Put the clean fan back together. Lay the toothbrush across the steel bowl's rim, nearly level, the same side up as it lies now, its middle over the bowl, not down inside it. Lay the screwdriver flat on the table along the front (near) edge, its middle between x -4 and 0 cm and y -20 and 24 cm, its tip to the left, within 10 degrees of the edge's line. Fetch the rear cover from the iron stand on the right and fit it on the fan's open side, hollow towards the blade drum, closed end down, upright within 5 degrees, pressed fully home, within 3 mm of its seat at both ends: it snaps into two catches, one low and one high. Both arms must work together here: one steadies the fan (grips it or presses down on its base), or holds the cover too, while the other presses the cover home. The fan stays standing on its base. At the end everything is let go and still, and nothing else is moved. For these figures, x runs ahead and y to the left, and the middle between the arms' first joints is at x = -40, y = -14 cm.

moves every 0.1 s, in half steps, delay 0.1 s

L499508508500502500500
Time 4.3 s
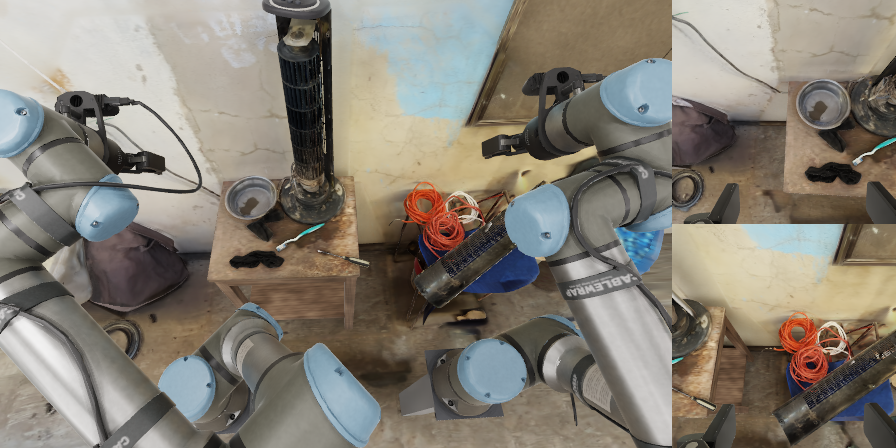C560 R581645371494587549600502509087 L397646362493587548600502509088

L498528530496510500500
L497560562492522501500
L503598594488534501500
L521636618486542503500
L550672632484550503500
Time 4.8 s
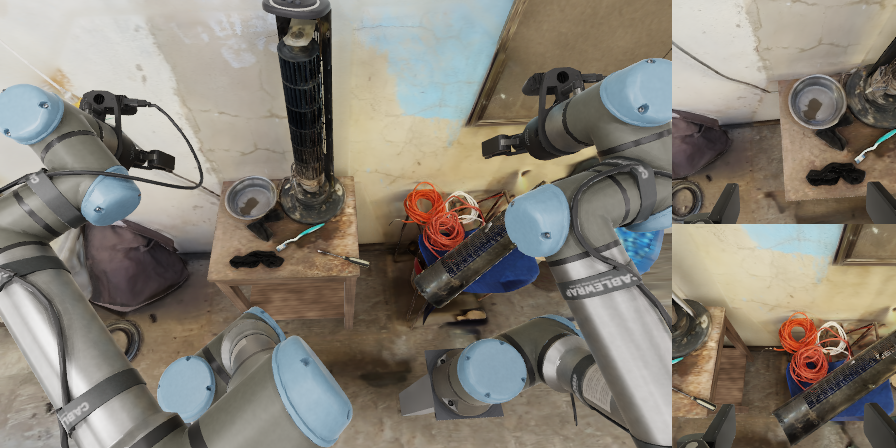C560 R581645371494587549600502509087 L398662377502590543599503490088

L584704631484556505500
L619732618481562507500
L649750592481564507500
L672756560481564509500
L679750522483560509500
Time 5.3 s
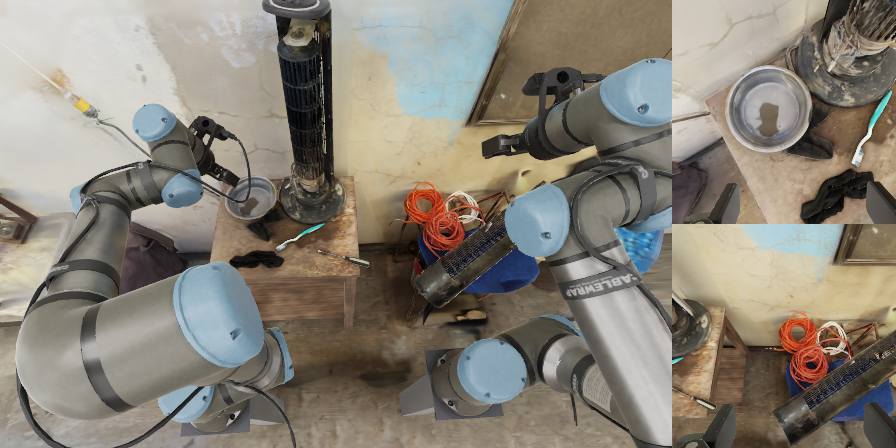C560 R581645371494587549600502509087 L426714402514595526583503445088

L677734488485556509500
L660706460485550507500
L632672448487544507500
L596628449491534507500
L559580463496522504500
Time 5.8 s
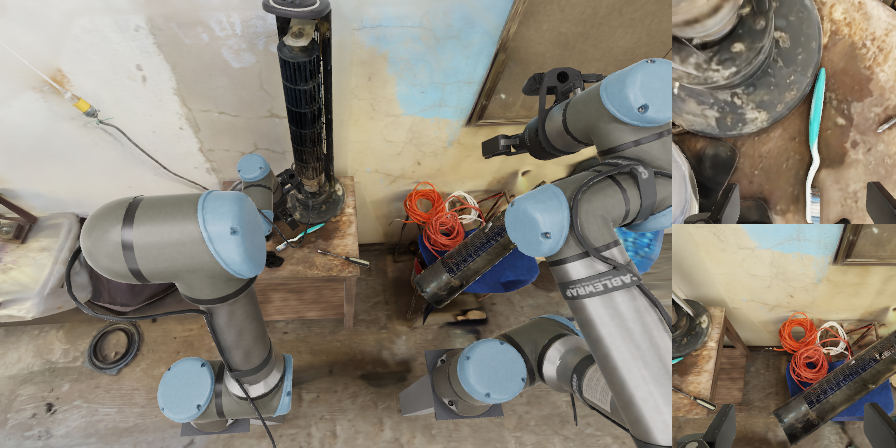C560 R581645371494587549600502509087 L460759395515598510556500417088

L525534482498508502500
L506508494
hold
hold
hold
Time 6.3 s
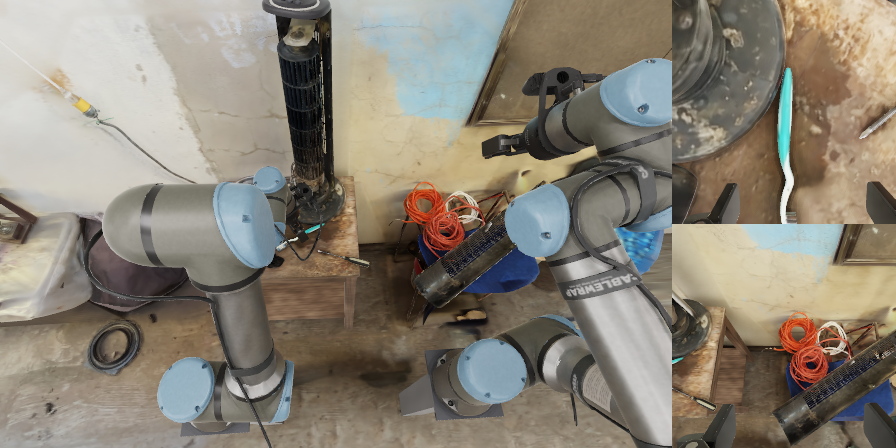C560 R581645371494587549600502509087 L463763392515599509553499415088

hold
L500510506500502500460
L501522510500502500460
L503532514500502500460
L505532512500502500460
L505530512500502500475
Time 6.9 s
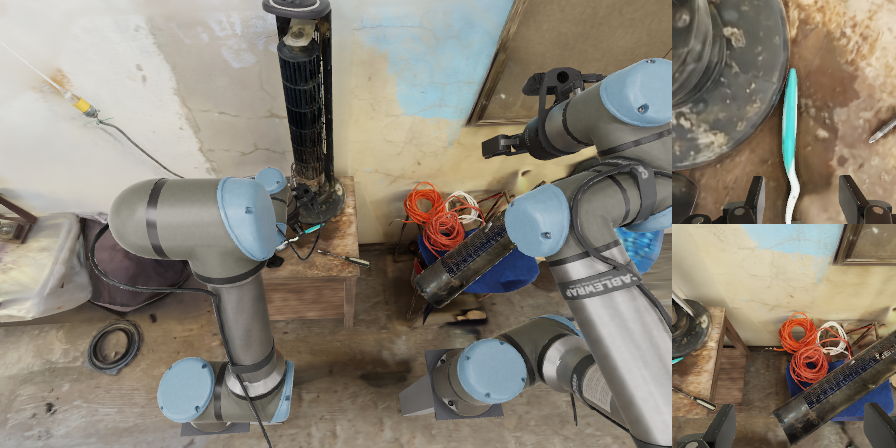C560 R581645371494587549600502509087 L463768394515599509553500415047

L505532512500502500484
L503532512500502500494
L503528510
L502528506
L502530502
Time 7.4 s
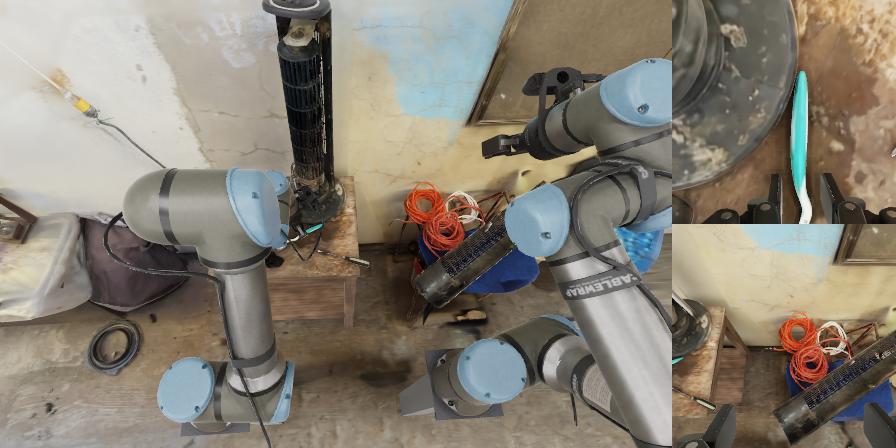C560 R581645371494587549600502509087 L464774397515599508552500414030

L502524500
L502516500
L500510500
L500508500500500500470
L500504500500500500470
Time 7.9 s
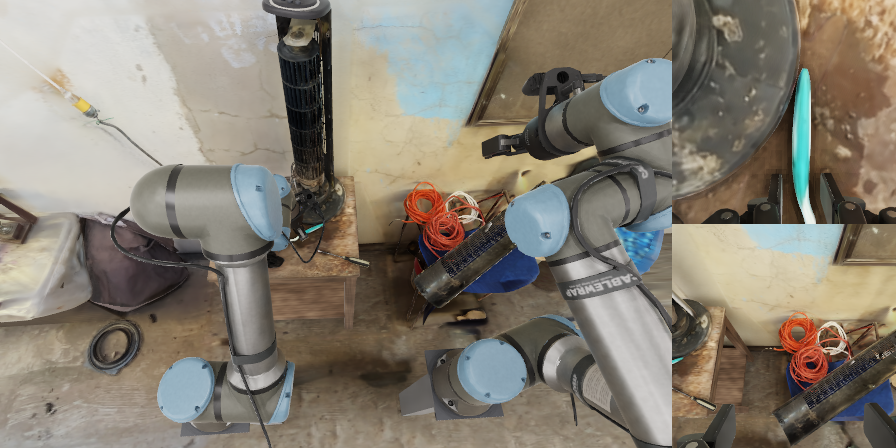C560 R581645371494587549600502509087 L464778397515599508551500414030

L500502500500500500471
L500502500500500500487
L500502500500500500490
L500502500500500500490
L500502500500500500490
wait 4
L500492494
L499480490
L499470484
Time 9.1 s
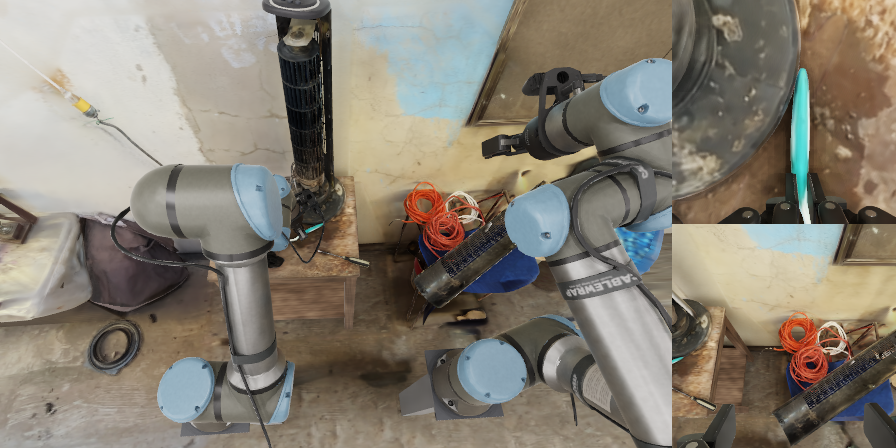C560 R581645371494587549600502509087 L464776396515599508551500414010

L499468486
L499470486
L499470488
L499478490
L497482484
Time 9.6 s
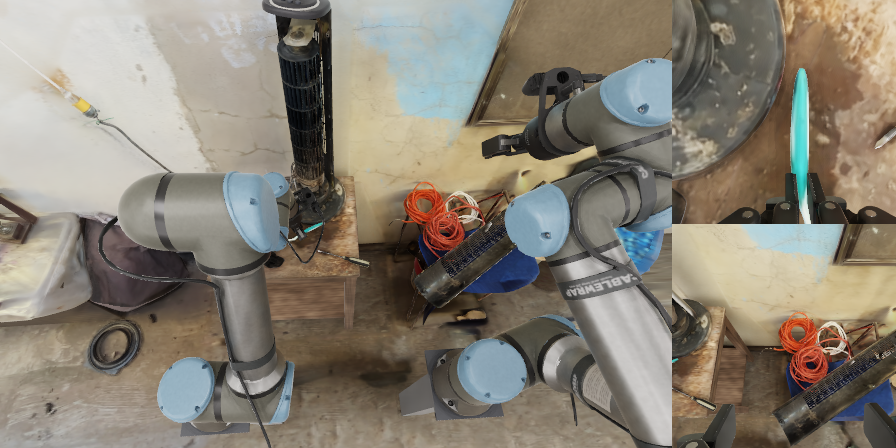C560 R581645371494587549600502509087 L464770393515599509551500414010

L498484478
L496482472
L496482472
L496482472
L498482472
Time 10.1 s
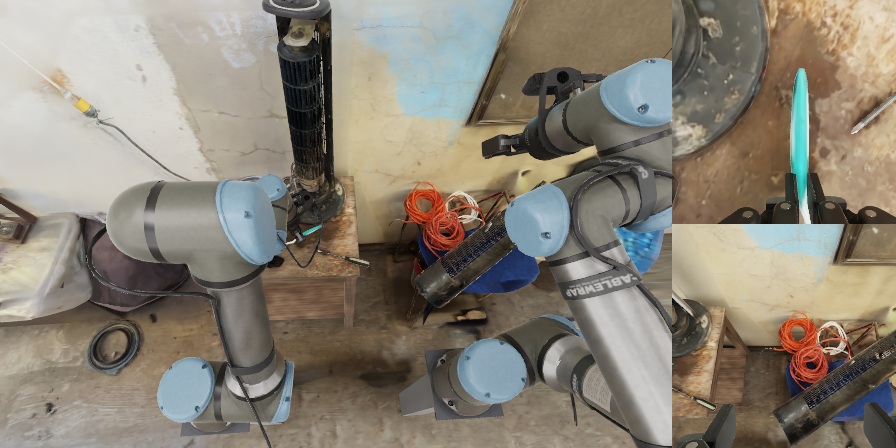C560 R581645371494587549600502509087 L464766387515599508551500414010

L498484474
L499490484
L498494494
hold
hold
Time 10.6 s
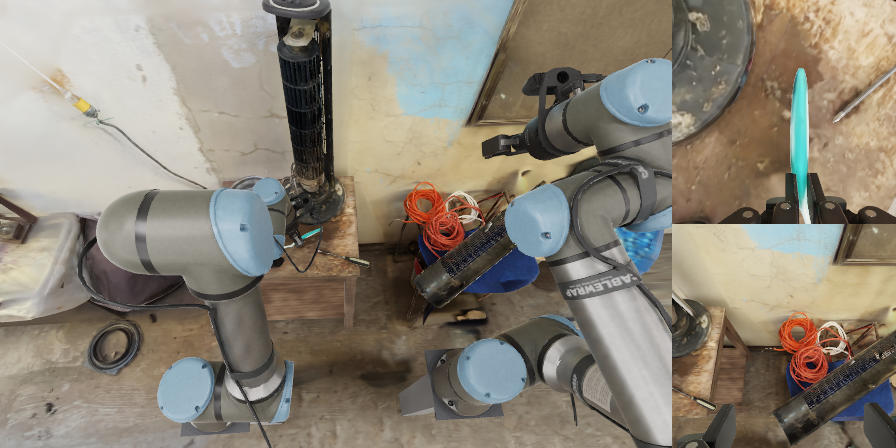C560 R581645371494587549600502509087 L463764384515599508551500414010

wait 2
L496500506500502500490
L482500525500508500490
L464498549500516500490
L442496572500524502490
L425496584500532502490
L408494593498536502490
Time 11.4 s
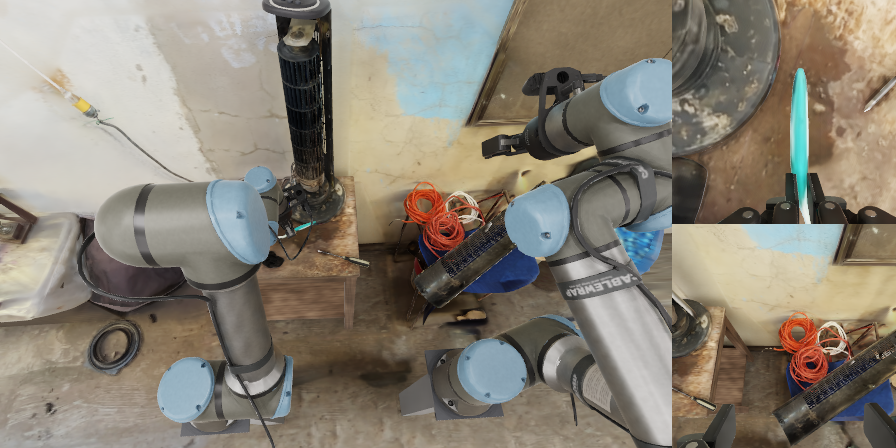C560 R581645371494587549600502509087 L454763396515599507539500408010

L396492594498538500490
L388490594498538500490
L387490583500538500490
L392490572500534498490
L405492557500530498490
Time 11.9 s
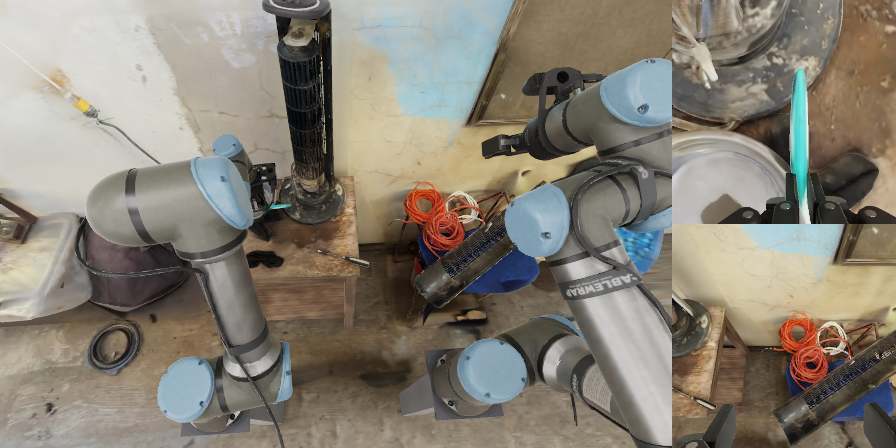C560 R581645371494587549600502509087 L429761416516599501510500400010

L426494542500522498490
L454498524500514500490
L479500510500506500490
L494502502
hold
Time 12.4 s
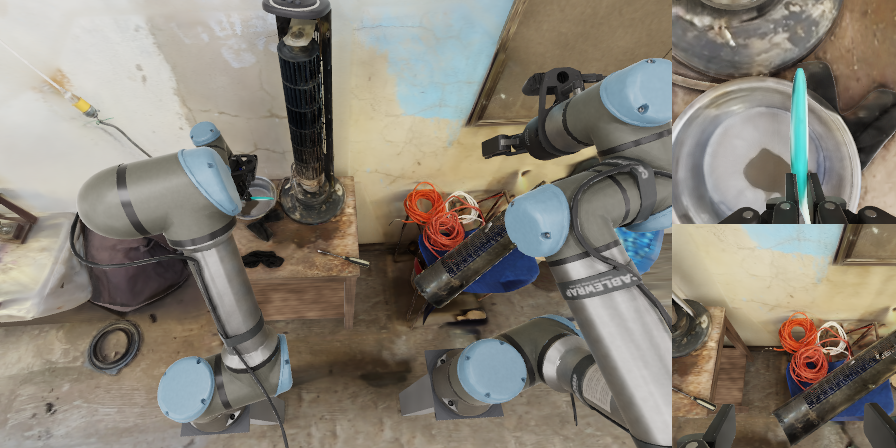C560 R581645371494587549600502509087 L419759422517599500499500400010

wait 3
L502514500
L502526498
L502534498
L504534498
L504532498
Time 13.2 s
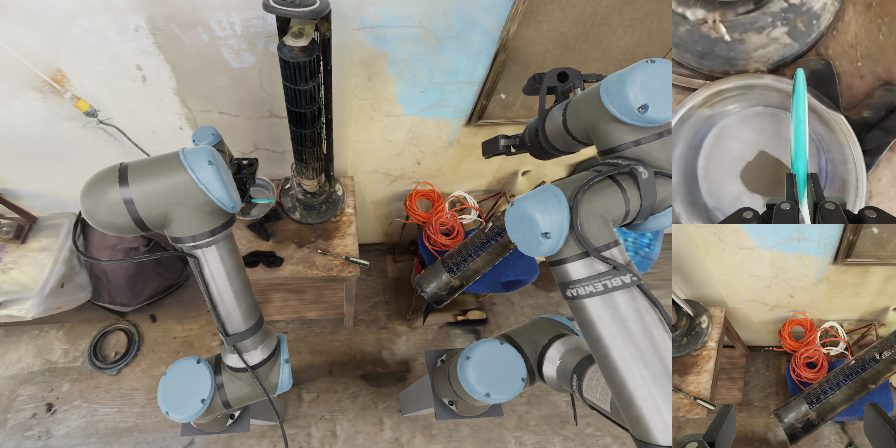C560 R581645371494587549600502509087 L419765421517599500499500400010

L504522498
L502514498
L502510500
L502508500
hold
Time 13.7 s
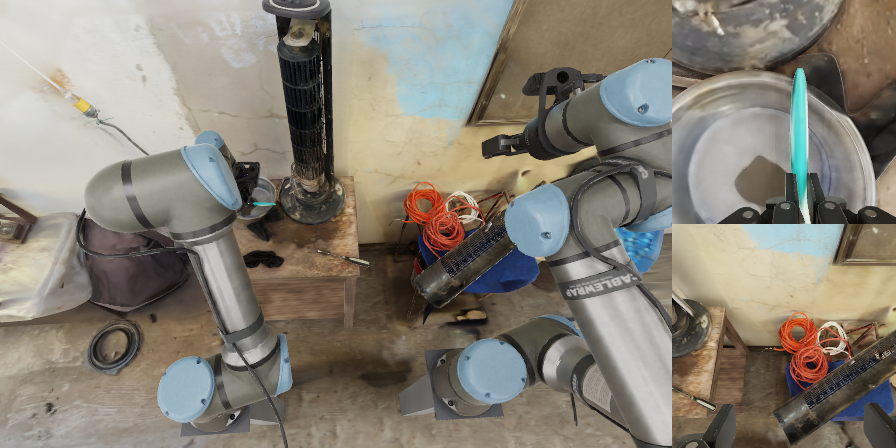C560 R581645371494587549600502509087 L420768421517599500499500400010

L502500500500500500516
L500500500500500500516
L500500500500500500516
L500500500500500500507
hold
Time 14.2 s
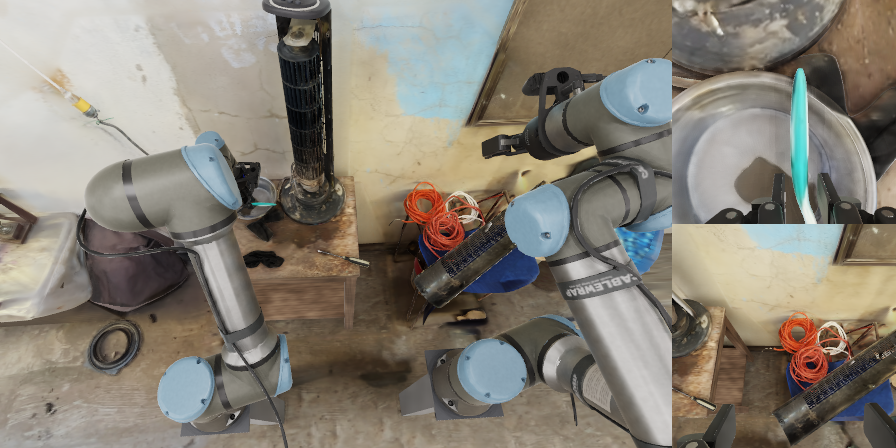C560 R581645371494587549600502509087 L420768421517599500499500400026

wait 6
L500488500
L500476500
L500466500
L500464502
L500462502
L500462502
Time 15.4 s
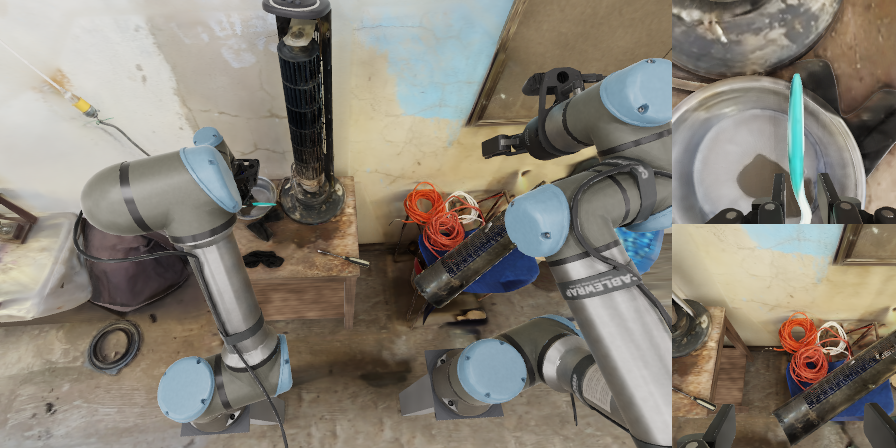C560 R581645371494587549600502509087 L420762421517599499499499400026

L500462502
L500470502
L500480504
L500490502
L500494502
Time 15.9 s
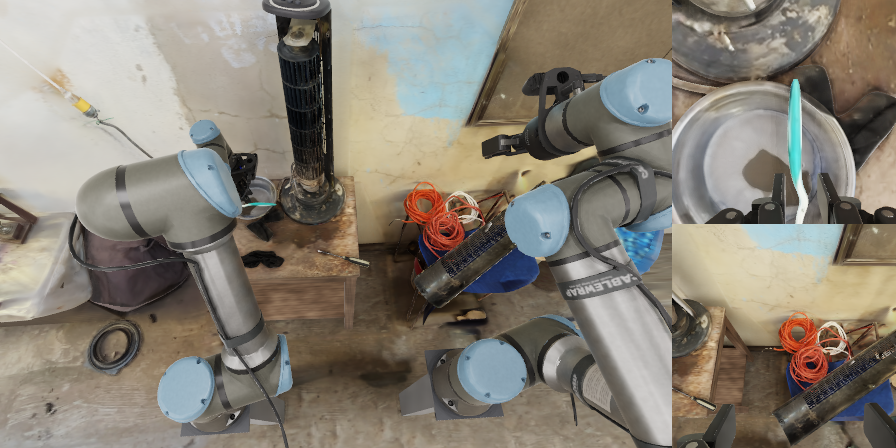C560 R581645371494587549600502509087 L420757421517599499499499400026

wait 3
R491510509498496498500
R465536533494488496500
R425580564489474491500
R383626589483460487500
R350670593479448482500
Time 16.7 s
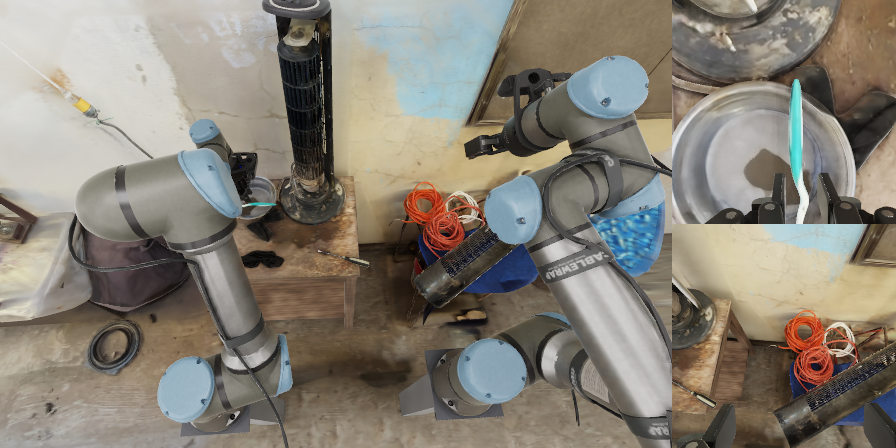C560 R570657381492590543597498522087 L420757421517599500499500400026

R329708583477440480500
R317742556475436480500
R384662525483458487500
R388672499483456487500
R381700479481448484500
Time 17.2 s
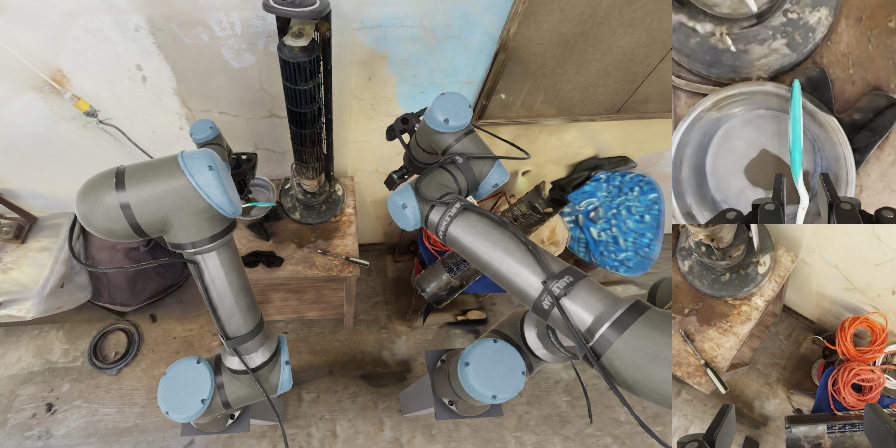C560 R538698393490596526581492559087 L420757421517599500499500400026

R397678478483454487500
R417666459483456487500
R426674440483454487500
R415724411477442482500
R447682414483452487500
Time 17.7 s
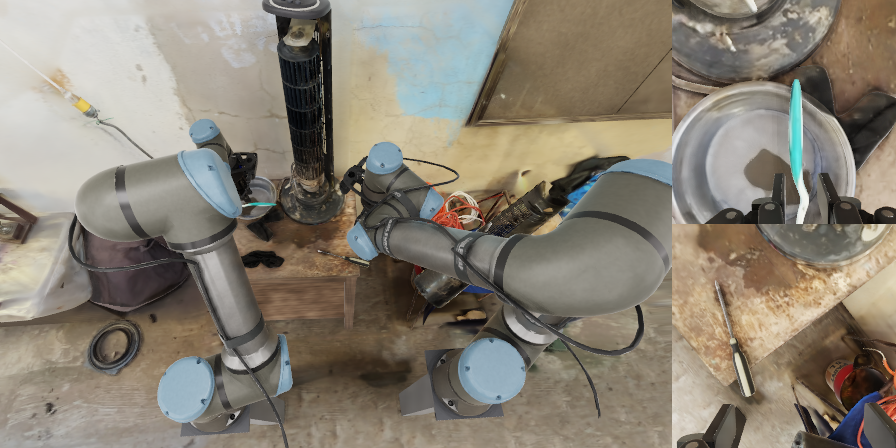C560 R515745381496600507548496587087 L420757421517599500499500400026

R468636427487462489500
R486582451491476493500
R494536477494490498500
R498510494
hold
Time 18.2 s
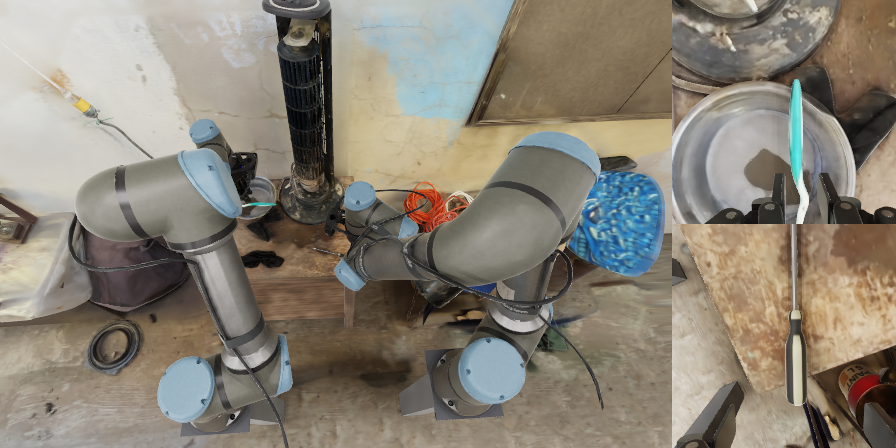C560 R511763371500600500532500595087 L420757421517599500499500400026

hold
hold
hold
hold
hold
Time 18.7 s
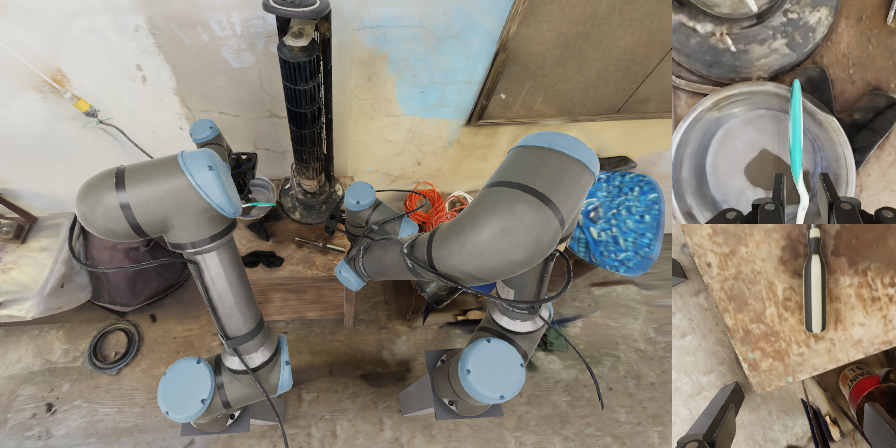C560 R511763371500600500532500595087 L420757421517599500499500400026

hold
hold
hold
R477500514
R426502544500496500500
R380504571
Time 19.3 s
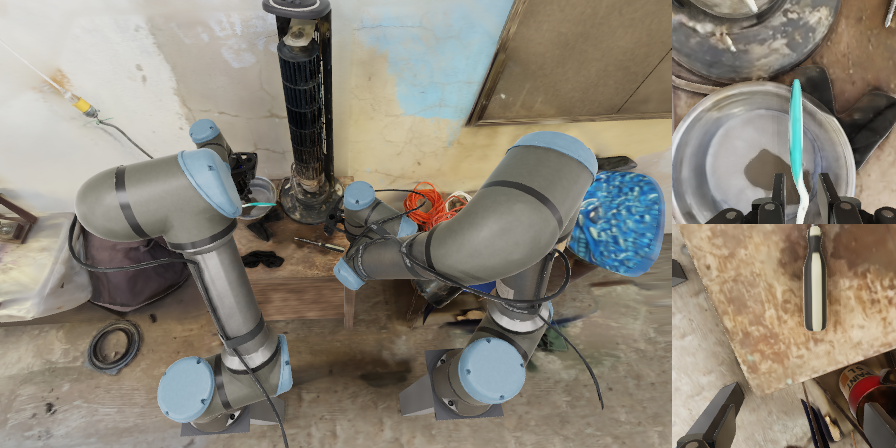C560 R506764374500600500532500595087 L420757421517599500499500400026

R387506563500494500500
R439502533
R483500507
hold
hold
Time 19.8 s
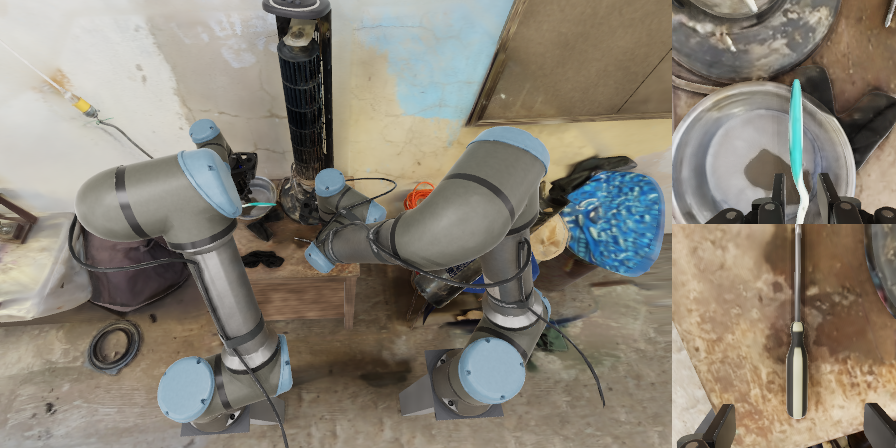C560 R492764382500600499529501596087 L420757421517599500499500400026

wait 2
R498510502502500500460
R496522502502502500460
R496534504500502500460
R498536502498500500475
R496534504500500500491
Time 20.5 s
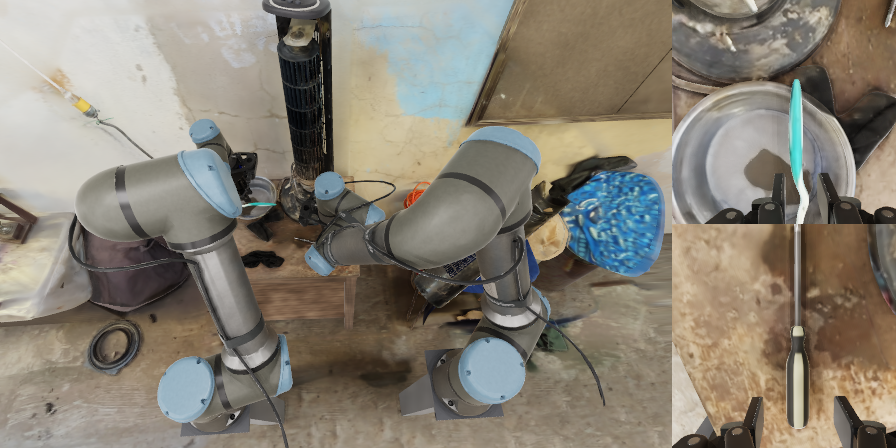C560 R492769382500600500530500595046 L420757421517599500499500400026

R496534504
R498534504
R500528502
R500522502
R500520500
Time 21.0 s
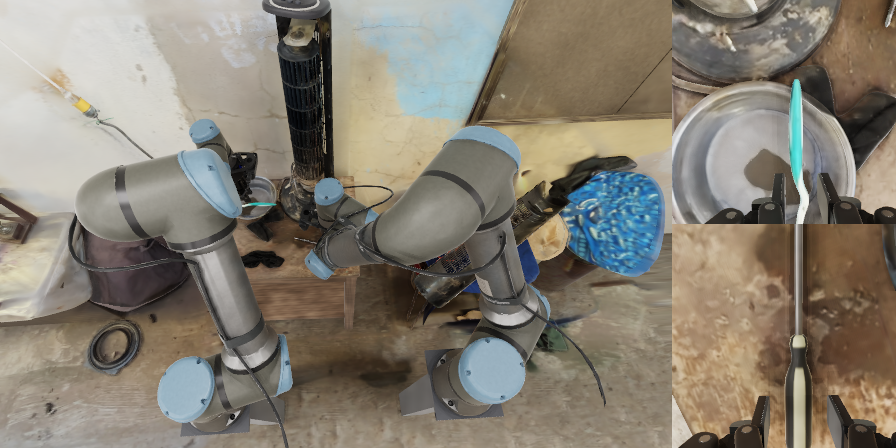C560 R491775383500600500530500595043 L420757421517599500499500400026

R500518500
R500516500
R500510500500500498460
R500506500500500498460
R500502502500500500460
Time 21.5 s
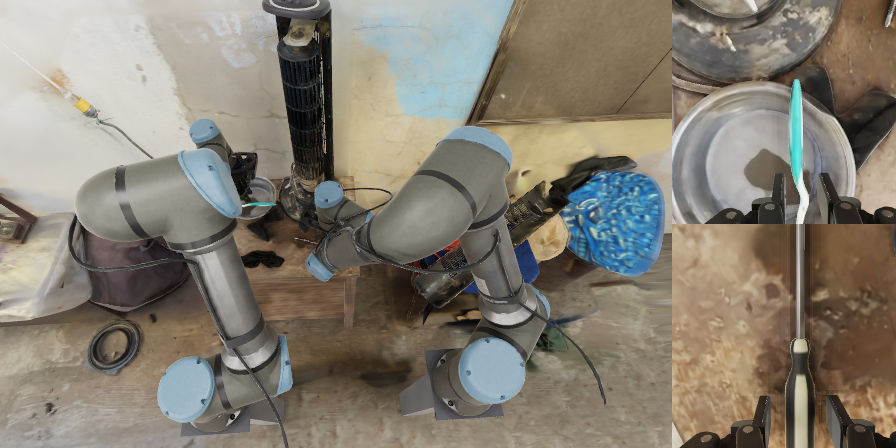C560 R491778383500600500530500595025 L420757421517599500499500400026

R500502502500500500475
R500502500500500500476
R502502500500500500476
R502502500498500500476
hold
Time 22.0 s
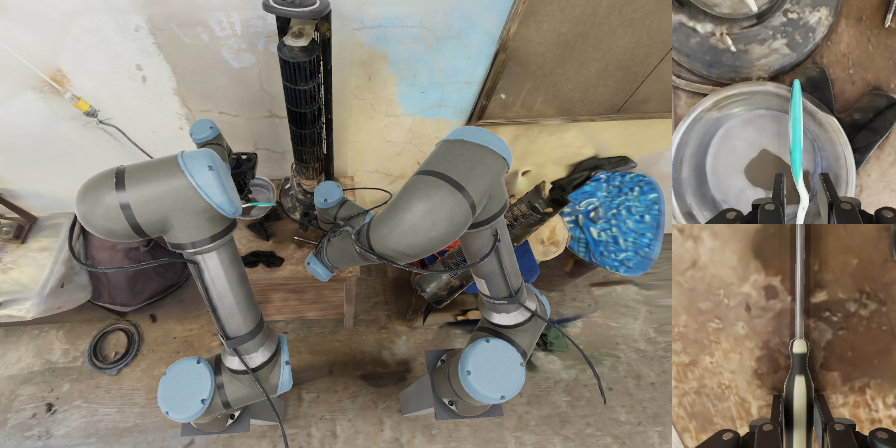C560 R491778383500600500530500595023 L420757421517599500499500400026

hold
hold
hold
R500488500
R500476498
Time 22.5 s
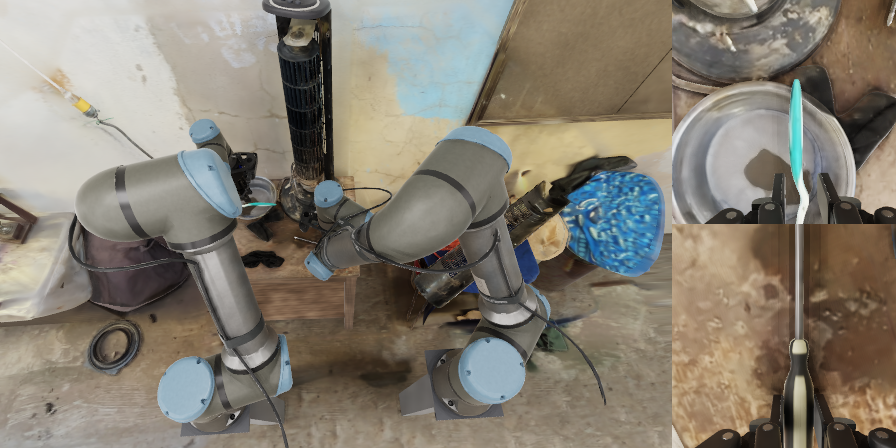C560 R491778383500600499530500595023 L420757421517599500499500400026

R500464500
R496462502
R496462502
R496462504
R496474504
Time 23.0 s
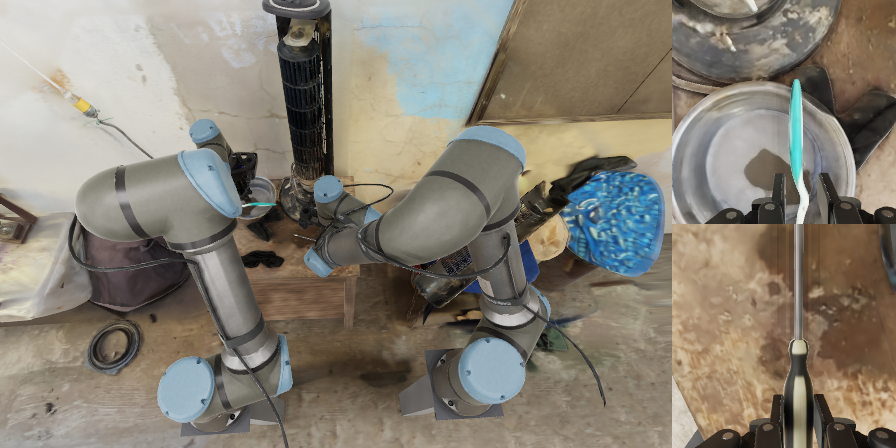C560 R492771383501600499530501595023 L420757421517599500499500400026

R496486502
R496494502
R496494502
R496494502
R496494502
R496496502
R498496502
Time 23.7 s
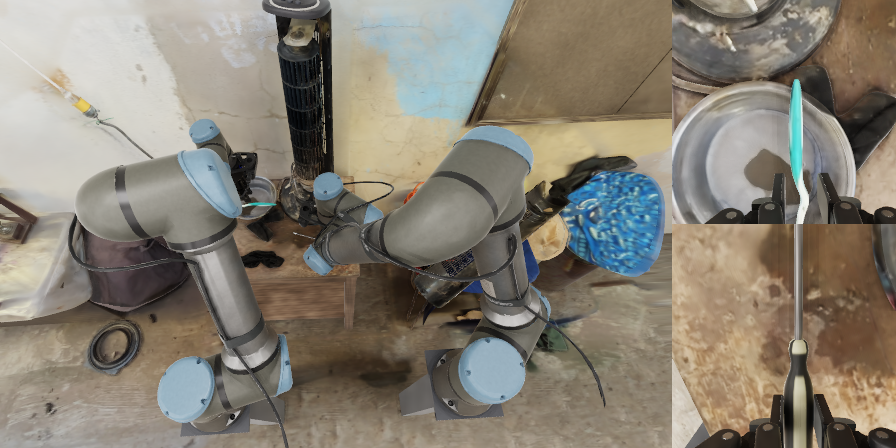C560 R491769383500600499530501595023 L420757421517599500499500400026

hold
hold
hold
hold
R504502480500486500490
R515504435500458500490
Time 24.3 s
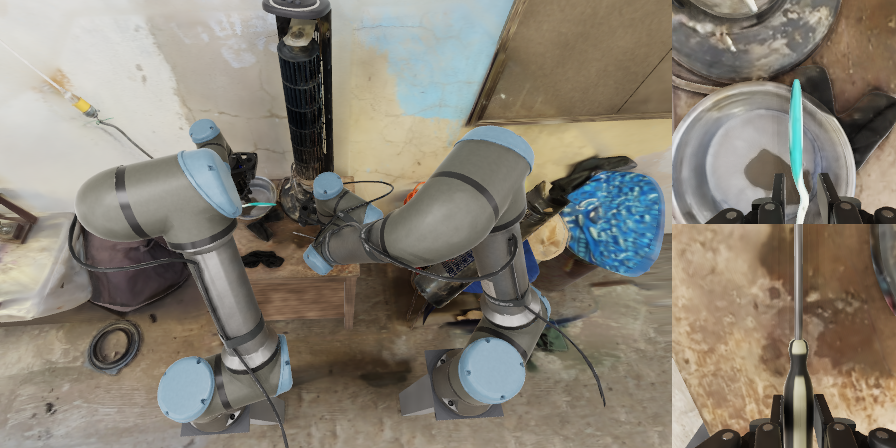C560 R491769383500600499528501596023 L420757421517599500499500400026

R526506398500432500490
R527504406500436500490
R516502451500466500490
R505500486500490500490
hold
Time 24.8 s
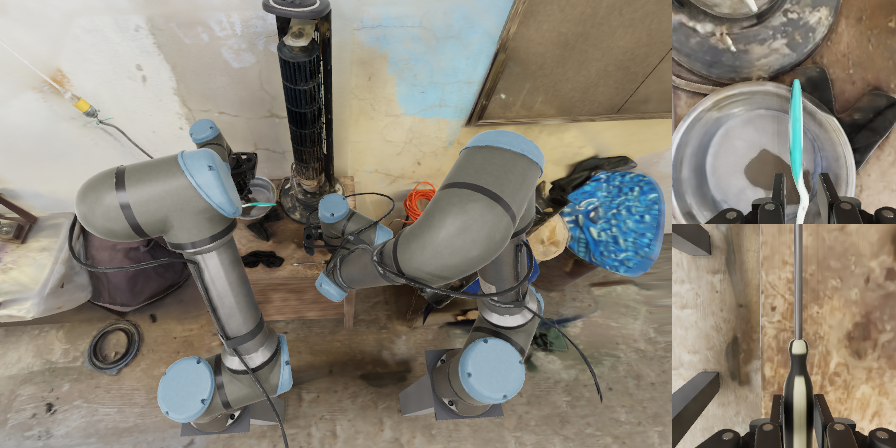C560 R495770367500600499493501600023 L420757421517599500499500400026

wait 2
R502514500
R502526500
R502536500
R502536500
R502528500
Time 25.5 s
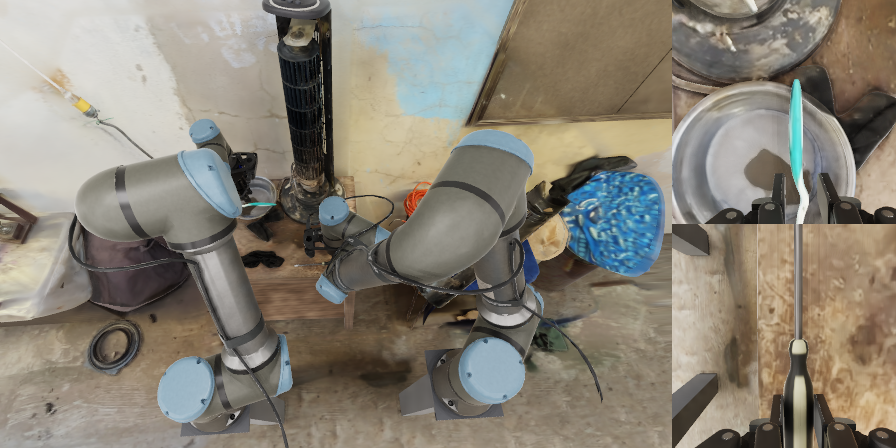C560 R495774367500600499493501600023 L420757421517599500499500400026

R504520498
R504514498
R504512498
R502508500
R502504500500500500515
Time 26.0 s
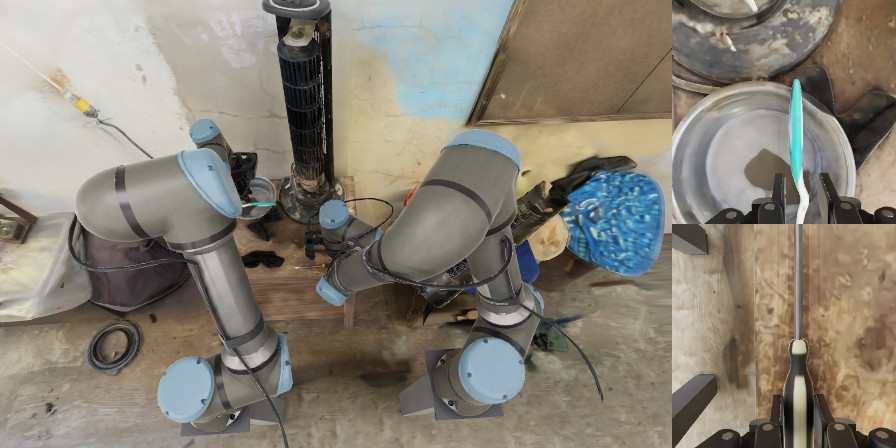C560 R495777367500600499493501600023 L420757421517599500499500400026

R502504500500500500515
R502504500500500500515
R504504498500500498510
hold
hold
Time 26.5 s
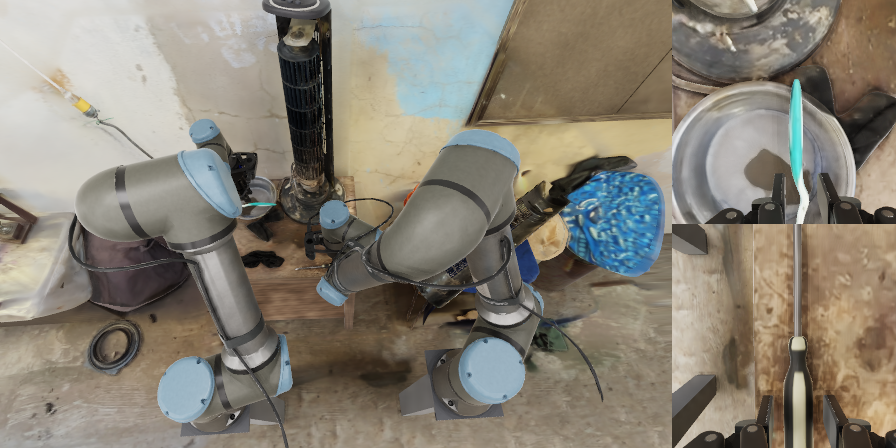C560 R495777367500600500493500600038 L420757421517599500499500400026

hold
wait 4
R498488500
R500476500
R498464502
R498462502
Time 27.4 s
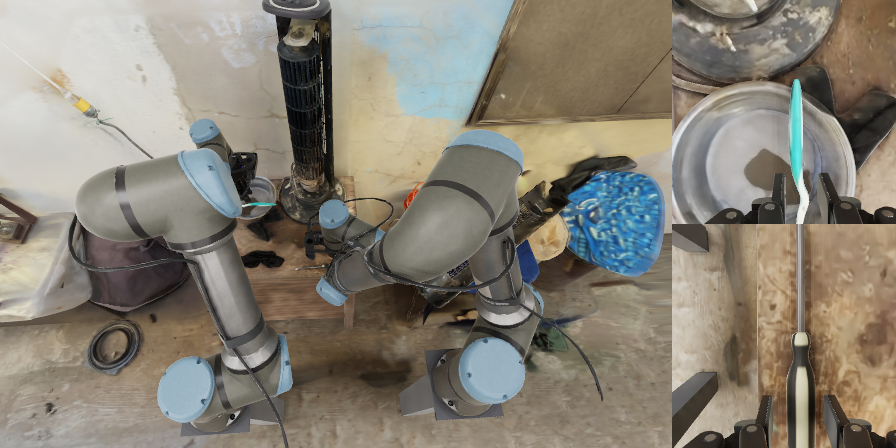C560 R496775367501600499493501600038 L420757421517599500499500400026

R498462502
R498464502
R498464502
R496470504
R498480502
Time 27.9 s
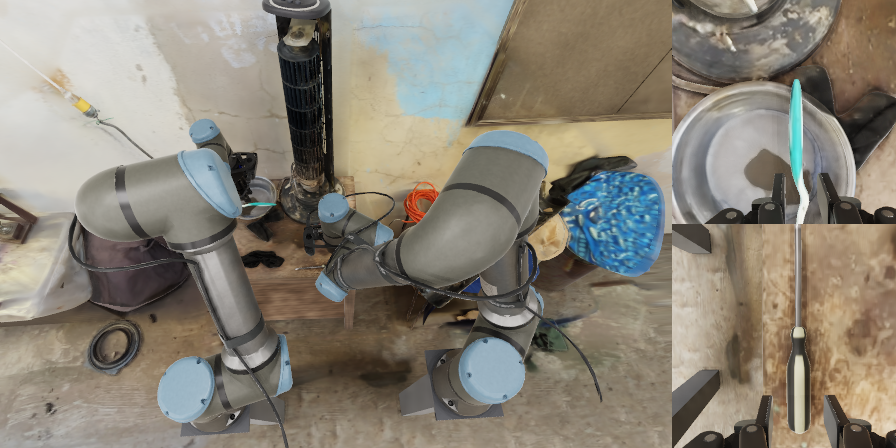C560 R496767367501600499493501600038 L420757421517599500499500400026

R498490502
R498494502
R498496502
R498496502
hold
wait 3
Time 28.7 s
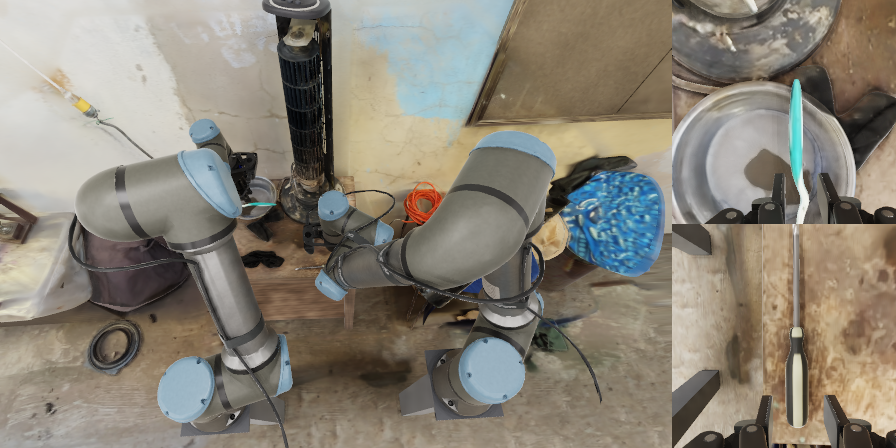C560 R495766367500600500493500600038 L420757421517599500499500400026

hold
R507502509500506500500
R526506530502518500500
R555512561504538502500
R589520589504558502500
R626526610506578502500
R661530623506592502500
R695534626508604503500
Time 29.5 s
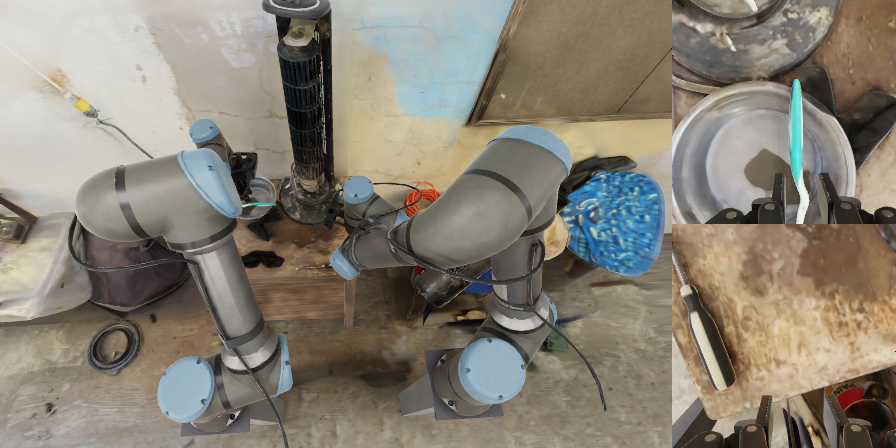C560 R517770388499600504541497591038 L420757421517599500499500400026

R727536618508614503500
R755540600510620503500
R775540578512624503500
R787542549512626503500
R791540519512624503500
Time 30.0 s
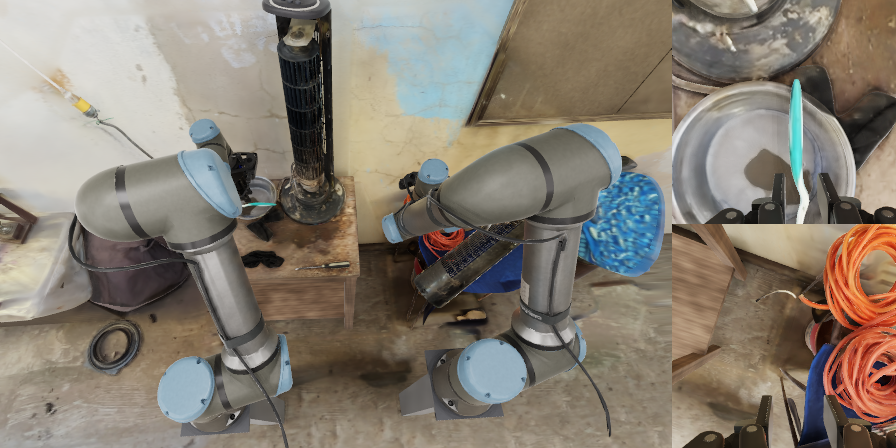C560 R575778410504599512598494519038 L420757421517599500499500400026

R784540488510618505500
R766538463512612503500
R741536443510602503500
R708532432510590501500
R668526433508572503500
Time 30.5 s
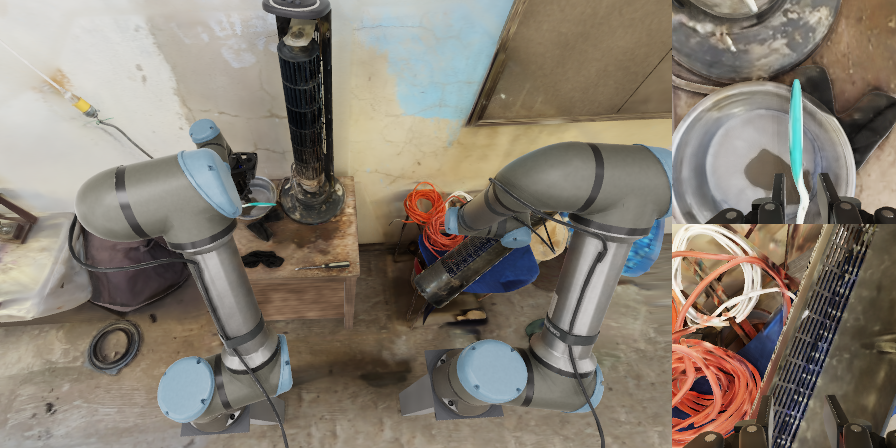C560 R634785402513598513578498437038 L420757421517599500499500400026

R623520441506554500500
R573514462502532500500
R532510480500514500500
R506506494
R500504496
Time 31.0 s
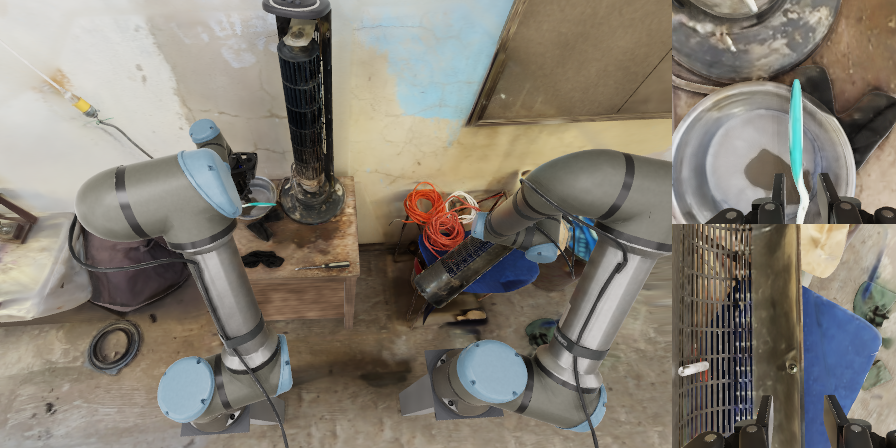C560 R651787394516598513559501420038 L420757421517599500499500400026

R498504498
R498504498
R498504498
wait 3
R500512498500500500495
R502524498500500500495
R502534496500500500495
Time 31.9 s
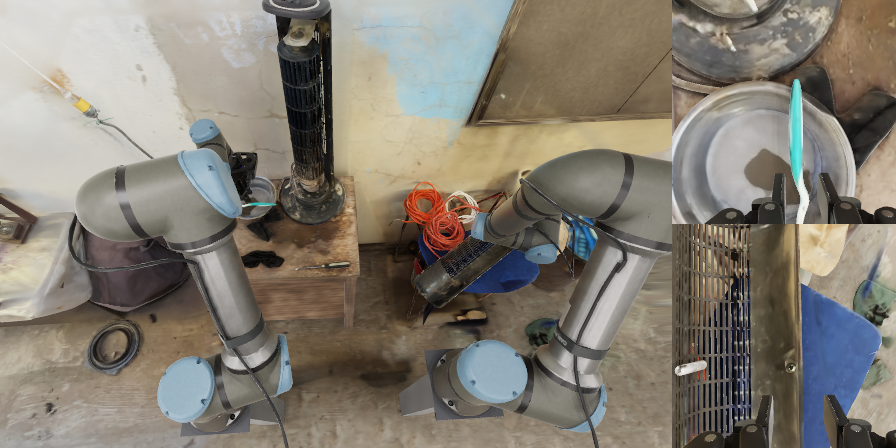C560 R651790394516598512559500420034 L420757421517599500499500400026

R502532498
R502532496
R502532498
R502524498
R502524500
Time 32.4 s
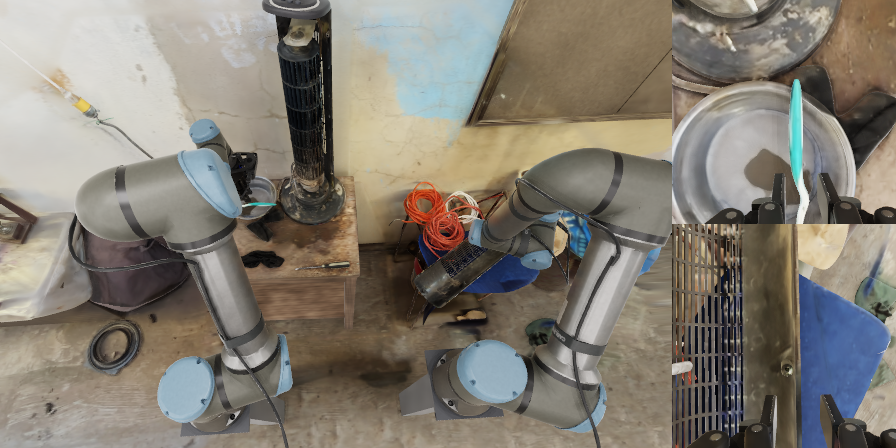C560 R651797393516598512559500420034 L420757421517599500499500400026

R502526500
R502532500
R502532500
R502530500
R502526500
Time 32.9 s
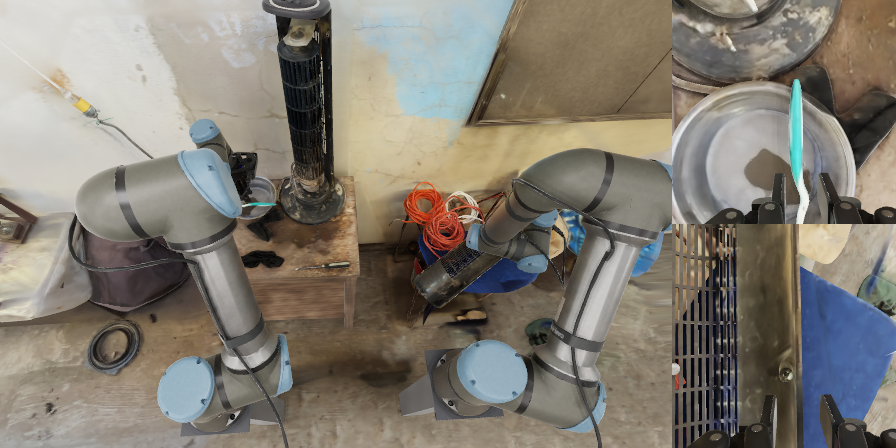C560 R651804393516598512559500420034 L420757421517599500499500400026

R500520500
R500510502
R500504502
R502500502502500500466
R502500500502500500466
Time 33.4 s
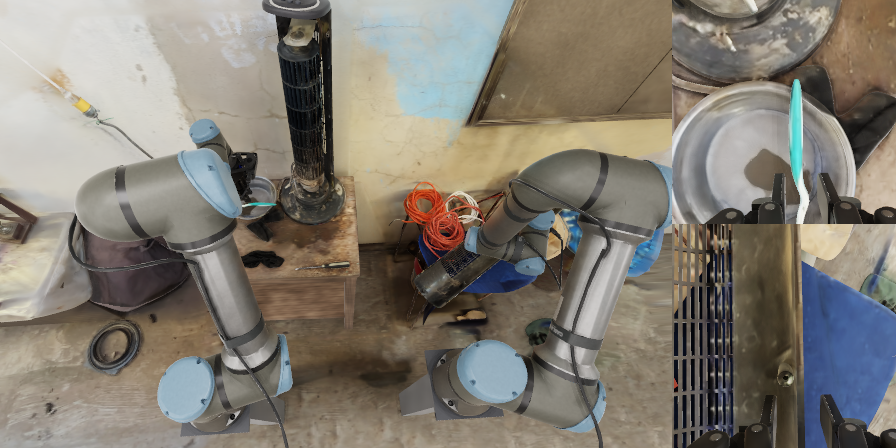C560 R651806393516598513559501420032 L420757421517599500499500400026

R502500500500500500467
R500500500500500500484
R500500500500500500493
R500498502500500500493
R500498502500500500493
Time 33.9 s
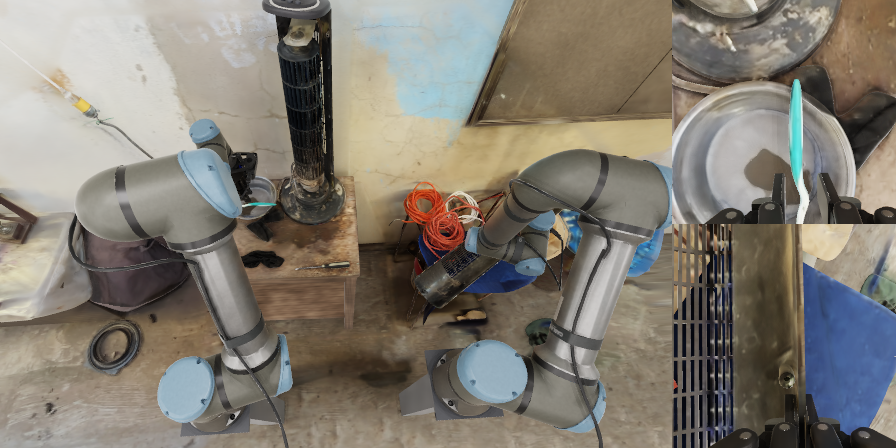C560 R651806393516598513559501420006 L420757421517599500499500400026

hold
hold
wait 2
R500488494
R501478488
R501470484
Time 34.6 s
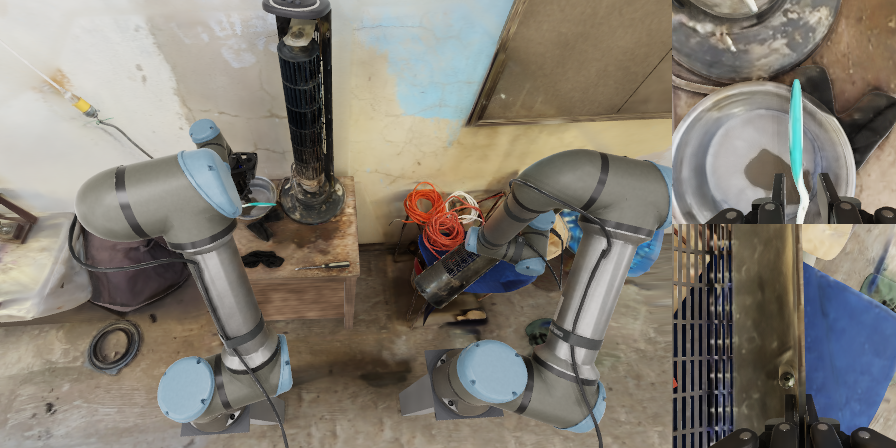C560 R651805392516598513559501420006 L420757421517599500499500400026

R503470484
R503470484
R503470484
R501470484
R501478488
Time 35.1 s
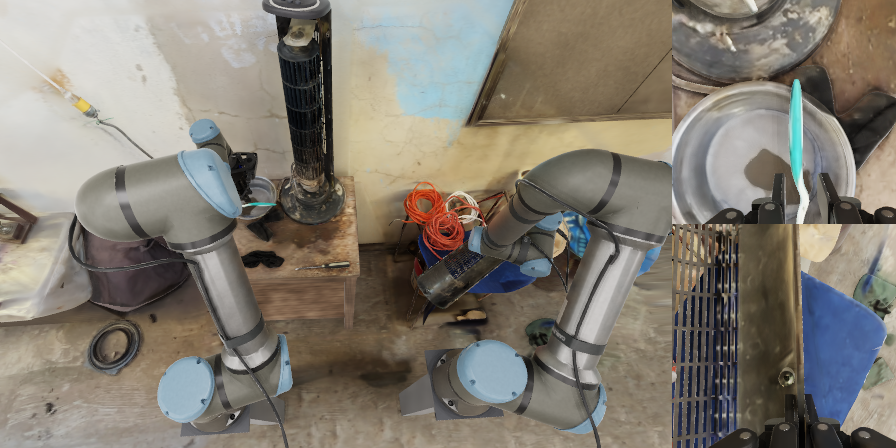C560 R651798388516598513559501420006 L420757421517599500499500400026

R503478492
R502474494
R502466494
R500466494
R502468494
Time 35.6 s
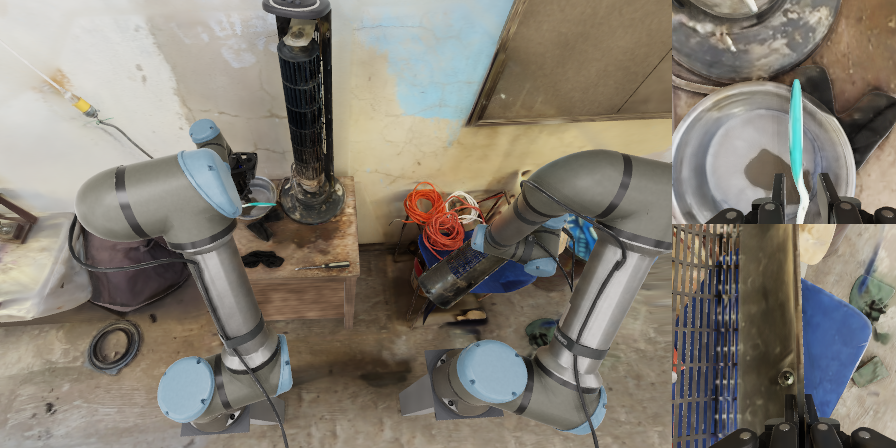C560 R651792387516598513559501420006 L420757421517599500499500400026

R502468494
R503466492
R500476494
R500488498
hold
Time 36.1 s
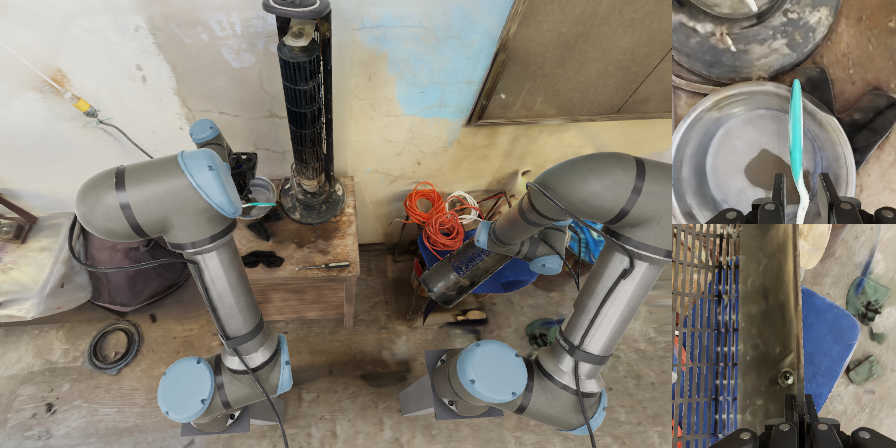C560 R651786386516598513559501420006 L420757421517599500499500400026

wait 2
R494494504500500502493
R471482514502498506493
R438462525503498514493
R399442534502498522493
R367420536500498530493
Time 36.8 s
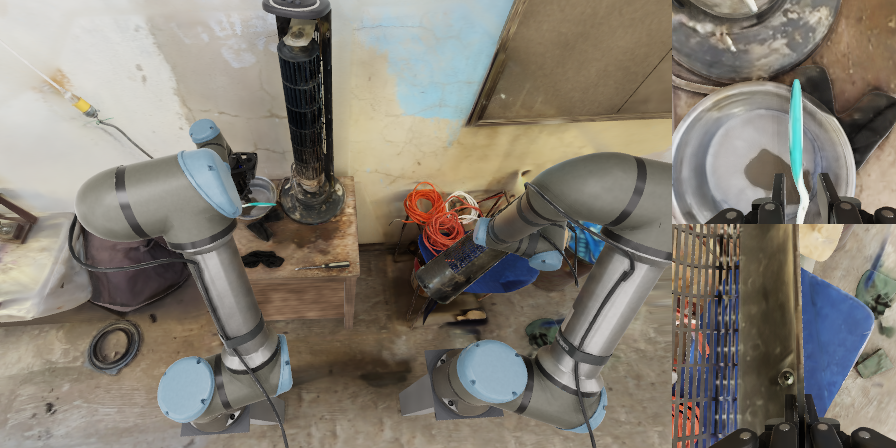C560 R642781389508599514560506420006 L420757421517599500499500400026

R337402531497496536493
R312382517495496540493
R292368498493498544493
R277352474488498545493
R273342448482498549493
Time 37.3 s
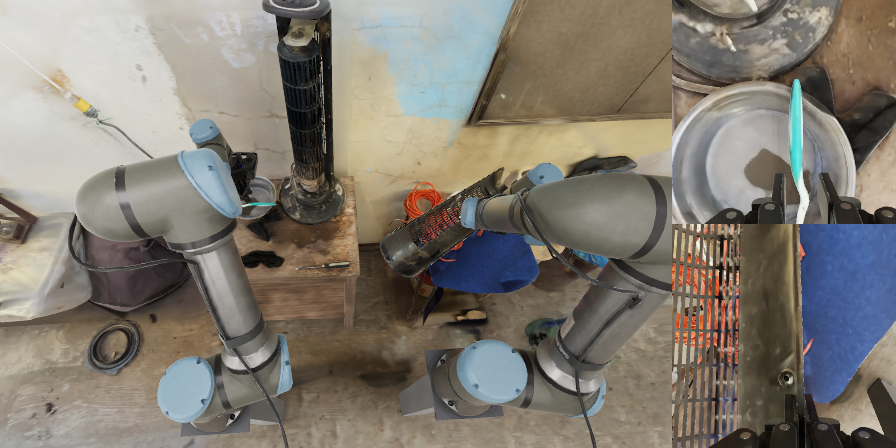C560 R598754392476597509557521421006 L420757421517599500499500400026

R276334420476498548493
R284330393470498548493
R300330370466498544493
R321332352463498541493
R348338344461498537493
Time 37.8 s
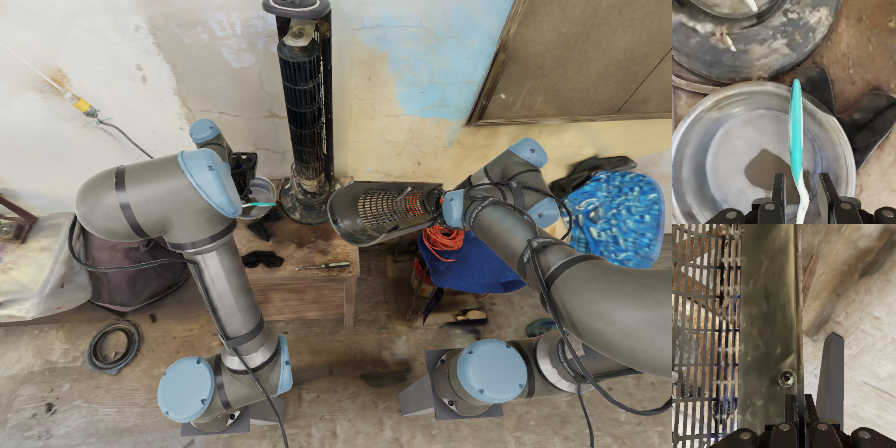C560 R550715367443581487550522416006 L420757421517599500499500400026

R374348340461496533493
R398364346462496527493
R423380356464496523493
R444400373467496517493
R462418397473496514493
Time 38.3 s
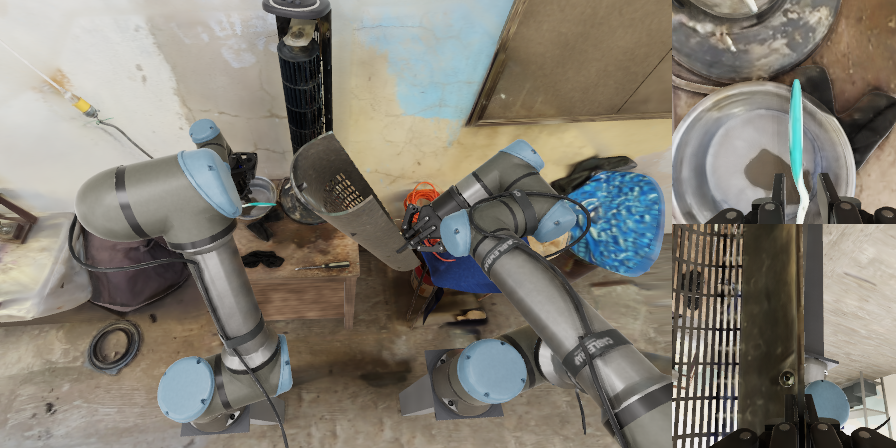C560 R528684333428560464549507413006 L420757421517599500499500400026

R476442422479498510493
R488466453487500507493
R496486480494500504493
R498498496
hold
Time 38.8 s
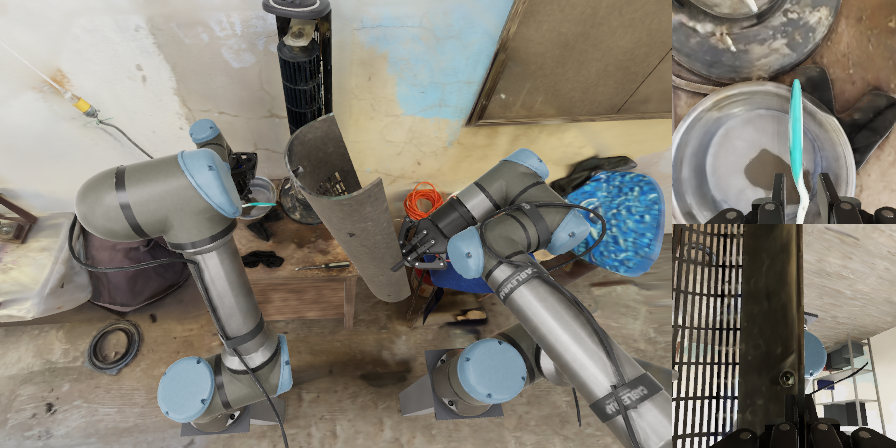C560 R524676322426552458550501413006 L420757421517599500499500400026

hold
hold
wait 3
L500496502
L504484504500502498500
L508462507500502496500
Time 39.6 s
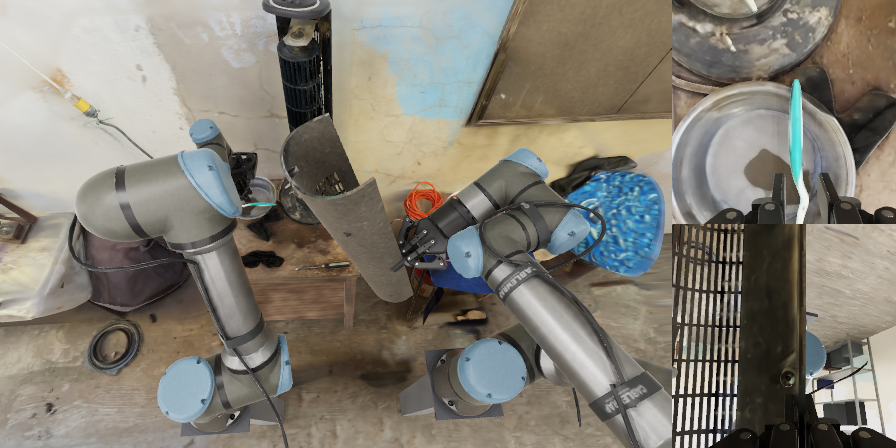C560 R524676322426552458550501413006 L420756421517599499499499400026

L513438509500504494500
L517416511501506492500
L523398510501508492500
L530378506501510490500
L536360501501510488500
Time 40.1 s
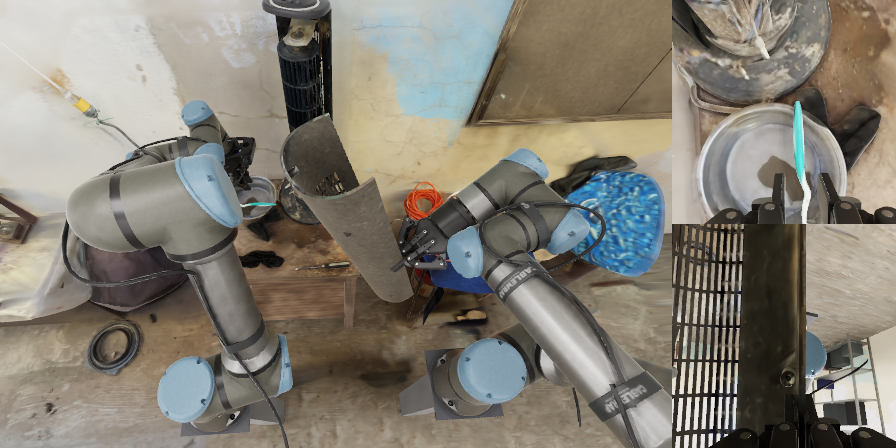C560 R524676322426552458550501413006 L424737423523597498494500400026

L541342493501512486500
L546328482501512486500
L551314468501512486500
L558304452501512486500
L563296437501512484500
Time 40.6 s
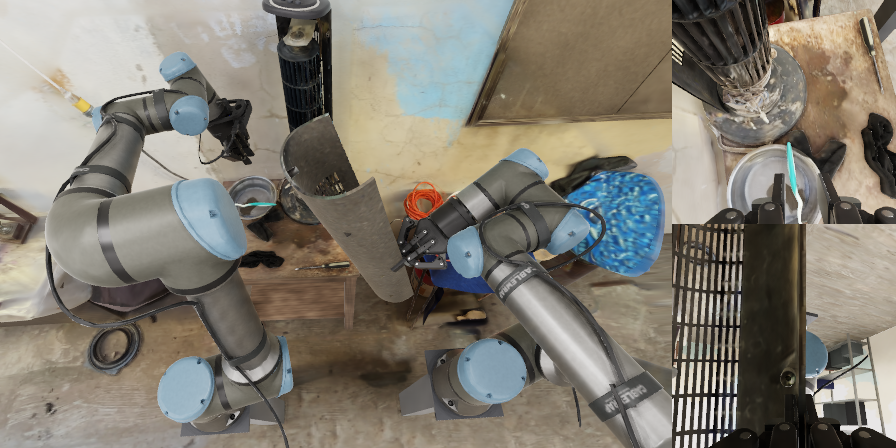C560 R524676322426552458550501413006 L435698418534594496485501401026

L571290419501512484500
L574290403503512482500
L577292386503512482500
L578298372503512482500
L582304356503512484500
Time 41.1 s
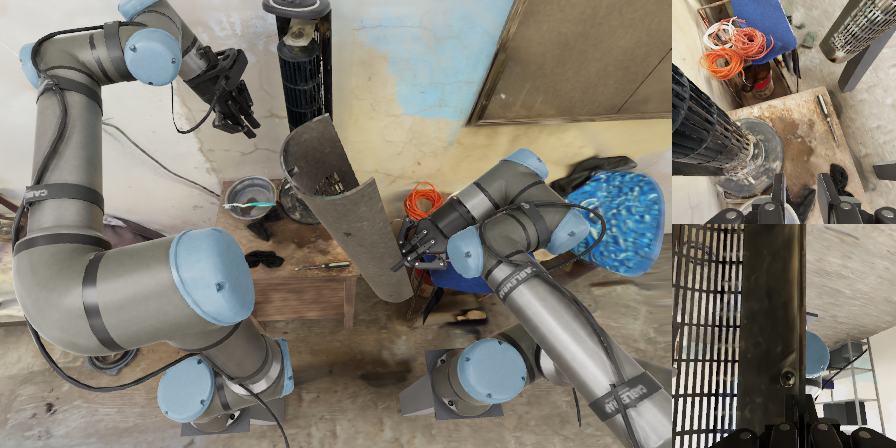C560 R524676322426552458550501413006 L452650395546589493476505403026

L582318344503512484500
L583330336503510484500
L581346332503510484500
L578362330503508484500
L573380331503508486500
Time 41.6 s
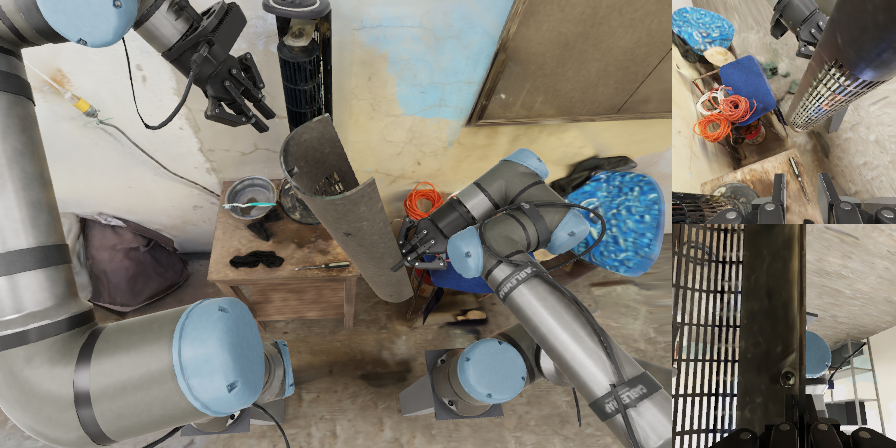C560 R524676322426552458550501413006 L471612357556582491469511405026

L567396339503506488500
L562412348503506488500
L555428364503506490500
L547444383503504490500
L536458404502504494500
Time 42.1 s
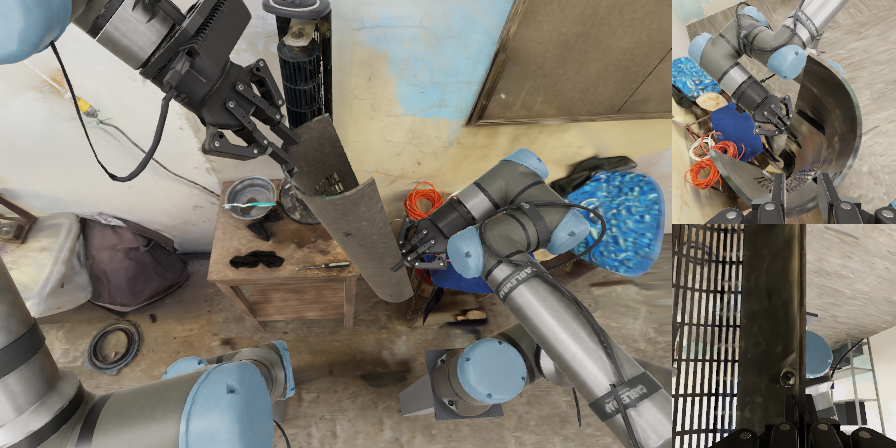C560 R524676322426552458550501413006 L484592324562577490466515407026

L526470428502502494500
L515482457
L507492483
L502498496
hold
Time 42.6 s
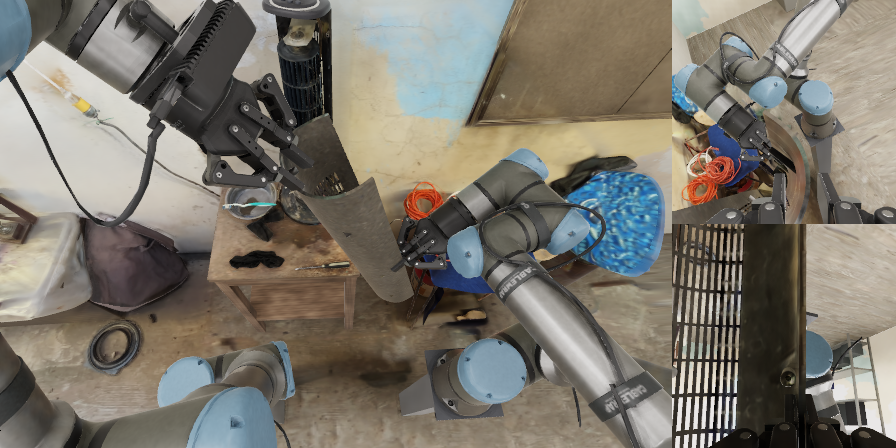C560 R524676322426552458550501413006 L488588314564576490466517408026

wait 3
L502512500500500498506
L504524498502500496506
L504532498502498496506
L504532498502498496500
L504532498500498496500
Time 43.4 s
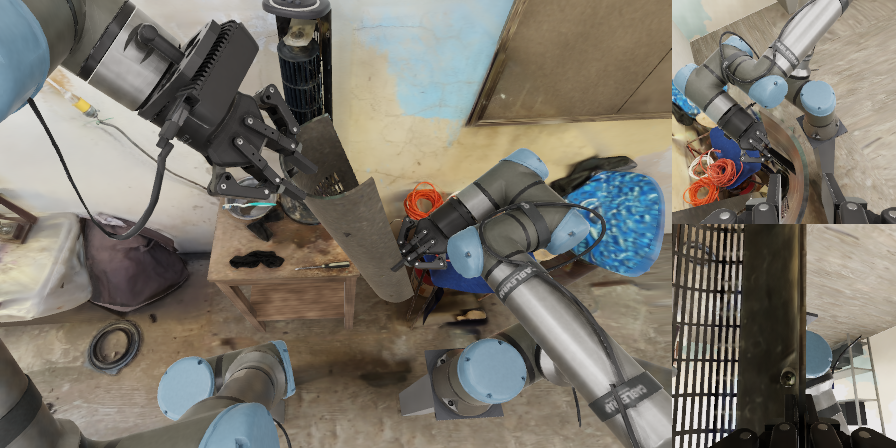C560 R524676322426552458550501413006 L489593313566575491467519407032

L504532496502498496500
L504528498502498496500
L508526499
L514524501
L516524499
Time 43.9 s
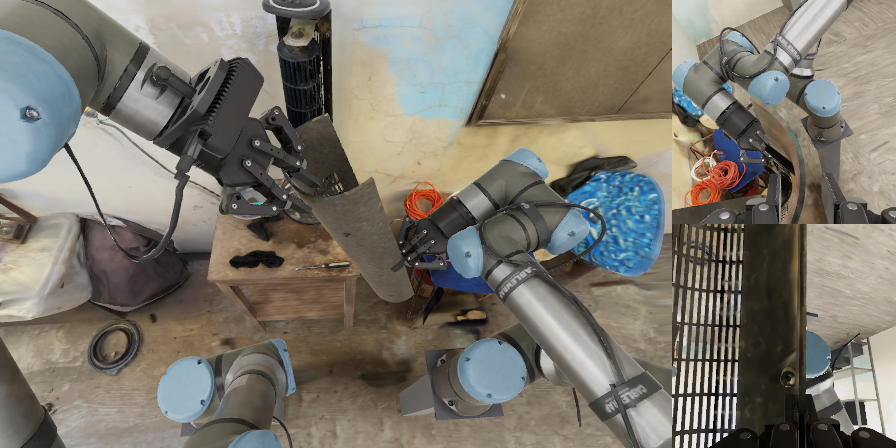C560 R524676322426552458550501413006 L490600313568573493468520407032

L514522499
L512518499
L512516499
L510512499
L506510498
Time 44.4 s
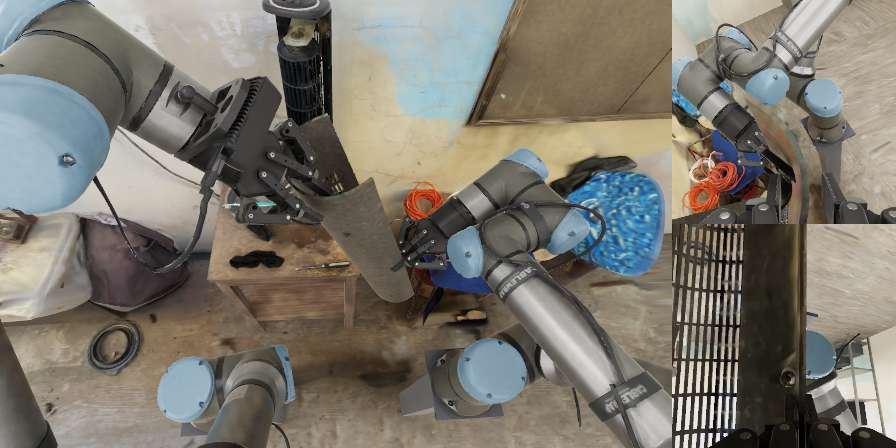C560 R524676322426552458550501413006 L493604313568573493468520407032

L506506500
L506506500
L506506500
L504506498500500500468
L502504500500500500468
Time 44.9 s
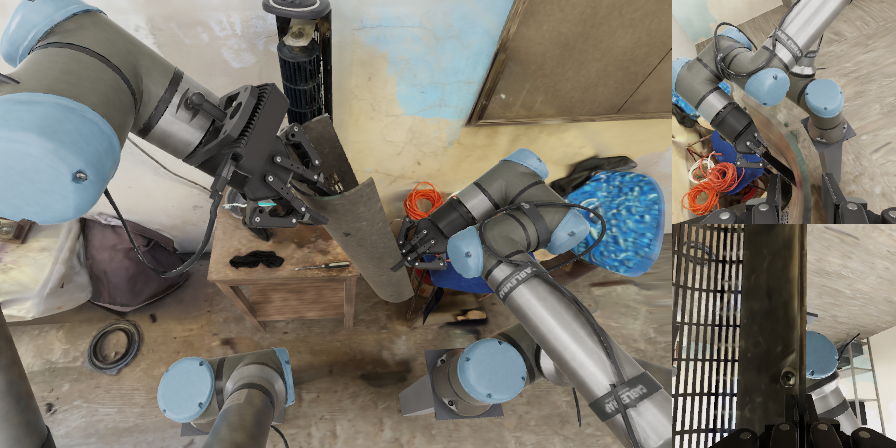C560 R524676322426552458550501413006 L494605313568573493468520407032

L500502500500500500469
L500500500500500500485
L500500500500500500494
L500500500500500500494
L500500500500500500494
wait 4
R500488500 L500488500
R500476500 L500476500
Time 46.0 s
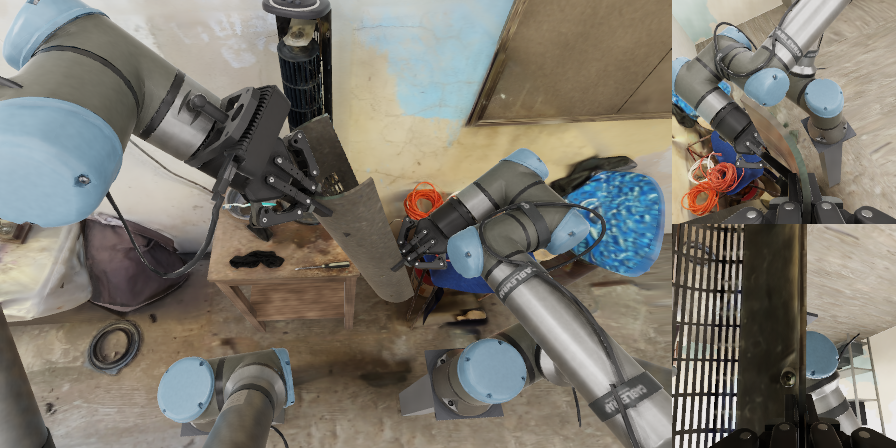C560 R524676322426552458550501413006 L495605313568573493468520407007

R500466500 L500466500
R500470500 L500470500
R500482500 L500482500
R500494500 L500494500
hold
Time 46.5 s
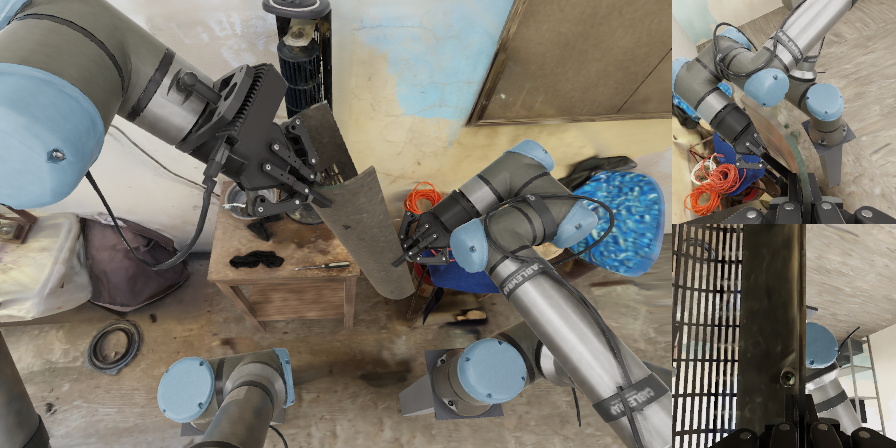C560 R524671323426552458550501413006 L495600313568573493468520407007

hold
R500500498500500498529
R500500498500500498529
R502500498500500500529
R500498500500500500517
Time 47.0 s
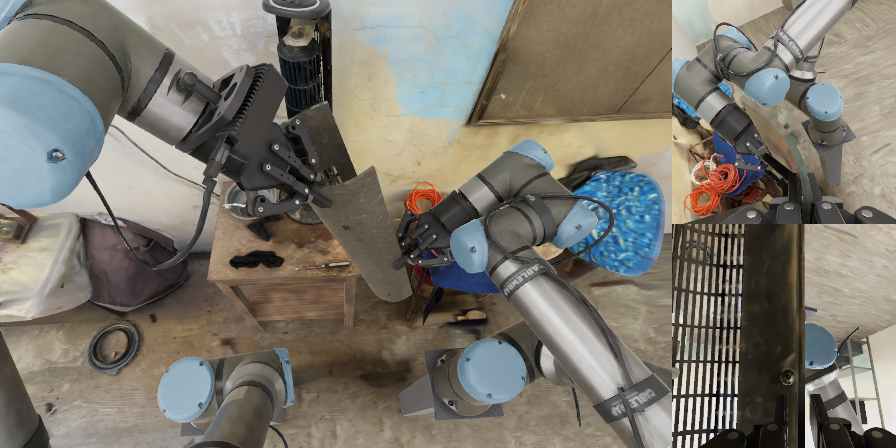C560 R524671322426552458550500413031 L495600313568573493468520407007

hold
hold
hold
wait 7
R509500507
R517500511
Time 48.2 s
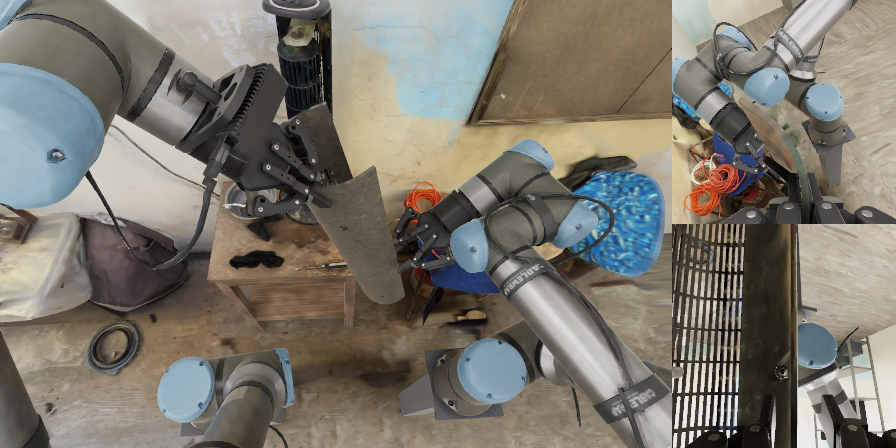C560 R524671322426552458550500413035 L495600313568573493468520407007

R521500514
R517502511
R515502511
R515492511
R515482511
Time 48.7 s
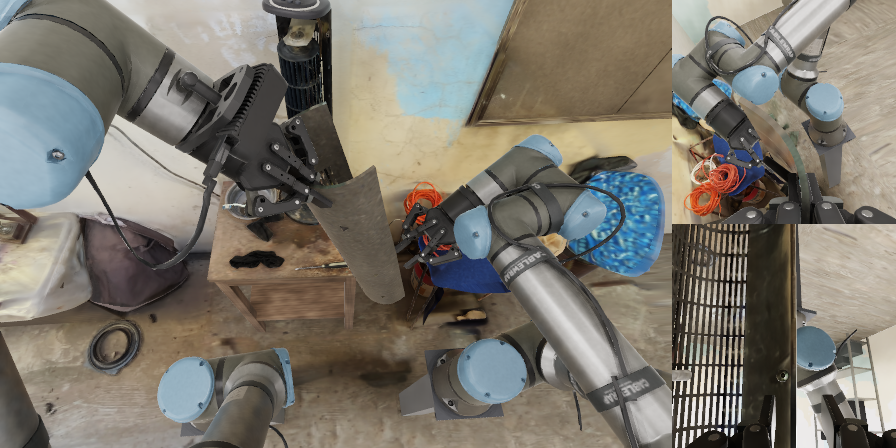C560 R529670325426552458550500413035 L495600313568573493468520407007

R517476511
R517476511
R517476511
R509486507
R504496504
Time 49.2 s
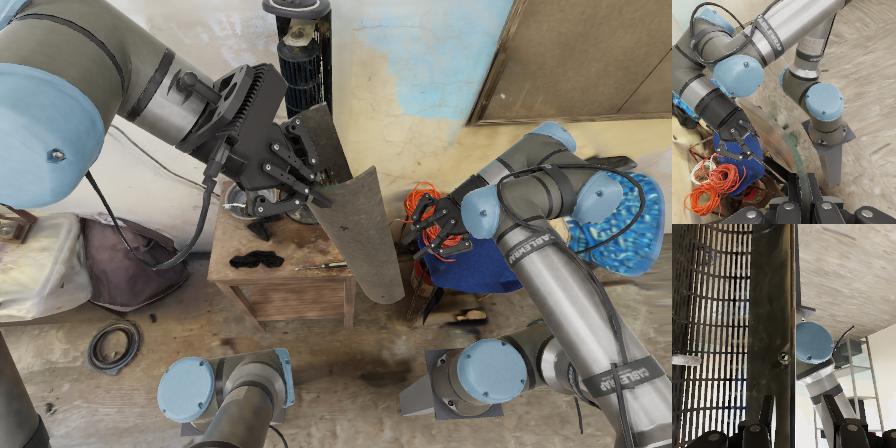C560 R532664327426552458550500413035 L495600313568573493468520407007

hold
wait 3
R498502504502498502500
R497508512508496503500
R494514528516492505500
R491524541524488506500
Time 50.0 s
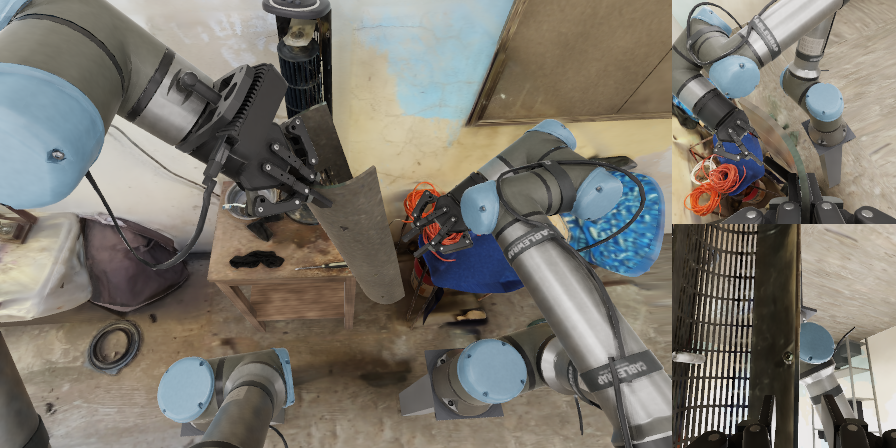C560 R532666330426553458552505414035 L495600313568573493468520407007

R485534557529482508500
R483540569537480509500
R480548581543476511500
R477556588551472514500
R474568596555468514500
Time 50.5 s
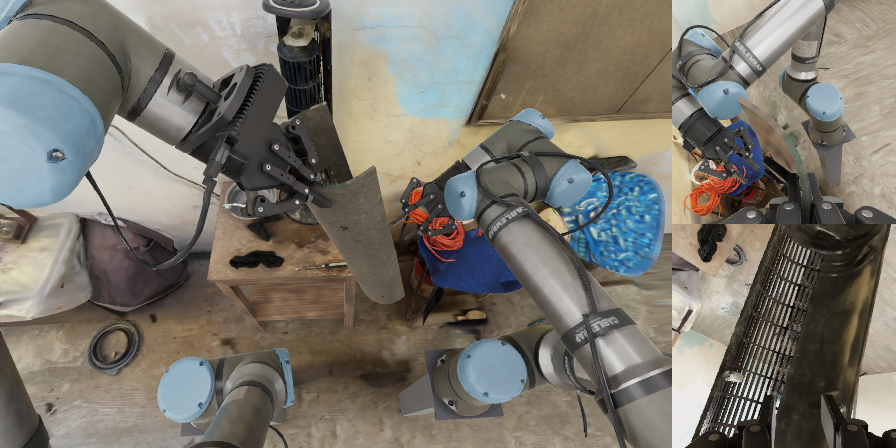C560 R528675346428559463563534430035 L495600313568573493468520407007

R474574604559466515500
R471580608561462513500
R469586610565460513500
R467590610567458511500
R467596610569458511500
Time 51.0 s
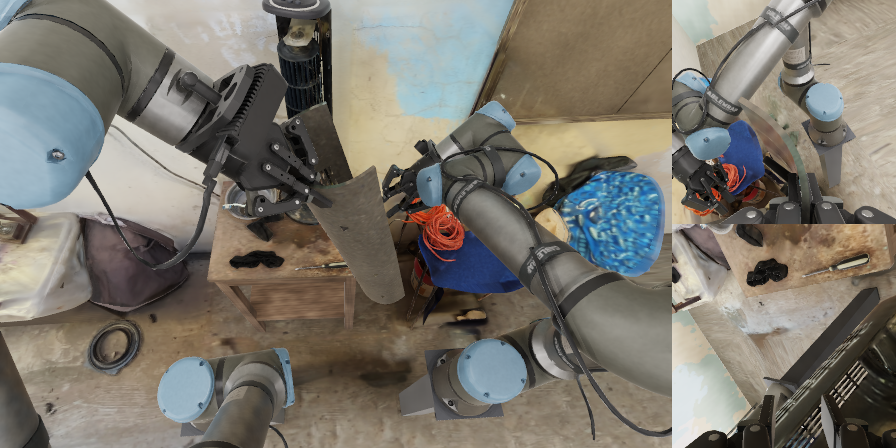C560 R521694371431567474572565477035 L495600313568573493468520407007

R467602608569456511500
R468604606569454509500
R470606600568454507500
R471604594568456505500
R473604584568456505500
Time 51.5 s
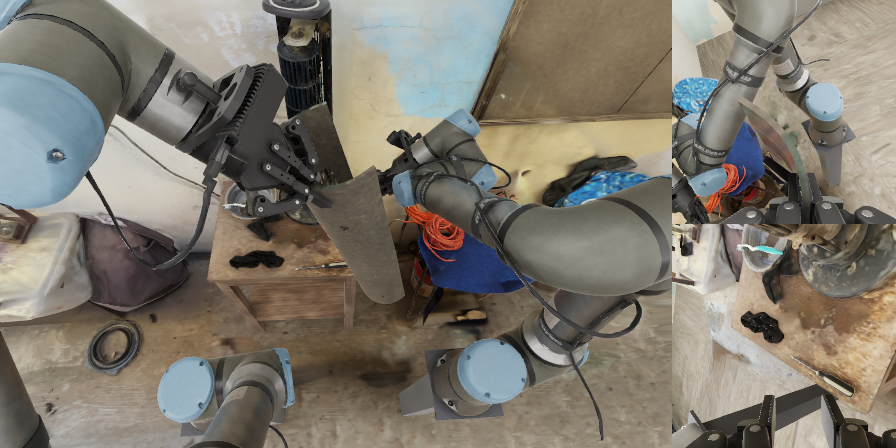C560 R514718395432573489564565540035 L495600313568573493468520407007

R474602576566458503500
R477598568562458501500
R479594561558462499500
R482586553554464498500
R484580545550466498500
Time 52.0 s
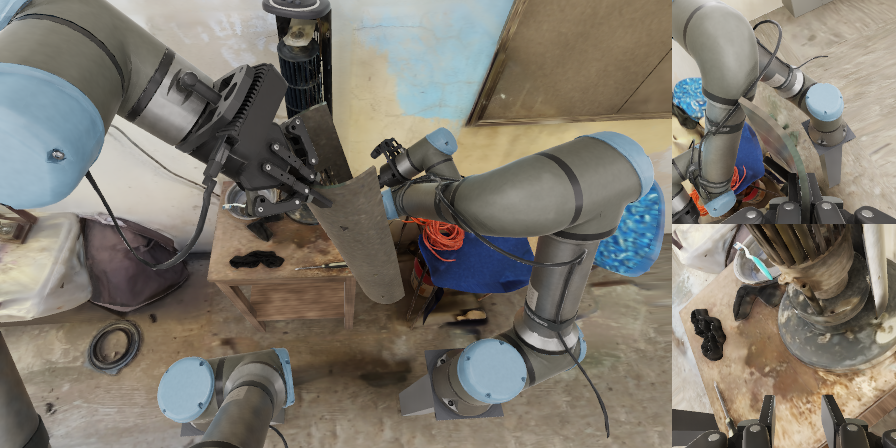C560 R509739410433574504543534584035 L495600313568573493468520407007

R487570537544470497500
R490562529540474497500
R492552523534478497500
R495542518528482496500
R495530512518488497500
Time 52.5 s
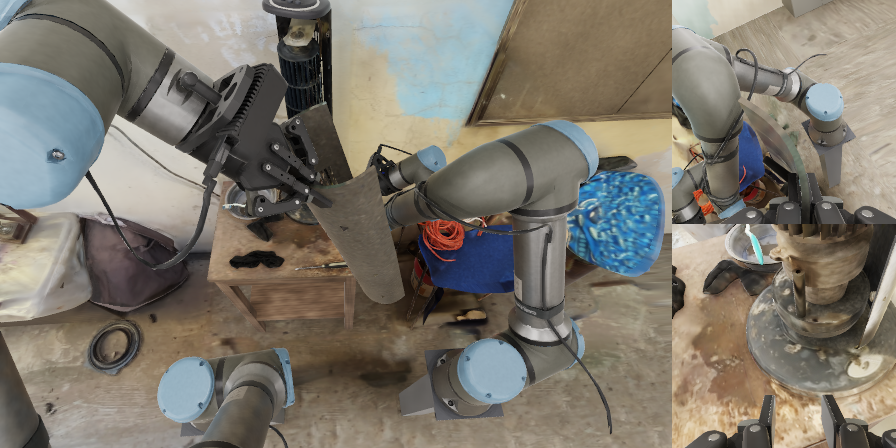C560 R507753417433573513524505597035 L495600313568573493468520407007

R496518506510494499500
R498510502
hold
hold
hold
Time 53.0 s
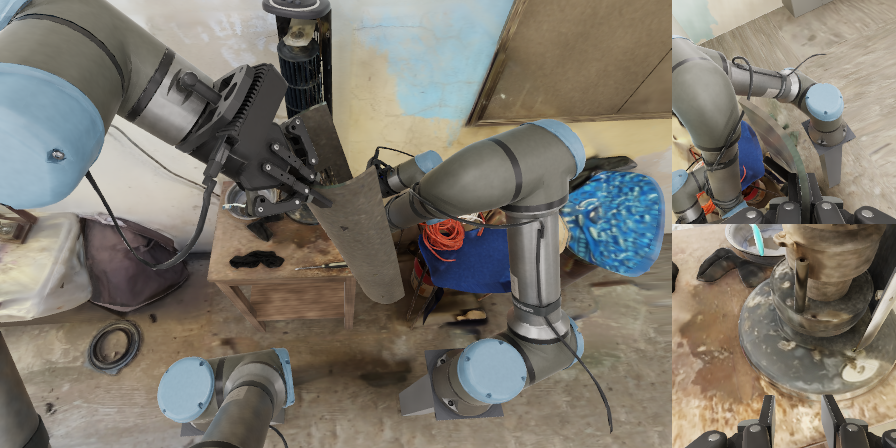C560 R507755418433572515522500598035 L495600313568573493468520407007

hold
L497500508498498500494
L492502529496492504494
L483506561493484508494
L473508594493476511494
L467510618491470513494
L461512639491464515494
L458516653489458515494
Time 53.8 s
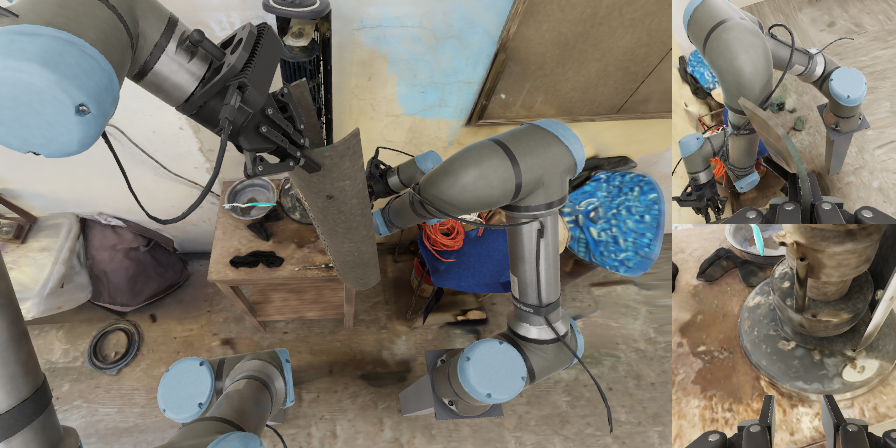C560 R507755418433572515522500598035 L489602334562578501485512402007

L457518663491454513494
L457518665491452511494
L459520661493452509494
L462520651495454508494
L467518638498458506494
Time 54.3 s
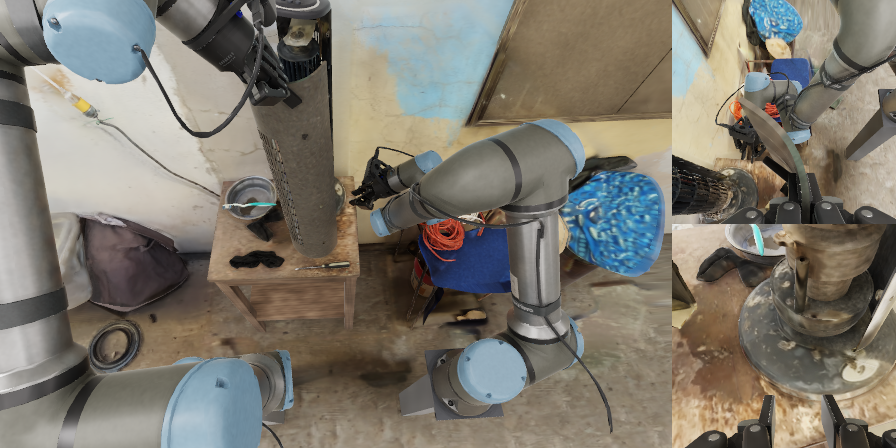C560 R507755418433572515522500598035 L479606371552584517522506403007

L473514616498464504494
L479510587498472502494
L488508553500482500494
L494502524500492500494
L498502506
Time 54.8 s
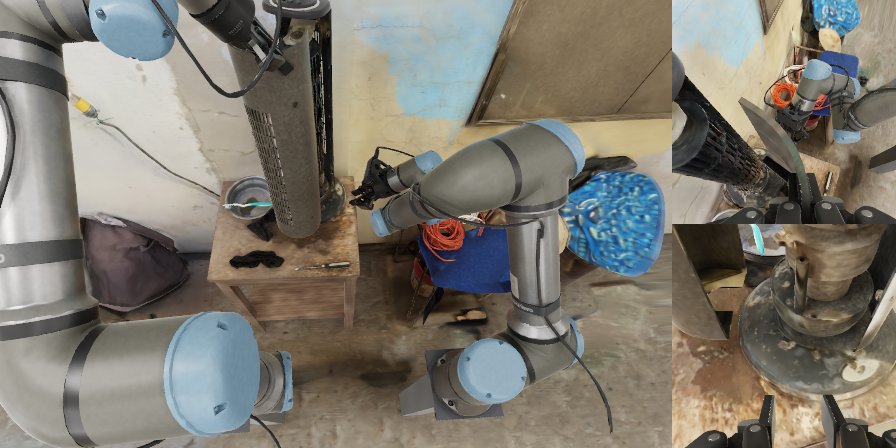C560 R507755418433572515522500598035 L475608389546585526540506409007

hold
hold
hold
hold
R492508501500500500464 L501502508502502500494
R484516501500500500464 L503504518
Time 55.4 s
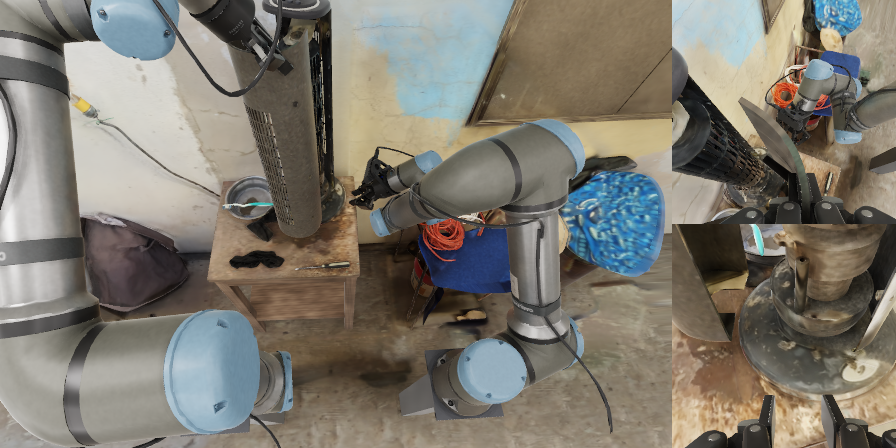C560 R506755418433572515522500598034 L475609389546585525540505409007

R478524502500500500466 L504508526
R478524502500500500482 L506510527500502498494
R478524502 L506508525502504498494
R480524502 L506508525
R480526502 L504508526
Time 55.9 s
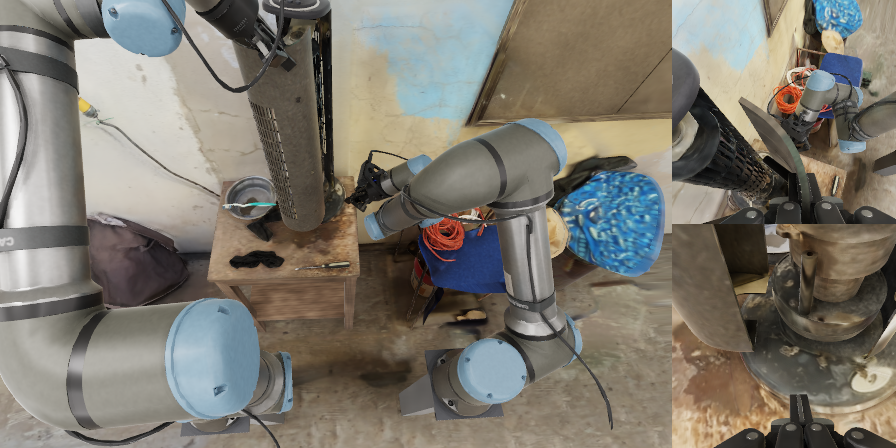C560 R501761418432572515521500598000 L476611395547584526538507408007

R480526504 L506508527502502498494
R478524504 L506506527
R480520504 L506504525
R480518504 L506504523
R482518503 L506502521
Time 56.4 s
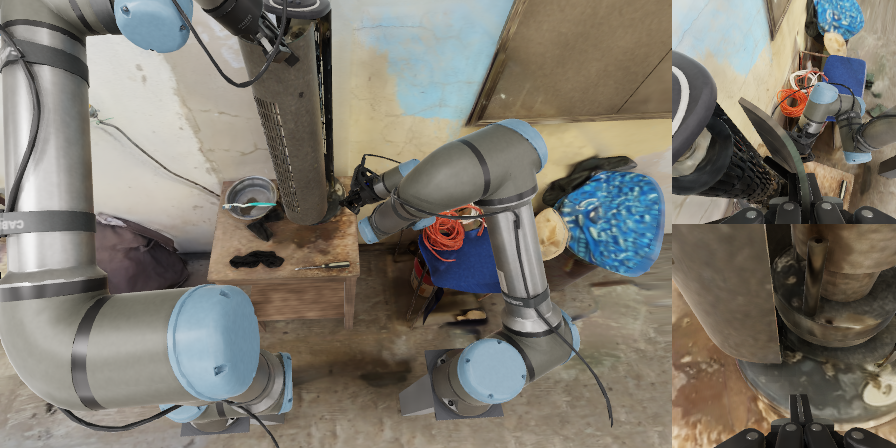C560 R496766419432572515522500598000 L477612400548584526538507408007

R484516503 L505502518502502500494
R488516503 L503502518
R488512505 L503502516
R490512503 L505502514
R490510503 L505500512
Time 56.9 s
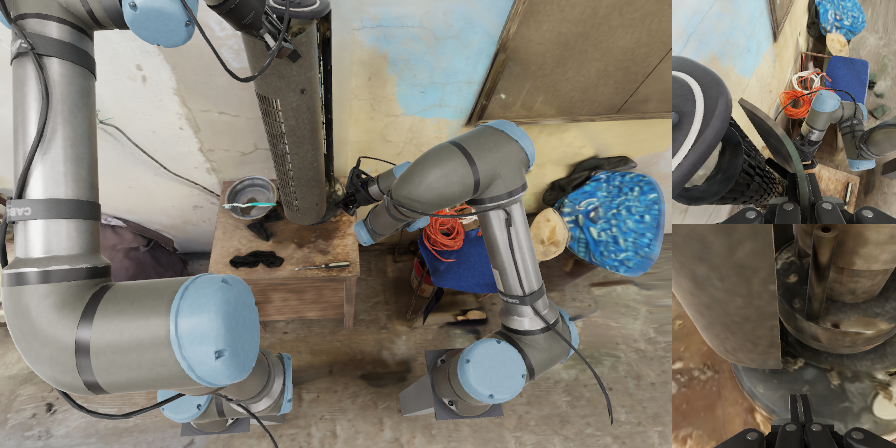C560 R493769420432572515521500598000 L478613404548584526537508407007

R492510501 L505500512
R492508501 L503500510
R492508501 L503502510502500498493
R494508504 L501500508
R494508502 L503500508
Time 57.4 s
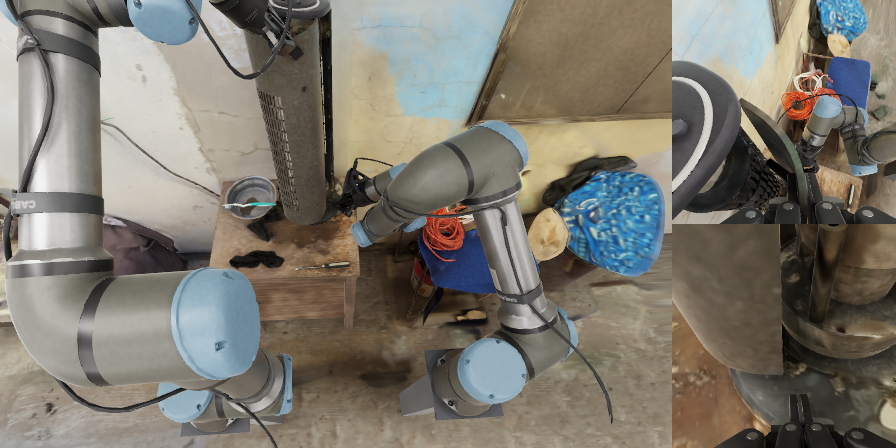C560 R491771420432572515521500598000 L478613406549583527537508407007

R496506502 L502498506
R496506502 L501500508
R496504502 L502500506
R498504500 L502500506
R500504500 L502500506
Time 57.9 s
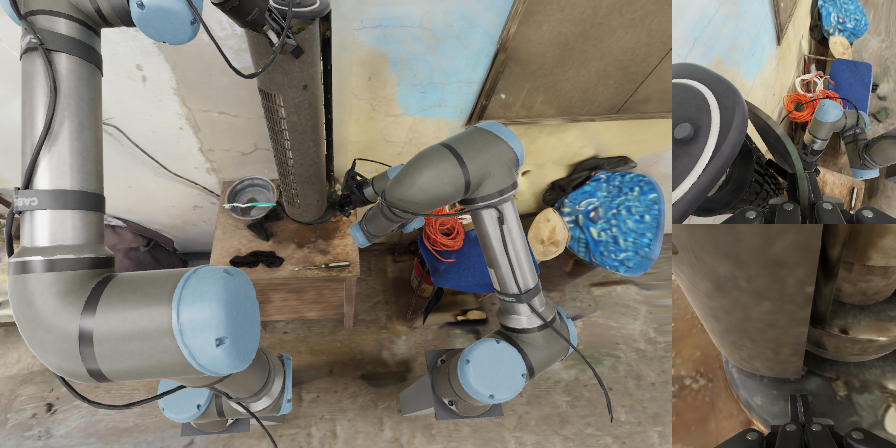C560 R490772420432572515521500598000 L479613407549583527537508407007

R502504502 L502502506
R502504502 L504502506
R500504502 L504502506
R502504500 L502504506
R502504500 L502502506
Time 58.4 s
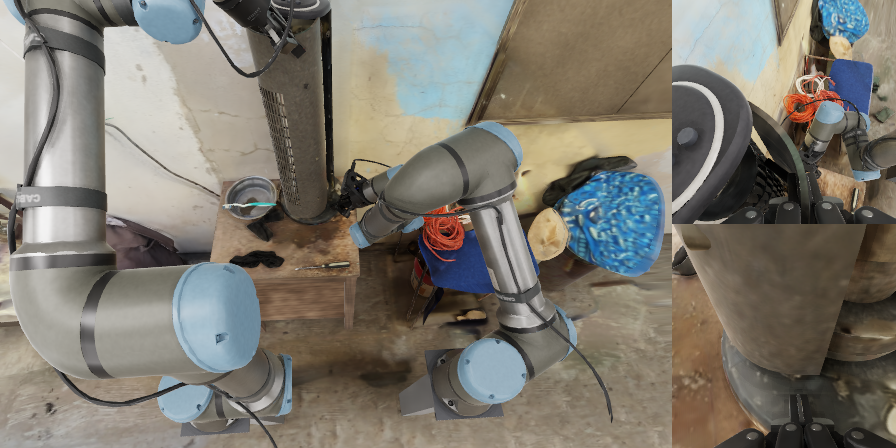C560 R490773420432572515521500598000 L479614408549583527537508407007

R502504500 L502502506
R502506500 L502504506
R502504500 L502502504502500500494
hold
hold
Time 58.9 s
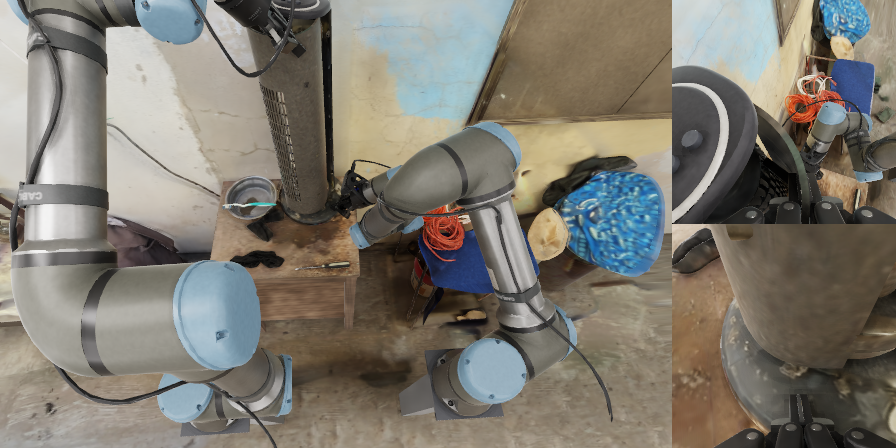C560 R490773420432572515521500598000 L479614410549583527537509407007

hold
hold
L500500500500500500514
L500500500500500500512
L500500500500500500512
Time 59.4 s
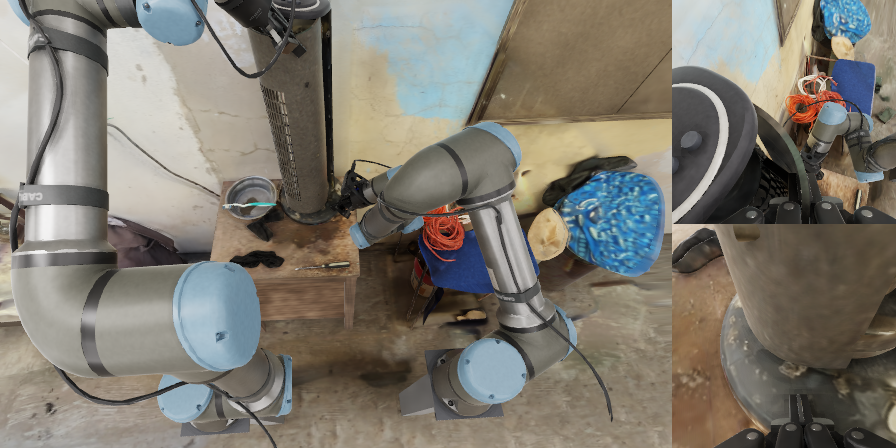C560 R490773420433572515522500598000 L479614410549583527537509407016

hold
hold
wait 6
L494490498
L489480493
L483472491
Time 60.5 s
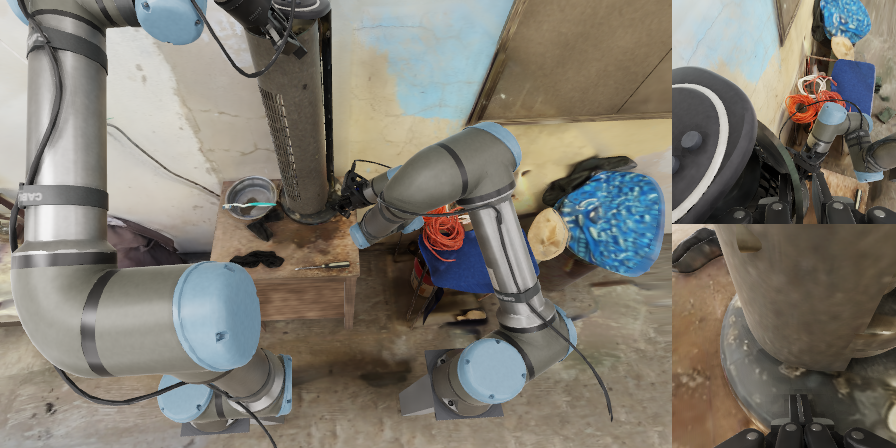C560 R490773420433572515522500598000 L478612409549583528537509407019

L483474491
L483474493
L483474493
L483474493
L485474493
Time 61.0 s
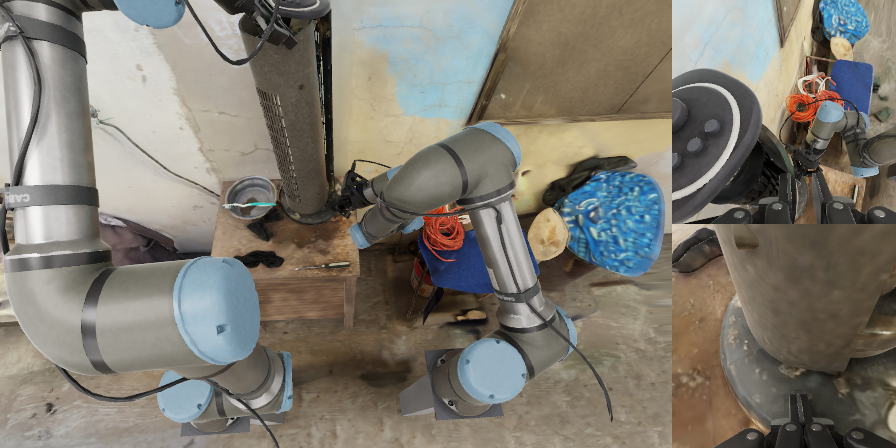C560 R490773420433572515522500598000 L475606407549583528537509407019

L487476489
L491478483
L493480481
L497486488
L498494496
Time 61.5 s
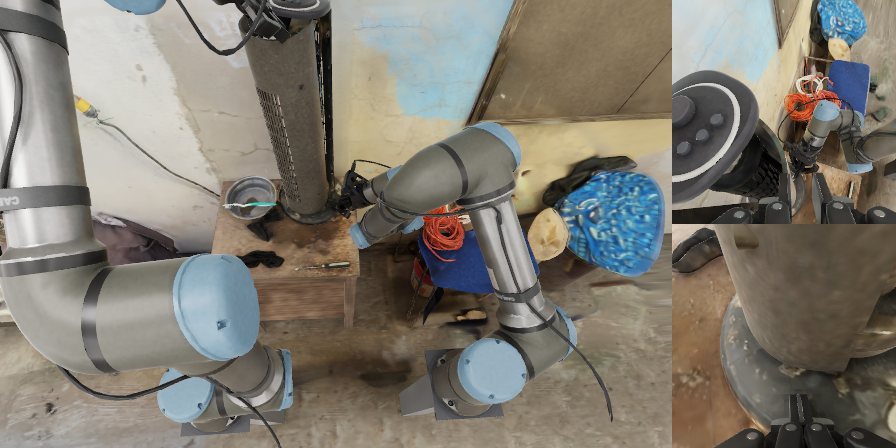C560 R490773420433572515522500598000 L473601404549583527537509407019

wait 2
L498502498
L494510494500496500500
L489520489502490498500
L483530483502484496500
L480542474502480496500
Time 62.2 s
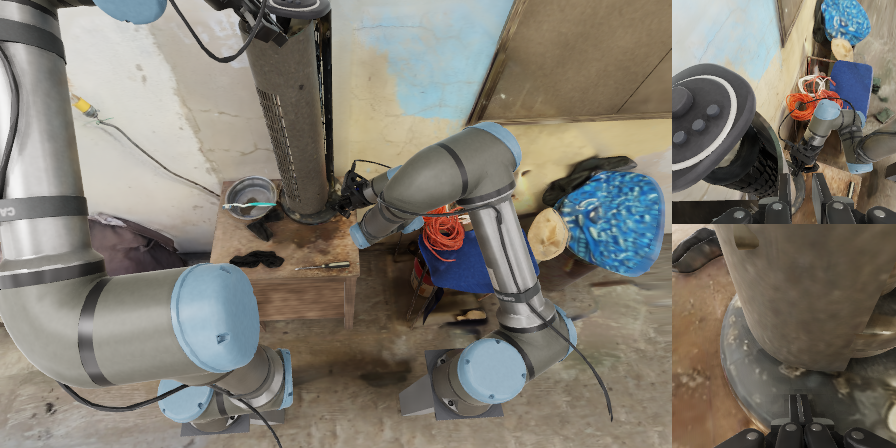C560 R490773420433572515522500598000 L471604402548582531541509409019

L478552468502478494500
L477564462502474494500
L475574458502474494500
L478582452502474494500
L480586452504476494500
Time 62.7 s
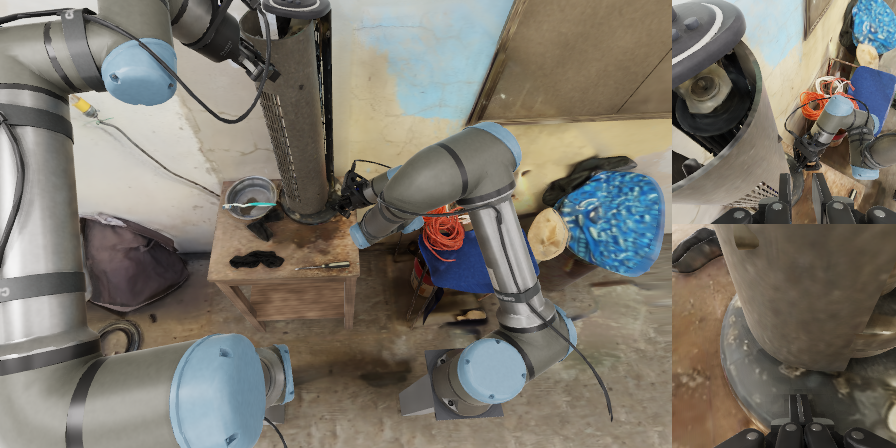C560 R490773420433572515522500598000 L466619393545579541558509419019

L484586453505476492500
L487580457505478492500
L489570463502482494500
L492556471502486496500
L495536484500492498500
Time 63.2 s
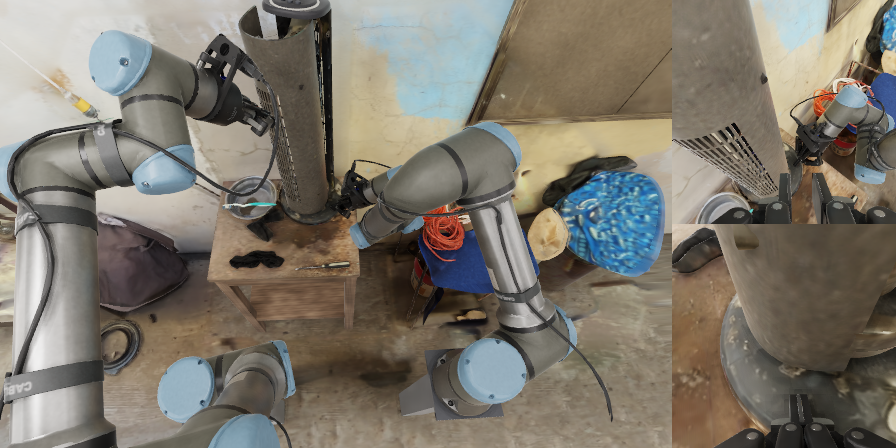C560 R490773420433572515522500598000 L463637384541576550571508430019

L497516492
L498504500
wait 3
L500506504
L497518514500494500500
L494536530500490500500
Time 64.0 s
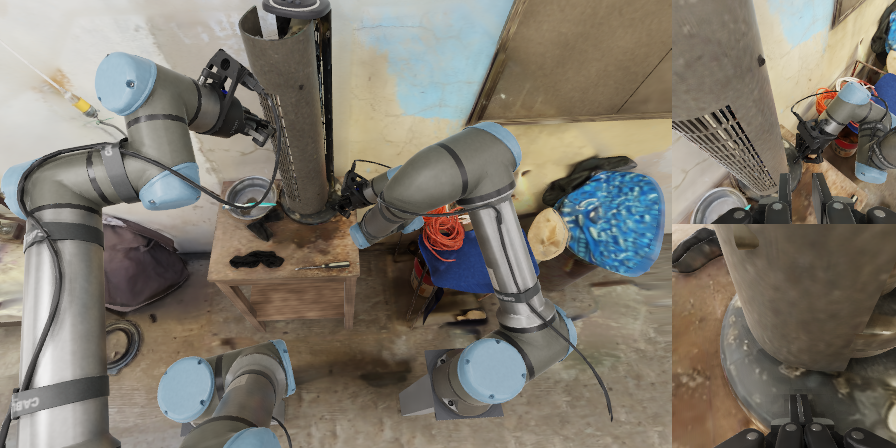C560 R490773420433572515522500598000 L462639383541575552572508431019

L492554546500484498500
L492570556498480498500
L493582560500476498500
L493590560500474496500
L498594556502472494500
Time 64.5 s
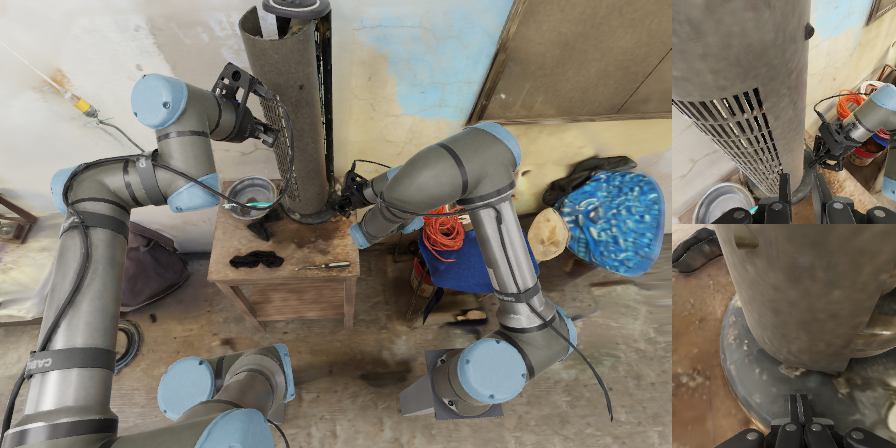C560 R490773420433572515522500598000 L461655396533575558583507444019

L500594548503470492500
L505592541505470492500
L506586531507470492500
L508580523507472491500
L509568515507476491500
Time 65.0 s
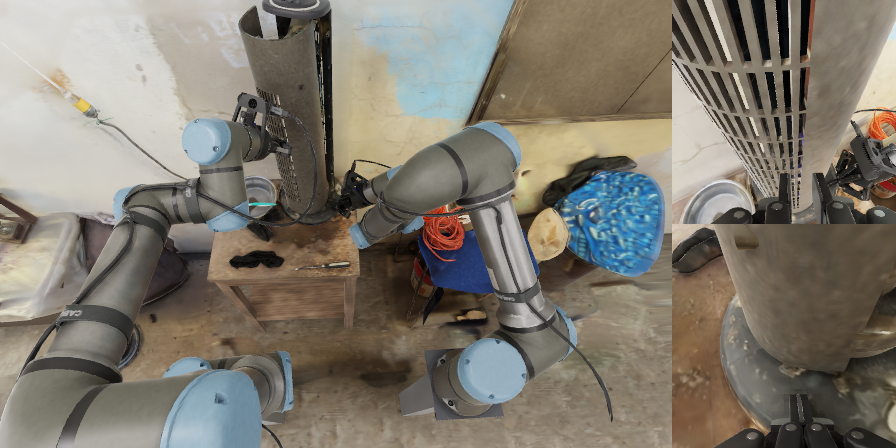C560 R490773420433572515522500598000 L461675405522570568594504465019

L507556509505482490500
L506540502504486494500
L504526500502490496500
L502512500
L500504500
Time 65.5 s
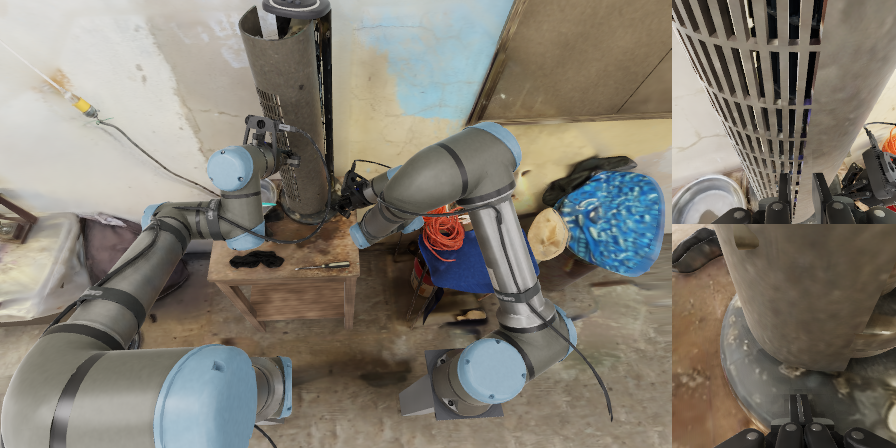C560 R490773420433572515522500598000 L463683406518567572597500475019

hold
hold
hold
R500504500 L502502504500500500482
R500506500 L503502508500500500482
R500506500 L505500512500500500483
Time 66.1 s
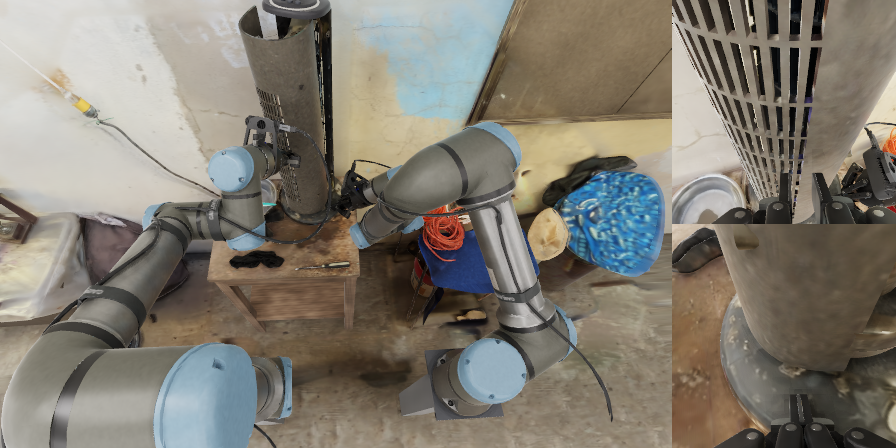C560 R490773421432572515522500598000 L463684406518567572597500475003

R500506500 L507498513
R500506498 L509498517
R500506498 L509500519
R502506498 L508498521
R502506498 L507498517
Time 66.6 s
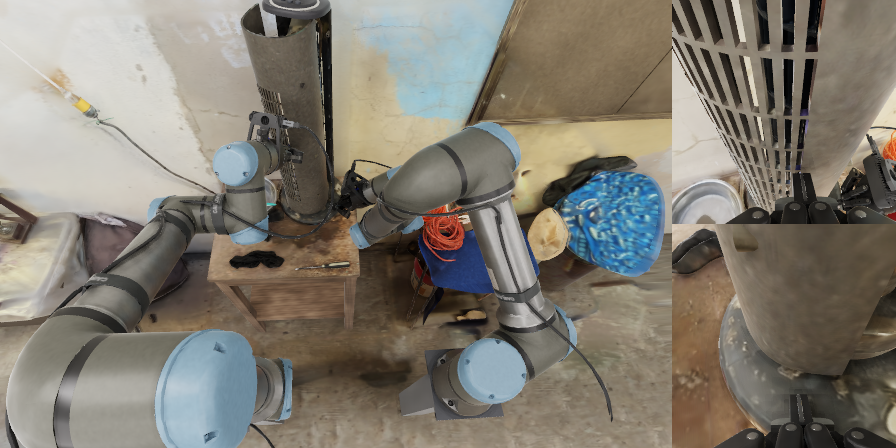C560 R490773421432572515522500598000 L464684410518567572597500475001

R502506498 L507498515
R502506498 L505498514
R502506498 L505498514
R502506498 L505498512
R502506498 L505500510
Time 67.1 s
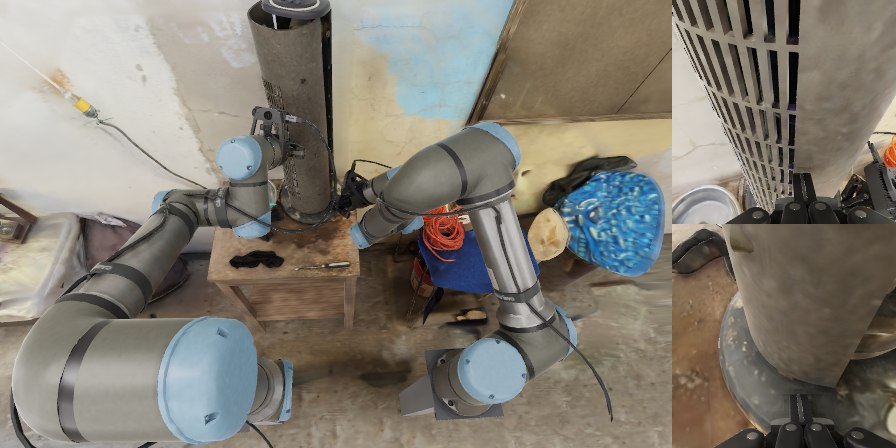C560 R490773421432572515522500598000 L466684413518567572597500475001

R502506498 L505498508
R502506498 L503498508
R502506498 L503498508
R502506498 L503500508
R502506498 L504500506
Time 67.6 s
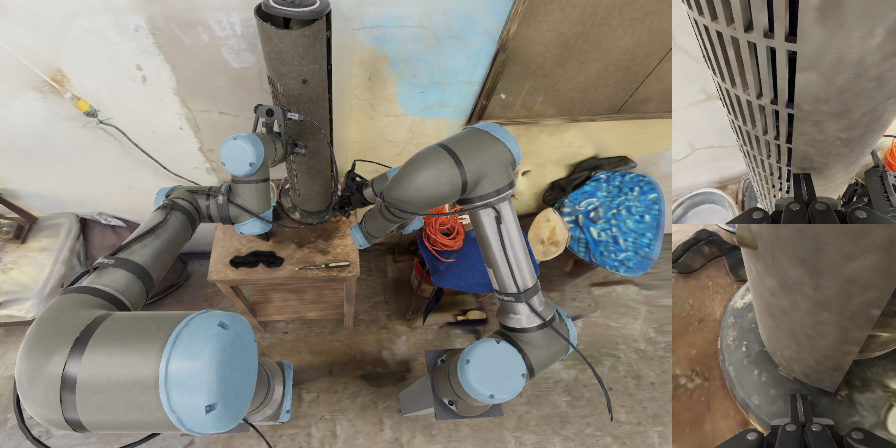C560 R490773421432572515522500598000 L466684414518567572597500475001

R502506498 L504500506
R502506498 L504500506
R502506498 L504498506
R502506498 L504498506
R502506498 L504498506
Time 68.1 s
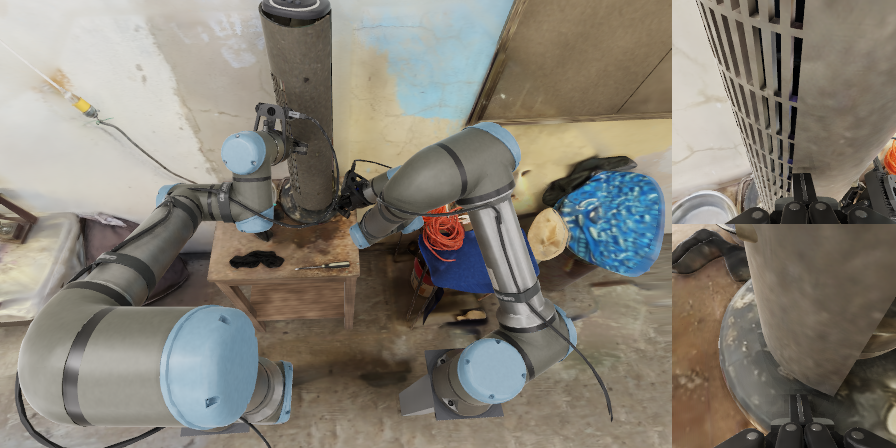C560 R490773421432572515522500598000 L467683415518567572597500476001

R502506498 L504500506
R502506498 L504500506
R502506498 L504500506
R502506498 L504498506
R502506498 L502498504
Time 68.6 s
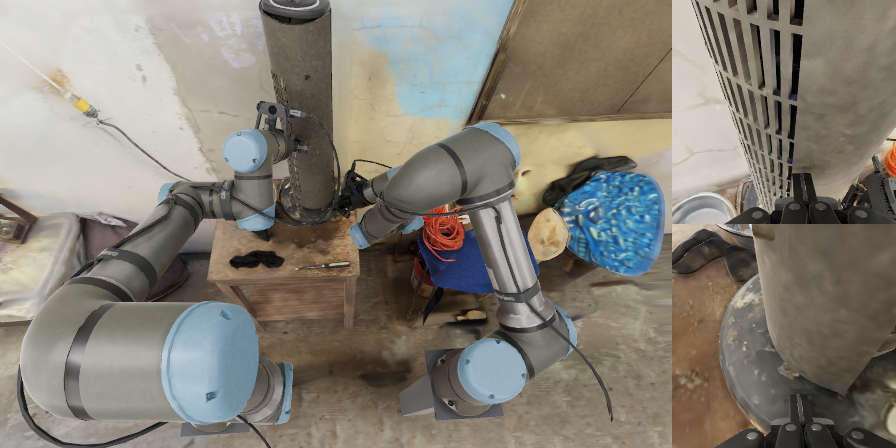C560 R490773421432572515522500598000 L467684417518567572597500476001

R502506498 L502500504
R502506498
R502506498
R502506498
R502506498
R502506498
R502506498
R502506498
R502506498
R502506498
R502506498
R502506498
R502506498
R502506498 L506498502
R502506498 L508498505
R502506496 L508500505
R502508496 L506500502
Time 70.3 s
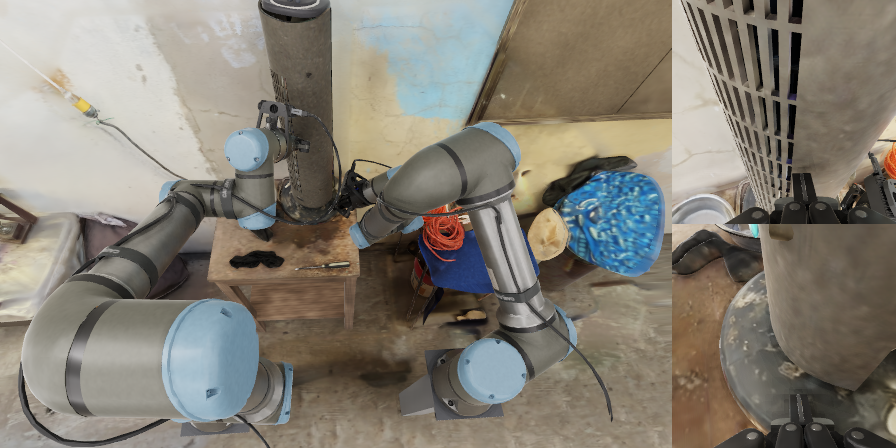C560 R490773421432572515522500598000 L468684417518567572597500476001

R502508496 L506500500
R502508496 L508500501
R502508496 L506500500
R502508496 L504498500
R502508496 L504498500
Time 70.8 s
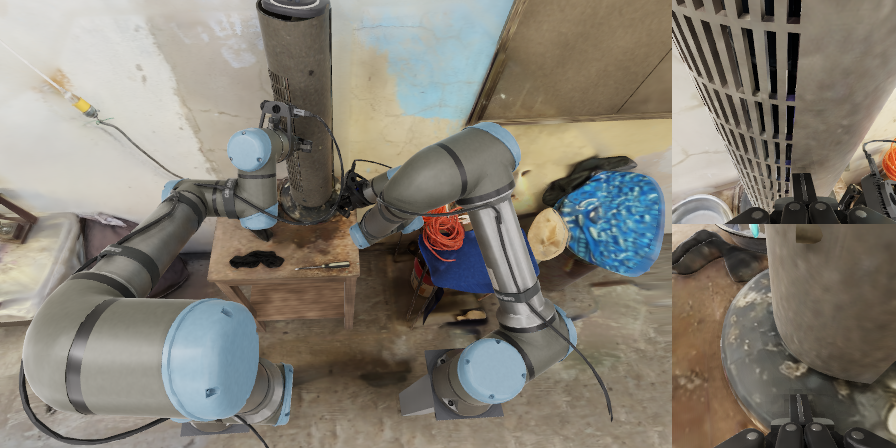C560 R490773421432572515522500598000 L469684417518567572597500475001

R502506498 L504498500
R502506498 L506498500
R502506498 L506498500
R502506498 L506498500
R502506498 L504498500
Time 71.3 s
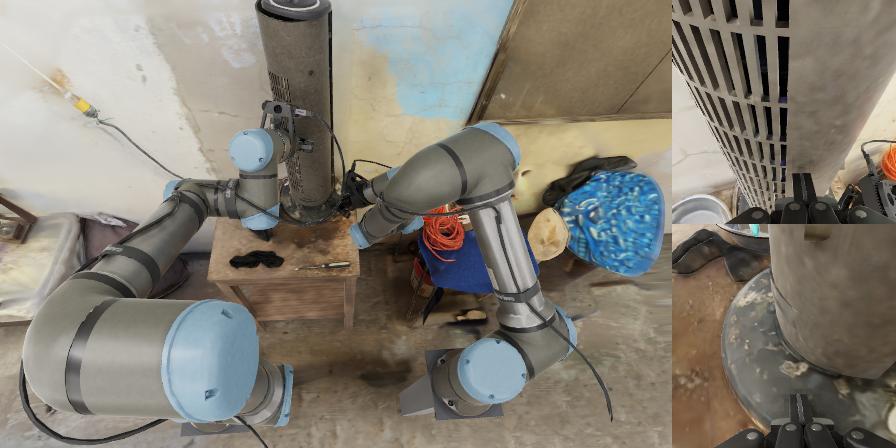C560 R490773421432572515522500598000 L470684417518567572597500475001

R502506498 L504500500
R502506498 L506500500
R502506498 L506500500
R502506498 L506500498
R502506498 L504498500
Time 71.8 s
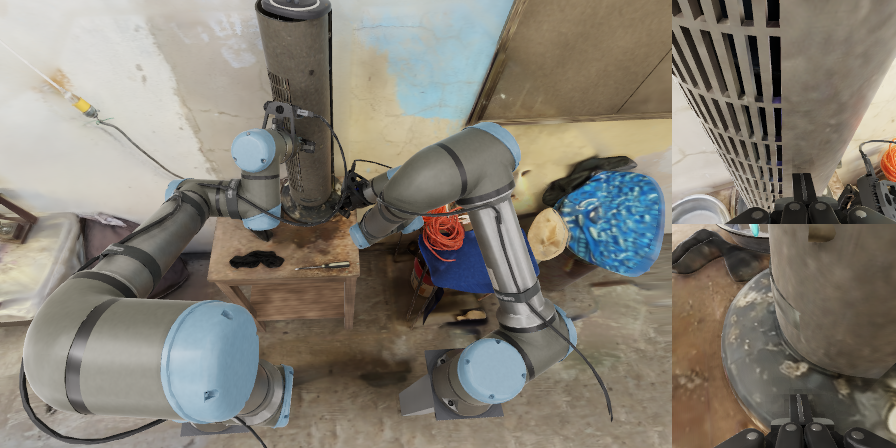C560 R490773421432572515522500598000 L471684417518567572597500476001

R502506498
R502506498
R502506498
R502506498
R502506498
R502506498
R502506498
R502506498
R502506498
R502506498
R502506498
R502506498
R502506498
R508496497500500498540 L497496492500500500540
R514486495500500498540 L493492481500500500540
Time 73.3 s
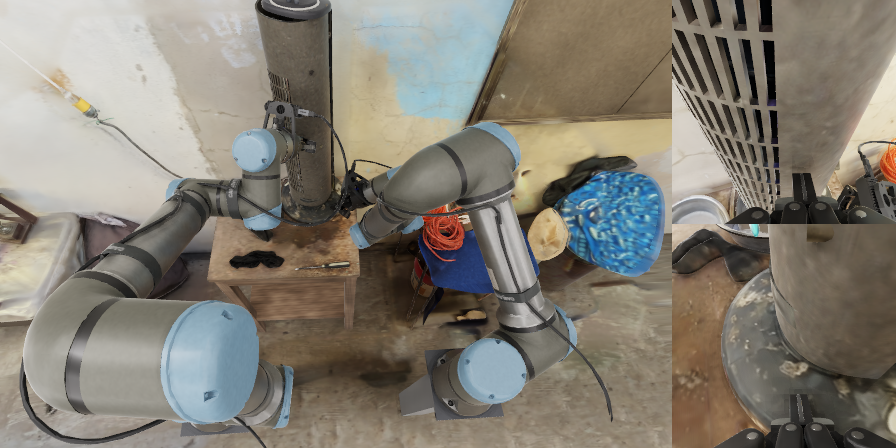C560 R490773421432572515522500598001 L472683416518567572597500475002

R521476494500500500540 L492488475500500500540
R516470497500500500540 L492486475500500500540
R516468497500500500540 L492486475500500500540
R514470497500500500540 L492486475500500500540
R514472499500500500532 L492488477500502500536
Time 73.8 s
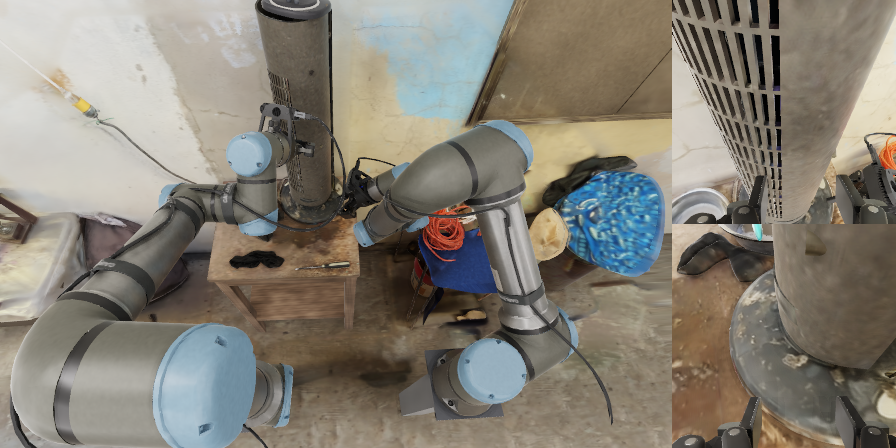C560 R494768419433573515522500598068 L470681411518567572597500476064

R508480499500500502519 L495492486500502500524
R512478499502500500506 L493490483500500500512
R518478495 L493486481
R522472496 L492482477
R522474496 L492482479
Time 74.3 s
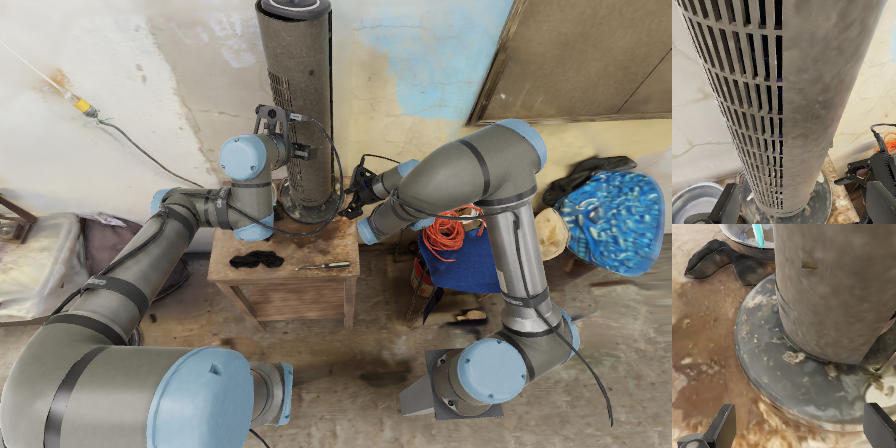C560 R498764419433573515522500598086 L468678407518567572597500476088

R520472496 L494482477
R522472496 L492482477
R522472496 L494482477
R514480497 L495488486
R504490500 L498494494
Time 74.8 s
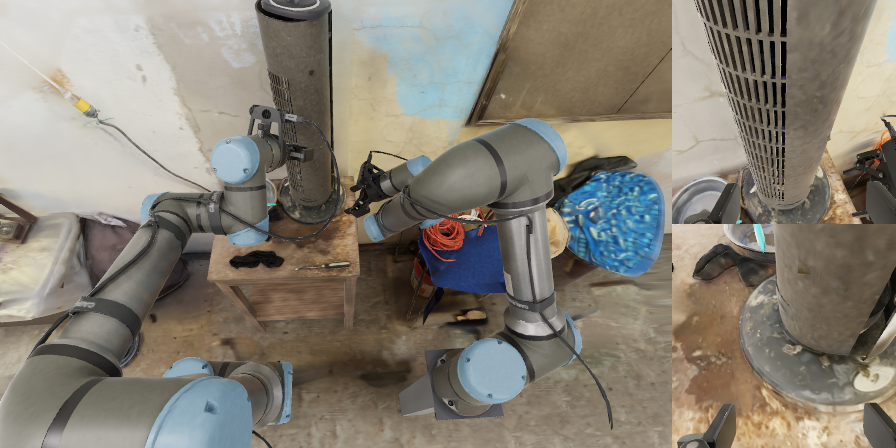C560 R503759417433573515522500598086 L467674402518567572597500476088

R498496502
hold
hold
hold
hold
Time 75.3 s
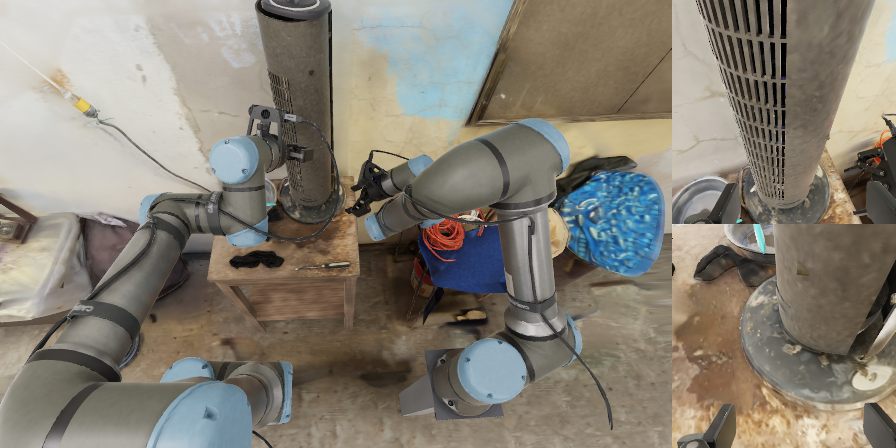C560 R503759418433573515522500598086 L467674402518567572597500476088

hold
hold
hold
hold
hold
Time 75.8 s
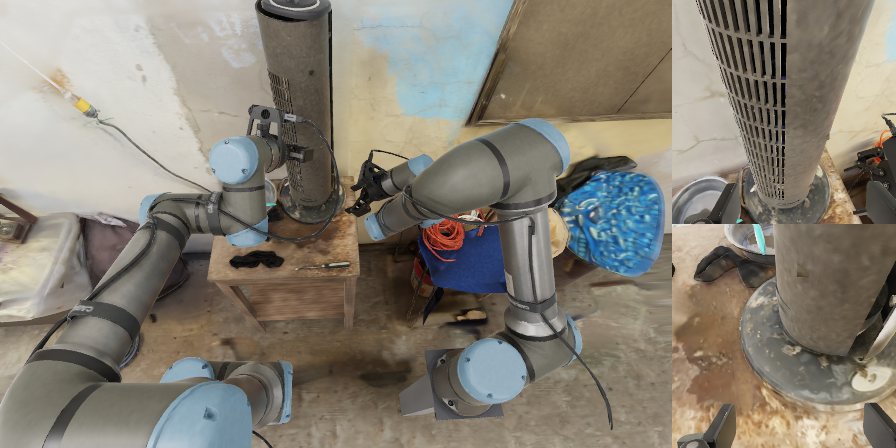C560 R503758418433572515522500598086 L467674402518567572597500476088

hold
hold
hold
hold
hold
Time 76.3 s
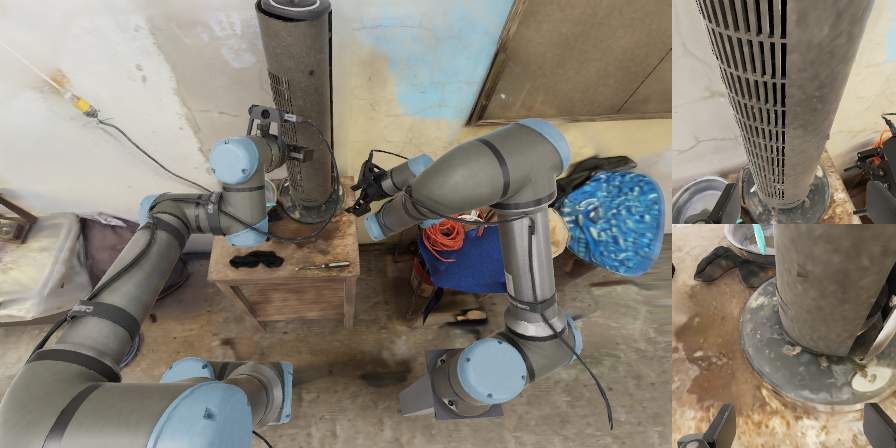C560 R503758418433572515522500598086 L467674402518567572597500476088

done
